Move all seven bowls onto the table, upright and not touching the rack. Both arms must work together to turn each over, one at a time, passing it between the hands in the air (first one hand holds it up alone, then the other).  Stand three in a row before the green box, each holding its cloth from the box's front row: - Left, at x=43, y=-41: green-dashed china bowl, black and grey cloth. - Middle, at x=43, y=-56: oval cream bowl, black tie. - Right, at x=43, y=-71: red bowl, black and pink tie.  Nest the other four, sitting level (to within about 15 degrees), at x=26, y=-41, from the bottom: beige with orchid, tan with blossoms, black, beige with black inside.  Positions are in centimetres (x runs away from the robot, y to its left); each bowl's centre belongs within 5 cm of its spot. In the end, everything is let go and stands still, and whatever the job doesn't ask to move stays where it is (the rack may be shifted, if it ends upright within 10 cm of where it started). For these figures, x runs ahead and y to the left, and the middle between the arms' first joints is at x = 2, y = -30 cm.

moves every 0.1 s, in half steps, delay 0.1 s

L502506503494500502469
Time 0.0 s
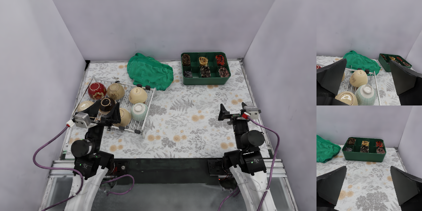C559 R579670356497483598600494502090 L443652349518458589593476471090

L506512508491502504469
L513524518478502510477
L520534525467504516500
L528540529459508521500
L526538531456506524500
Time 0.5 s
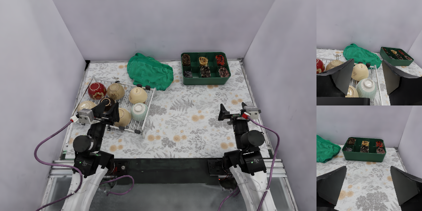C559 R579670356497483599600494502090 L445658352521471593593476472059

L522538531456504524500
L525540529456506524500
L525542529456506524500
L524540527457506525500
L524536527458508524500
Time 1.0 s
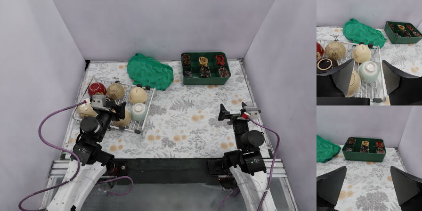C559 R579670356497483599600494502090 L451668359526505596595481475059

L524534527458508524500
L521534527457508522500
L524532527459508521500
L527532525459510521500
L530530525459512521500
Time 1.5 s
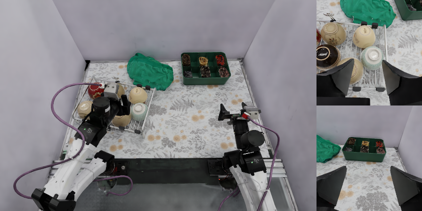C559 R579670356497483599600494502090 L454678366525539589597488478059

L530530525459512521500
L530528525459512519500
L530530523459512519500
L529530521458512520500
L529524521459512519500
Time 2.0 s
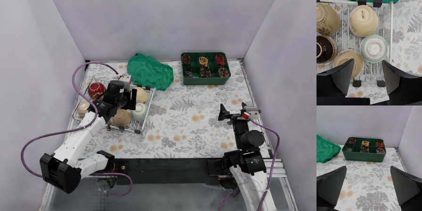C559 R579670356497483599600494502090 L459689372520568570597495477059

L526522521463512516500
L521518512469510512500
L518514505475510510500
L517506503479510508500
L518502505483508507500
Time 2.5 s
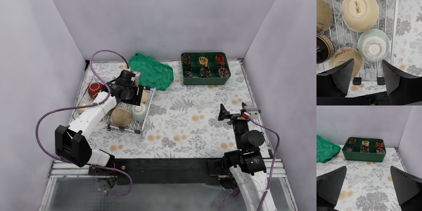C559 R579670356497483599600494502090 L462696377514584552597499475059

L516502506485508506500
L515502504486508505500
L513500505486508505500
L515498507486508505500
L513496505490506502500
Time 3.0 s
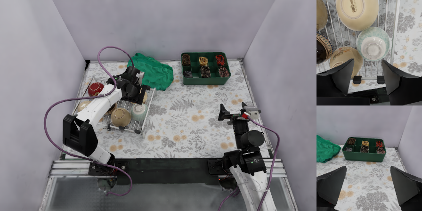C559 R579670356497483599600494502090 L464699378511590542596501473059

L511492502493506500500
L510490498497506499500
L509486499499506498500
L510486500
L510484500
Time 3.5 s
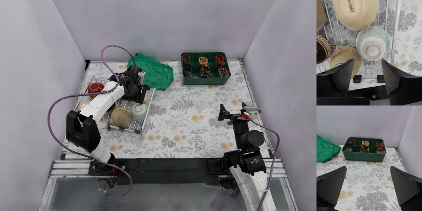C559 R579670356497483599600494502090 L464700379509592538596502472059

L509484503
L509488503
L506494501
hold
hold
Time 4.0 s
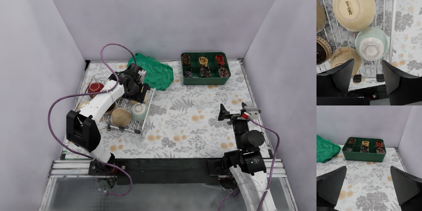C559 R579670356497483599600494502090 L466698379511592539596501470059

hold
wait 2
L503506501
L503512501
L504516499
L504522499
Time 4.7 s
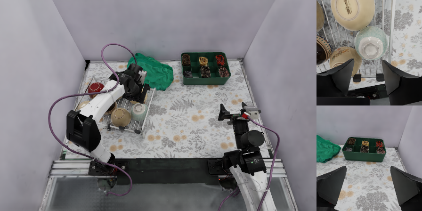C559 R579670356497483599600494502090 L466698379511592538595501470059

L503526501
L503530501
L503532501
L503530501
L503532501
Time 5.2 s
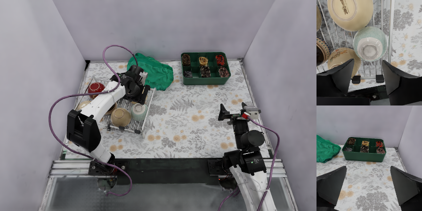C559 R579670356497483599600494502090 L467700378512592538595501469059

L504530502
L502528503
L502530503
L501532502
L501532502
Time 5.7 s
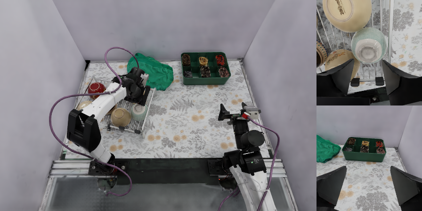C559 R579670356497483599600494502090 L468703378512592538595501468059

L503532501
L501532502
L501532502502494499500
L498532501500494500500
L498532501500494500500
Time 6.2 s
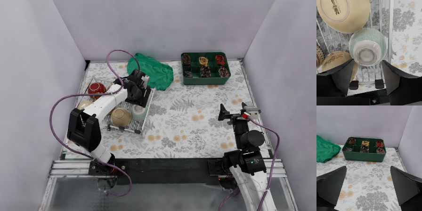C559 R579670356497483599600494502090 L468706378512592538595501467059

L498530501500494500500
L498532501500494500500
L498534501502494499500
L498532501502494499500
L498534501502494499500
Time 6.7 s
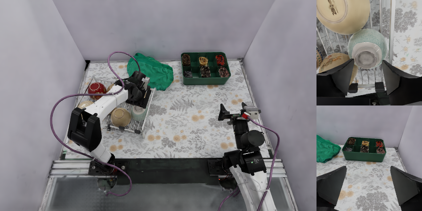C559 R579670356497483599600494502090 L468710378512592537595501468059

L498530501502494499500
L498530501502494499500
L498532501
L498532501
L498532501
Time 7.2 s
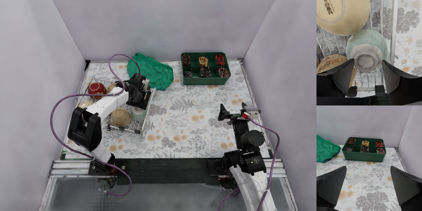C559 R579670356497483599600494502090 L468713378513592538595500468059

L497532499
L500500500500500500500
L500500500
hold
hold
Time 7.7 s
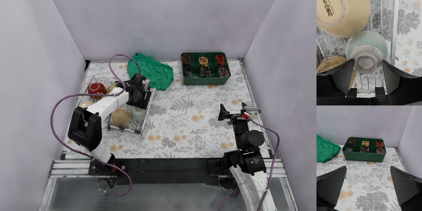C559 R579670356497483599600494502090 L468713379512591539595501468059

hold
R493498505495496503464 L499500498500500500494
R487496509490494510465 L500500500500500500494
R473492517481486518475 L500500500500498500490
R460478520475480527500 L499500498500498500494
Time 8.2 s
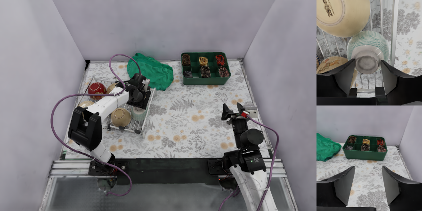C559 R578672358496487599600495503055 L468713379512591538595501468053

R453464520472476534500 L499500498500498500460
R449460521470474538500 L499500498500498500460
R449466521470472541500 L497500499500498500460
R446470520468472542500 L497500499500500500460
R443470520468470542500 L496496501500500500460
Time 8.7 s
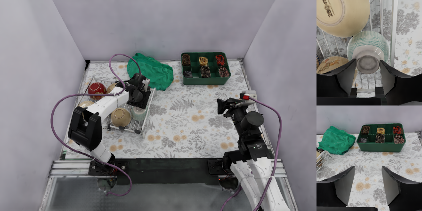C559 R571670363484507598598514515055 L469713379513591538595501468050

R439468518467470540500 L494492499
R441464517467470540500 L491484501
R443464516467472540500 L490476502500498500490
R443464516467472540500 L485456503500496500490
R444464514467472540500 L484438509502494499490
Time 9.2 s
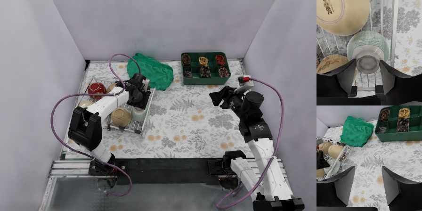C559 R561668369465525591589540523055 L468712378512592537595501468050

R444462514469472539500 L480414514503494498490
R447460515469472539500 L476402514503494498490
R460464506480480531500 L479422508
R460464506477480530500 L491430501499498488490
R459458504477478533500 L504438495495498479490
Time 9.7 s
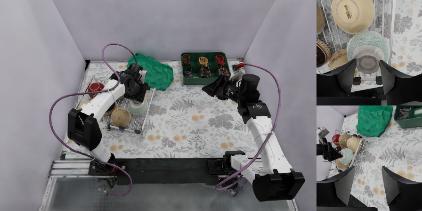C559 R552667375447536577575562523055 L466698381512591539596500471050

R454452515473476535500 L521432495494496463490
R451454517470474538500 L537428501496492452490
R449460514466474538500 L550430499494490446490
R448454512467472540500 L557432497493490441490
R448450512467472540500 L559430501494490439490
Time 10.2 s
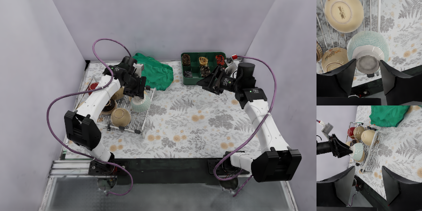C559 R544664380431538562559579517055 L470689380529589535595480474050

R446452510467470540500 L558432503496490435490
R444452507465470541500 L556438507498490433490
R444450507465468541500 L556442514501490431490
R432458501471472535500 L552450512503490430490
R421462499477474530500 L551454511503490430490
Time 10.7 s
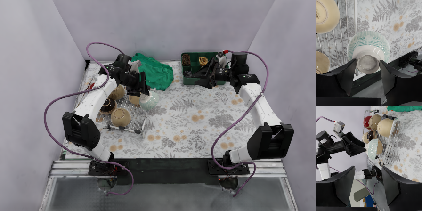C559 R536662386417534543539592502055 L478685380552579531585450485050

R424468492489482522500 L551450513506490428490
R432470494499488516500 L553442517507492427490
R459468497505494511500 L553436520509492425490
R480474499507498507500 L551432518510492427490
R495482503505500504500 L549430517512492426490
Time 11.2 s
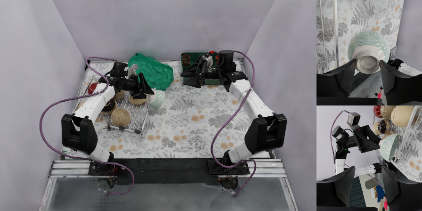C559 R523660385410529532529596497055 L485687381573561533565424498050

R497488502 L546426517512494426490
R498490501 L543420516515494426490
R498490501 L540416516515494431490
R500492500 L530418511519496443490
R500492500 L527418508521498449490
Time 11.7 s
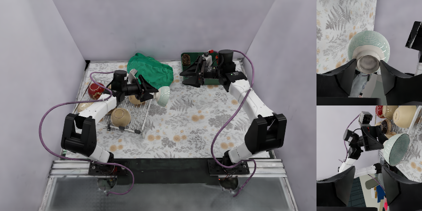C559 R523660385409528532528596498055 L492686383585535539535407508050

R500494500 L523424506519500453490
R500494500 L526436502517500454490
R500494500 L522448500514502461490
R500494500 L518454497512502465490
R500494500 L514452500513500466490
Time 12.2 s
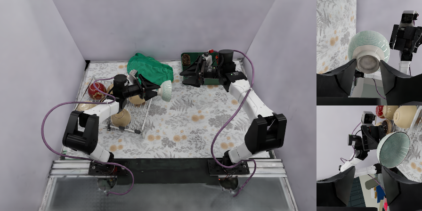C559 R523659385409527532528596498055 L496682385589516543514401508050

R500494500 L509452496515500473490
R500494500 L507458495515500480490
R500496500 L501462494515500487490
R500496500 L498466497516500489490
L498472497514500493490
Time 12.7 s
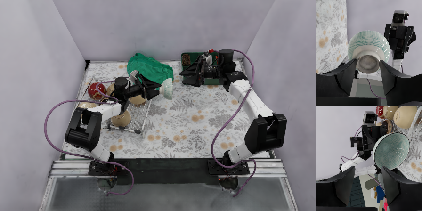C559 R523659385409527532528596499055 L498679385590507543504400508050

L498476497514500493490
L498480497511500495490
L498482497511500495490
L499486498508500497490
L499488498506500498490
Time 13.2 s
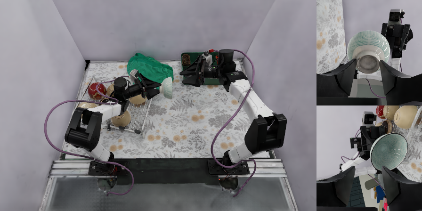C559 R523659386409527532528596499055 L498677385590503544501400504050

L499494498
hold
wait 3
R491504497
R482508498
R464514498
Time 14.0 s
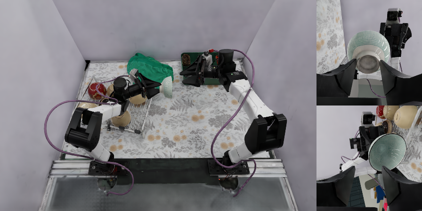C559 R523659386409527532528596499055 L497676385590501544500400502050

R453522499
R461526500
R465534505497504499500
R471536511494506499500
R472536509494506499500
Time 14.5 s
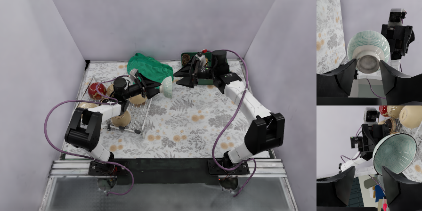C559 R515658384408525531527596502055 L497676385590501544500400502050

R474536508493506497500
R476536507493504497500
R480534509495504496500
R481536511495504496500
R487532509496504498500
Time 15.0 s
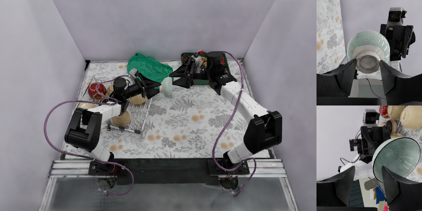C559 R511660384409526532527596501055 L497676385590501544500400502050

R486530507
R485530506
R486532505496504498500
R491534504493502497500
R496532505493504497500
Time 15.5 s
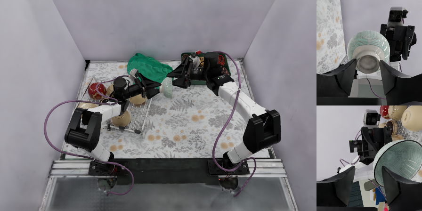C559 R508660384409525532527596502055 L497676385590501544500400502050

R497532507493504497500
R499530506493502497500
R499530506495502496500
R498528504495502496500
R499520503
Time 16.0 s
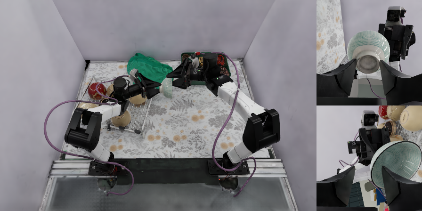C559 R508663385409526533528596500055 L497676385590501544500400502050

R500508500
hold
R500496500
hold
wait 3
R500496500501500502460
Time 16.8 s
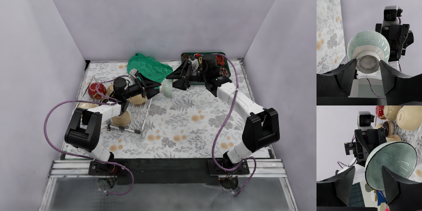C559 R508665385410528533529596498055 L497676385590501544500400502050

R500496500501500502460
R500498500501500502460
R501498497500500500484
R501500497498500501490
hold
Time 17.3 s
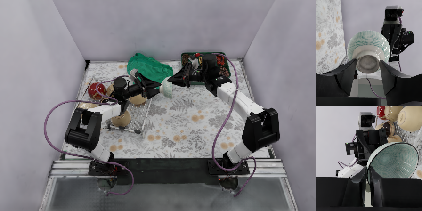C559 R507664385410527533528596499005 L497676385590501544500400502050

hold
hold
hold
hold
L501498502500500500522
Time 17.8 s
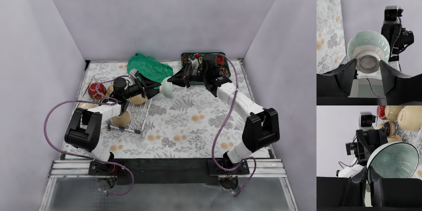C559 R507664385410526533527596498005 L497676385590501544500400502050

L501498502500500500522
L490498500500500500521
R500494500 L479498498
R501490504505498497497 L453500496
R503496508506498491497 L429502493499500503500
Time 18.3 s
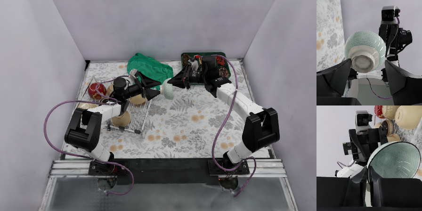C559 R507666385410528532529596496004 L497676384590501543500400502071

R506512513508496477497 L410510500499498513500
R508522519509494467497 L407522503495500525500
R506518520509496472497 L440534501490504524500
R508530519506496467497 L444544507486504532500
R513542515505494462497 L440548512486504539500
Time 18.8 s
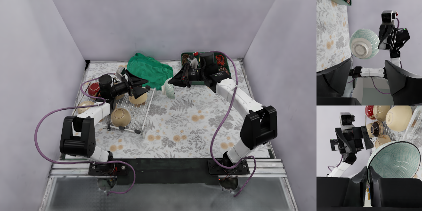C559 R509669386414539532541591501004 L481674386588506547507400500071

R509532516506494467497 L443546513486502536500
R510536518508494463497 L430548515485500542500
R512540514506492459497 L430560507482500544500
R509532513505494465497 L440558505480502538500
R510536515507494464497 L431568509478500542500
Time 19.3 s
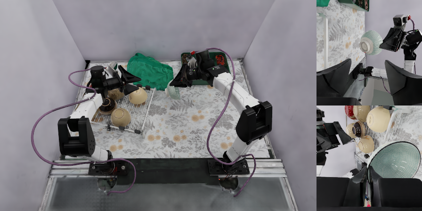C559 R511677389423556531560580505004 L469676391583525550529404500071

R515542514506494459497 L426580510475498544500
R512534514505494465497 L434572507476498539500
R511534519507494464497 L427568507478498542500
R514540517507494461497 L423568505478498545500
R513532515507494464497 L433560505479500539500
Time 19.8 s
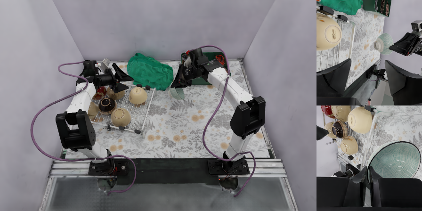C559 R513684391436571530576564509004 L457681396573545551550413505071

R513534518507494461497 L424562506477498540500
R515538519506494459497 L420564504476498543500
R514532517507496464497 L431558502477498538500
R517536517505496462497 L425558504479498539500
R520540518506496459497 L419558503476496543500
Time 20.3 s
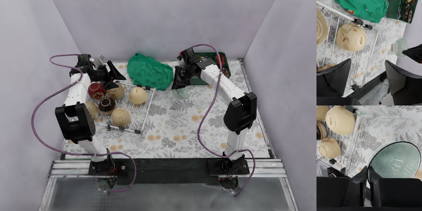C559 R515691394452583530588545515004 L444686401559563551569428510071

R517530517507496464497 L429552503479498536500
R518534519507496461497 L420554504480496541500
R521538520506496457497 L415558503476496543500
R520530518505498462497 L425552501477496538500
R521534520508498458497 L419554505479496539500
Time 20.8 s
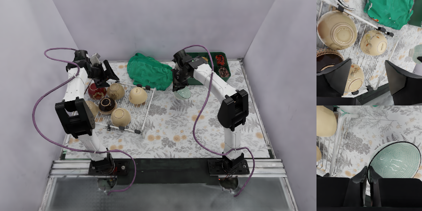C559 R516698396469590531595526519004 L431690406540576550583446516071

R525538519508498455497 L413556502476496543500
R524530517507498461497 L425550501479498536500
R524532520508496458497 L417552504480496541500
R528536522508496455497 L411554501478496542500
R526528521508498458497 L422548500477496538500
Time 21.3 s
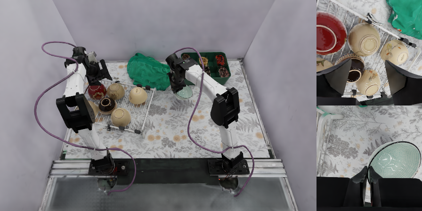C559 R518705398487594533597505523004 L418695410520585549592467520071

R526534516507498461497 L419548503479496539500
R526534513507500464497 L423548498479496536500
R526530513508500465497 L427544497479496536500
R522522511507500471497 L442538494481496525500
R520526511505500475497 L454534493482498520500
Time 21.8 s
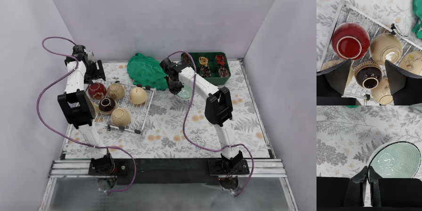C559 R519712400503593536596487526004 L407699414500589545596488524071

R517526510505500479497 L463530489484498516500
R516528509505502479497 L468530488485498513500
R516528509505502482497 L472530488485500510500
R515532504504502481497 L474530491485500510500
R517530503503502483497 L477530492486500507500
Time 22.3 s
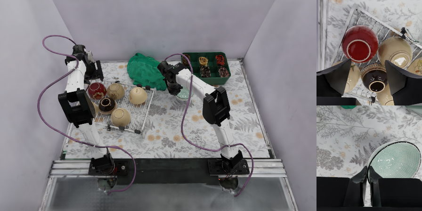C559 R519715401508592537594481527004 L402700414492590544597496525071

R517530503503502483497 L480526492487500506500
R515530504501502484497 L483524490488500504500
R515528504501502484497 L486524490488500504500
R515524504501502484497 L488524489488500504500
R517520503503502486497 L488524489490500502500
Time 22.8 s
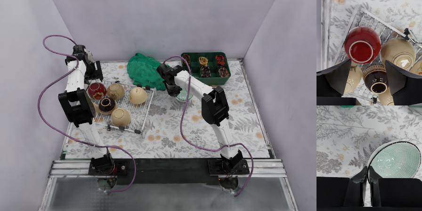C559 R520719401510592538594478527004 L401701415491590543597498525071

R516514501503502486497 L490522490488500501500
R516512501501502487497 L494516487490500500500
R516508501501502487497 L498508490493500500500
R516508501502502489497 L502502492
R514506503502502489497 L504498495
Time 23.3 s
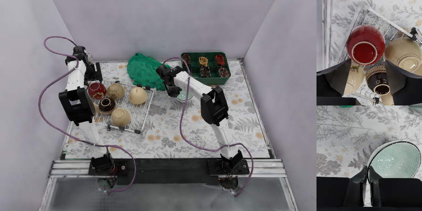C559 R520720401512592538593477527004 L399704414490592539597500526071

R510504500502502492497 L504498499
R509502499 L503496501
R505500497 L503496501
R503498498 L504496502
L502496503
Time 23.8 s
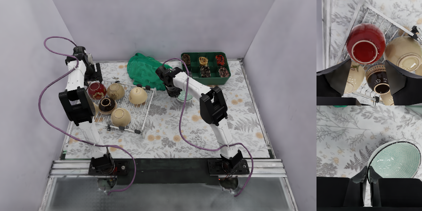C559 R521721401517591539593472526004 L399704413490592538597500525071

L501496502
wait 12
R498504501
R497510499
R497510499
R497516499
R500522500
R500524500
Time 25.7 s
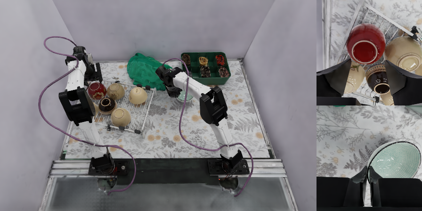C559 R521721401517591539593472526004 L399704413490592538597500526071

R501530497
R501530497
R502532496
R502534496
R502534496
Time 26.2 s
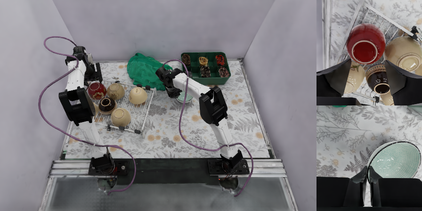C559 R521724402516591539593472526004 L399704413490592538597500526071

R501532497
R501534497
R501536497
R502538496
R503540493
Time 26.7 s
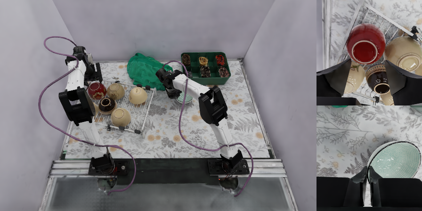C559 R521726402516590540593472525004 L399704413490592538597500526071

R504542495
R502538496
R502540496
R501544494
R503548493
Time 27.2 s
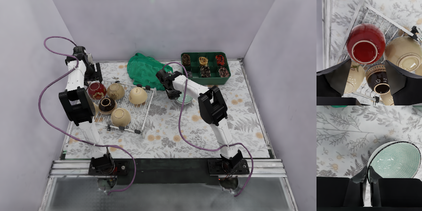C559 R521728402516590540593472525004 L399704413490592538597500526071

R500500500500500500497
R500500500
hold
hold
R496502498498500501522
R496502498498500501522
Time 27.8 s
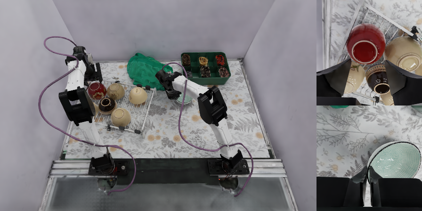C559 R521728402517590541592471525005 L399704413490592538597500526071

R497502499500500500519
R499506498
R501508497
R501508497
R501508497
R502506496
R502506496
R501500494
R499494491
R497478485
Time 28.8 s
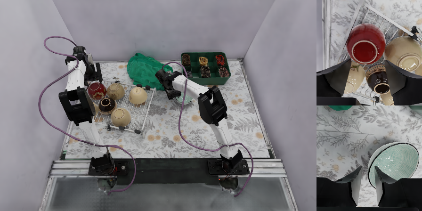C559 R521727402516589542593471525025 L399704413490592538597500526071

R496464481
R491446477
R486428476
R489432484505500504500
R495442489505500504500
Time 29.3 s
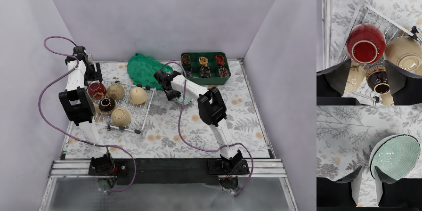C559 R520725399518590539592470526025 L399704413490592538597500526071

R502452496506502505500
R502454499506502505500
R499454503509502506500
R497454502509500506500
R498458504509500506500
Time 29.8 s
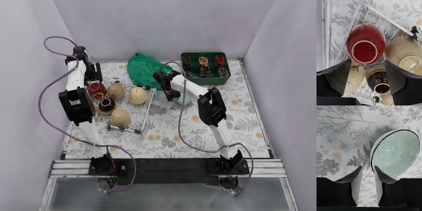C559 R520723397519591538592470526025 L399704413490592538597500526071

R498470504506500505500
R499490503
R500506500
R500512500
R500512500
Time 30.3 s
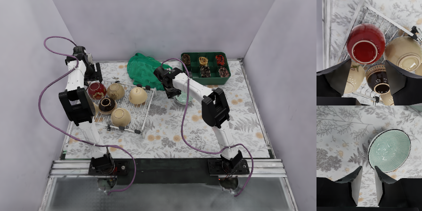C559 R519716398515589542593472525025 L399704413490592538597500526071

R500512500
R500512500
R500512500
R500512500
R500510500
R500510500
R500510500
R500510500
R500508500
R500504500
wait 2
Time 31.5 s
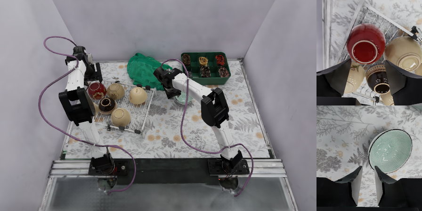C559 R519718398516590541593472525025 L399704413490592538597500526071

hold
L498504501
L495508503
L490516507
L485522510
L484530511
L480538509
L485540506
L490548502
L494556499493502497500
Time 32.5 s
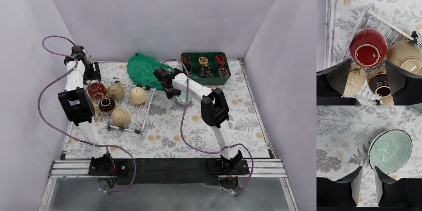C559 R519718398516590541593472525025 L397703415488590542596500527071

L497562495491502497500
L498562494491502497500
L497558495492502496500
L498560494492502496500
L498554494492502496500
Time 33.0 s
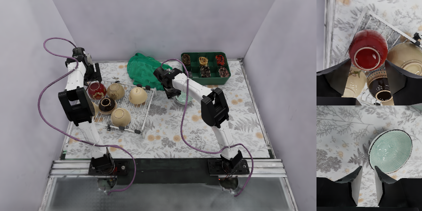C559 R519718398516590541593472525025 L397706415488590542596501527071

L498546494492502496500
L498540494493502497500
L498540494493502497500
L500540493492502496500
L499538491491502497500
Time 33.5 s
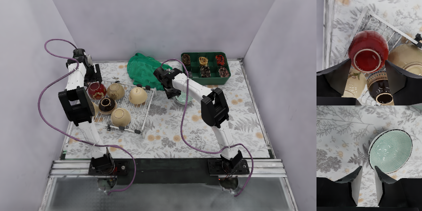C559 R519718398516590541593472525025 L397708416488590542596501527071

L500534493492502496500
L501530494493502497500
L502528496493502497500
L503520498
L501514497
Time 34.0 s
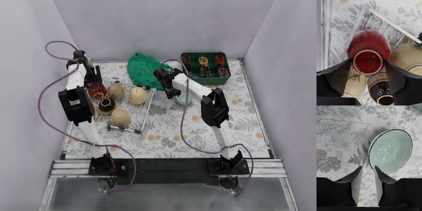C559 R519718398516590541593472525025 L397711415489591540597500526071

L501514497
R502492499499502506529 L501514497496500501493
R502484496497502514529 L501512497496500501493
R506468491495502528521 L501512497496500501488
R508448490495504542500 L501510497496500501489
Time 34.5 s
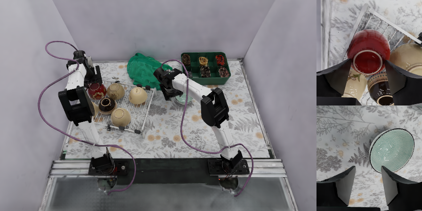C559 R519719397515591539593473526053 L397711415489591540597500526071

R512420496499506554500 L501510497496500501460
R508406502502508562500 L501510497496500501460
R503408501500506563500 L502510496496500501460
R497420495497504563500 L502508496
R494428492496504564500 L504504495
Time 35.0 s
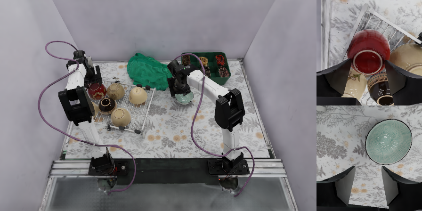C559 R524709394491593536597501522054 L397711415489591540597500526071

R495428489493504563500 L507500493
R495422489494504565500 L510494493
R492414491495504567500 L513486491
R492414489497504566500 L519468485
R491414487497504566500 L523450481
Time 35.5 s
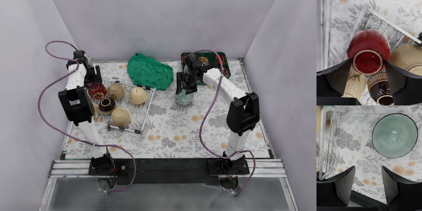C559 R527700392463588531593533516054 L397711415489591540597500526069

R492414489498502567500 L532426476494500499460
R494410487496502568500 L538404474497500499460
R495408489498502567500 L549382476503500493460
R495404489498502567500 L558376479509498484460
R494404487499500569500 L577384474510500469490
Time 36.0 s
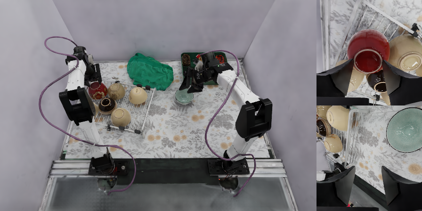C559 R529690390438573530578562508054 L400703412491593536597500524060

R495402486499500569500 L598392469511502453490
R499400484499500569500 L613394466514504444490
R500398486501500568500 L625392462516506435490
R498414490504496551500 L613400466514506444490
R498412490504496551500 L621400464515506441490
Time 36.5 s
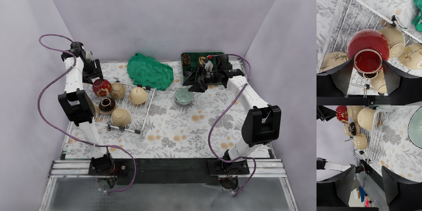C559 R531680388419550532552585501054 L410694410508592538595481524060

R502410489504496551500 L621404464515506441490
R505426487502496545500 L598412469514504454490
R508420487505498545500 L603414465517504454490
R508416487506498547500 L608418466519504453490
R507422485505496543500 L604424467520504455490
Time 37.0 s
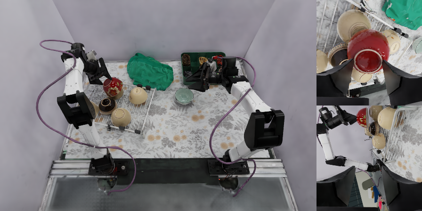C559 R531672387410530533530595496054 L424690405533586538587457523060

R494426487506496537500 L611420474523504452490
R479428490510496532500 L611416481526504450490
R472440488510496525500 L603420484526502453490
R466450487510496518500 L607418482526504450490
R460456489511494512500 L611416481527504447490
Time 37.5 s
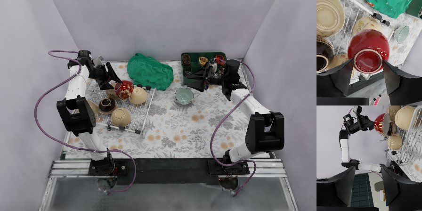C559 R530666387407514534512599494054 L440689399551576539575438522060

R465466492510496508500 L601416484526504450490
R479474495509498506500 L607412482527506447490
R492480498507500503500 L608408483528506446490
R498484501507502503500 L600412482526506450490
R499486498506500501500 L603408480527508447490
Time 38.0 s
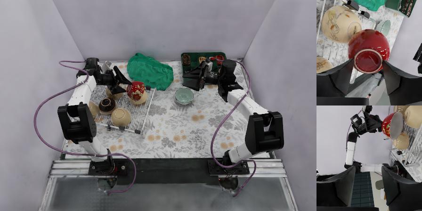C559 R525663385406510532509600496054 L456690395567561542559422520060

R499486498506500501500 L604404481527508445490
R498486497506500501500 L594406481528508449490
R498486497506500501500 L598402476528510446490
R498486497506498501500 L599396478530510445490
R499488496 L589398477530510448490
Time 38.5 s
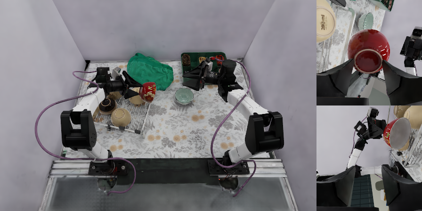C559 R525663386406510533509600496054 L471690391578543544539410518060

R501490497 L584396478529510451490
R500492500 L572394481531508454490
R500494500 L563394483531508457490
R500494500 L555400481530508462490
R500496500 L546404485528506466490
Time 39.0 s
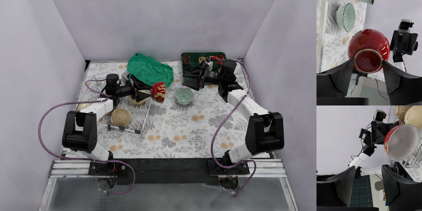C559 R525662385406509533509600498054 L485687387586524545519403515060

R500496500 L532416490524504476490
R500496500 L526428492521504478490
R500496500 L523436494518502480490
R500496500 L524444493516502481490
R500496500 L526446492515502483490
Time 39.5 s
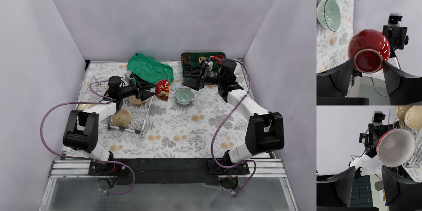C559 R525662385406509533509600498054 L490683386589512544509401509060

L526444492517502483490
L523444494517500483490
L517446496517500486490
L510446498515498487490
L506446498515498490490
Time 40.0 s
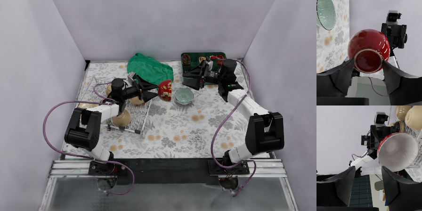C559 R525662386406509533509600498054 L493682385590508543505400509060

L506448498515498490490
L505450497514500493490
L505450497514500493490
L505452497514500493490
L505456497513500494490
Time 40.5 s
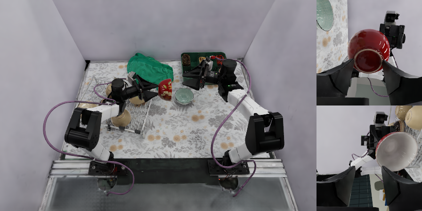C559 R525661385406509533509600498054 L494681385590506544503400508060

L502460499511500495490
L499468498510500498490
L498480501506500498490
L501490504
L501496504
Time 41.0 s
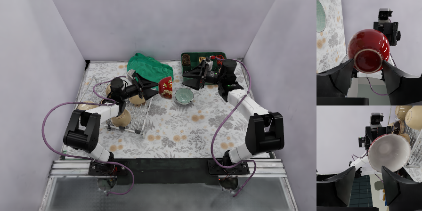C559 R525661385406509533509600498054 L494676384590501544500400503060

L501500504
L499504503
L499506503
L498506501
L498506501
L500506500
L500506500
L500506500
L500506500
L500506500
L502506499
L500506500
R486500500 L500506500
R472502498 L500506500
R452502497 L500506500
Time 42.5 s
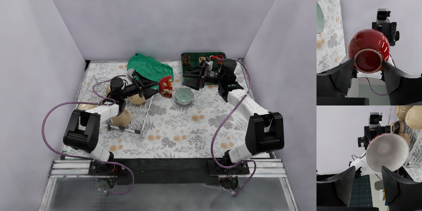C559 R524661385406509532509600498054 L494675385590501544500400502060

R445504502 L502504499
R449504507500506500500 L500504500
R459506514500508500500 L500504500
R468510520500510500500
R473514521498508501500
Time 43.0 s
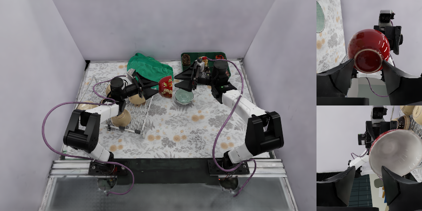C559 R514660382405508529508600500054 L494676385590501544500400502060

R476516522497508499500
R480518521497508499500
R480516521497506499500
R479516519497506499500
R479516519497506499500
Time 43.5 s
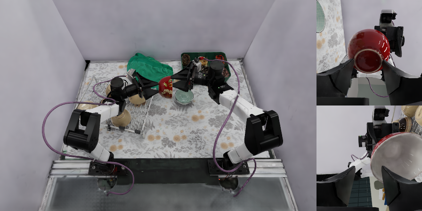C559 R511660382405508531508600500054 L494676385590501543500400502060

R483518517497506499500
R490516517497506499500
R494516519
R495518518
R495518518
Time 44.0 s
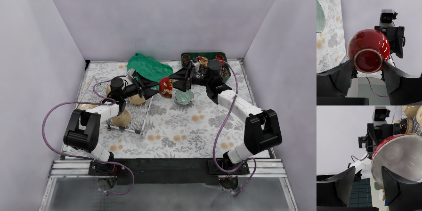C559 R509660382405507531508600500054 L494676385590501543500400502060

R495518518
R496516512
R497508507
hold
hold
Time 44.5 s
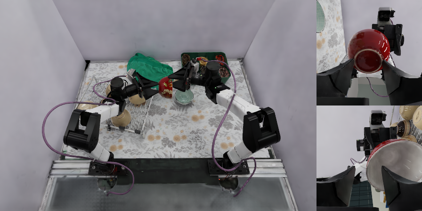C559 R508663384406508533508600498054 L494676385590501543500400502060

hold
R502500499500498500460
R502500499500498500460
R501500497500498500460
R500500500500500500484
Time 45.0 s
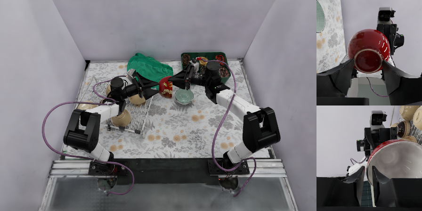C559 R508662385406508533508600498013 L494676385590501543500400502060

R500502500500500500491
hold
hold
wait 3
L500500500503500501523
L500500500503500501523
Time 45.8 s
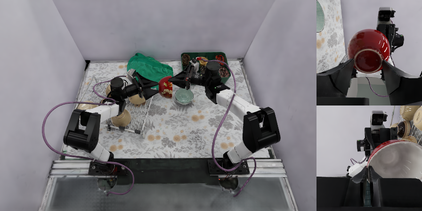C559 R508662385406508533508600499004 L494676384590501543500400503060

L492500498503500501522
L482502498
R513502501503500493497 L459504494
R527508503501500487497 L437506493499500503500
R550520509502500474497 L434512492500502510508
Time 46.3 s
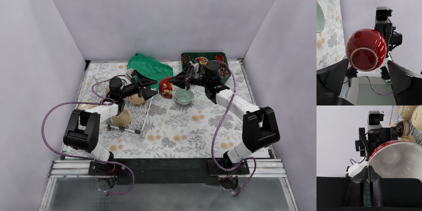C559 R508664385406510533510599497004 L492675385590500543500400501082

R571522514504498468497 L443520488498504518508
R572512513508498470497 L465526485495508521506
R575516506508494465497 L477534492495510528500
R574530497503490462497 L481534501497510534500
R569528494502488464497 L482536503497508534500
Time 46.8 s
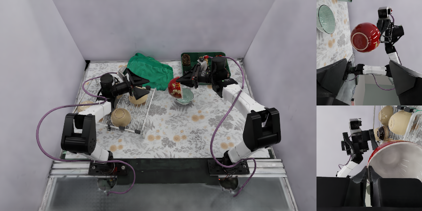C559 R520670390411528536528596497004 L483676386590507543509400497090

R577536498501490463497 L481542504495508538500
R580548496497490461497 L478552500491508540500
R573544496497492463497 L480554499489508537500
R579542498497492461497 L478562503489506540500
R582542499498492458497 L476574504485504542500
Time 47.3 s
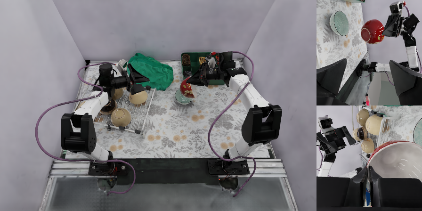C559 R533677393419547535550587498004 L480676390589522540529405488090

R577536498498494462497 L476568504486502539500
R581540497497494461497 L475564503487504541500
R584542495496494459497 L473564499488504542500
R578536497497494463497 L474558498489504540500
R582536499498494462497 L474560498488504542500
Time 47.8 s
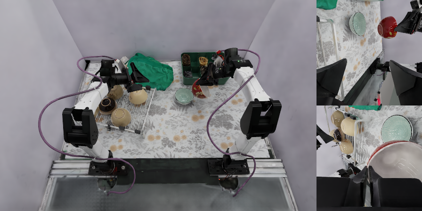C559 R547684396433566534570572499004 L477682394583540539549414486090

R585538499497496461497 L475560495489504544500
R578532500497496463497 L476556497490504541500
R583534503497496461497 L477556494488506542500
R587536503496496459497 L477556494488506542500
R582532502497496463497 L478552493489506540500
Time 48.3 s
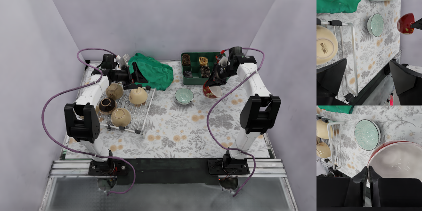C559 R561692399450580534585553500004 L473686398572557539567427482090

R586532504497498461497 L475554493490506541500
R590534503496498459497 L474554491489506544500
R584528505497498461497 L477550492490506541500
R588530507499498460497 L475550493491506543500
R593532508498498458497 L473552492489504544500
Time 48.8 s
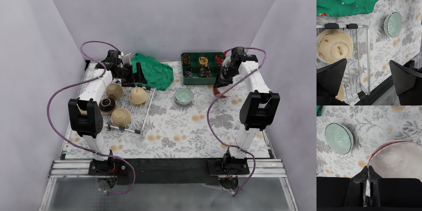C559 R575699402469589533595532500004 L470691402560571538580444478090

R588528507499498460497 L473548492490504541500
R591536512500498458497 L469548494490504546500
R592540517501498456497 L466550497491506547500
R577534512501498463497 L471544493490504541500
R561554504497500468497 L469546494491504543500
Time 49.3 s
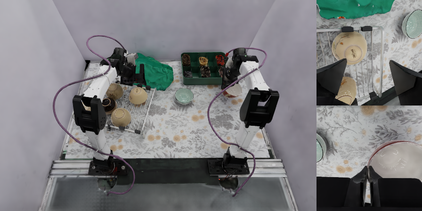C559 R588706405490593534599511501004 L467696405543581539590465474090

R548570496495500472497 L465548492491504547500
R534580493496500476497 L468542493492504545500
R525582495497500478497 L472538491490504538500
R517566500500498483497 L474530484489502527500
R515550504503500486497 L477524482488500518500
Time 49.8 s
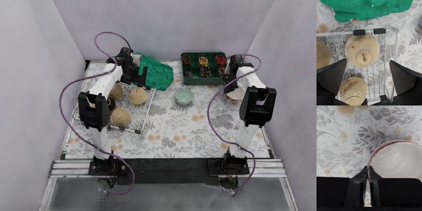C559 R594719404502595532600498500004 L465700408527588540594485470090

R512534506502498489497 L482520478488498514500
R508528504502498492497 L487520478487498509500
R506520498498498494497 L488518476489498508500
R506518491497498495497 L491518477487500506500
R505512489495498493522 L492518479489500505500
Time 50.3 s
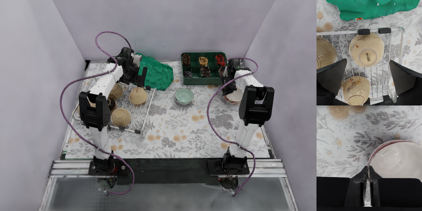C559 R595724406505594535600495500004 L463701408523589540595489471090

R505510489495498493522 L495516482491500504500
R505506487494498495519 L499512488492500503500
R503506483493498497500 L500508493
R498494477493498497500 L501506497
R498480472492498498500
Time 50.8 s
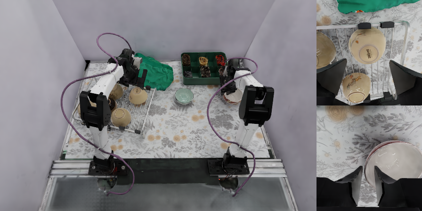C559 R596724407506593536600493500024 L462703405520592535595490471090

R497470468492498498500 L499494503
R496460466494498499500 L501494504
R495452472 L501494504
R496448476 L501494504
R497452478 L501494504
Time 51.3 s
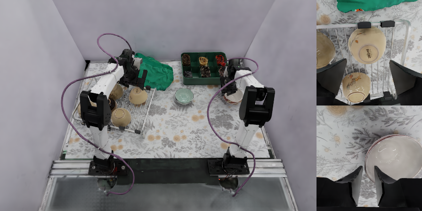C559 R596722404506594534600493500024 L462704405520592534595490471090

R496462481 L501494504
R496464481 L501496502
R496460483
R497456485
R498458487
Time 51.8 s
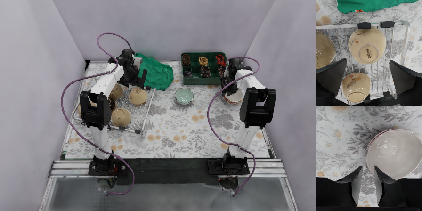C559 R595720402506594532600493500024 L462703405520592535595490471090

R498462490
R499468488
R498472490
R499472491
R499472491
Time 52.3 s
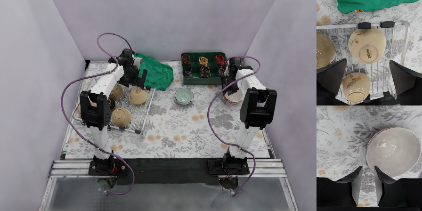C559 R595718402506594533600493500024 L462703405520592535595490471090

R500474493
R499482496
R499492496
R499504496
R499506498
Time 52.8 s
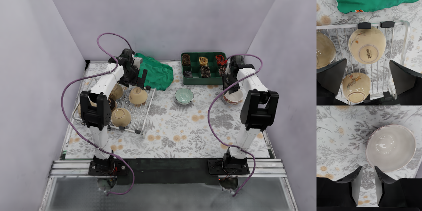C559 R595714401507594534600493501024 L462703405520592535595490471090

R500506500
R500506500
R501506502
R500506500
R500506500
R500506500
R500506500
R500506500
R500506500
R500504500
R500504500
R500504500
R500504500
R500504500
R500504500
R500504500
R500504500
R500504500 L501504502
R500504500 L501510502
R500504500 L501510502
L502512503
L503512505
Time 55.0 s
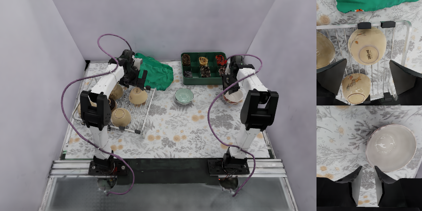C559 R595714401507594534600492501024 L462705405520592534595490471090

L505514507
L505516504
L506518505
L505518504
L505518504
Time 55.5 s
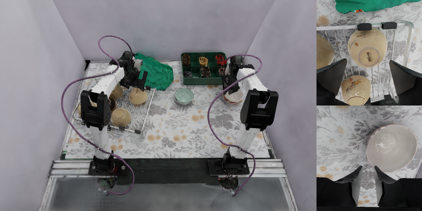C559 R595715401507594533600493501024 L462707405520592535595490471090

L505520504
L505518504
L505520504
L505520504
L505520504
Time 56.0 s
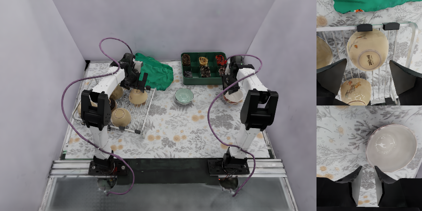C559 R595715401507594533600493501024 L462710405520592535595490471090

L505518504
L506518505
L505518504
L505520504
L505522504
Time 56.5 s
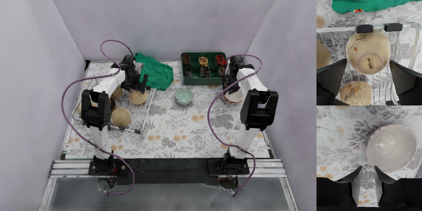C559 R595715401507594533600493501024 L462713405520591535595490471090

L505522504
L505522504
L505524504
L505524504
L504528502
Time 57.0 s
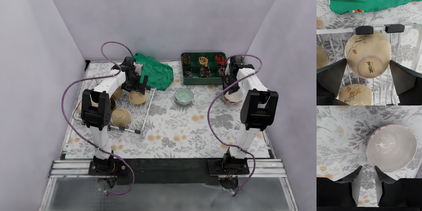C559 R595715401507594533600493501024 L462716406521591535595489471090

L501532502
L500500500500500500500
hold
hold
hold
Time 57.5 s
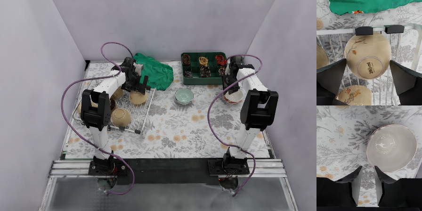C559 R595715401507594533600493501024 L462716406521591537595489471090

R489490495498500508530 L500500500500500500460
R478480493499500516530 L500500500500500500460
R455460488499500530521 L500500500500500500460
R437444483500500542500
R440448481500502539500
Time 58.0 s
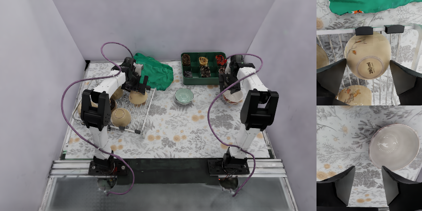C559 R592713401502594533600498501054 L462716406521591537595489471090

R432438476499502544500
R425428472500502549500
R434428478502502542500
R428420477505502545500 L500498500
R425416472503502549500 L499496498
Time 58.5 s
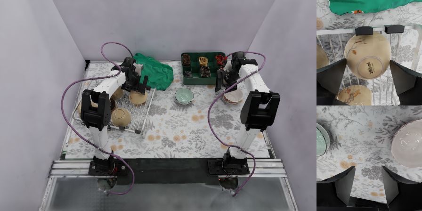C559 R582706399481593531598520501054 L462716406521591537595489471090

R434426475502502545500 L499496498
R428418474503500547500 L498488497
R423414473504500551500 L498480494
R433422474502500545500 L498478494
R426412474503500549500 L496460491498500501490
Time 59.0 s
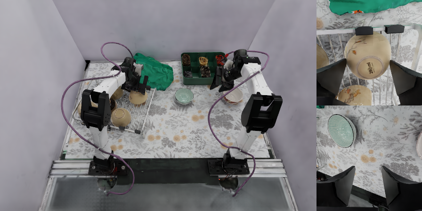C559 R572697396460586531591542500054 L462716405521591536595489471090

R417406472503500554500 L494442487497500502490
R408396469503500561500 L495414489
R403390465502500567500 L495394493
R397388464504500568500 L503388491502498492490
R397394464503498571500 L510388486500498483490
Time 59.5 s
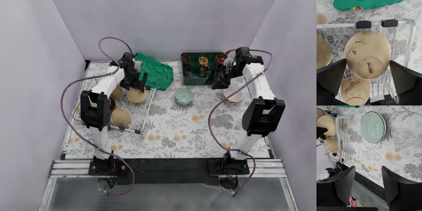C559 R560684393439572533576565498054 L462706404521592534595489471090

R400398465500498570500 L527398479497496468490
R402396468501498572500 L541408474494494456490
R405392471503498571500 L548412474491490445490
R406390470503496571500 L551410479492490440490
R404400477506496561500 L555412481494490436490
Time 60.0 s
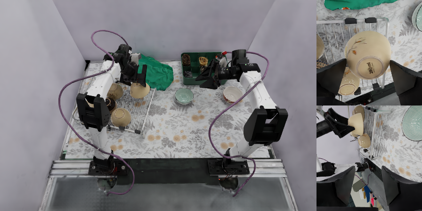C559 R543671388418546534548588495054 L467693402536588531592472474090

R403412480508496553500 L559412483496490435490
R429432486507496539500 L548426489499492450490
R444450493507496527500 L550444487500494447490
R456464496507498517500 L551460486498494445490
R469476494507498510500 L555470481497492439490
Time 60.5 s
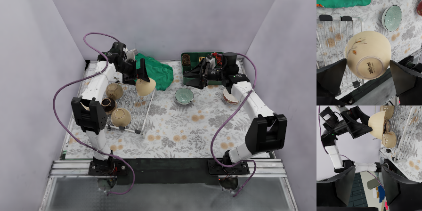C559 R527662386409526533526597496054 L474684398557576531582445483090

R480488492505498507500 L557462484500492434490
R493492493 L562450491505490431490
R502496496 L561442494506492428490
R503498493 L561438497507492427490
R503500493 L561438497507492427490
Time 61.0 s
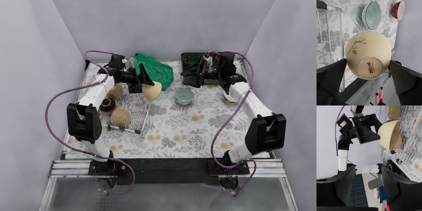C559 R524660386408522532523597498054 L482686391575558531562422496090

R502498492 L561438494509494428490
R501492494 L562432491510494427490
R501488494 L561426489513496428490
R501492494 L559424486514498432490
R501496497 L543422492517500444490
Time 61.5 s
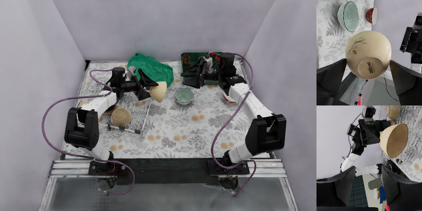C559 R524660385408522533522597498054 L491687388587531538531405507090

L534420493519498450490
L527428493519498457490
L525446490515498463490
L524458493512498468490
L517464500511496473490
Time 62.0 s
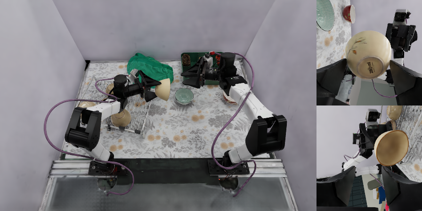C559 R524659385408521533522598499054 L497680385591509540507400506090

L515474504509494474490
L514478503508492473490
L514480503507492475490
R500504500 L508482504509494482490
L503478508510494486490
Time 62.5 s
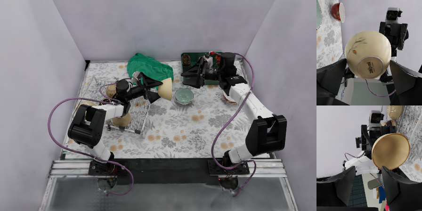C559 R524659385408521532522598499054 L500679384591499541496400507090

L498478508512494489490
L498484508509494492490
L498490508508494494490
L499494506507496495490
L499494503507498495490
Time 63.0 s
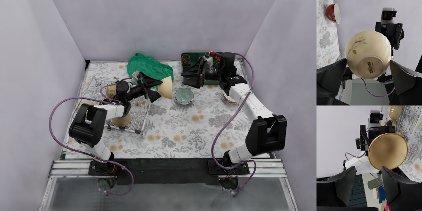C559 R524659385408521532522598499054 L500677384590494542492400505090

L500494500506498498490
L500494500
L502494499
L502496499
hold
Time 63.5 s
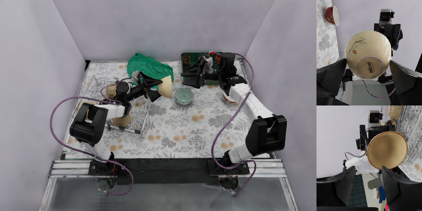C559 R524660384408521532522598499054 L500676385590492543490401503090

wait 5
R490502502
R480504502
R459510504
R446514506
R451510507
R456506511504504499500
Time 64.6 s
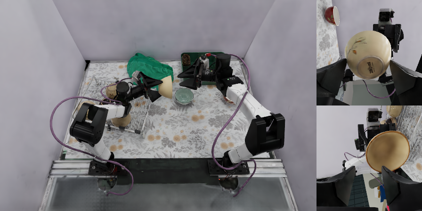C559 R519662384407522530522597497054 L500677385590493543491400503090

R464500515507506500500
R467498516507506500500
R468500513507506500500
R469498512508504502500
R474496511508504502500
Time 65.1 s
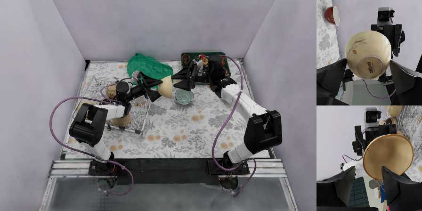C559 R513664384408523531523597496054 L500676385590493543491400503090

R476496512507504503500
R481498511506504501500
R480498509506504501500
R479498508506504501500
R480496509507504503500
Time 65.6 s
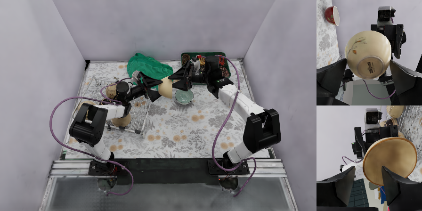C559 R509664384408523531523597496054 L500676385590493543491400503090

R484494509507502503500
R490494510507502503500
R494494509507502500500
R493492507507502500500
R495492506507502500500
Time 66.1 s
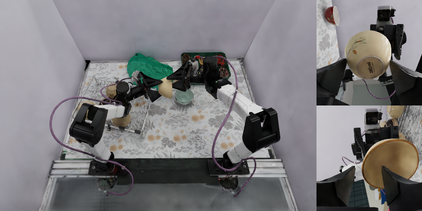C559 R508665384408523532523597496054 L500676385590493543491400503090

R495492506506502501500
R496490505506502501500
R498492504
R498492501
R498494501
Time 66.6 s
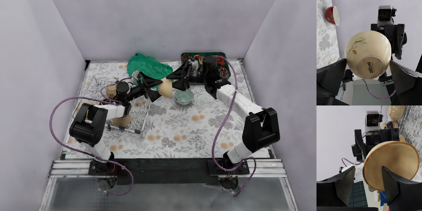C559 R507665385408522533523597497054 L500676385590493543491400503090

R500494500
R500494500
R500494500
R500496500
R500496500
R500496500
R500496500
R500496500
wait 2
R500498500500500500460
R500498500500500500460
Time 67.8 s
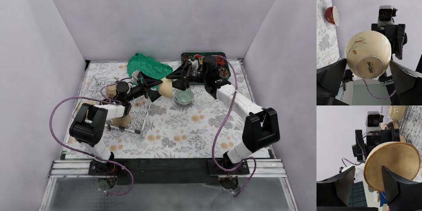C559 R507664385408522533523597498049 L500676385590493543491400502090

R500500500500500500460
R500500500500500500484
R502502499500500500491
R501504497
hold
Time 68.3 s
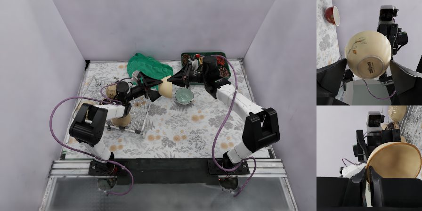C559 R507664385408522534522597498005 L500676385590493543491400502090

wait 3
L499498498499502498514
hold
L489498498
L477498499
R507510500501498494496 L454500493500500500500
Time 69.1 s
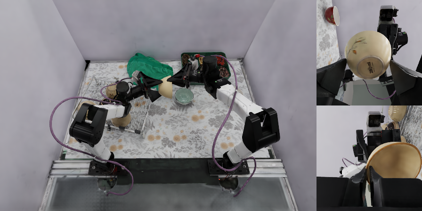C559 R507664385408522534522597499005 L500676385590493544491400503090

R514516503502496489496 L432500489
R532530507505494475496 L411508484499500513479
R544540511505490465496 L403520482496500522478
R541530513506492469496 L432534479492502523484
R550528516509490467496 L437566480481504533500
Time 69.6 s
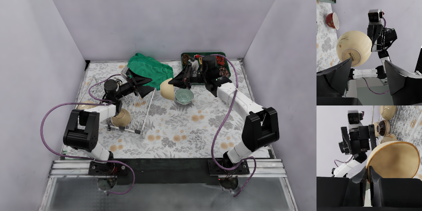C559 R510669386410531531533594500005 L486669385588491546493400495069

R552530512511488463496 L436590486472504541500
R544522511510490469496 L443588488471502539500
R552528515512490465496 L430578490474500543500
R558536513510490462496 L429582481473502545500
R550526512509490467496 L439582479471504539500
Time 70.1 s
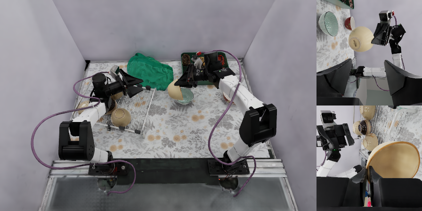C559 R517675388417548529552585507005 L474672386586509550513401497069

R555528516509490464496 L428586474470502541500
R560532512510490462496 L429590464468504542500
R551524511509490467496 L439580465471504535500
R556530514509490464496 L428580467470502538500
R562532515510490462496 L426592464467502540500
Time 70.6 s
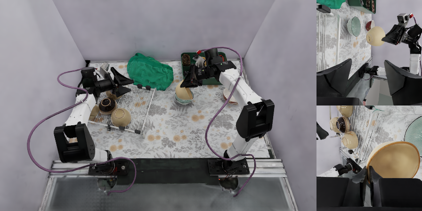C559 R525682390428564527569571515005 L460676387579531553537407500069

R552524515507492468496 L436588467467502533500
R557528516509492464496 L430584466467500537500
R562530515510490462496 L427582461467502540500
R555522516509492467496 L437574466470502533500
R560526519509492464496 L429574464470500533500
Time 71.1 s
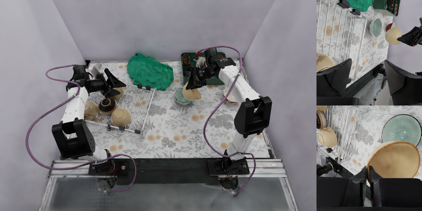C559 R534690392442577527581553523005 L446681387567551554558419506069

R565530520509492460496 L424578460469500536500
R556524517508494465496 L438570463469500529500
R560526519508492463496 L429566464470500533500
R565528520510492459496 L426568464469500536500
R557522519509494464496 L436564464470500531500
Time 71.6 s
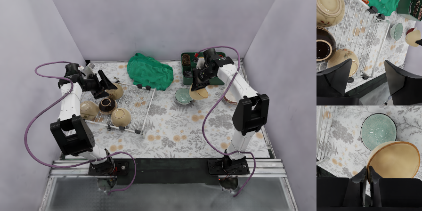C559 R542696395458586528589534530005 L433686387551567554574434512069

R561526521510492462496 L428566463468500532500
R564532522510492459496 L424568460468500534500
R556530517507494464496 L435562462471500528500
R560538517507492461496 L429564461470500531500
R561544518508492458496 L425566462470498533500
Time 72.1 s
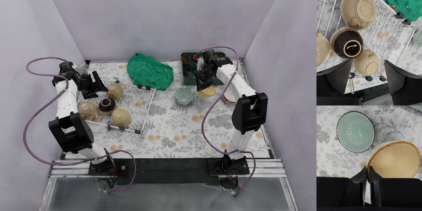C559 R551701398475591532593512536005 L419690386531579553587454518069

R555538516508492463496 L436560464471500528500
R551544518508494463496 L427562465470498531500
R548548520509494464496 L422562464472498534500
R540542519508494470496 L433558466473500528500
R529552517506496474496 L425560469474498533500
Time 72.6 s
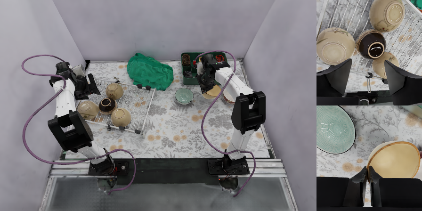C559 R559709399491593535592494540005 L406694385511586549594475523069

R517560515507496475496 L417564472473498535500
R512548514506498481496 L436560474475500527500
R511550512506498484496 L445558473476500522500
R511546516507500485496 L458558471477500516500
R513544515508500487496 L472556471477502509500
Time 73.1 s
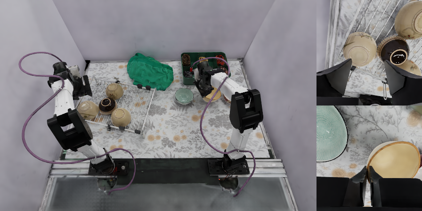C559 R561719399499593536589485542005 L394696385492588547596495527069

R511542512505500489496 L486558469478502503500
R510532510503500491496 L496560466476502497500
R511522512504502492496 L503560466475502495500
R510514510503502493496 L505560465475502493500
R509514503501502494496 L506560467475504493500
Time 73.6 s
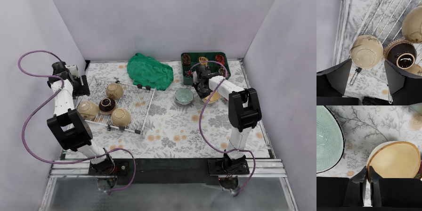C559 R561725401501592538589481542005 L390696386486587547596501528069

R510512500498500494521 L507554468477504492500
R509512499498500494521 L506536474484502494500
R509510496497500495519 L506514481489500495500
R509508492495502493500 L505502489
R509494484494502495500 L504496495
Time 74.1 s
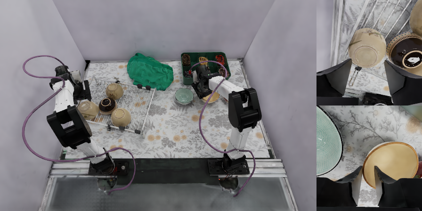C559 R561725402502591540588480542024 L391703382489592539596500526069

R507482478495502496500 L502494499
R504480478495500496500 L499494503
R501470477 L498494504
R501462480 L499494506
R501454480 L499494506
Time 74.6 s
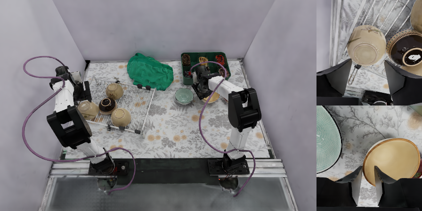C559 R562725400504593538588479543025 L391704381490592537596500526069

R501450484 L499494506
R503450486 L499494506
R500456490 L499494506
R500456493 L498494504
R500454493 L498494504
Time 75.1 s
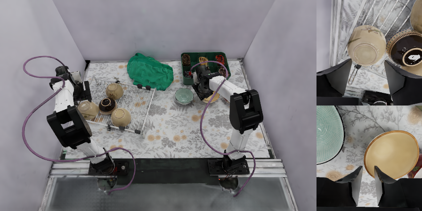C559 R562722397504593537587479544025 L391703381490592537596500526069

R498450494 L498496504
R498452497504502502500 L499496503
R498454501507502503500
R498462501507504503500
R498466501504504502500
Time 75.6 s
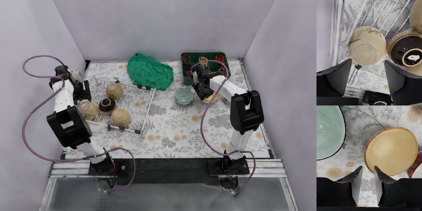C559 R562721396504593536587479544025 L391703381490592538596500526069

R500466500
R498466501
R498470501504502502500
R500478500
R501490497
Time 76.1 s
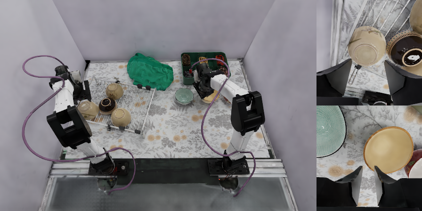C559 R562717397504593538588479543025 L391703381490592538596500526069

hold
R500506500
R499504503
R499504503
R499504503
R499506503
R498506501
R498506501
R500504500
R498504501
R500504500
R500504500
R500504500
R498504501
R500504500
R500504500
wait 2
L497506499
L494514499
L493526497
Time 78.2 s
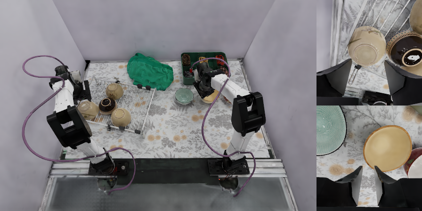C559 R562716396504593538588479542025 L391703381489592538596500527069

L492534496
L494540492
L497538492
L498534494
L501536494
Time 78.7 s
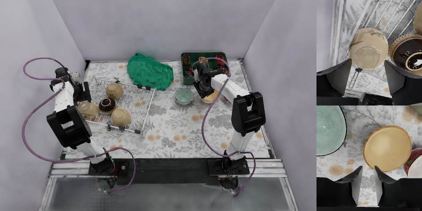C559 R562716396504592538588479542025 L390706382489592539596500528069

L501532494
L503532493
L503532493
L503530493
L502526492
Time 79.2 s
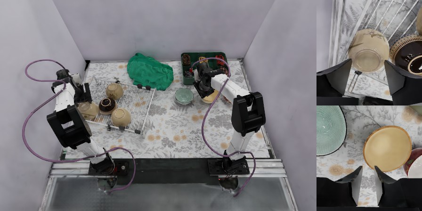C559 R562716396504592538588479542025 L389709382488591539596500528069

L503520493
L502520492
L503522491
L503522491
L504520492
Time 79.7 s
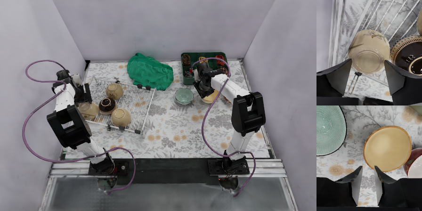C559 R562716396504592538588479542025 L389710381488591539596500528069

L504512495
L502508499
L502508499
L502508499
L502506499
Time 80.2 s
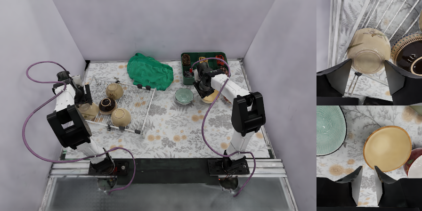C559 R562716396504592538588479542025 L389711381489592539596500527069

L503506498
L503506498
L503506498
R496494498500502507529 L502506499499500498494
R492484496497504514529 L502504499499500498494
R482466491493506529521 L503504498499500498489
R469448487491508543500 L503502498499500498489
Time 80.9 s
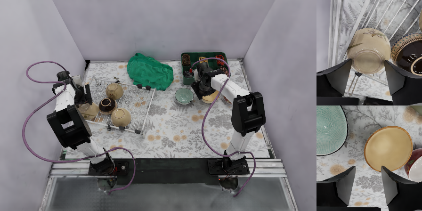C559 R561716396502593537588481543053 L389711381489592539596500527069

R466428487490512553500 L503502498499500498460
R466418487491516557500 L502502499500500500460
R463412482488516560500 L503500498499500498460
R457406476489514561500 L503500498
R454402476490512563500 L506496498
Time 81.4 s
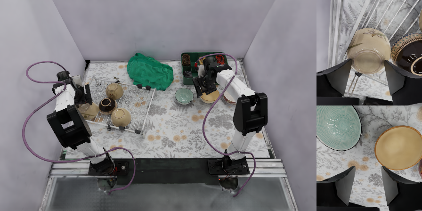C559 R556709395481593531593507537053 L389711381489592539596500527068

R455400473488512564500 L509492499
R456398472488512564500 L512484496
R456396475490514566500 L515476497
R456394475490514566500 L522458497
R455392473490512566500 L527440493
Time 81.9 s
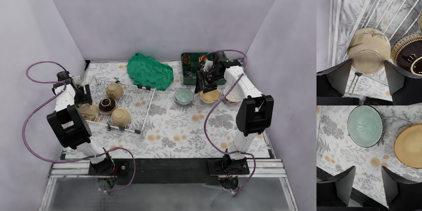C559 R550698393454585527588539527053 L389711381489592539596500527066

R454388476491512567500 L535416490498500501460
R455388478491512567500 L537390497501498502460
R455386478492512566500 L546372502507498495460
R456386479494510568500 L557370502511496488460
R457394476492510566500 L577386498512498472490
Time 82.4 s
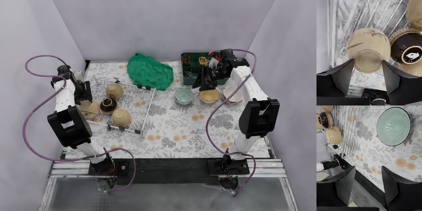C559 R544686390431568526572567515053 L395701381492593536597499524059

R460398477492510566500 L594402491510500459490
R471414483495506552500 L579420491509500464490
R473410485497506551500 L586420494511500460490
R474406487496506554500 L592420499512500458490
R481420484498504546500 L580424500511500463490
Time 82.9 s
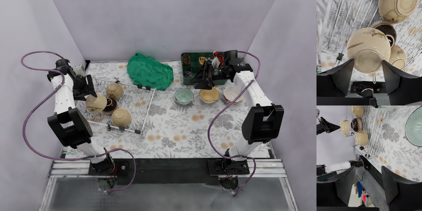C559 R538675388417548528551586505053 L406692381511592538595479524059

R481414484499504547500 L589422502513502459490
R479406488500506549500 L596424501512502455490
R484418487501504543500 L586432501511502460490
R473424485502502538500 L596436501512502458490
R459428487506500533500 L603438501514502456490
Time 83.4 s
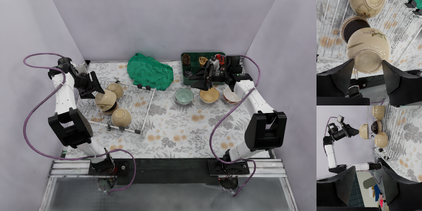C559 R534668387410529533530595497053 L418687382531586540588459522059

R455440485505498528500 L602442500515502458490
R453452484505496521500 L610446497515502455490
R457458491507498514500 L612442500517502454490
R467466494508500509500 L603442504518500456490
R479474495508500504500 L607440506519502453490
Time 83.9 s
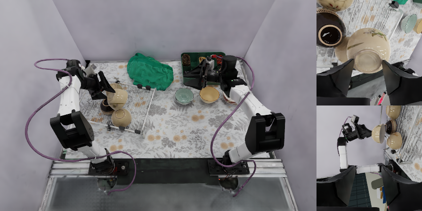C559 R526663386407518532518598496053 L434686382549577540578440520059

R492478496507502503500 L609438510519502450490
R502482496507502503500 L601436508519502453490
R501482494507500503500 L606432509520502452490
R503482493507500503500 L607428511521502449490
R502482492 L599428509520504452490
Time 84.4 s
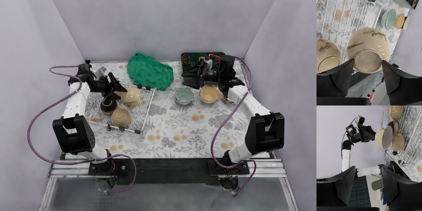C559 R524662386407517533517598496053 L451687382565564542562424518059

R502484492 L602426510521504449490
R502486492 L603422511522504448490
R501490494 L596422509522504451490
L599416509523506450490
L600410514527506447490
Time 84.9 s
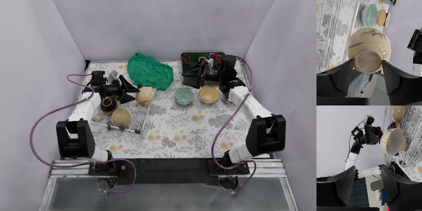C559 R524660385407515534516599499053 L468688382578546543543411518059

L591410512526506450490
L586408508526506453490
L576406511527506455490
L567414512525504458490
L558426511521504464490
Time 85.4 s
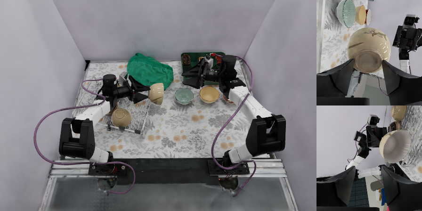C559 R524660385407515534516599499053 L483685383586525544522403512059

L547430509518502470490
L531430510520500476490
L525432512521498481490
L522440511517498483490
L524446510515498483490
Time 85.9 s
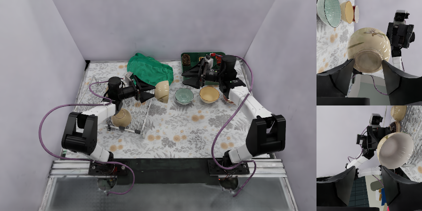C559 R524660385407515534516599499053 L490682384590513542510401509059

L527450508513498484490
L526452509513498484490
L523450508516496484490
L516448509515496487490
L511448509514496488490
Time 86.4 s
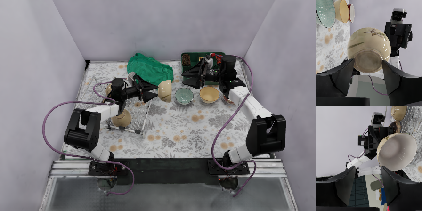C559 R524660385407515533516599499053 L494682384591508541505400508059

L507448510515496490490
L507450510513496491490
L506452508513496491490
L507452507511496492490
L507456507513496494490
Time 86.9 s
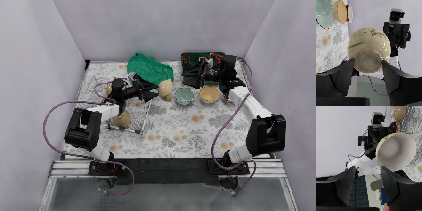C559 R524660385407515533516599499053 L494681384591506542503400507059

L505460507511498495490
L502466506509498496490
L499470506509498496490
L498478501506498498490
L499486498
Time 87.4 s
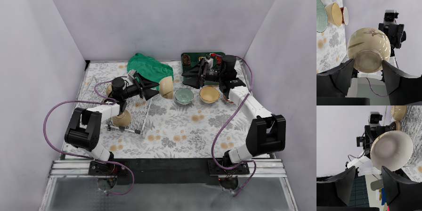C559 R524660385407515533516599499053 L495677385590502543501400504059

L499492498
hold
L500504500
L500508500
L500508500
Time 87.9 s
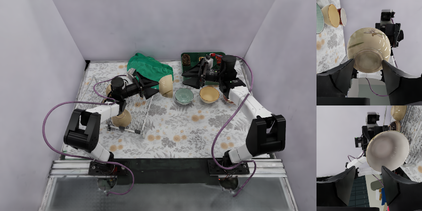C559 R524660385407516533516599499053 L495675385590501544500400502059

L500508500
L500508500
L500506500
L500506500
L500504500
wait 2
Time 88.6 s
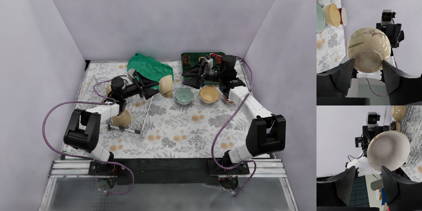C559 R524660385407516533516599499053 L495676385590502544500400503059

R486504500
R474506501
R455510502
R449508507
R451504510
R460500513506506501500
R469496514506508501500
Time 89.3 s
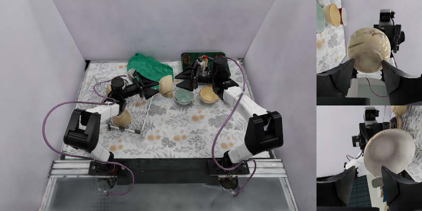C559 R516663383406517530517599496053 L495676385590502544500400503059

R474494515506508501500
R479492515508508502500
R483490514508506502500
R483490514508506502500
R482490513508506502500
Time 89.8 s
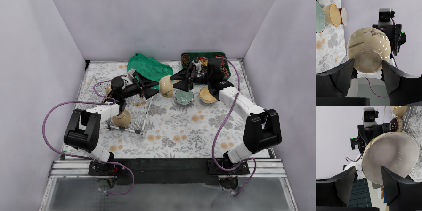C559 R511664384406518531517598495053 L495676385590502544500400503059

R481488511508506502500
R485484510508504502500
R492482510509504503500
R496482512509506503500
R498480511509506503500
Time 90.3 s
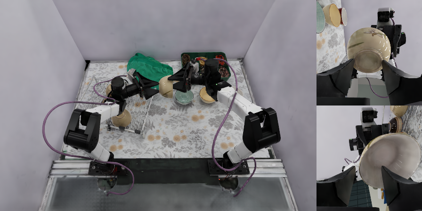C559 R509665384407518531518598495053 L495676385590502544500400503059

R498480511509504503500
R498482508508504502500
R498484508508504502500
R499486506507502503500
R498486504506502501500
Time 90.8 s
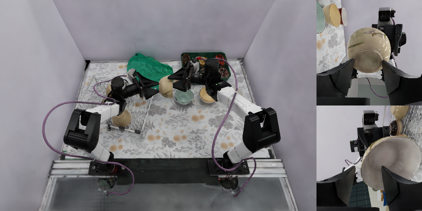C559 R509665385407517533517598496053 L495676385590502544500400503059

R498488501
R500492500
R500492500
R500492500
R502494499
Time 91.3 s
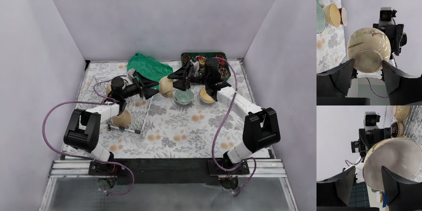C559 R508664385407516534517599498053 L495676385590502544500400503059

hold
hold
hold
R501500497500498500460
R502500499500500500460
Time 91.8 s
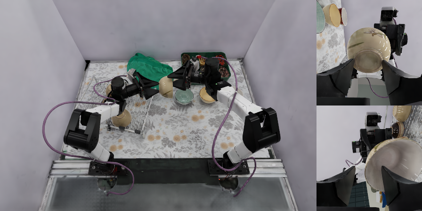C559 R508663386407516534516599498048 L495676385590502544500400503059

R501500497500498500460
R501500497500498500485
R501500497500498500492
hold
hold
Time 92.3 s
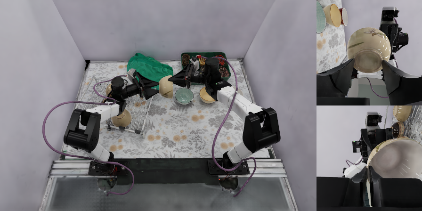C559 R508663386407516534516599498004 L495676385590502544501400503059

R501504497
R501502497
R501502497
R498502497 L500498500502502499522
R498504497 L500498500502502499522
R501502497 L489498498502502499522
R500498500 L478506496
R502502499502500496497 L454512493495502503500
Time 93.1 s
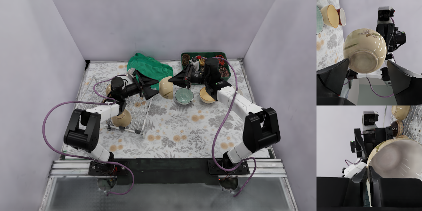C559 R508664385407517533517598497004 L495675385590500543500400500080

R501508494503500491497 L433512488496502505500
R506522488506498477497 L423522483494502516489
R512530482508498465497 L427532475495504528489
R514534478512496455497 L442550469492508542492
R516534474516496450497 L449560469492510552500
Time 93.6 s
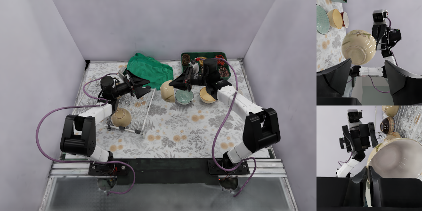C559 R509670383409528530528596497004 L483673384589503545505400497070

R518538470516494445497 L451564471491510557500
R523544467514494444497 L447570466489510561500
R526546467513494442497 L445578460486510564500
R528548466515494441497 L444580454486510564500
R529548468515494441497 L442580452486508564500
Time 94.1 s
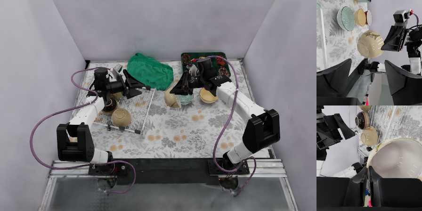C559 R511679377420553527556582505004 L474678383585529544535407493070

R529548472515494441497 L439578450486508564500
R532548476515496441497 L437574451487506565500
R533548477515496441497 L435570452487506565500
R532550480515498441497 L434566454487506565500
R533552482514498439497 L432564452487508565500
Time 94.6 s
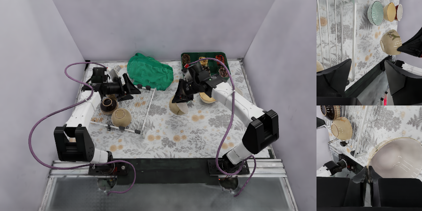C559 R514688370440575526580559514004 L465686380570556543566425491070

R536552485514498439497 L432558452488508564500
R536554489513498438497 L432556452490508566500
R538556488513498438497 L432552452490508566500
R538556488514500436497 L434546451491510565500
R540554487514500436497 L432540452491508565500
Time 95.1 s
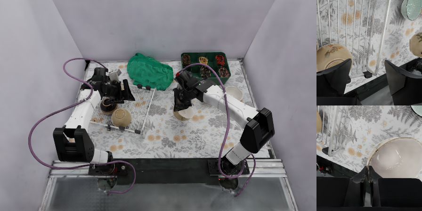C559 R516698363465589527593530522004 L455694377547578543588453490070

R544554489516500435497 L431540453491508565500
R543560495515502441497 L431542453491508565500
R543564499513502445497 L430544451490506563500
R539572507512504455497 L436546450486504554500
R539584507510506459497 L444542451485504545500
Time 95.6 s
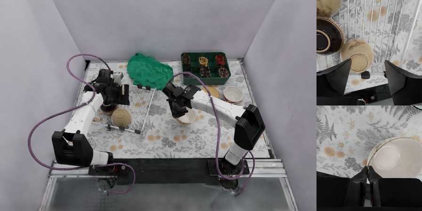C559 R517708359489594531596502529004 L446698374520587546598485487070

R537584508509506467497 L458534456483504531500
R530574511511506473497 L471528459483504521500
R525556515511506480497 L480524460483504514500
R520544515511506485497 L484522460484504511500
R522534514511506488497 L487522460482504510500
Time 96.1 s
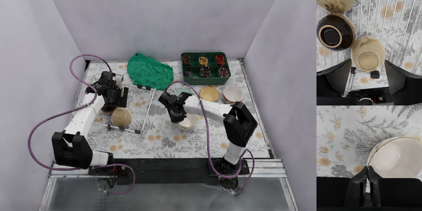C559 R520721358500595532595491530004 L442700373508588546599498487070

R522530511508506487497 L488522462481504508500
R526524509507506485497 L491520462483504507500
R525518507507506485497 L493516469486502505500
R526516506507506485522 L495512479490502502500
R529514504506506484522 L498504490
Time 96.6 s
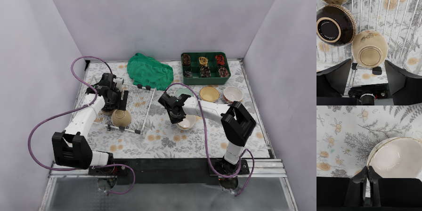C559 R519724359498594533595491529005 L441702369506591541599500485070

R529512504506506484519
R529510499504506485500
R526496492503506486500 L501496504
R520482484499504488500 L501496504
R519480485499504488500 L499496506
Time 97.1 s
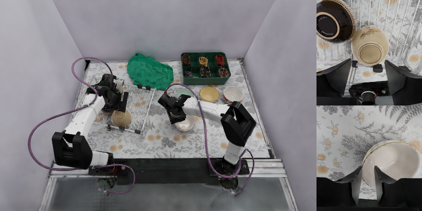C559 R520724360501593536595488528025 L440703368506592538599500485070

R517470486499504491500 L501496504
R510462490501504494500 L501498504
R507456493 L501498504
R507456493 L501498504
R505456494 L501496504
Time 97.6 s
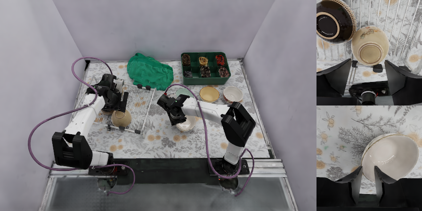C559 R521722357506594533595484528025 L440703368506592538599500485070

R505460497 L502496503
R503460498506502501500 L501498504
R503460498506502501500 L501498504
R503460498506502501500 L501496504
R503462501506504501500 L501498504
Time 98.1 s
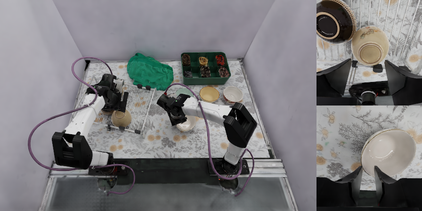C559 R522719356506594533595484528025 L440703368506592538599500485070

R503466501506504501500 L501498504
R504472502506504501500 L501498504
R504474502 L502498503
R502474503 L502498503
R502474503
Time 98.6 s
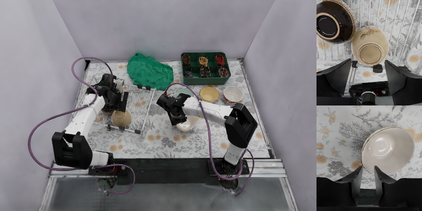C559 R522718355506594533595484528025 L440703368506592539599500485070

R501476504
R499484503
R503494501
hold
R502504499
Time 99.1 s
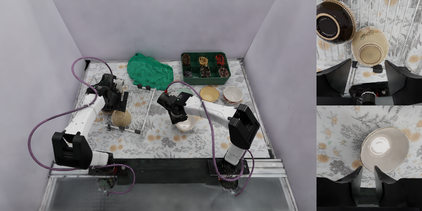C559 R522714356506593536595484526025 L440703368506592539599500485070

R500504500
R500504500
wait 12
L502508499
L504514499
L509526499
L510536498
L510542493
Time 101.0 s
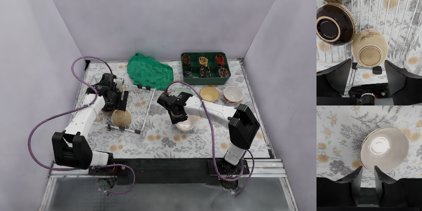C559 R522714356506593536595484526025 L441703370506591541599500485070

L505542489
L503540491
L502540489
L502538489
L502536489
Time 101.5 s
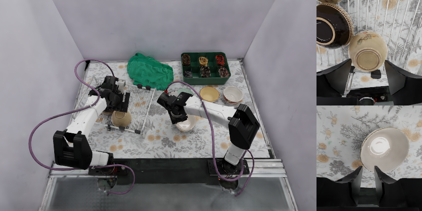C559 R522714356506593536595484526025 L442707370507591541599500485070

L501536487
L501534487494500502500
L501530487494500502500
L501524487494502502500
L501524487494502502500
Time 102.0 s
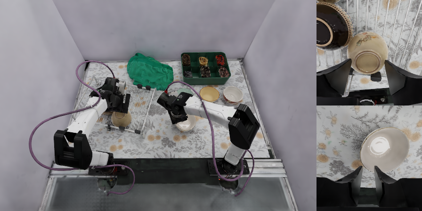C559 R522714356506593536595484526025 L442709370507591542599500485070

L500524486494502502500
L500524486494502502500
L500520486494502502500
L500510493
L501506494
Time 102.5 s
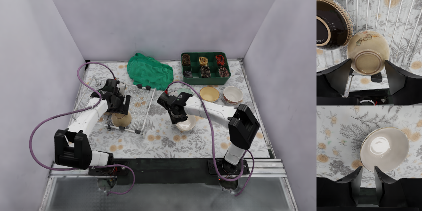C559 R522715356506593536595484526025 L442711369505591541599501485070

L501506494
L501506494
L501506494
L501506494
R501492504497500507529 L501504494497500499494
R503484508497502514529 L501502494497500499494
R504468517496502529521 L501502494497500499489
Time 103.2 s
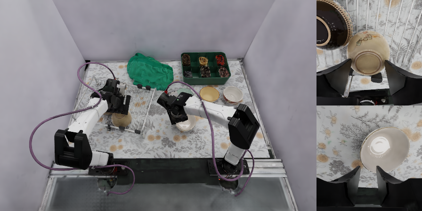C559 R522715356505593535595484526043 L442711369505591541599501485070

R508450526495504542500 L501502494497500499489
R508428533496506554500 L501502494497500499460
R501416536498504560500 L501500494497500499460
R494418531497502563500 L501500494497500499460
R494426526496500561500 L502498496
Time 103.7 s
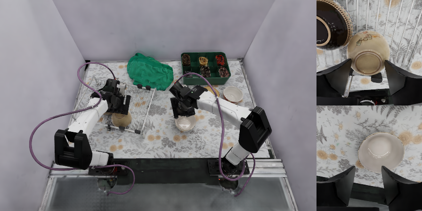C559 R525708361486594532598508520053 L442711369505591541599501485070

R495428525495498562500 L502494496
R494424526497498563500 L502492496
R492418527498498564500 L503482498
R489416527500498566500 L504474499
R488412525500496566500 L506456501
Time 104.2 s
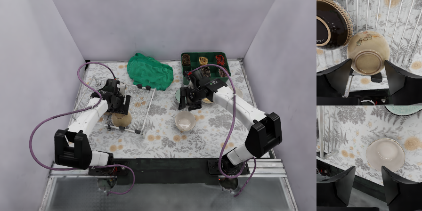C559 R528698367459587529591539512053 L442710369505591541599501485064

R489410527501496565500 L507442503497500499460
R490408524502498567500 L507414507499500498460
R490402524504498568500 L510390515505498497460
R491398526504500568500 L520386515505498487460
R493396525504500568500 L528396512503496476490
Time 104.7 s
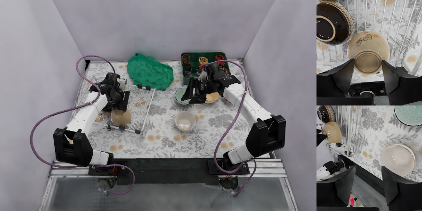C559 R530689374434570528574567506053 L443701369505592538599501484057

R494396523504500568500 L540414509498494462490
R496398522502498569500 L547424509497494451490
R499394523504498568500 L554428511498492445490
R502392523504498568500 L556424514501492441490
R503392525504498565500 L564422519503492437490
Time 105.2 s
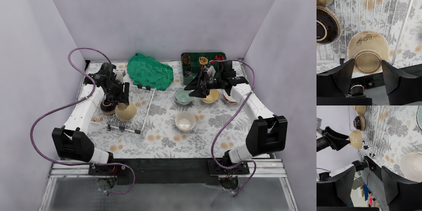C559 R531678380416544531546589499053 L450690371523591535597480487057

R504392524504498565500 L569422523503494434490
R486402519506498557500 L573432525505494433490
R470414513507496549500 L576438532506494432490
R455430505508494533500 L580442537510492430490
R448446499510494522500 L580450537510492430490
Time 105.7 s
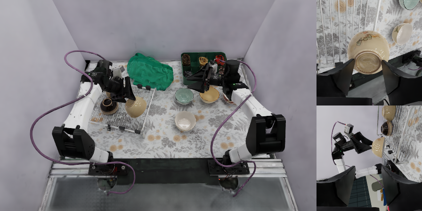C559 R530667386408517535516598494053 L461685372549581533586450494057

R459460494511494512500 L578452536507494429490
R479472498509498506500 L578440538511494429490
R495480503508502504500 L579430540516494428490
R501484504507502503500 L578428538517496427490
R501486502507500503500 L577420537517496427490
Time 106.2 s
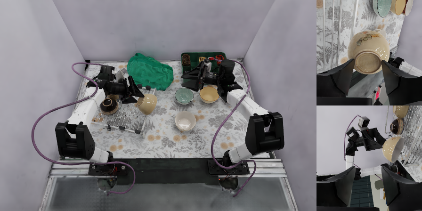C559 R524663385406511532510599496053 L472688376570563534565424506057

R500488500507500503500 L580410535522498426490
R500488500 L579402533524498425490
R500490500 L572400530524498430490
R502494499 L554398526525500441490
L545398527528502449490
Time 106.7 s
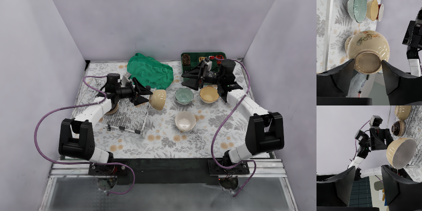C559 R524662385406509533509600499053 L485688380584538539536407513057

L537408525525502456490
L533424519523502460490
L528432512519502465490
L524432510522502468490
L522430511523502470490
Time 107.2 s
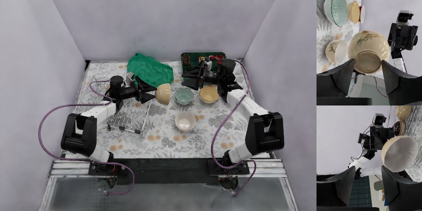C559 R524662385406509533509600499053 L491685383588520542516402512057

L520432511522500472490
L518436512521500474490
L511440509521498478490
L505442511523498484490
L500444510522498487490
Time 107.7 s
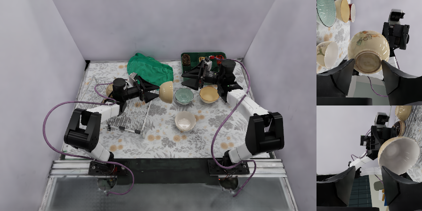C559 R524662385406509533509600499053 L495683384590510542505401512057

L497446509522498490490
L497450509520498491490
L497452509519498492490
L498456508518498495490
L497462507517498496490
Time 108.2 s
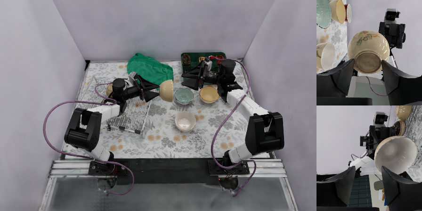C559 R524662385406509533509600499053 L495680384590506542502400509057

L499468506514498495490
L499470506510498498490
L501476504508498497490
L499484503
L500492500
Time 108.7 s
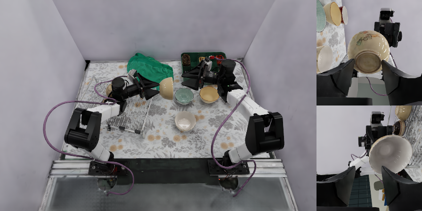C559 R524662385406509533509600499053 L495677385590502543501400503057

hold
hold
hold
hold
L499504498
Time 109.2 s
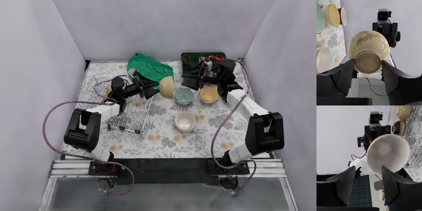C559 R524662385406509533509600499053 L495675385590501543500400502057

L499506498
L499504498
L499504498
L499504498
L500506500
L502506499
L502506499
R487502499 L500506500
R474502498 L500506500
R456504496 L500506500
R446504496 L500506500
R442504497 L500506500
R451504503 L500504500
R460504509 L502504499
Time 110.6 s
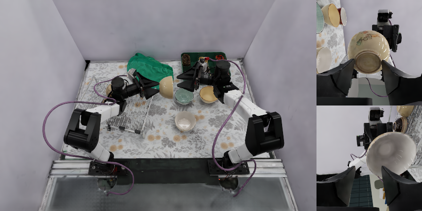C559 R517662383405510531509600498053 L495675385590501544500400502057

R465504512 L500504500
R468506513
R470506513
R471508515
R471506515
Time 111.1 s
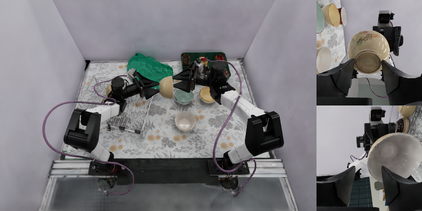C559 R513662382406510532510600498053 L495676385590501543500400502057

R470506513
R475502513
R480500514
R485498513
R485498513
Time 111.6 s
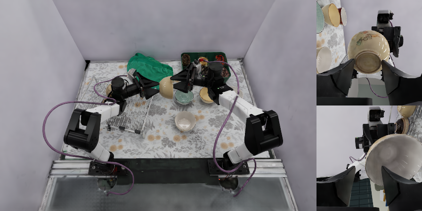C559 R511663382406510532510599497053 L495676385590501543500400502057

R485498513
R485498513
R488498511
R493492507
R496486505
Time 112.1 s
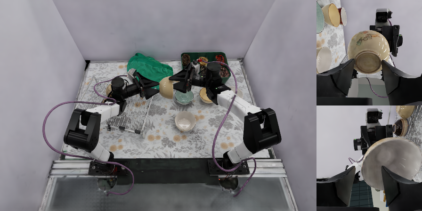C559 R509665384406511533510599497053 L495676385590501543500400502057

R498486501
R500494500
hold
hold
hold
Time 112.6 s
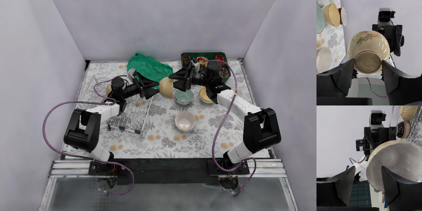C559 R509662384406509533509600499053 L495676385590501543500400502057

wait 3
R501502497497498499460
R502502499497500499460
R500502500497500499460
R500502500497500499485
R500502500497500499492
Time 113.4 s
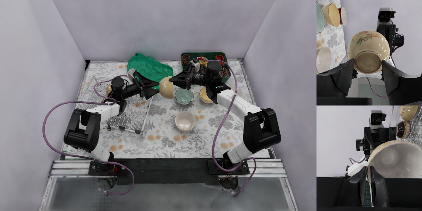C559 R509662384406509533509600499006 L495676385590501543500400502057

hold
hold
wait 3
L500498500501500502525
L500498500501500502525
L489498498503500501524
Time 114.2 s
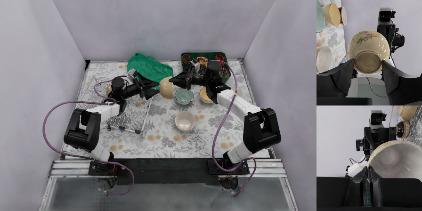C559 R509663384406510533510599498004 L495676385590502543500400503068

R500494500 L479498498
R501494497508498497497 L454500493
R503498493510498490497 L431502492501500504500
R506512484510496476497 L419508488499500516482
R507520475514494464497 L419512485498502526482
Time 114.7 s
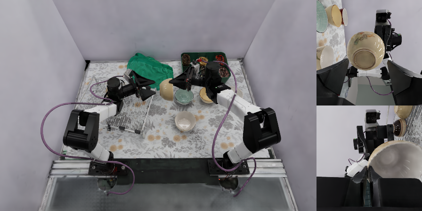C559 R509666384407514533513599495004 L488676386590501545500400503079

R512526468516492453497 L427528483496504539487
R515530458517490447497 L430538487493506549500
R517534451516488443497 L433546491493504556500
R521538449515488441497 L431554485489504558500
R522542448515488441497 L430562476486504561500
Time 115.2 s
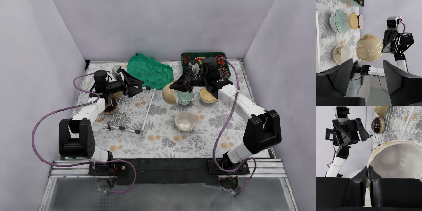C559 R510672381413538530540592500004 L474677387586520547523403500064

R525544448514488439497 L424566475485504562500
R526544450514488439497 L422568476484502565500
R529540453515488441497 L421574477481502564500
R529540458515488441497 L420576475480500565500
R531544461514488439497 L417570475481500564500
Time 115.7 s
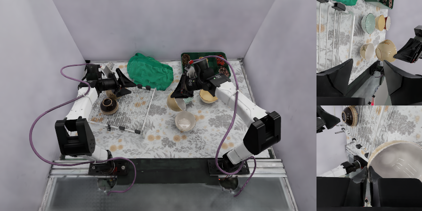C559 R512681373429565528569572508004 L461683388573549547554416502064

R531546464513490438497 L414562477483500563500
R530548467513490438497 L412558478484500565500
R533554470510492437497 L410554480484500565500
R535554470510492437497 L410554480484500565500
R538552474510492437497 L409550481486500564500
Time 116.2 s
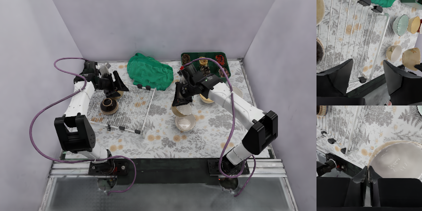C559 R514689365453584528588544518004 L447691388551573546580441506064

R538548474512492436497 L405548483486498564500
R537548477511494439497 L404546484486498564500
R538550478511494439497 L403542487486498564500
R539558485510496447497 L405540486486498564500
R537560494509498457497 L412534486487498558500
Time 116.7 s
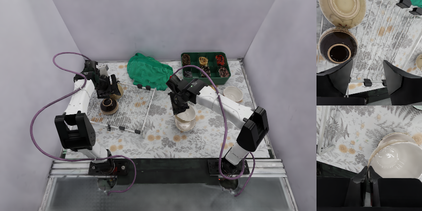C559 R516698359480593530596513525004 L433699388522587545595472509064

R534548500509500467497 L432526486489500547500
R534550500506502474497 L449520487490500534500
R528550502504502478497 L462518487490500524500
R523550501505500482497 L471518486489502520500
R520546501503500483497 L476518487490502517500
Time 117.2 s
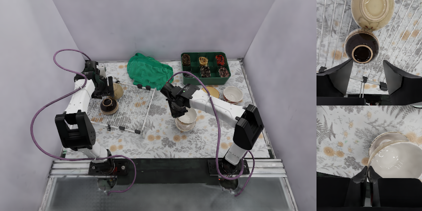C559 R518705359492594532596499526004 L423701388501590543599493512064

R519540499504500485497 L481518486490502514500
R519532499503500486497 L485518486491502511500
R520530498503500486497 L490518485491502508500
R522532497501500484497 L493518483490502507500
R522534497501500484497 L495518482489502505500
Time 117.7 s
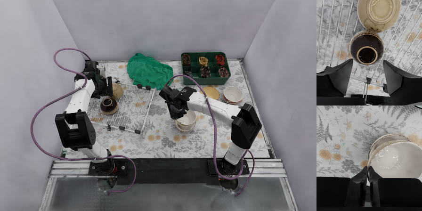C559 R517710359493594533596497527004 L421701388497590544599498512064

R524532496501500484497 L496516483489502505500
R524526496501500487497 L496514483491502504500
R525520497501502487497 L499514484490502502500
R524516496501502487497 L500510486491502501500
R524516496501502487497 L502506489494502499500
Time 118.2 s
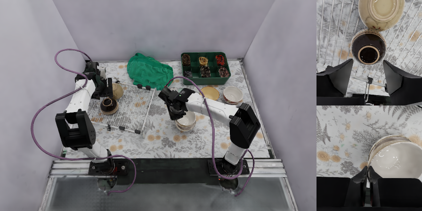C559 R517712359494594533596496527004 L420703387496591541599500511064

R527516496501502487497 L503502493
R524514496501500487497
R517510496500500490497
R510504498
R507502495
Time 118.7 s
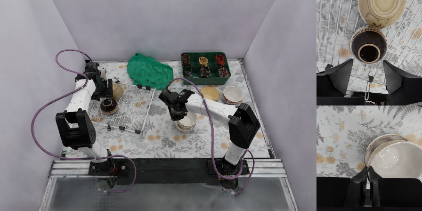C559 R519714359499594534596492526004 L420704386496592539599500510064

R507500495
R505500497
R502500496
hold
L499496503
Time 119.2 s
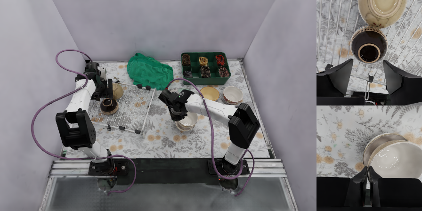C559 R520714359500594534596490526004 L420704386496592539599500510064

L499496503
L499496503
L499496503
hold
hold
L501496502
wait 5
R498506501
R498512501
R498516501
R498522501
R497522502
R495522503
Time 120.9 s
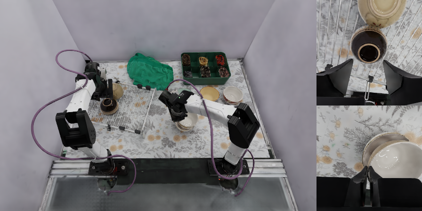C559 R521716358501594534596490526004 L420704386496592539599500510064

R495522503
R497520502
R498522501
R498524501
R500522500
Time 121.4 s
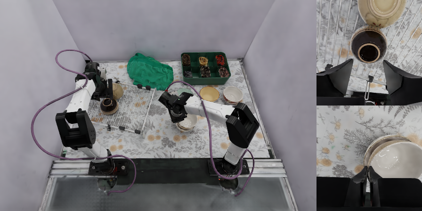C559 R520719358500594534596490526004 L420704386496592539599500510064

R500524500
R500524500
R501522502
R501524502
R500500500
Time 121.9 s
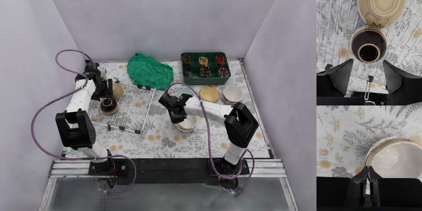C559 R520721358500594534596490527004 L420704386496592539599500510064

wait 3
R500502500500500500515
R500500500500500500515
R500500500500500500514
R497502499
R496502498
R496502498
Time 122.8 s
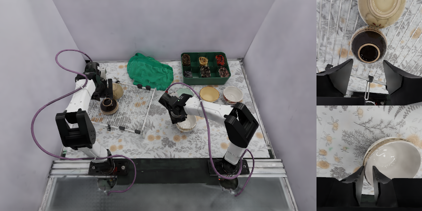C559 R521721359501594535596489526017 L420703386496592539599500510064

R496502498
R496500498
R496500498
R497492495
R495486493
R496472488
R497456482
R498438480
R499420481
R501430484503502505500
R505448489
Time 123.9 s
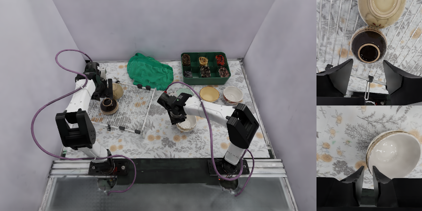C559 R519716355501594533595489528018 L420703386496592539599500510064

R508468494
R506478498
R503480501
R501480502
R499482503
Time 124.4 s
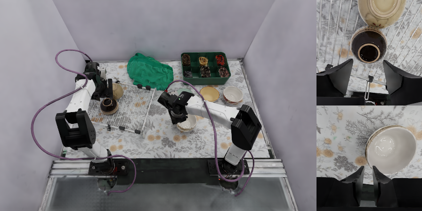C559 R520712354501594533595489528018 L420703386496592539599500510064

R499488503
R499494503
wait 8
L501508502
L501514504
L502526506
L503534508
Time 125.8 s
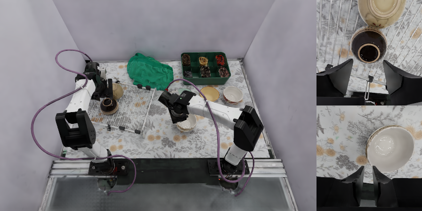C559 R520710354499594534596491527018 L420703386496592540599500510064

L503540508
L504546502
L504546499
L503550498
L505546497493500500500
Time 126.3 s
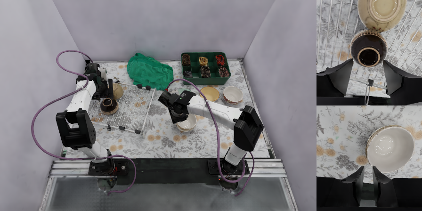C559 R520710354499594534596491527018 L420705388496591542599500510064

L505546497
L503546498
L504546495493500500500
L503542493493498500500
L501538494493498500500
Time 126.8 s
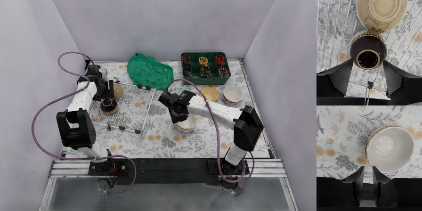C559 R520710354499594534596491527018 L421708388496591542599500510064

L502534496493498500500
L501534494493500500500
L503534493493500500500
L503532493493500500500
L502520496
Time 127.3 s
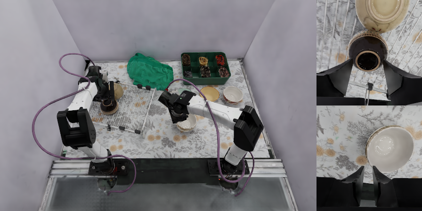C559 R520710354499594534596491527018 L421710387496591541599500510064

L500508500
L502508499
L502506499
L502506499
L502506499
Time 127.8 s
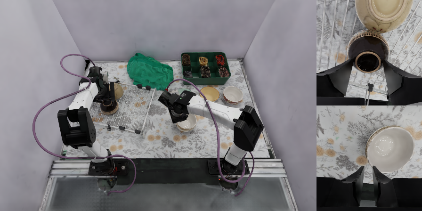C559 R520710354499594534596491527018 L421711387495591540599501510064

R502496503499502506536 L502506499499500498494
R503488508496502512536 L502504499499500498494
R507474517495504528526 L502504499499500498490
R510460522492504542500 L502504499499500498490
R514446527493504553500 L502504499499500498460
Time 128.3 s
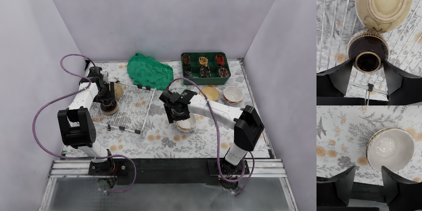C559 R520709356496594534597496525053 L421711387495591540599501510064

R509438523492502559500 L502502499499500498460
R500438522492498562500 L502502499499500498460
R495444518491496560500 L502500499
R495446518491496560500 L501496497
R494442516492494562500 L502492496
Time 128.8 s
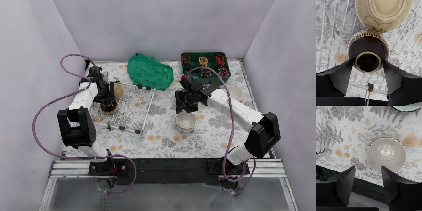C559 R525700364470590532595526517054 L421711387495591540599501510063

R493438517491494565500 L501484494
R493434517494494565500 L501476494
R491432516495494567500 L500456493
R490430514496494568500 L500438490
R490424514496494568500 L500414486499500498460
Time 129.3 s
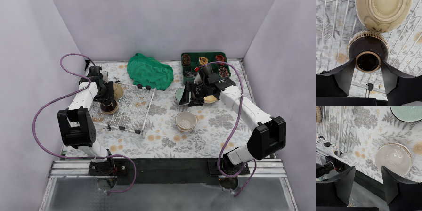C559 R528692370444577530583555510054 L421711387495592539599501511054

R491420516497496570500 L499386491502500499460
R491416516497496570500 L515376494506500488460
R493418515497496570500 L533380492507500478490
R496414515497494570500 L559402486504502463490
R497412517497494570500 L576412484501502453490
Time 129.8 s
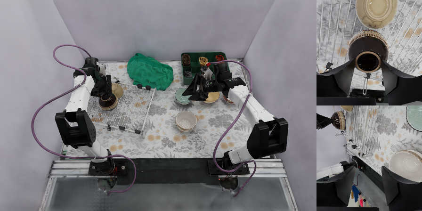C559 R530683377423556532559580504054 L423696388500592540599496510054

R500412517499494569500 L591416488503502444490
R503414518499494569500 L598416490503502442490
R505416518498494567500 L604418491507504439490
R508414519498494567500 L605418493508504438490
R490422514501494558500 L606428492509504435490
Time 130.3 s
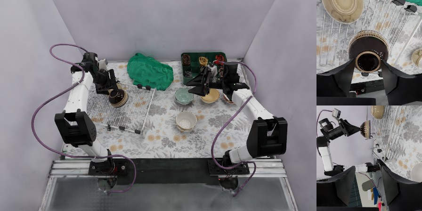C559 R532672383410526535527596498054 L437688387526588539594468511054

R471432508501492548500 L606432492510504434490
R457446498504490531500 L609438492512504433490
R447458490506490520500 L608438491515504434490
R459474487505492511500 L609426495521502432490
R479486490505496507500 L608418498525502431490
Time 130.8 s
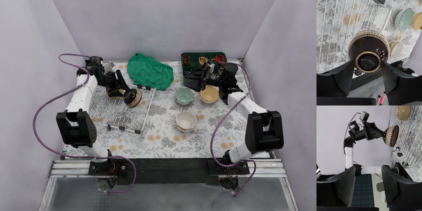C559 R526664385406505534505600497054 L454689386553577536578439515054

R498494497 L608412501527502430490
L606410502526504428490
R502502496 L603408504526504428490
R501504494 L601404505527504427490
R501504494 L598398505529504429490
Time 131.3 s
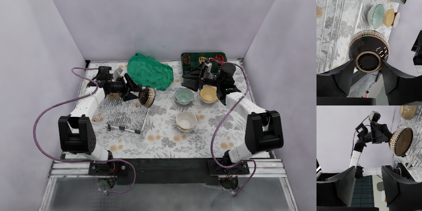C559 R524662385406503533503600499054 L472690384574555540553417517054

R502504496 L591392505531506432490
L568388506532506444490
L556386507533506450490
L546394507531506457490
L543410502529506461490
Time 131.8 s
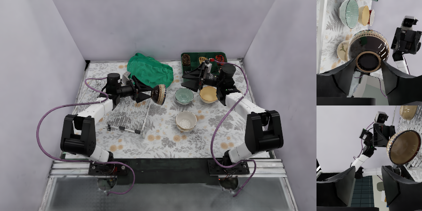C559 R524663385406503533502600499054 L486687385585529543525404514054

L538424498523506467490
L529432499521504471490
L517430500521504478490
L514432503522502480490
L514436503523502481490
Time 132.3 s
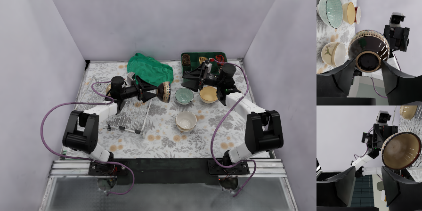C559 R524663384406503533502600499054 L492684385589515543511401512054

L519442499521502481490
L520446501521502481490
L514444503520500484490
L505442507521498488490
L497442507520496491490
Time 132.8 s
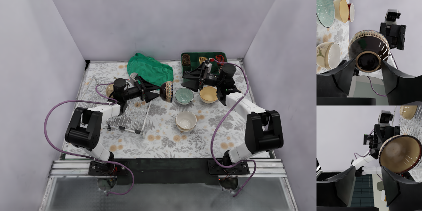C559 R524663384406503533502600499054 L496683384591509541504401511054

L497446507520496494490
L496448505520496494490
L496448505520496494490
L498452504518498495490
L497456502515498494490
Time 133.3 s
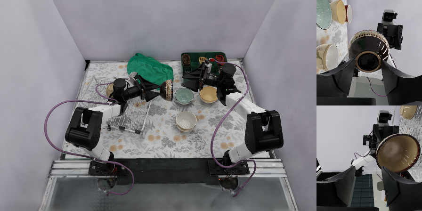C559 R524663384406503533502600499054 L496681385590506542503400508054

L497464502512498496490
L498470501509498496490
L499480503
L501490504
L501498504
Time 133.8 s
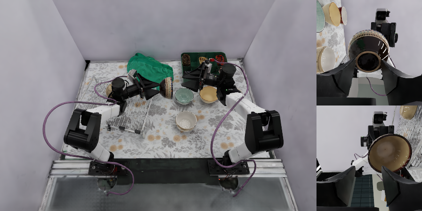C559 R524663384406503533502600499054 L496676384590501543500400502054

hold
L501504502
L499504503
L499504503
L501504502
L500504500
L500506500
L500506500
L500506500
L500506500
L500506500
L500506500
R487500502 L500506500
R475500503 L500506500
R456500504 L502506499
R446498503 L500504500
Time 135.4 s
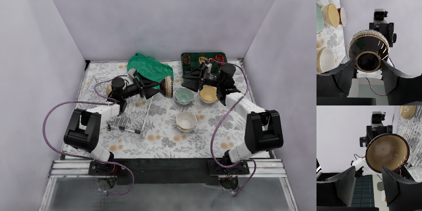C559 R524664385406503533503600498054 L496675385590501544500400502054

R442492504 L500504500
R450486505 L500506500
R461478510506502501500 L500504500
R465474510507502503500 L500504500
R469474507507502503500
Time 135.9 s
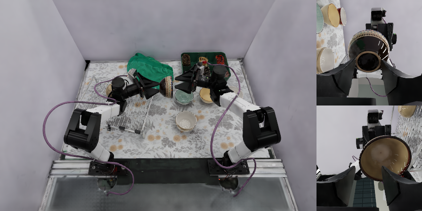C559 R516666385405505532504600495054 L496675385590501544500400502054

R472476505507502503500
R473476504508502502500
R472474505508500502500
R472474505509500503500
R476474504509500503500
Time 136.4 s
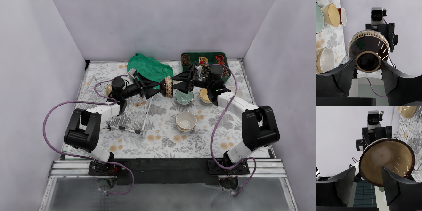C559 R512666385406505533504600495054 L496675385590501544500400502054

R482476503508500502500
R487472502509500503500
R488472501509500503500
R487472499509500503500
R487472499509500503500
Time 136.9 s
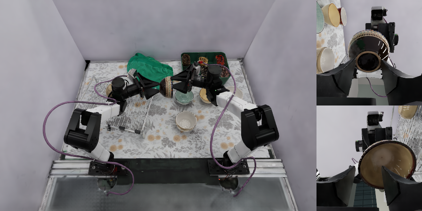C559 R511667385406506533504600494054 L496676385590501544500400502054

R490472500509498503500
R494478499507500503500
R498486501
R499496498
hold
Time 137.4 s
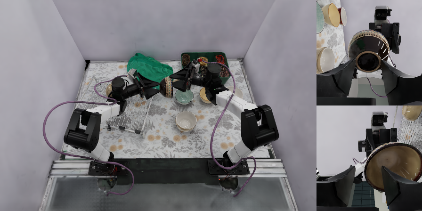C559 R510664386406504533503600498054 L496676385590501544500400502054

hold
hold
R502500499500500500460
R502500499500500500460
R502500499500500500460
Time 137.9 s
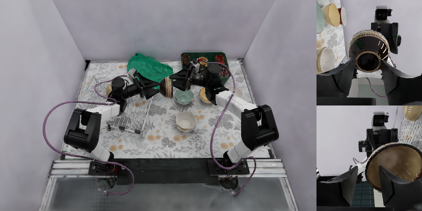C559 R509663386406503533503600498029 L496676385590501544500400502054

R502500499500500500484
R502500499500500500491
hold
hold
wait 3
L500500500501502502522
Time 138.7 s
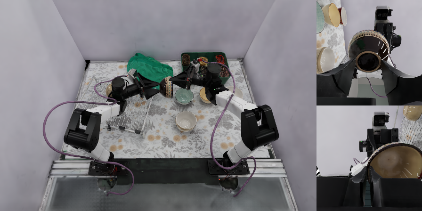C559 R509663386406503533502600498005 L496676385590501544500400503054

L500498500501502502522
L491500497500502500522
L481500496
R501504494501498494497 L455502495499500503500
R502508489502498489497 L432504496
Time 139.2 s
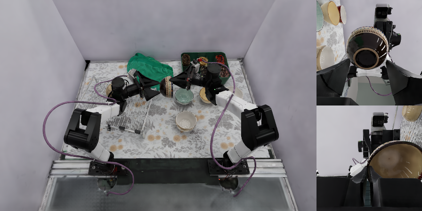C559 R509664386406504533503600498004 L495676384591501542500400503075

R506520481503496473497 L420512500500498514490
R508522473507494464497 L423524498498502526490
R510522466510492454497 L432540504495504542492
R510520466513490449497 L438544512495506552500
R511526463513490445497 L438550516494506558500
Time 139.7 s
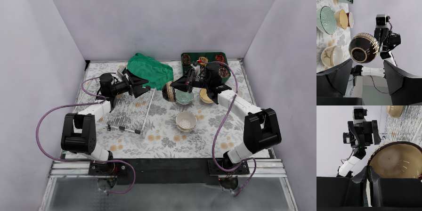C559 R511670383407521532521598499004 L480675389589509545510400500066

R513538459511490442497 L436564510491506560500
R516546457507490439497 L436582506485506562500
R519546457507490439497 L432596508481504564500
R520542459508490441497 L429598506480502565500
R521540461509490440497 L427590504482502566500
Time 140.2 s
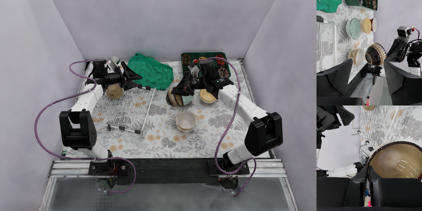C559 R512677376418549529553584507004 L470678396582536546542409497066

R523542462509492440497 L425582504482502566500
R524540464509492440497 L423578505485502566500
R525542466508494441497 L420576504485502566500
R527542469508494441497 L417574504485502566500
R527542472507494439497 L416570505484500565500
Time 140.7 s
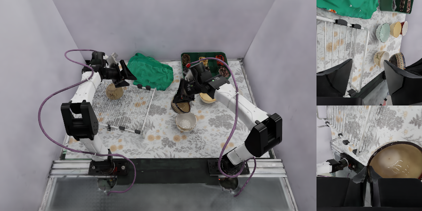C559 R514685368438573527578560516004 L458687403564562545571429498066

R526544475507496439497 L414566506485500566500
R526546477508496438497 L411566506485500566500
R528550478507496437497 L412562507485502566500
R530550479508498438497 L414560506485502566500
R532548483508498441497 L415558508485502566500
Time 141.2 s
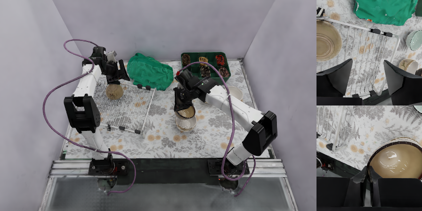C559 R516693361463589528592530524004 L445694410537581546591458501066

R530558491508500448497 L416556505484502565500
R528560498506502457497 L425550504486502561500
R522552504506504469497 L441540495487504548500
R522554504502504474497 L455530488486504536500
R519552504501504480497 L466520487488504528500
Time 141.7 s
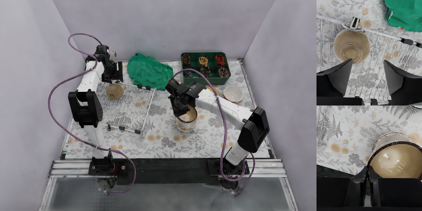C559 R518701358483594531596508528004 L433701415510589544599488502066

R515548507501504484497 L474516487489502522500
R511546505503504486497 L481518484488502518500
R509540506501504487497 L485518481489504515500
R508534504501504487497 L487518482488504514500
R508532504501504487497 L490518482488504511500
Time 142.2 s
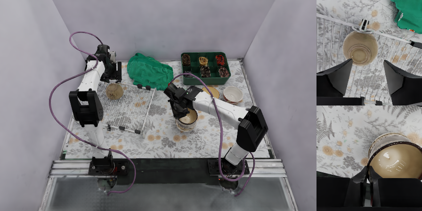C559 R519707358487594532596504528004 L430702416502590544600496503066

R511534502501504487497 L492518481489504508500
R513536501500504486497 L495516482489504508500
R513532501499504488497 L495514482489504508500
R511526502499504488497 L495514482487504506500
R513522501499504488497 L496514481489502505500
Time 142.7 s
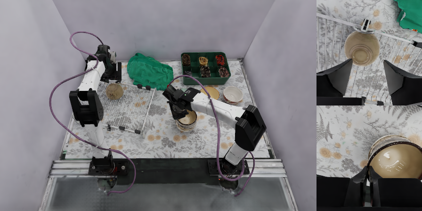C559 R519710358489594532596502528004 L429702415501590543600498502066

R513518501499504488497 L497510485492502503500
R513518501499504488497 L498504490
R513518501498504490497 L500502493
R512516499499504491497 L501502494
R510510498498504494497
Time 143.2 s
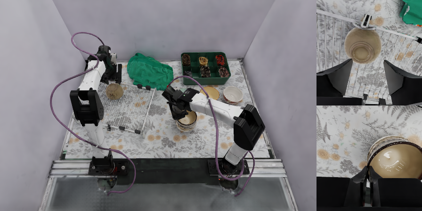C559 R519712359491594533596500528004 L429704414500592540600500500066

R508502497
R508500497
R505500497
R504500495
hold
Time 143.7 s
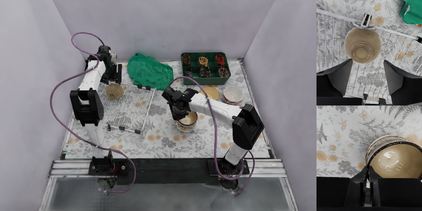C559 R520713359493594533596498526004 L429704413500592539600500500066

hold
L499496503
L499496503
L499496503
L499496503
L499496503
L499494503
L499496503
L499494503
L499494503
L498496501
L500496500
L500496500
hold
R498504501 L500496500
R498510501
R498516501
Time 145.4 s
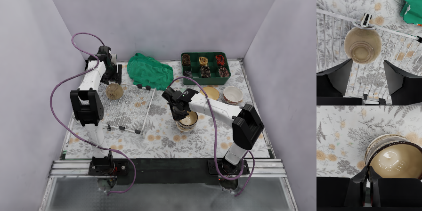C559 R520713358494595532597497526004 L429704413500592539600500500066

R497518502
R493516507
R491516508
R493518507
R492518506
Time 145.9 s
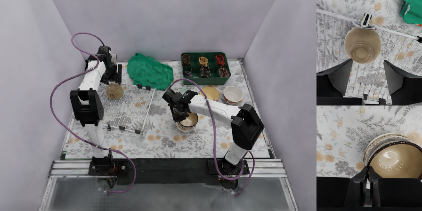C559 R521716358494595532596497526004 L429704413500592539600500500066

R495520506
R493520505
R495522503
R497526502
R500500500
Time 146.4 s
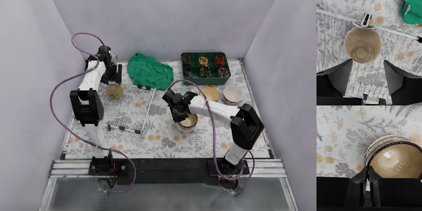C559 R521717358494594533596498526004 L429704413500592539600500500066

hold
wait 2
R500502500500500500515
R500500500500500500515
R500500500500500500514
R494500499
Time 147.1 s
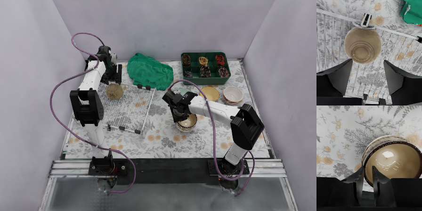C559 R521717358495594533597496526017 L429704413500592539600500500066

R494500499
R496500501
hold
hold
R497498502
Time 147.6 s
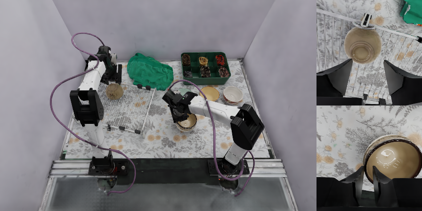C559 R521717358494594532596497526018 L429704413500592539600500500066

R497492499
R499486496
R502470492
R503456486
R504436481
R502422479
R503436483
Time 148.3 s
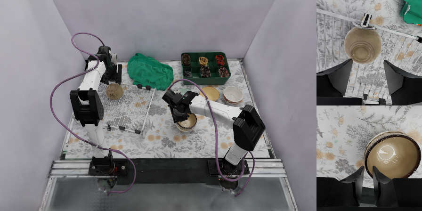C559 R521713356494594532596497527018 L429704413500592539600500500066

R506460488
R510482490
R508490494
R505490497
R503488498
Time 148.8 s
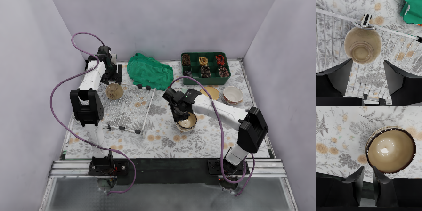C559 R521708355493594532596498527018 L429704413500592539600500500066

R502488499
R501490502
R499492503
R502494503
R501496504
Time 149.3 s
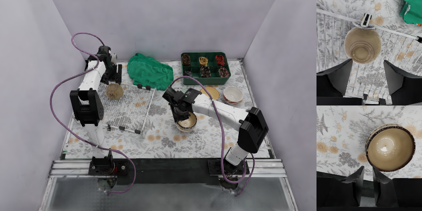C559 R521707354494595532596498526018 L429704413500592539600500500066

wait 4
L496504501
L492508503
L486514505
L482522505
L480530506
L476536507
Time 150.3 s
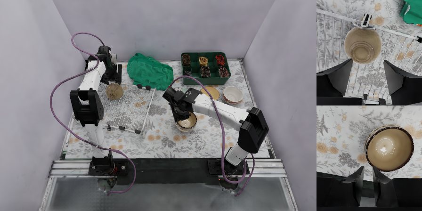C559 R521707355494594533596497526018 L429704414500592540600500500066

L477536506
L483538504
L491540504
L494544502
L494540502
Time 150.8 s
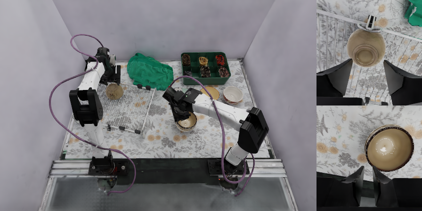C559 R521707355494594533596497526018 L426707414499592540600501501066

L492538503
L492538503
L493536500
L494528502
L494524502
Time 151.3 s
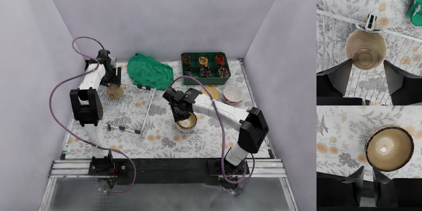C559 R521707355494594533596497526018 L426710414499592540600501501066

L494522502
L493522500
L493522500
L494520499
L497514499
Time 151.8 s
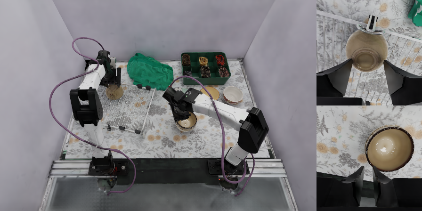C559 R521707355494594533596497526018 L426711414499591540600501501066

L500514500
L501514497
L501514497
R502494503497500507536 L501512497497500499494
R504486509497502514536 L501512497497500499494
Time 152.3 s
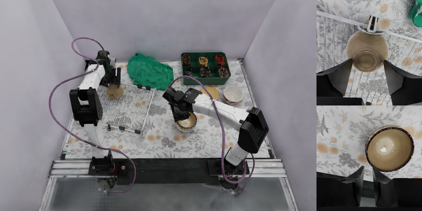C559 R521707355494594533596498526023 L425711414499591541600501500065

R507472517496504529526 L502512499497500499490
R511458526494504543500 L506512498496500498494
R515450529492504552500 L506510498496500498460
R513456522489502554500 L506510498496500498460
R507462517486498554500 L503510498496500501460
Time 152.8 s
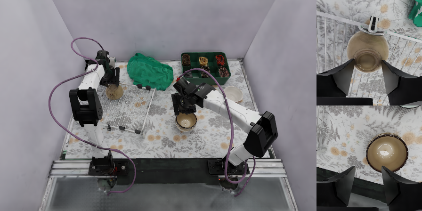C559 R524699361477591534596517520054 L425711414499591541600501500057

R501466516484496555500 L502508496496500501460
R500462517485496559500 L504504495496500501460
R497458517486494561500 L501500494
R497454517489494561500 L502492492
R494450516490494563500 L499484488
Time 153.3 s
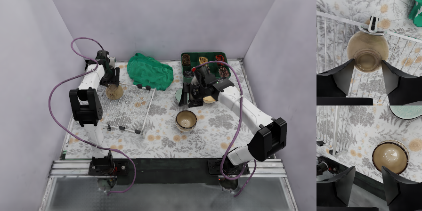C559 R528690368452581532587547513054 L425711414499591541600501500057

R494448516490494563500 L499464484
R496446515490494566500 L498444480
R495442518490496566500 L500416478
R495442518490496566500 L499390484500500500460
R495440518491496567500 L514380488505500489460
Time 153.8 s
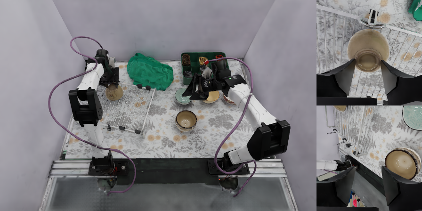C559 R530681375429562532568573509054 L425707412500593538600500500053

R498440518489496568500 L532388483504500478460
R500440522489496568500 L557412470499498464490
R503436522489496568500 L574422463497498453490
R505436525491496567500 L586424462498496445490
R507436524490494566500 L593416465501496441490
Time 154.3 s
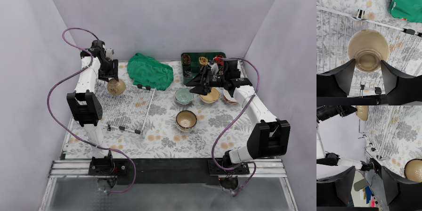C559 R532671381413535535538593503054 L432693410513592538599486500053

R490446521491494557500 L598410466505496438490
R471454518494492548500 L601400466510498437490
R456472506496492532500 L605404461512498436490
R447484498498492521500 L607414457513498435490
R458496492498492511500 L607424462514498432490
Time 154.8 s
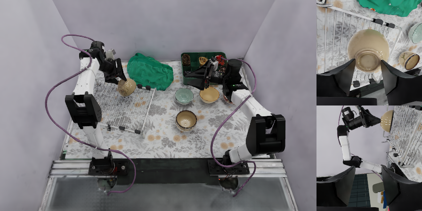C559 R529662386407510536510599500054 L445689404540585535589456505053

R478508496496496505500 L611428467515498431490
R497520502494500502500 L613424473518500431490
R501524504492500503500 L612420476520500430490
R502524503494500502500 L611414477521500429490
R501526502493498500500 L609412478521500429490
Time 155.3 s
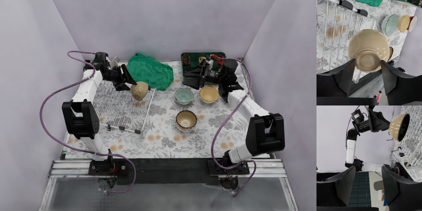C559 R525659385406506533507600502054 L462689396564568536570429510053

R501524502493498500500 L606410477523500428490
R502516499 L604406479523502428490
R502508499 L602402478523502428490
L594396481525502431490
L572396489526504443490
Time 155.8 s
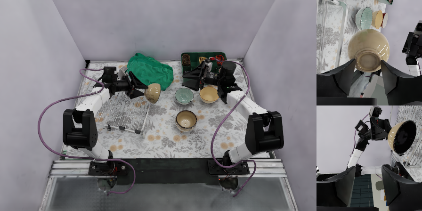C559 R524663385406507533506600498054 L479690389581543540541410514053

L559394491526504450490
L549396493528504456490
L545406488526504460490
L542416483524504464490
L535418488523504470490
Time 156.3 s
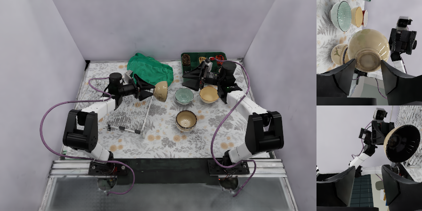C559 R524663385406507532506600498054 L489686387588522543519403512053

L524424493522502475490
L519432496520502479490
L519442496518500480490
L523450494516500481490
L524454496514500481490
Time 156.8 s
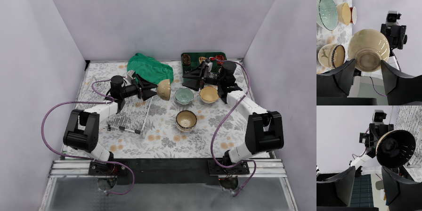C559 R525663385406507532506600498054 L493681385590511542508401508053

L519456499513498484490
L511456505514496488490
L506456505515496490490
L505456507514496493490
L503458505514498493490
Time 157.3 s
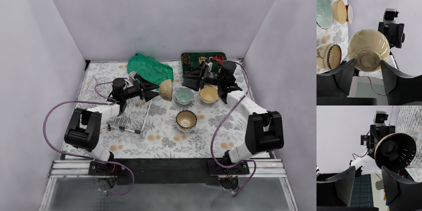C559 R525663385406507532506600498054 L495681384590507542504400508053

L505462504513498494490
L504464502513498494490
L502468503511498495490
L499474503508498497490
L499480503506500498490
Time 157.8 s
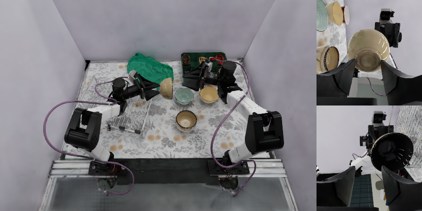C559 R525663385406507532506600498054 L496678384590504543502400505053

L499484503
L500484500
L500484500
L500488500
L499494498
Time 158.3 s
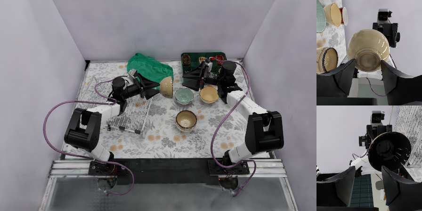C559 R525663385406507532506600498054 L496676385590502543501400503053

hold
L499506498
L499506498
L499506498
L501506497
L501506497
L502506499
L500506500
L500504500
L500504500
L500504500
R487500499 L500504500
R474500501
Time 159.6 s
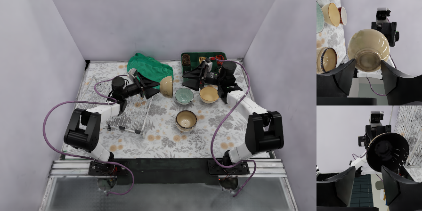C559 R525662385406506532506600498054 L496675385590502543501400502053

R455502502
R445502502
R441502499
R451500503
R460498506
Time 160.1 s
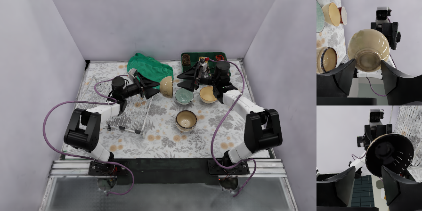C559 R518663385405508531507600497054 L496676385590502543501400502053

R466496507506504501500
R469496504
R472494502
R474494501
R473494499
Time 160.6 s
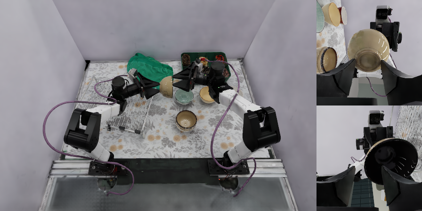C559 R513664385405508532507600497054 L496676385590502543501400502053

R473494499
R478494500
R486494500
R490494500
R489494498
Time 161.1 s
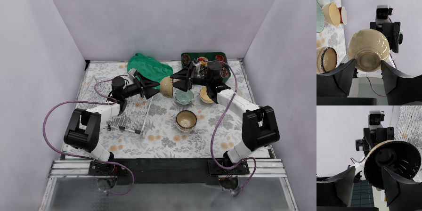C559 R511664386406508532507600497054 L496676385590502543501400502053

R491494497
R491494497
R491494497
R493496497
hold
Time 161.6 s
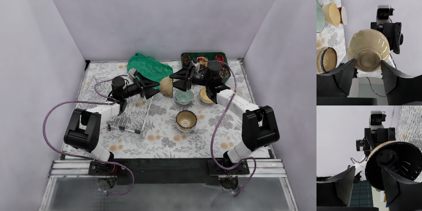C559 R510663385406507532507600498054 L496676385590502543501400502053

hold
hold
R502500499499500498460
R502500499497500499460
R502500499497500499460
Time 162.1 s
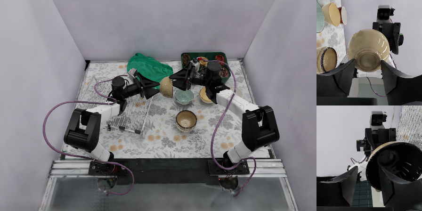C559 R509663386406506533507600499030 L496676385590502543501400502053

R502502499497500499484
R502502499499500498491
hold
hold
hold
hold
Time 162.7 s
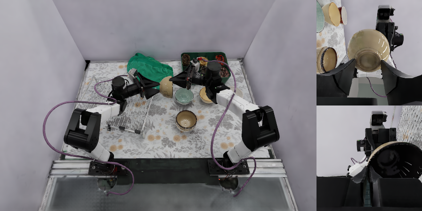C559 R509663386406507533506600498004 L496676385590502543501400503053

hold
L500500500500500500525
L500500500500500500525
L490500500500500500524
R499494498 L482502498
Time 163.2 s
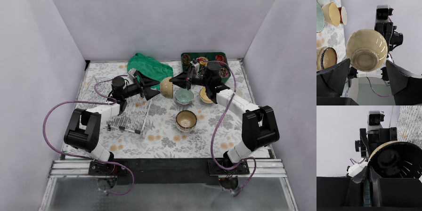C559 R509665385406509532508600496003 L496676385590502543501400503076

R499492496506498498497 L457502494
R502494492507498493497 L434502490
R504504485509496482497 L413504483
R507506478509496472497 L408506476
R508496477512494472497 L426510474496506501500
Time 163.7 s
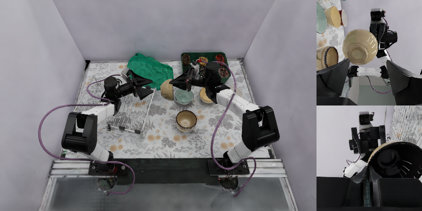C559 R510669385407516532515599495003 L485674385589500545500400500077

R508494473513494469497 L428512470494506502500
R508502470512492468498 L428514467493508500500
R507512468509492464498 L418512467491508501500
R509518467508492463498 L414512467491508501500
R510520466509492460498 L414512464490508500500
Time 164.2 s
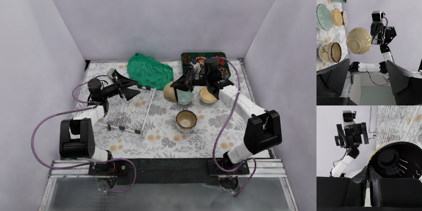C559 R511671382410533530535594501003 L469671382589499546500400498077

R512514468508492463498 L424514465490508500500
R514516464509492457498 L441516468487510499500
R516518460511492453498 L453518471487510499500
R518524459511490449498 L472518478486508497500
R521528456510490444498 L485512486489506498500
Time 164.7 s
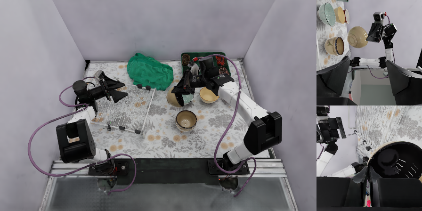C559 R513676376421554528558581507003 L455671378589500545500400498077

R523530460510492444498 L496510491491506497500
R524534461509492443497 L500508493492504498500
R525540463508494441498 L498508497492502498500
R528542466507494439498 L499508498492502498500
R528544471507496439498 L497506499493500497500
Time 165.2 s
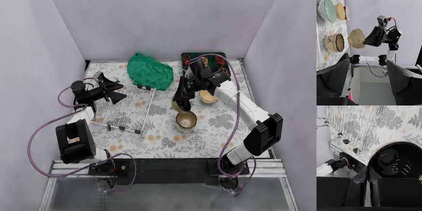C559 R515680368440575528580557517003 L454672377590500543500400500077

R531548474507496439498 L498504501
R531550474505498438498
R532546476507498437498
R530546477508498438498
R532548480508498441498
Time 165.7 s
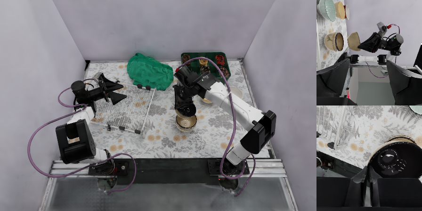C559 R516687361467590529593527524003 L454672377590500543500400502077

R532560487508500448498
R531564496508502458498 L498504501
R527554503506504469498 L498506501
R524558503503506476498 L498506501
R517554507502506482498 L500506500
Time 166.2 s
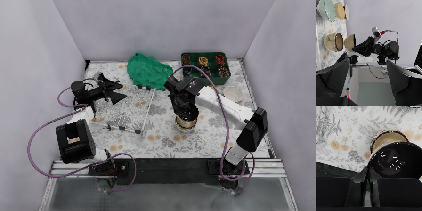C559 R519695357487594532596504528003 L454672377590500543499400501077

R512554506501504484498 L502506499
R511550505503504486498 L502504499
R508544504503504486498 L502504499
R509538503502504489498
R509536503502504489498
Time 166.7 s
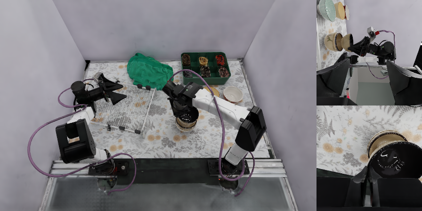C559 R519701358491594532596499528003 L454672377590500543499400502077

R512538504501504487498
R511540502501504487498
R511536502499504488498
R513532501499504488498
R513526501499504488498
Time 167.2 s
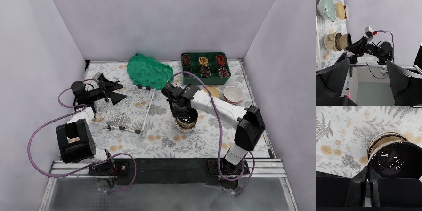C559 R519704358492594533596498529003 L454672377590500543499400502077

R514522500500504490498
R514522500499504488498
R514522500499504488498
R513518498499504491498
R510514498498504494498
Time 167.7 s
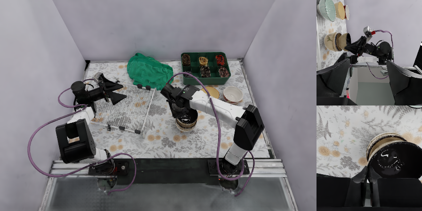C559 R519706358494594533596496528003 L454672377590500543499400502077

R508504497
hold
hold
R502504499
R502510499
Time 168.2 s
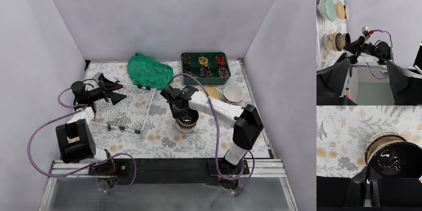C559 R520707358497594533596494527003 L454672377590500543499400502077

R502516499
R500520500
R497518502
R495516503
R493518505
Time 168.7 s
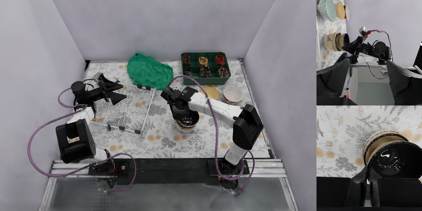C559 R521710358498595532596493527003 L454672377590500543499400502077

R495518503
R497520502
R498522501
R499520498
R501522497
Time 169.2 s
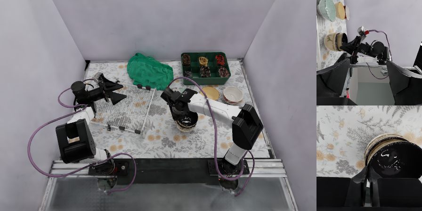C559 R520712358496594534596494527003 L454672377590500543499400502077

R502522496
R502524496
R500500500500500500498
hold
hold
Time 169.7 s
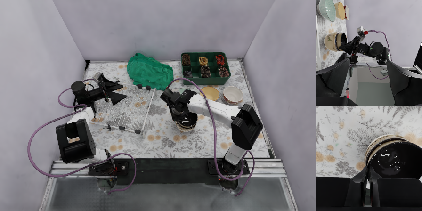C559 R520713358497594534596494527003 L454672377590500543499400502077

hold
R500500500500500500516
R500500500500500500516
R500500500500500500514
hold
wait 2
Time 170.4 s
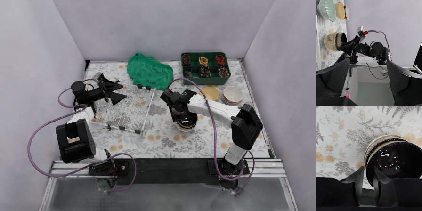C559 R520713359497594535596493526018 L454672377590500543499400502077

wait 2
R499498498
R499492496
R500486493
R499470488
R499456484
R496436481
R495422479
R499434484
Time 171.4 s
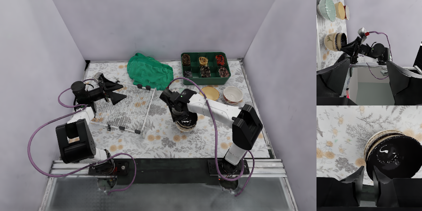C559 R520710356499594533596492527018 L454672377590500543499400502077

R502452489
R505472494
R503480498
R500480500
R498480501
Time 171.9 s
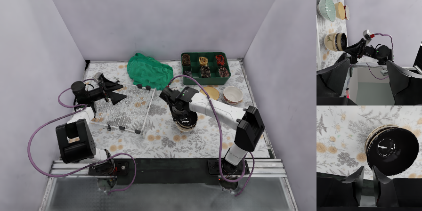C559 R521705354498594533596492527018 L454672377590500543499400502077

R497480502503500505500
R497482502503500505500
R497488502
hold
hold
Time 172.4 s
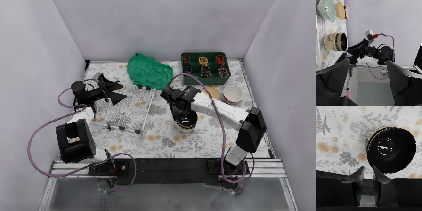C559 R520703355496594534596494527018 L454672377590500543499400502077

hold
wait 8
R503502515500502500540
R507502527503502501540
R513502554507504503540
R519502580508506504514
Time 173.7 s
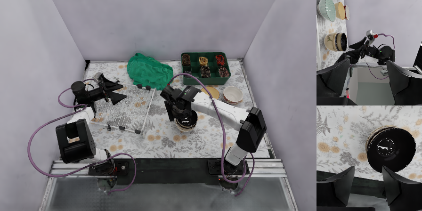C559 R521702355496594535596494526059 L454672377590500543499400502077

R515504582509506506509
R513502589512504506500
R510504588513502508500
R511502592513502508500
R512502601514502510500
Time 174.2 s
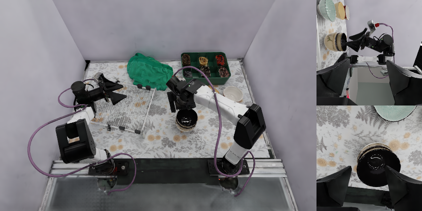C559 R525702369497592540598495519069 L454672377590500543499400502077

R511502604514502510500
R510502602514502510500
R511502604515502511500
R510502605517502510500
R510502602517502510500
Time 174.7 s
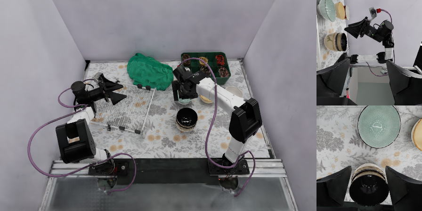C559 R530703386496588547599498513069 L454672377590500543499400502077

R510502605518502512500
R511500607518504512500
R512500609518504512500
R513498610518504512500
R512500611518502512500
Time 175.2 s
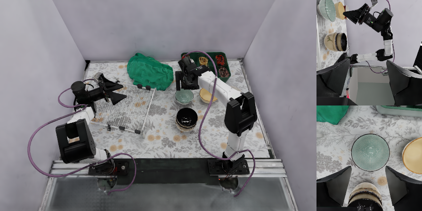C559 R534704404495584554600501507069 L454672377590500543499400502077

R512500601517502510500
R510504602516502509492
R509508604514500510492
R505506584513498508494
R506510586510498508500
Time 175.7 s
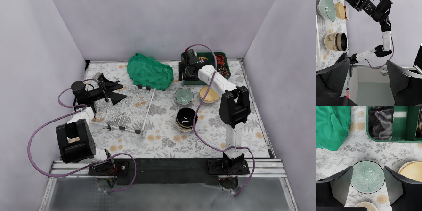C559 R536705421495580560600505502062 L454672377590500543499400502077

R507512588510500508500
R504506575510498508500
R507512570509498506500
R511514561507498503500
R506508569508498504500
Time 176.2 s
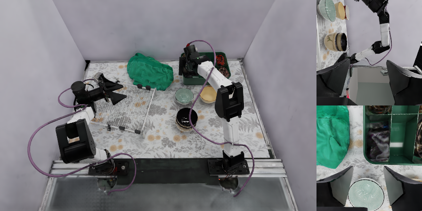C559 R538707434494577563600508501062 L454672377590500543499400502077

R506508554508498504500
R511514541
R514516531
R512512535504498502500
R513514532
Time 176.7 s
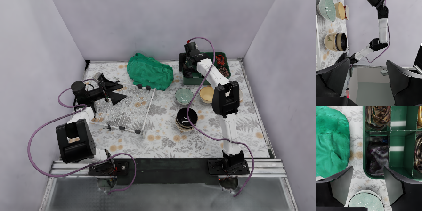C559 R538708442493575566600509500062 L454672377590500543499400502077

R510516525
R512516521
R514518517
R515516514
R516518513
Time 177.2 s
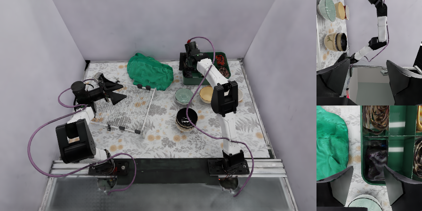C559 R539709445493575566600509499062 L454672377590500543499400502077

R514520512
R510520510
R507520510
R506520508
R507518510
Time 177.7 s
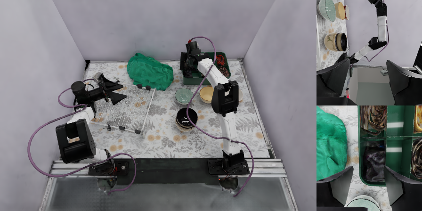C559 R540709445494574566600509499062 L454672377590500543499400502077

R507518510
R507518507
R505514507
R501512502
R497504502
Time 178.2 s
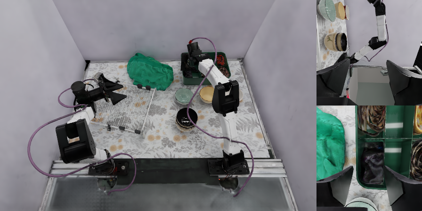C559 R541711446492574566600510500062 L454672377590500543499400502077

hold
R497496499
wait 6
R504498502
R511498505
R511498505
R516498506
R521496510
R521498510
R517496507
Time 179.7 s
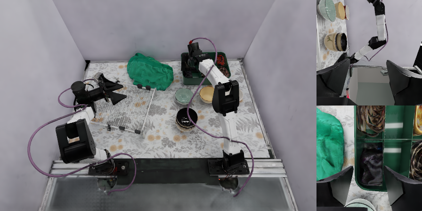C559 R542712447492574566600510501062 L454672377590500543499400502077

R511494505
R505492504
R503492505
R503492505
R505492504
R506496501
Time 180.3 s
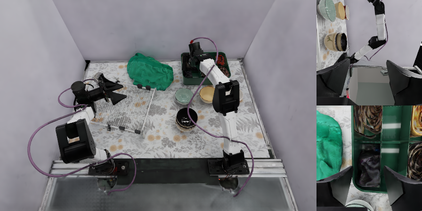C559 R543712447492574567599510501062 L454672377590500543499400502077

R506502498
R503502498
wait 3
R497506499
R497512499
R499518498
R499524498
R499526498
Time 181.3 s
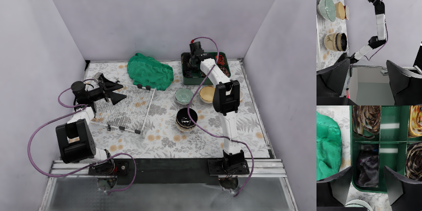C559 R544712447492574566600510501062 L454672377590500543499400502077

R498526501
R497522502
R498522504
R498526501
R498526501
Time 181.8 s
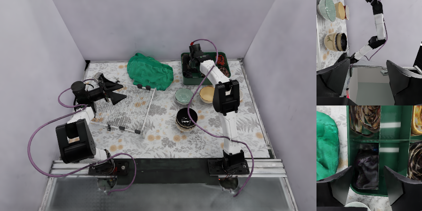C559 R544716447492575566600510501062 L454672377590500543499400502077

R498524501
R498524501
R497524502
R497524502
R498528501
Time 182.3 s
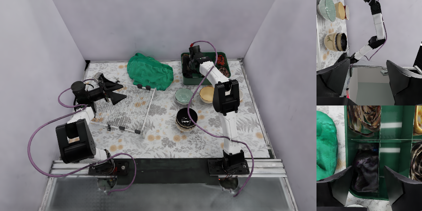C559 R544718447492574566600510501062 L454672377590500543499400502077

R499532498
R499528498
R499524498
R499518498
R499516498
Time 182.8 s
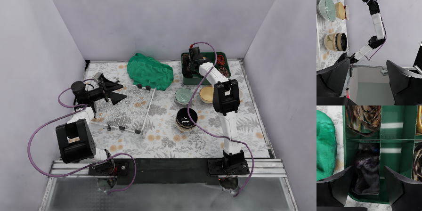C559 R544720447492574567599510501062 L454672377590500543499400502077

R499518498
R499516498
R499512498
R499510498
R498508497
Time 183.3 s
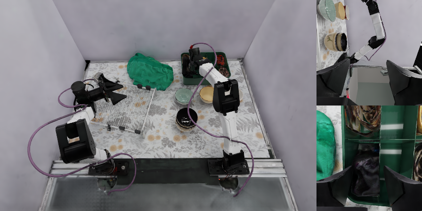C559 R544721448492574567599510501062 L454672377590500543499400502077

R498506497
R498506497
R498504497
R498504497
R498504497
R498504497
R498504497
R498504497
R498504497
R499504496
R501504497
R501504497
R501504497
R501504497
R501504497
hold
R502500499500500493491
R503498501502502482491
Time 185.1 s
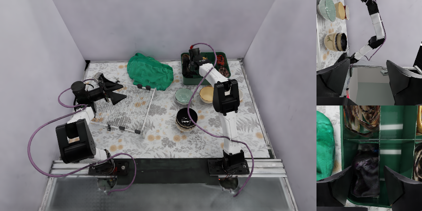C559 R544722448492574567600510501061 L454672377590500543499400502077

R504496502504502481487
R512492504504504478493
R512492504503502483495
R512490504503502486500
R512486504502502489500
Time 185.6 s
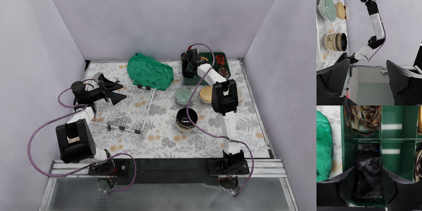C559 R544722448496574568600504500049 L454672377590500543499400502077

R511480505502502492500
R509474503502502492500
R509466503503502493500
R508458502504502495500
R508450504504502495500
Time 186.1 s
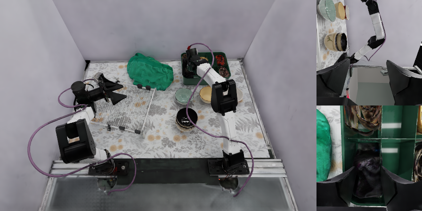C559 R544722447498575566600502501048 L454672377590500543499400502077

R507442507507502495500
R504436509508502497500
R504434512512502499500
R503434515512502499500
R503440518514502500500
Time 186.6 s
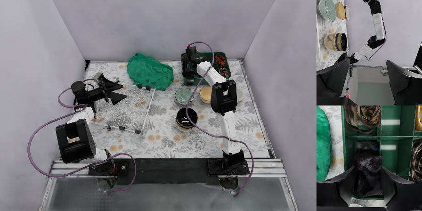C559 R545720445499577563600500501048 L454672377590500543499400502077

R503442518514502500500
R501446519516502501490
R502446520516502501490
R501446519516502501491
R499448520514502503494
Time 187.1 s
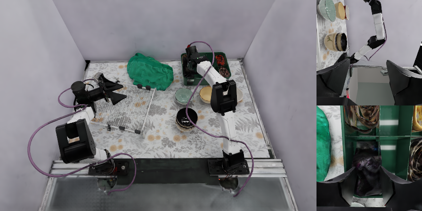C559 R545719445500578563600499501044 L454672377590500543499400502077

R498448518514502503495
R498450518514502503495
R496452519514502503505
R496456519514502503500
R498460518514502503500
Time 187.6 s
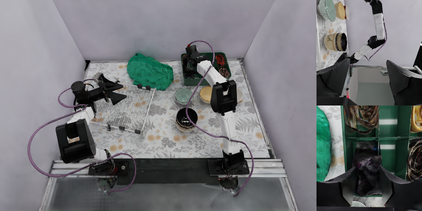C559 R545717446500577564600499501043 L454672377590500543499400502077

R501484504506500501500
hold
hold
R501504497
R501504497
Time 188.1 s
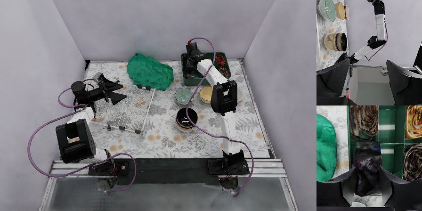C559 R544713448500574568600500500042 L454672377590500543499400502077

R499506498
R498506497
R498506497
R501506497
R501506497
R501506497
R498504497
R498504497
R498504497
R501504497
R501504497
R501504497
R498504497
R499504498
hold
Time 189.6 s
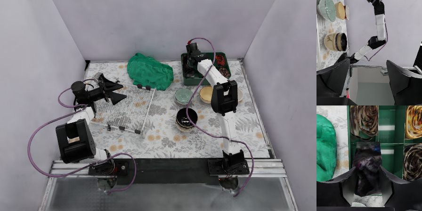C559 R544713448500573568600500500042 L454672377590500543499400502077

R498494497
R496484498
R491464497
R491442497503502501500
R493422500507502500500
R495424496509502499500
R498420490509502499500
R502412482509504499500
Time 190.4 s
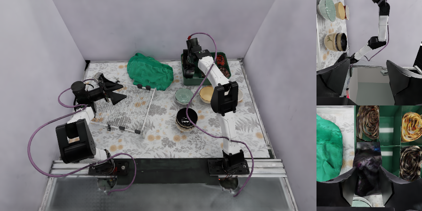C559 R543703448499571570600501501042 L454672377590500543499400502077

R502418454502504499500
R504428432494504499500
R497454412492504498500
R492486398489506498500
R492514411488506496500
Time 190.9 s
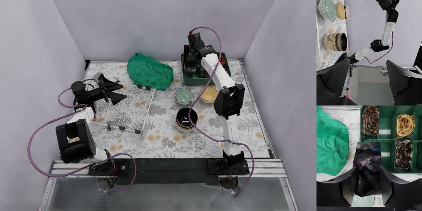C559 R542690438498571571600501503042 L454672377590500543499400502077

R485522423494506499500
R483520434500508500500
R487520436503508501500
R483510437506508501500
R481506440508508502500
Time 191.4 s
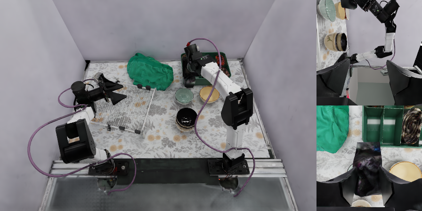C559 R539694419498576565600499504042 L454672377590500543499400502077

R485508447507510503500
R489516456504510502500
R493520469503510501500
R497524478502510499500
R496524481500510500500
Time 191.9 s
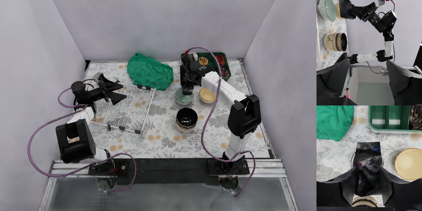C559 R536696408497575566600500504042 L454672377590500543499400502077

R497520485500510500500
R499512491502508499500
R501510494502508499500
R503512493502508499500
R503516491499508498500
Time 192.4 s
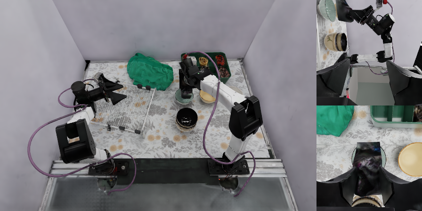C559 R534699404498575566600500503042 L454672377590500543499400502077

R502518489499508498500
R502514492499508498500
R502510496501506497500
R504506499501506497500
R507506503501506497500
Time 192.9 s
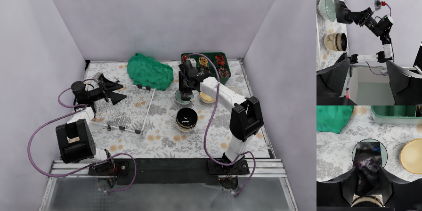C559 R534700402498576565600501503042 L454672377590500543499400502077

R507506503501506497500
R507508503501506497500
R504508502501506497500
R504508502
R501506502
R500506500
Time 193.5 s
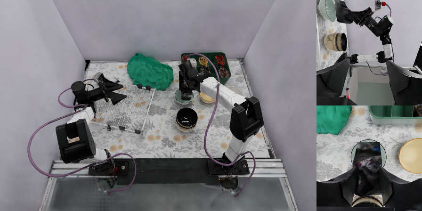C559 R534700402500575566600500500042 L454672377590500543499400502077

R500506500
R498506501
R498508501
R498506501
R498506501
R498506501
R498506501
R500506500
R500506500
hold
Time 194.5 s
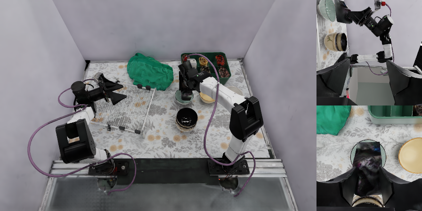C559 R535700402501575566600499500042 L454672377590500543499400502077

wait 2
R500508500496500501500
R500516500490500500500
R500532500480500499500
R498542501470500502500
R496544501466500504500
R501544497462500505500
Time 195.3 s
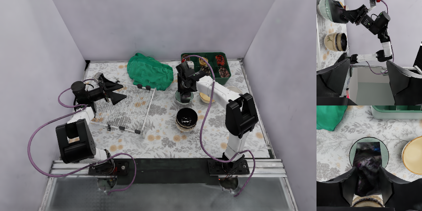C559 R533707403501581559600497501042 L454672377590500543499400502077

R510540493467502506500
R510538490473502504500
R511538485480502502500
R510544483483502500500
R509546482483502500500
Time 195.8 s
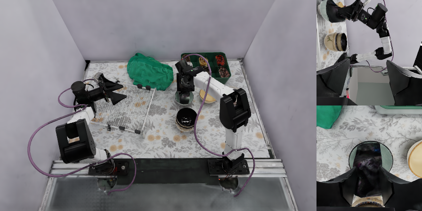C559 R533712405500586551600499501042 L454672377590500543499400502077

R509552482483502500500
R510550479483502500500
R510548476483502500500
R513546474482502498520
R514546471480502499520
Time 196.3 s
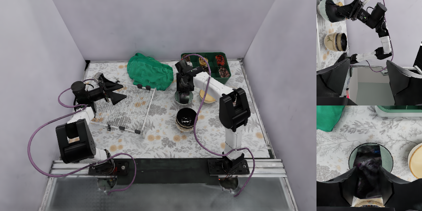C559 R532713406500585552600500501044 L454672377590500543499400502077

R514540471479500498516
R512524475484500499500
R510482483490502500500
R510452490
R512426496
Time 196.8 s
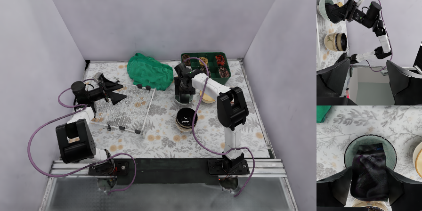C559 R533719402501590544600498501061 L454672377590500543499400502077

R512404506502502503500
R528406527507502503509
R550418541509502499509
R547440533505500497506
R554458543508498494500
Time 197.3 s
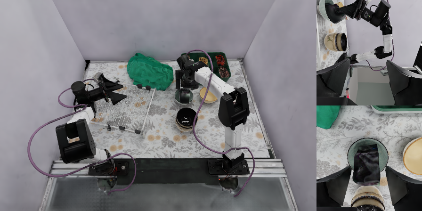C559 R536707407501588547600500499070 L454672377590500543499400502077

R554476550509496492500
R556486556509496492500
R561482574514496493500
R564476585520496494500
R560472587523496494500
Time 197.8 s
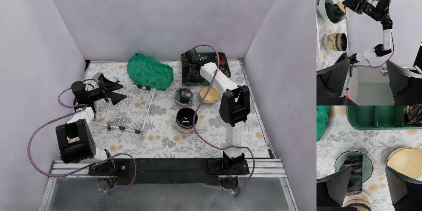C559 R545706415504587548600496499070 L454672377590500543499400502077

R560472590525496495500
R559474593525496495500
R556476588523494494500
R553482590523494494492
R553490590521494495492
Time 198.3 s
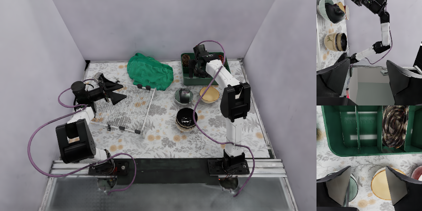C559 R557708429507583556600492498069 L454672377590500543499400502077

R537488571519494496494
R535492568518494497500
R531492562516496499500
R527488564517496500500
R522484553514496500500
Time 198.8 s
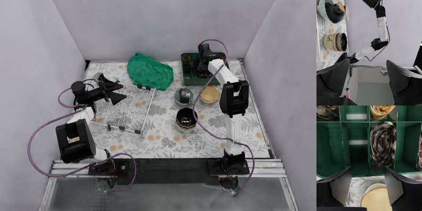C559 R563713439509580559599490498063 L454672377590500543499400502077

R522482546514496500500
R520478540514496500500
R517476539514496500500
R519478538514498500500
R517478535513498501500
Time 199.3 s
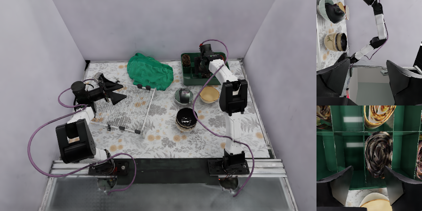C559 R566716443509579561599489499063 L454672377590500543499400502077

R516478530513498501500
R518478526510498500500
R517478525510498500500
R518480522510498500500
R515480521510498500500
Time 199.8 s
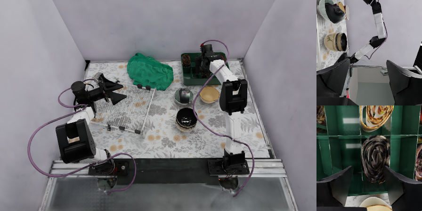C559 R568718445509578562599489498063 L454672377590500543499400502077

R511478519510496500500
R510478515508496502500
R509480513507498500500
R511482512506498501500
R511482509506498501500
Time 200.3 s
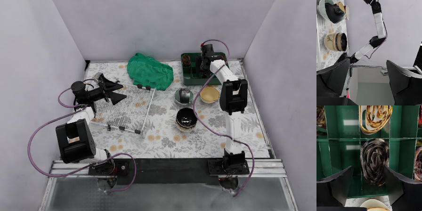C559 R568717446509577563599489499063 L454672377590500543499400502077

R510482510
R506484508
R500484507
R496486505
R495486503
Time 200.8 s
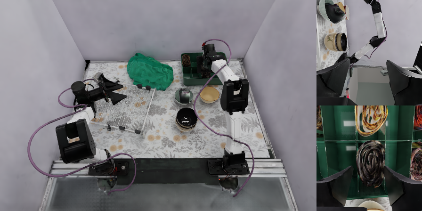C559 R570717447508576564599490499063 L454672377590500543499400502077

R497486502
R497486502
R497488502
R497488502
R497488502
R497490502
R498492501
R497494499
R499496498
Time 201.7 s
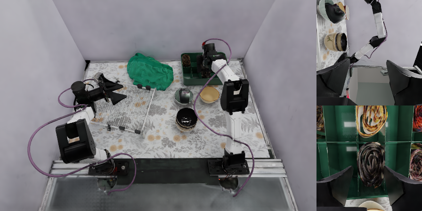C559 R570716448508576565599490500063 L454672377590500543499400502077

R499496498
R499496498
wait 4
R499504498
R499510498
R502516499
R501526497
R501530494
R500534493
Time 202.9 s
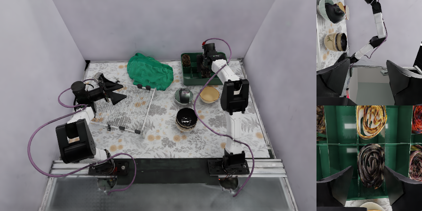C559 R570716448508575566600490499063 L454672377590500543499400502077

R501534494
R501534494
R503534493
R503536493
R503534493
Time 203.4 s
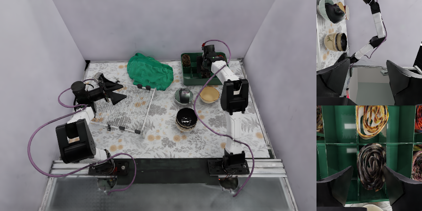C559 R570718448508574567600490499063 L454672377590500543499400502077

R502532492
R500530490
R500530490493500497500
R502530489493500497500
R502530489493500497500
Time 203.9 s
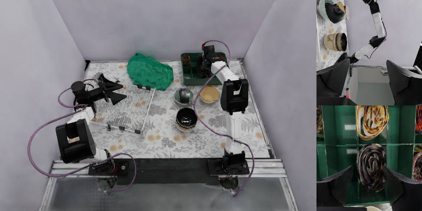C559 R570718449508574567600490499063 L454672377590500543499400502077

R505528489493502497500
R503522491494500499500
R502512496
R502510499
R499508498
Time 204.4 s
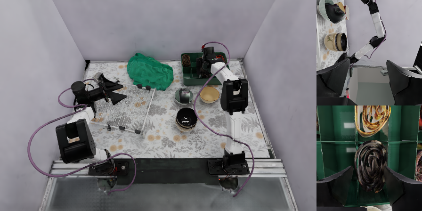C559 R570721448508575566599490499063 L454672377590500543499400502077

R500508500
R502508499
R502506499
R502506499
R500506500
R500506500
R500506500
R500506500
R500506500
R500506500
R500506500
R500506500
R500504500
R500504500
R498502501498500508490
R498498501500498517490
R494494502499496520487
R490492500499496523493
R488492501501498519495
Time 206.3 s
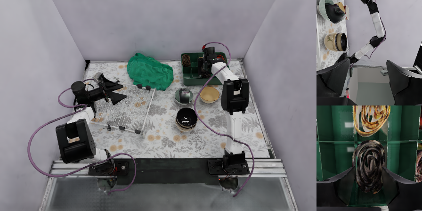C559 R571722448506575565600492500051 L454672377590500543499400502077

R491492501500498514500
R493488500499500513500
R493482500501500512500
R493474500501500512500
R494466499501500512500
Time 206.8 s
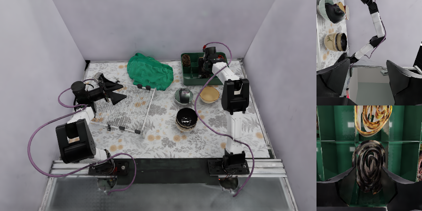C559 R571722448504576565600494501048 L454672377590500543499400502077

R493458497501500512500
R494452499501500512500
R494444499502500510500
R494438502504500509500
R496438505506500508500
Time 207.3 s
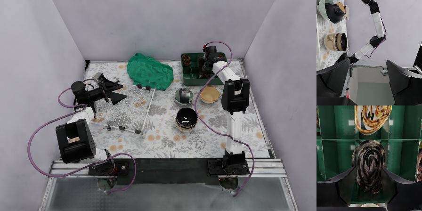C559 R570721446503577563600495501048 L454672377590500543499400502077

R496438508507500510500
R494442509508500509500
R494448509508500509500
R494454509508500509490
R495454511508500509490
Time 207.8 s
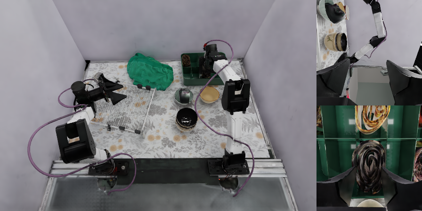C559 R570718446503578562600496501048 L454672377590500543499400502077

R495454511508500509491
R495454511510500508493
R496456512511500509494
R496458515513500508494
R494466509509500506495
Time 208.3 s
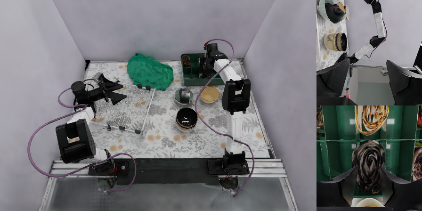C559 R571717446502578562600497501043 L454672377590500543499400502077

R493468507509500503495
R493470507508500502495
R493476505507500503505
R495486503
R497498502
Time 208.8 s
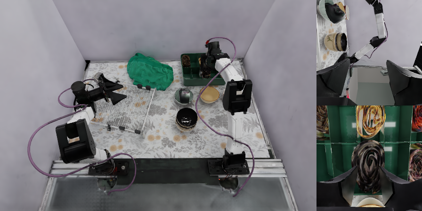C559 R571713447500576565600499500043 L454672377590500543499400502077

R496508501
R497508499
R497508499
R500508500
R500508500
R500508500
R500508500
R500508500
R500510500
R500510500
R502510499
R502510499
R501510497
R499510498
R501510497
R502510499
R502510499
R502498499
R503488498
R505464497499498498500
R504442495
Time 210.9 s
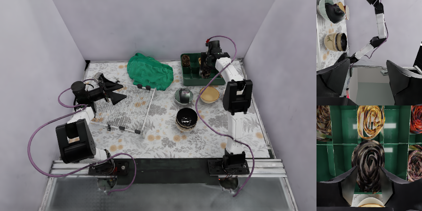C559 R570711448500575566600500500043 L454672377590500543499400502077

R502424496502496499500
R504416495503498498500
R507426478
R512448458492500496500
R514478422484500494500
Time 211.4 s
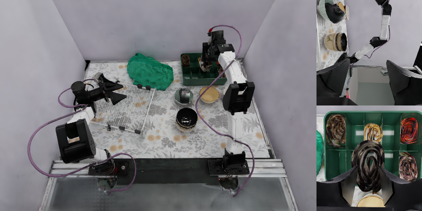C559 R569694450497570571600502502043 L454672377590500543499400502077

R515478399485502493500
R515468406490502492500
R515460409500502493500
R515468416505502494500
R517496408501502494500
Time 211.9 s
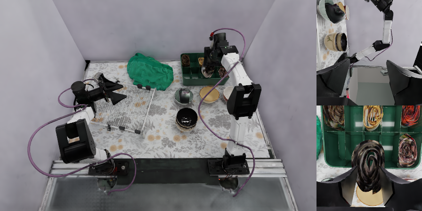C559 R570693436497576565600502502043 L454672377590500543499400502077

R517502408501502494500
R515496416507502495500
R513496418508502494500
R513498428507504495500
R510500444505504494500
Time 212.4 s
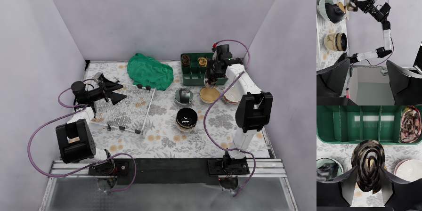C559 R571697418497578563600502502043 L454672377590500543499400502077

R508506455504502495500
R509512460501502494500
R510512462501502494500
R510504469501504494500
R509500472501504494500
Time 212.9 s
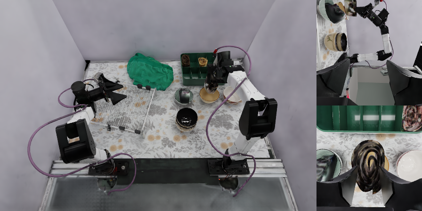C559 R571699411496578563600502503043 L454672377590500543499400502077

R509500474501502494500
R511506470500502493500
R512508468498502494500
R511508470498502494500
R510502476501502494500
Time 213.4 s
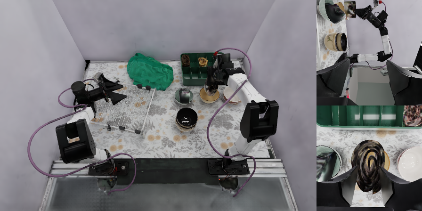C559 R571700408496578563600503503043 L454672377590500543499400502077

R511500480501502494500
R510498483501502494500
R510498483501504494500
R510498483500504493500
R510498483500504493500
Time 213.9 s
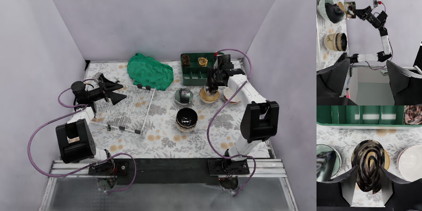C559 R571700408496578563600503503043 L454672377590500543499400502077

R510498486500502493500
R510500490
R510504493
R507506495
R503506498
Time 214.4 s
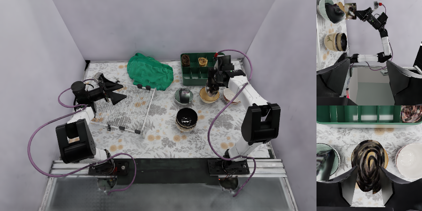C559 R572700406499577564600501501043 L454672377590500543499400502077

R502504499
hold
R501504497
R501504497
hold
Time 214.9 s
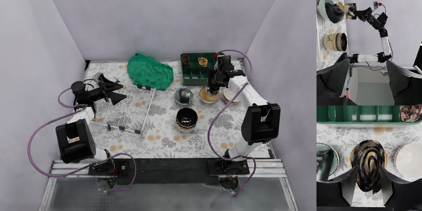C559 R573700406499577563600500501043 L454672377590500543499400502077

R499510498
R499516498
R500534500
R499546503
R498550508
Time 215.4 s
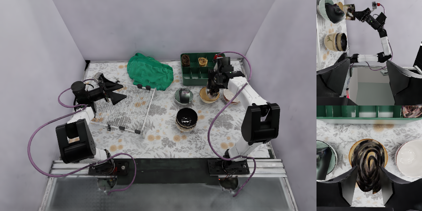C559 R573703404500579561600499502043 L454672377590500543499400502077

R497546514507500503500
R496538519507500503500
R497538517507500503500
R497538514
R496538512
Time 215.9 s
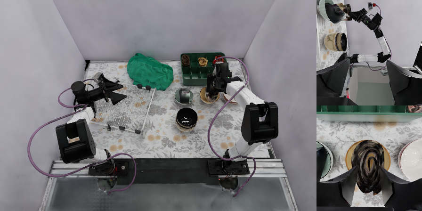C559 R573710404499578563600499502043 L454672377590500543499400502077

R498530511
R497526509
R498520508498500501519
R497516507498500501519
R497514507498500501515
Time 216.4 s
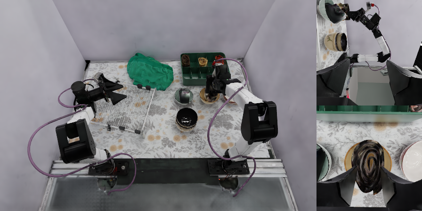C559 R573712405499577564600500502053 L454672377590500543499400502077

R497512507
R498492504
R498470504
R501446504
R502420510
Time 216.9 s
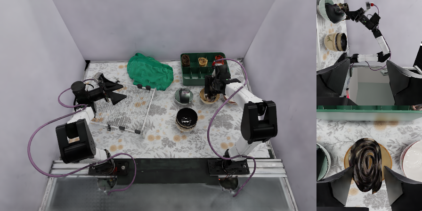C559 R573712404500578562600499502061 L454672377590500543499400502077

R518424533503500501509
R533438550503500498509
R545468564499500496506
R557498572495502493500
R554514567494500495500
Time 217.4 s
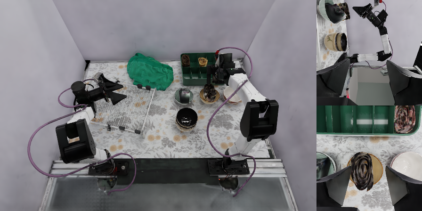C559 R576700414501575566600497501070 L454672377590500543499400502077

R554512567497500495500
R555502572499498496500
R553496576502498496500
R552500578502498496492
R551510577499498496492
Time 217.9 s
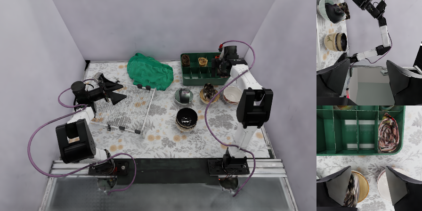C559 R587702428506576565600493500069 L454672377590500543499400502077

R542512564499498498494
R538518559499498498500
R536522548
R531520549500500500500
R525514536
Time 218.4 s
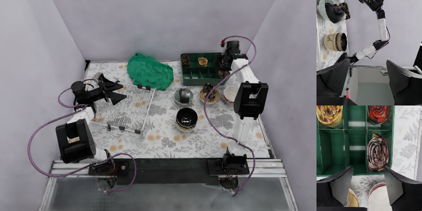C559 R593705440508575566599490500062 L454672377590500543499400502077

R522514528
R520510522
R523508526
R522510521
R520512518498500501500
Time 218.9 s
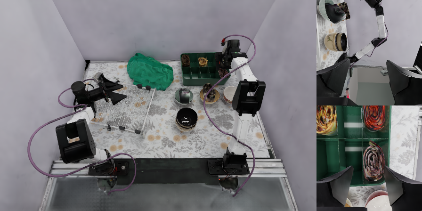C559 R596708445508575566599489500062 L454672377590500543499400502077

R518512512
R518512509
R519510506
R519510506
R519512506
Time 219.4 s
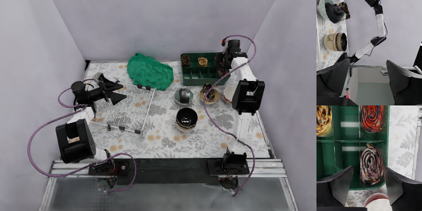C559 R598710446509575565599488500062 L454672377590500543499400502077

R515512507
R512510506
R510508508
R510508508
R510508508
R510508508
R510506508
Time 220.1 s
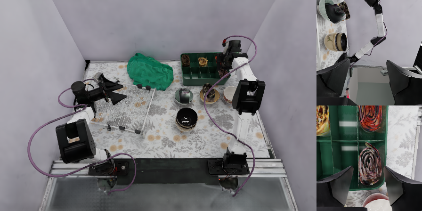C559 R599711446508576564599489500062 L454672377590500543499400502077

R506500508
R501490509
R497486507
R496488505
R498494501
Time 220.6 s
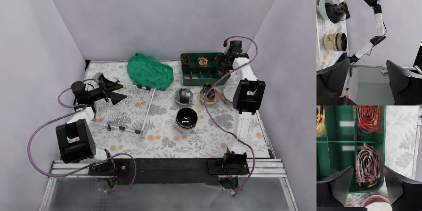C559 R600712447508576565599490500062 L454672377590500543499400502077

R497496499
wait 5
R494500499
R490504500
R487506499
R484510499
R489512495
R490514492
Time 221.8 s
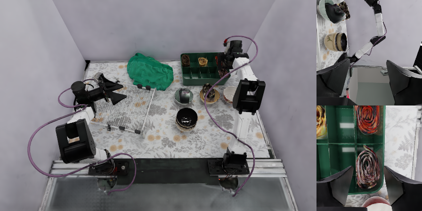C559 R600711448508575566599490500062 L454672377590500543499400502077

R489514491
R490514490
R492512491
R492512491
R492508491
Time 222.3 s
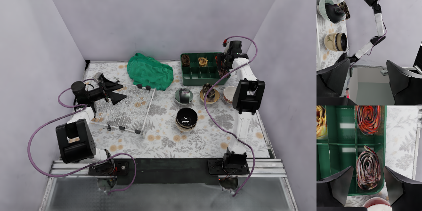C559 R600712448508575566599490500062 L454672377590500543499400502077

R494502495
R498496497
R502494499
R504492499
R504492499
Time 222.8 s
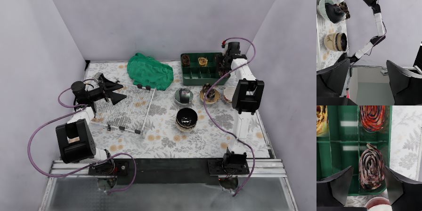C559 R598714447507576565600490501062 L454672377590500543499400502077

R503492501
R503492501
R502492499
R502492499
R502492499
R500494500
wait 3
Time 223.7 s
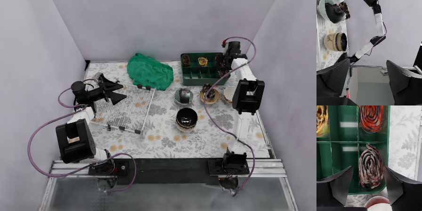C559 R598713447508575565599490500062 L454672377590500543499400502077

hold
R503502501
R504502499
R507502500
R507502500
R506502501
R506502501
R504502499
R504502499
R504502499
R504504499
R504502499
R504502499
R504502499
R506502501
R504502499
R503502501
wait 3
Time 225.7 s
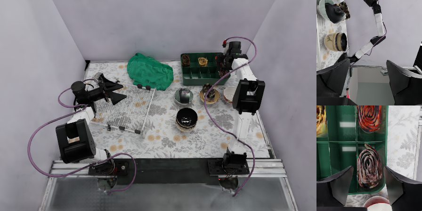C559 R599713447508575565599489500062 L454672377590500543499400502077

R498508501
R498512501
R498518501
R498524501
R498526501
R498530501
R498532501
R499528503
R499530503
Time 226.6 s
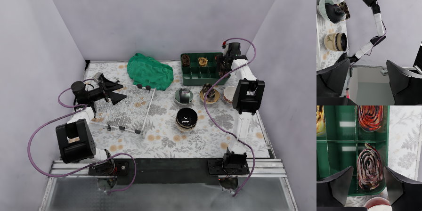C559 R599715447508576565599490500062 L454672377590500543499400502077

R499530503
R499530503
R498534501
R499532503
R499530503
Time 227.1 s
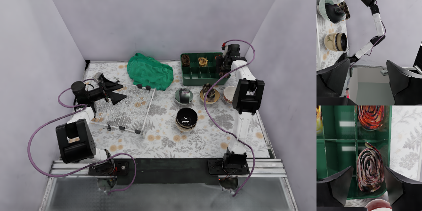C559 R599717447508576565599489500062 L454672377590500543499400502077

R499534503
R499536503
R499534503
R498540501
R498542501
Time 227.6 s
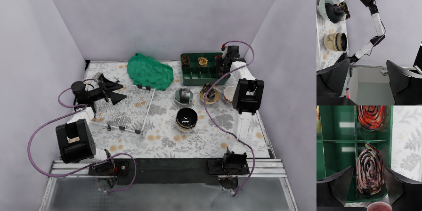C559 R599719447508575566599489500062 L454672377590500543499400502077

R498538501
R500538500
R499534498
R499534498
R499534498
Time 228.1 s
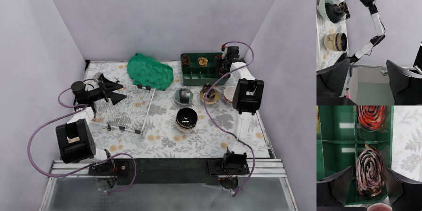C559 R599720447508574566599489500062 L454672377590500543499400502077

R499534498
R499532498
R499528498
R499526496
R500500500500500500500
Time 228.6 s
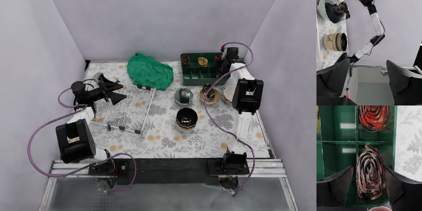C559 R599722448507574567600490501062 L454672377590500543499400502077

R500500500
hold
hold
R500496500498500508491
R500494500497500517491
R499492498496500519487
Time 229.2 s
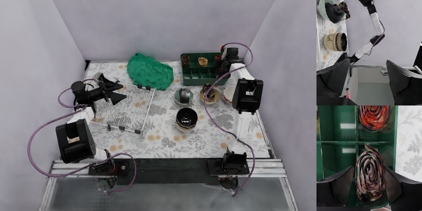C559 R599722448507574567600490501057 L454672377590500543499400502077

R494490499495500521493
R494490499497500517495
R494490499496500512500
R496484498498502508500
R496478498499502506500
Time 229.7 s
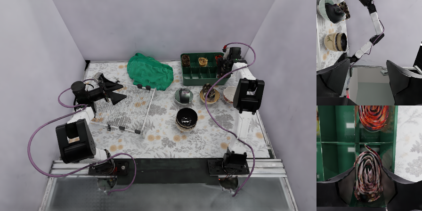C559 R599723448501575566600498502048 L454672377590500543499400502077

R496470498
R497462499
R497454499
R498448501
R499442503
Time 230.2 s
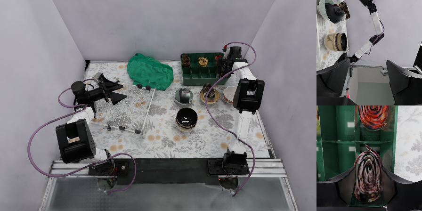C559 R599722447500577564600498502048 L454672377590500543499400502077

R499438506
R498438508505502504500
R500440510507500503500
R498448508507500503500
R498454508507500503500
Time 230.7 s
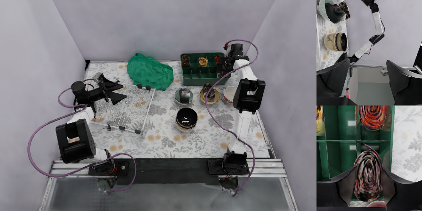C559 R600718447500577563600499501048 L454672377590500543499400502077

R497460507507500503490
R497460509507500503490
R497460509507500503492
R497460509507500503500
R497464509507500503500
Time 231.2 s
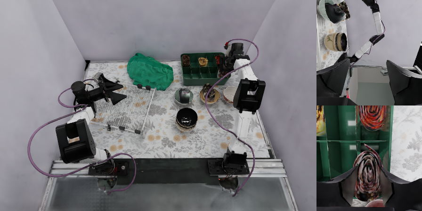C559 R600717447500577563600499501043 L454672377590500543499400502077

R496476505
R497488499501500502506
R497492499
R497492499
R498492501
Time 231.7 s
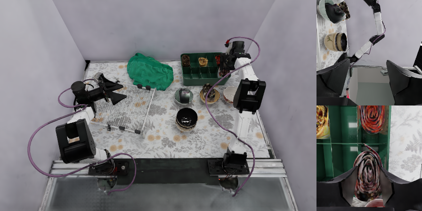C559 R600714448499576564600500501043 L454672377590500543499400502077

R498494501
R498494501
R498494501
R498494501
R498494501
R498494501
R498494501
R498494501
R498494501
R498496501
R498496501
R498496501
R498496501
R498496501
R498496501
R498496501
R500496500
R498496501
hold
R502486499
R504476499
R509454499
R510436498503498501500
R510426493506498501500
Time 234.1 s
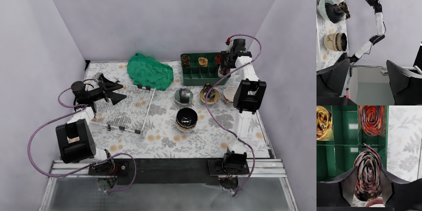C559 R600708449499575566600500501043 L454672377590500543499400502077

R511430488504500499500
R513438469
R518432459
R519446433494502499500
R523462414489502498500
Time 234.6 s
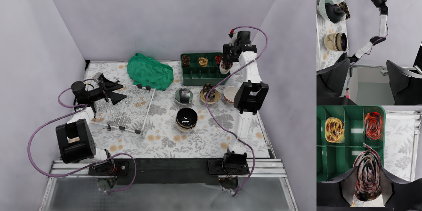C559 R599694447498572569600501503043 L454672377590500543499400502077

R524486415487502499500
R526516411486502497500
R529540412488500496500
R530554411488498496500
R534542416495498496500
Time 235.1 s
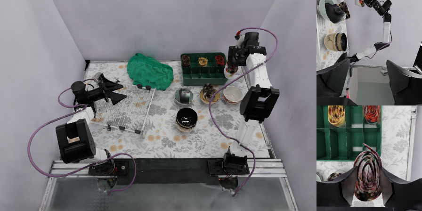C559 R600689430498576565600502501043 L454672377590500543499400502077

R535528424501498494500
R533526428504498495500
R525522456504498495500
R523530467501496494500
R521538474498496494500
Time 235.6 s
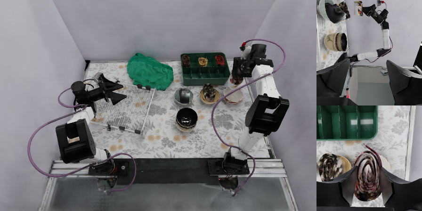C559 R604691415498576566600502500043 L454672377590500543499400502077

R520550466494498495500
R521548464492498496500
R521538471495498496500
R518530477
R518532480
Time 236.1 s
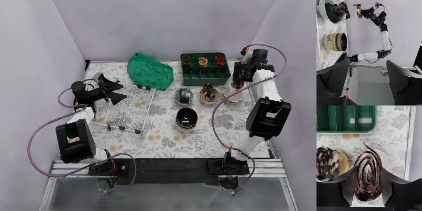C559 R605695410498576565600502501043 L454672377590500543499400502077

R515534480495498496500
R515538480495498496500
R516538477493498497500
R517536479493500497500
R516532484495500496500
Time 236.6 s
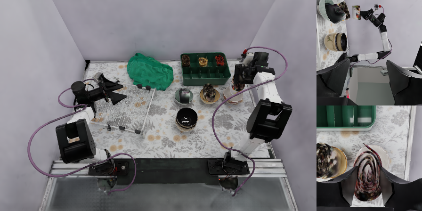C559 R606696408498576564600502501043 L454672377590500543499400502077

R514530488495498496500
R512528489495498496500
R511528492495498496500
R511528492495500496500
R513528491495500496500
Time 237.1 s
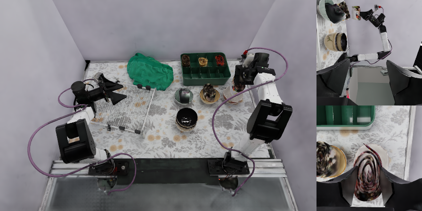C559 R606697407498576564600501501043 L454672377590500543499400502077

R510526490
R510518493
R507508500
R504504502
R503504501
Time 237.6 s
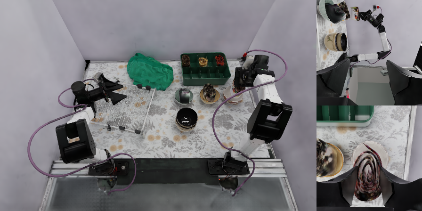C559 R608700406498577563600501502043 L454672377590500543499400502077

R503504501
R502504499
R500504500
hold
R500504500
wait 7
R500510500
R499516498
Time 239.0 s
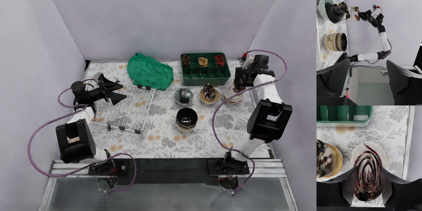C559 R608700406499578563600500501043 L454672377590500543499400502077

R499532498
R499548498
R500560500
R501562504
R501554509
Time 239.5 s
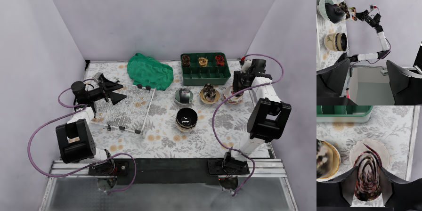C559 R608707405499579561600500501043 L454672377590500543499400502077

R501548509
R501548504
R500544500
R500534500
R499528498
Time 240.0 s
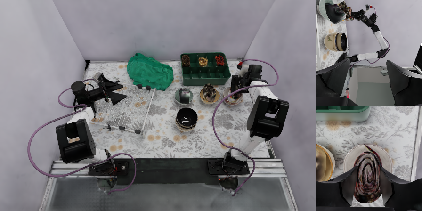C559 R608715406499578563600500501043 L454672377590500543499400502077

R499520498
R498516497
R498512497498500501520
R497510495498500501520
R497506495498500501515
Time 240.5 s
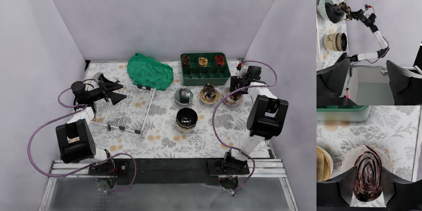C559 R608717406499577563600500501054 L454672377590500543499400502077

R497502495
R498480494
R498458494
R496430488
R497400485
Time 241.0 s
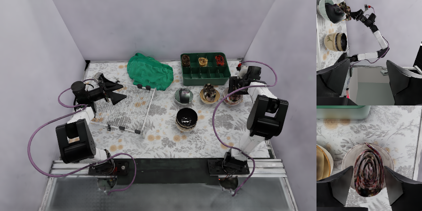C559 R608717405499579562600500501062 L454672377590500543499400502077

R493378466
R487366443
R482364418
R477368407
R475376401
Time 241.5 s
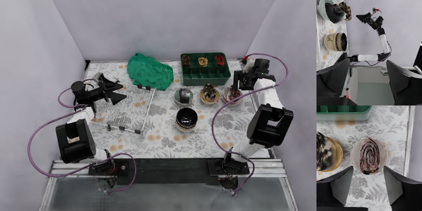C559 R607698399500577564600499500062 L454672377590500543499400502077

R472384400
R475410415495496503500
R477432428495496503500
R481462452495494503500
R486482469495496503500
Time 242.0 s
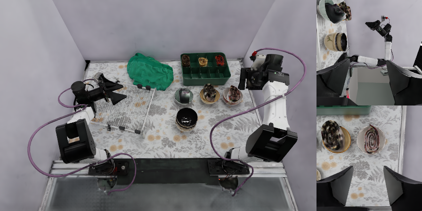C559 R605680386501577564600499500062 L454672377590500543499400502077

R489486481
R491482487
R492480491
R493480493
R494480495
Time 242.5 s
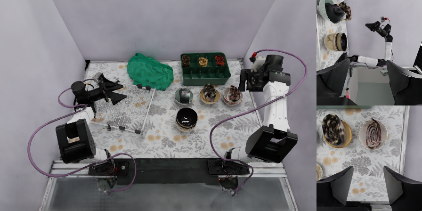C559 R604680383500579562600500500062 L454672377590500543499400502077

R497482495
R498488497
R499496498
hold
R501504502
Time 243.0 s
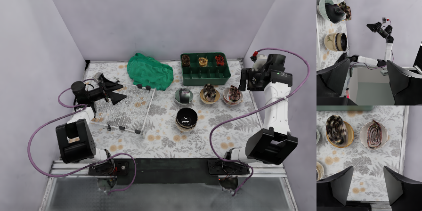C559 R603677383499577563600500501062 L454672377590500543499400502077

R501504502
hold
R501504502
hold
hold
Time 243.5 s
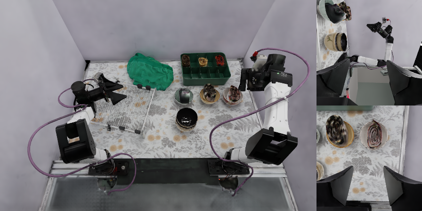C559 R603677383499577563600500501062 L454672377590500543499400502077

hold
hold
hold
hold
hold
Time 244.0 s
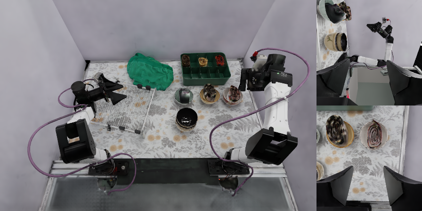C559 R603677383499577563600500501062 L454672377590500543499400502077

hold
hold
hold
hold
hold
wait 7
done
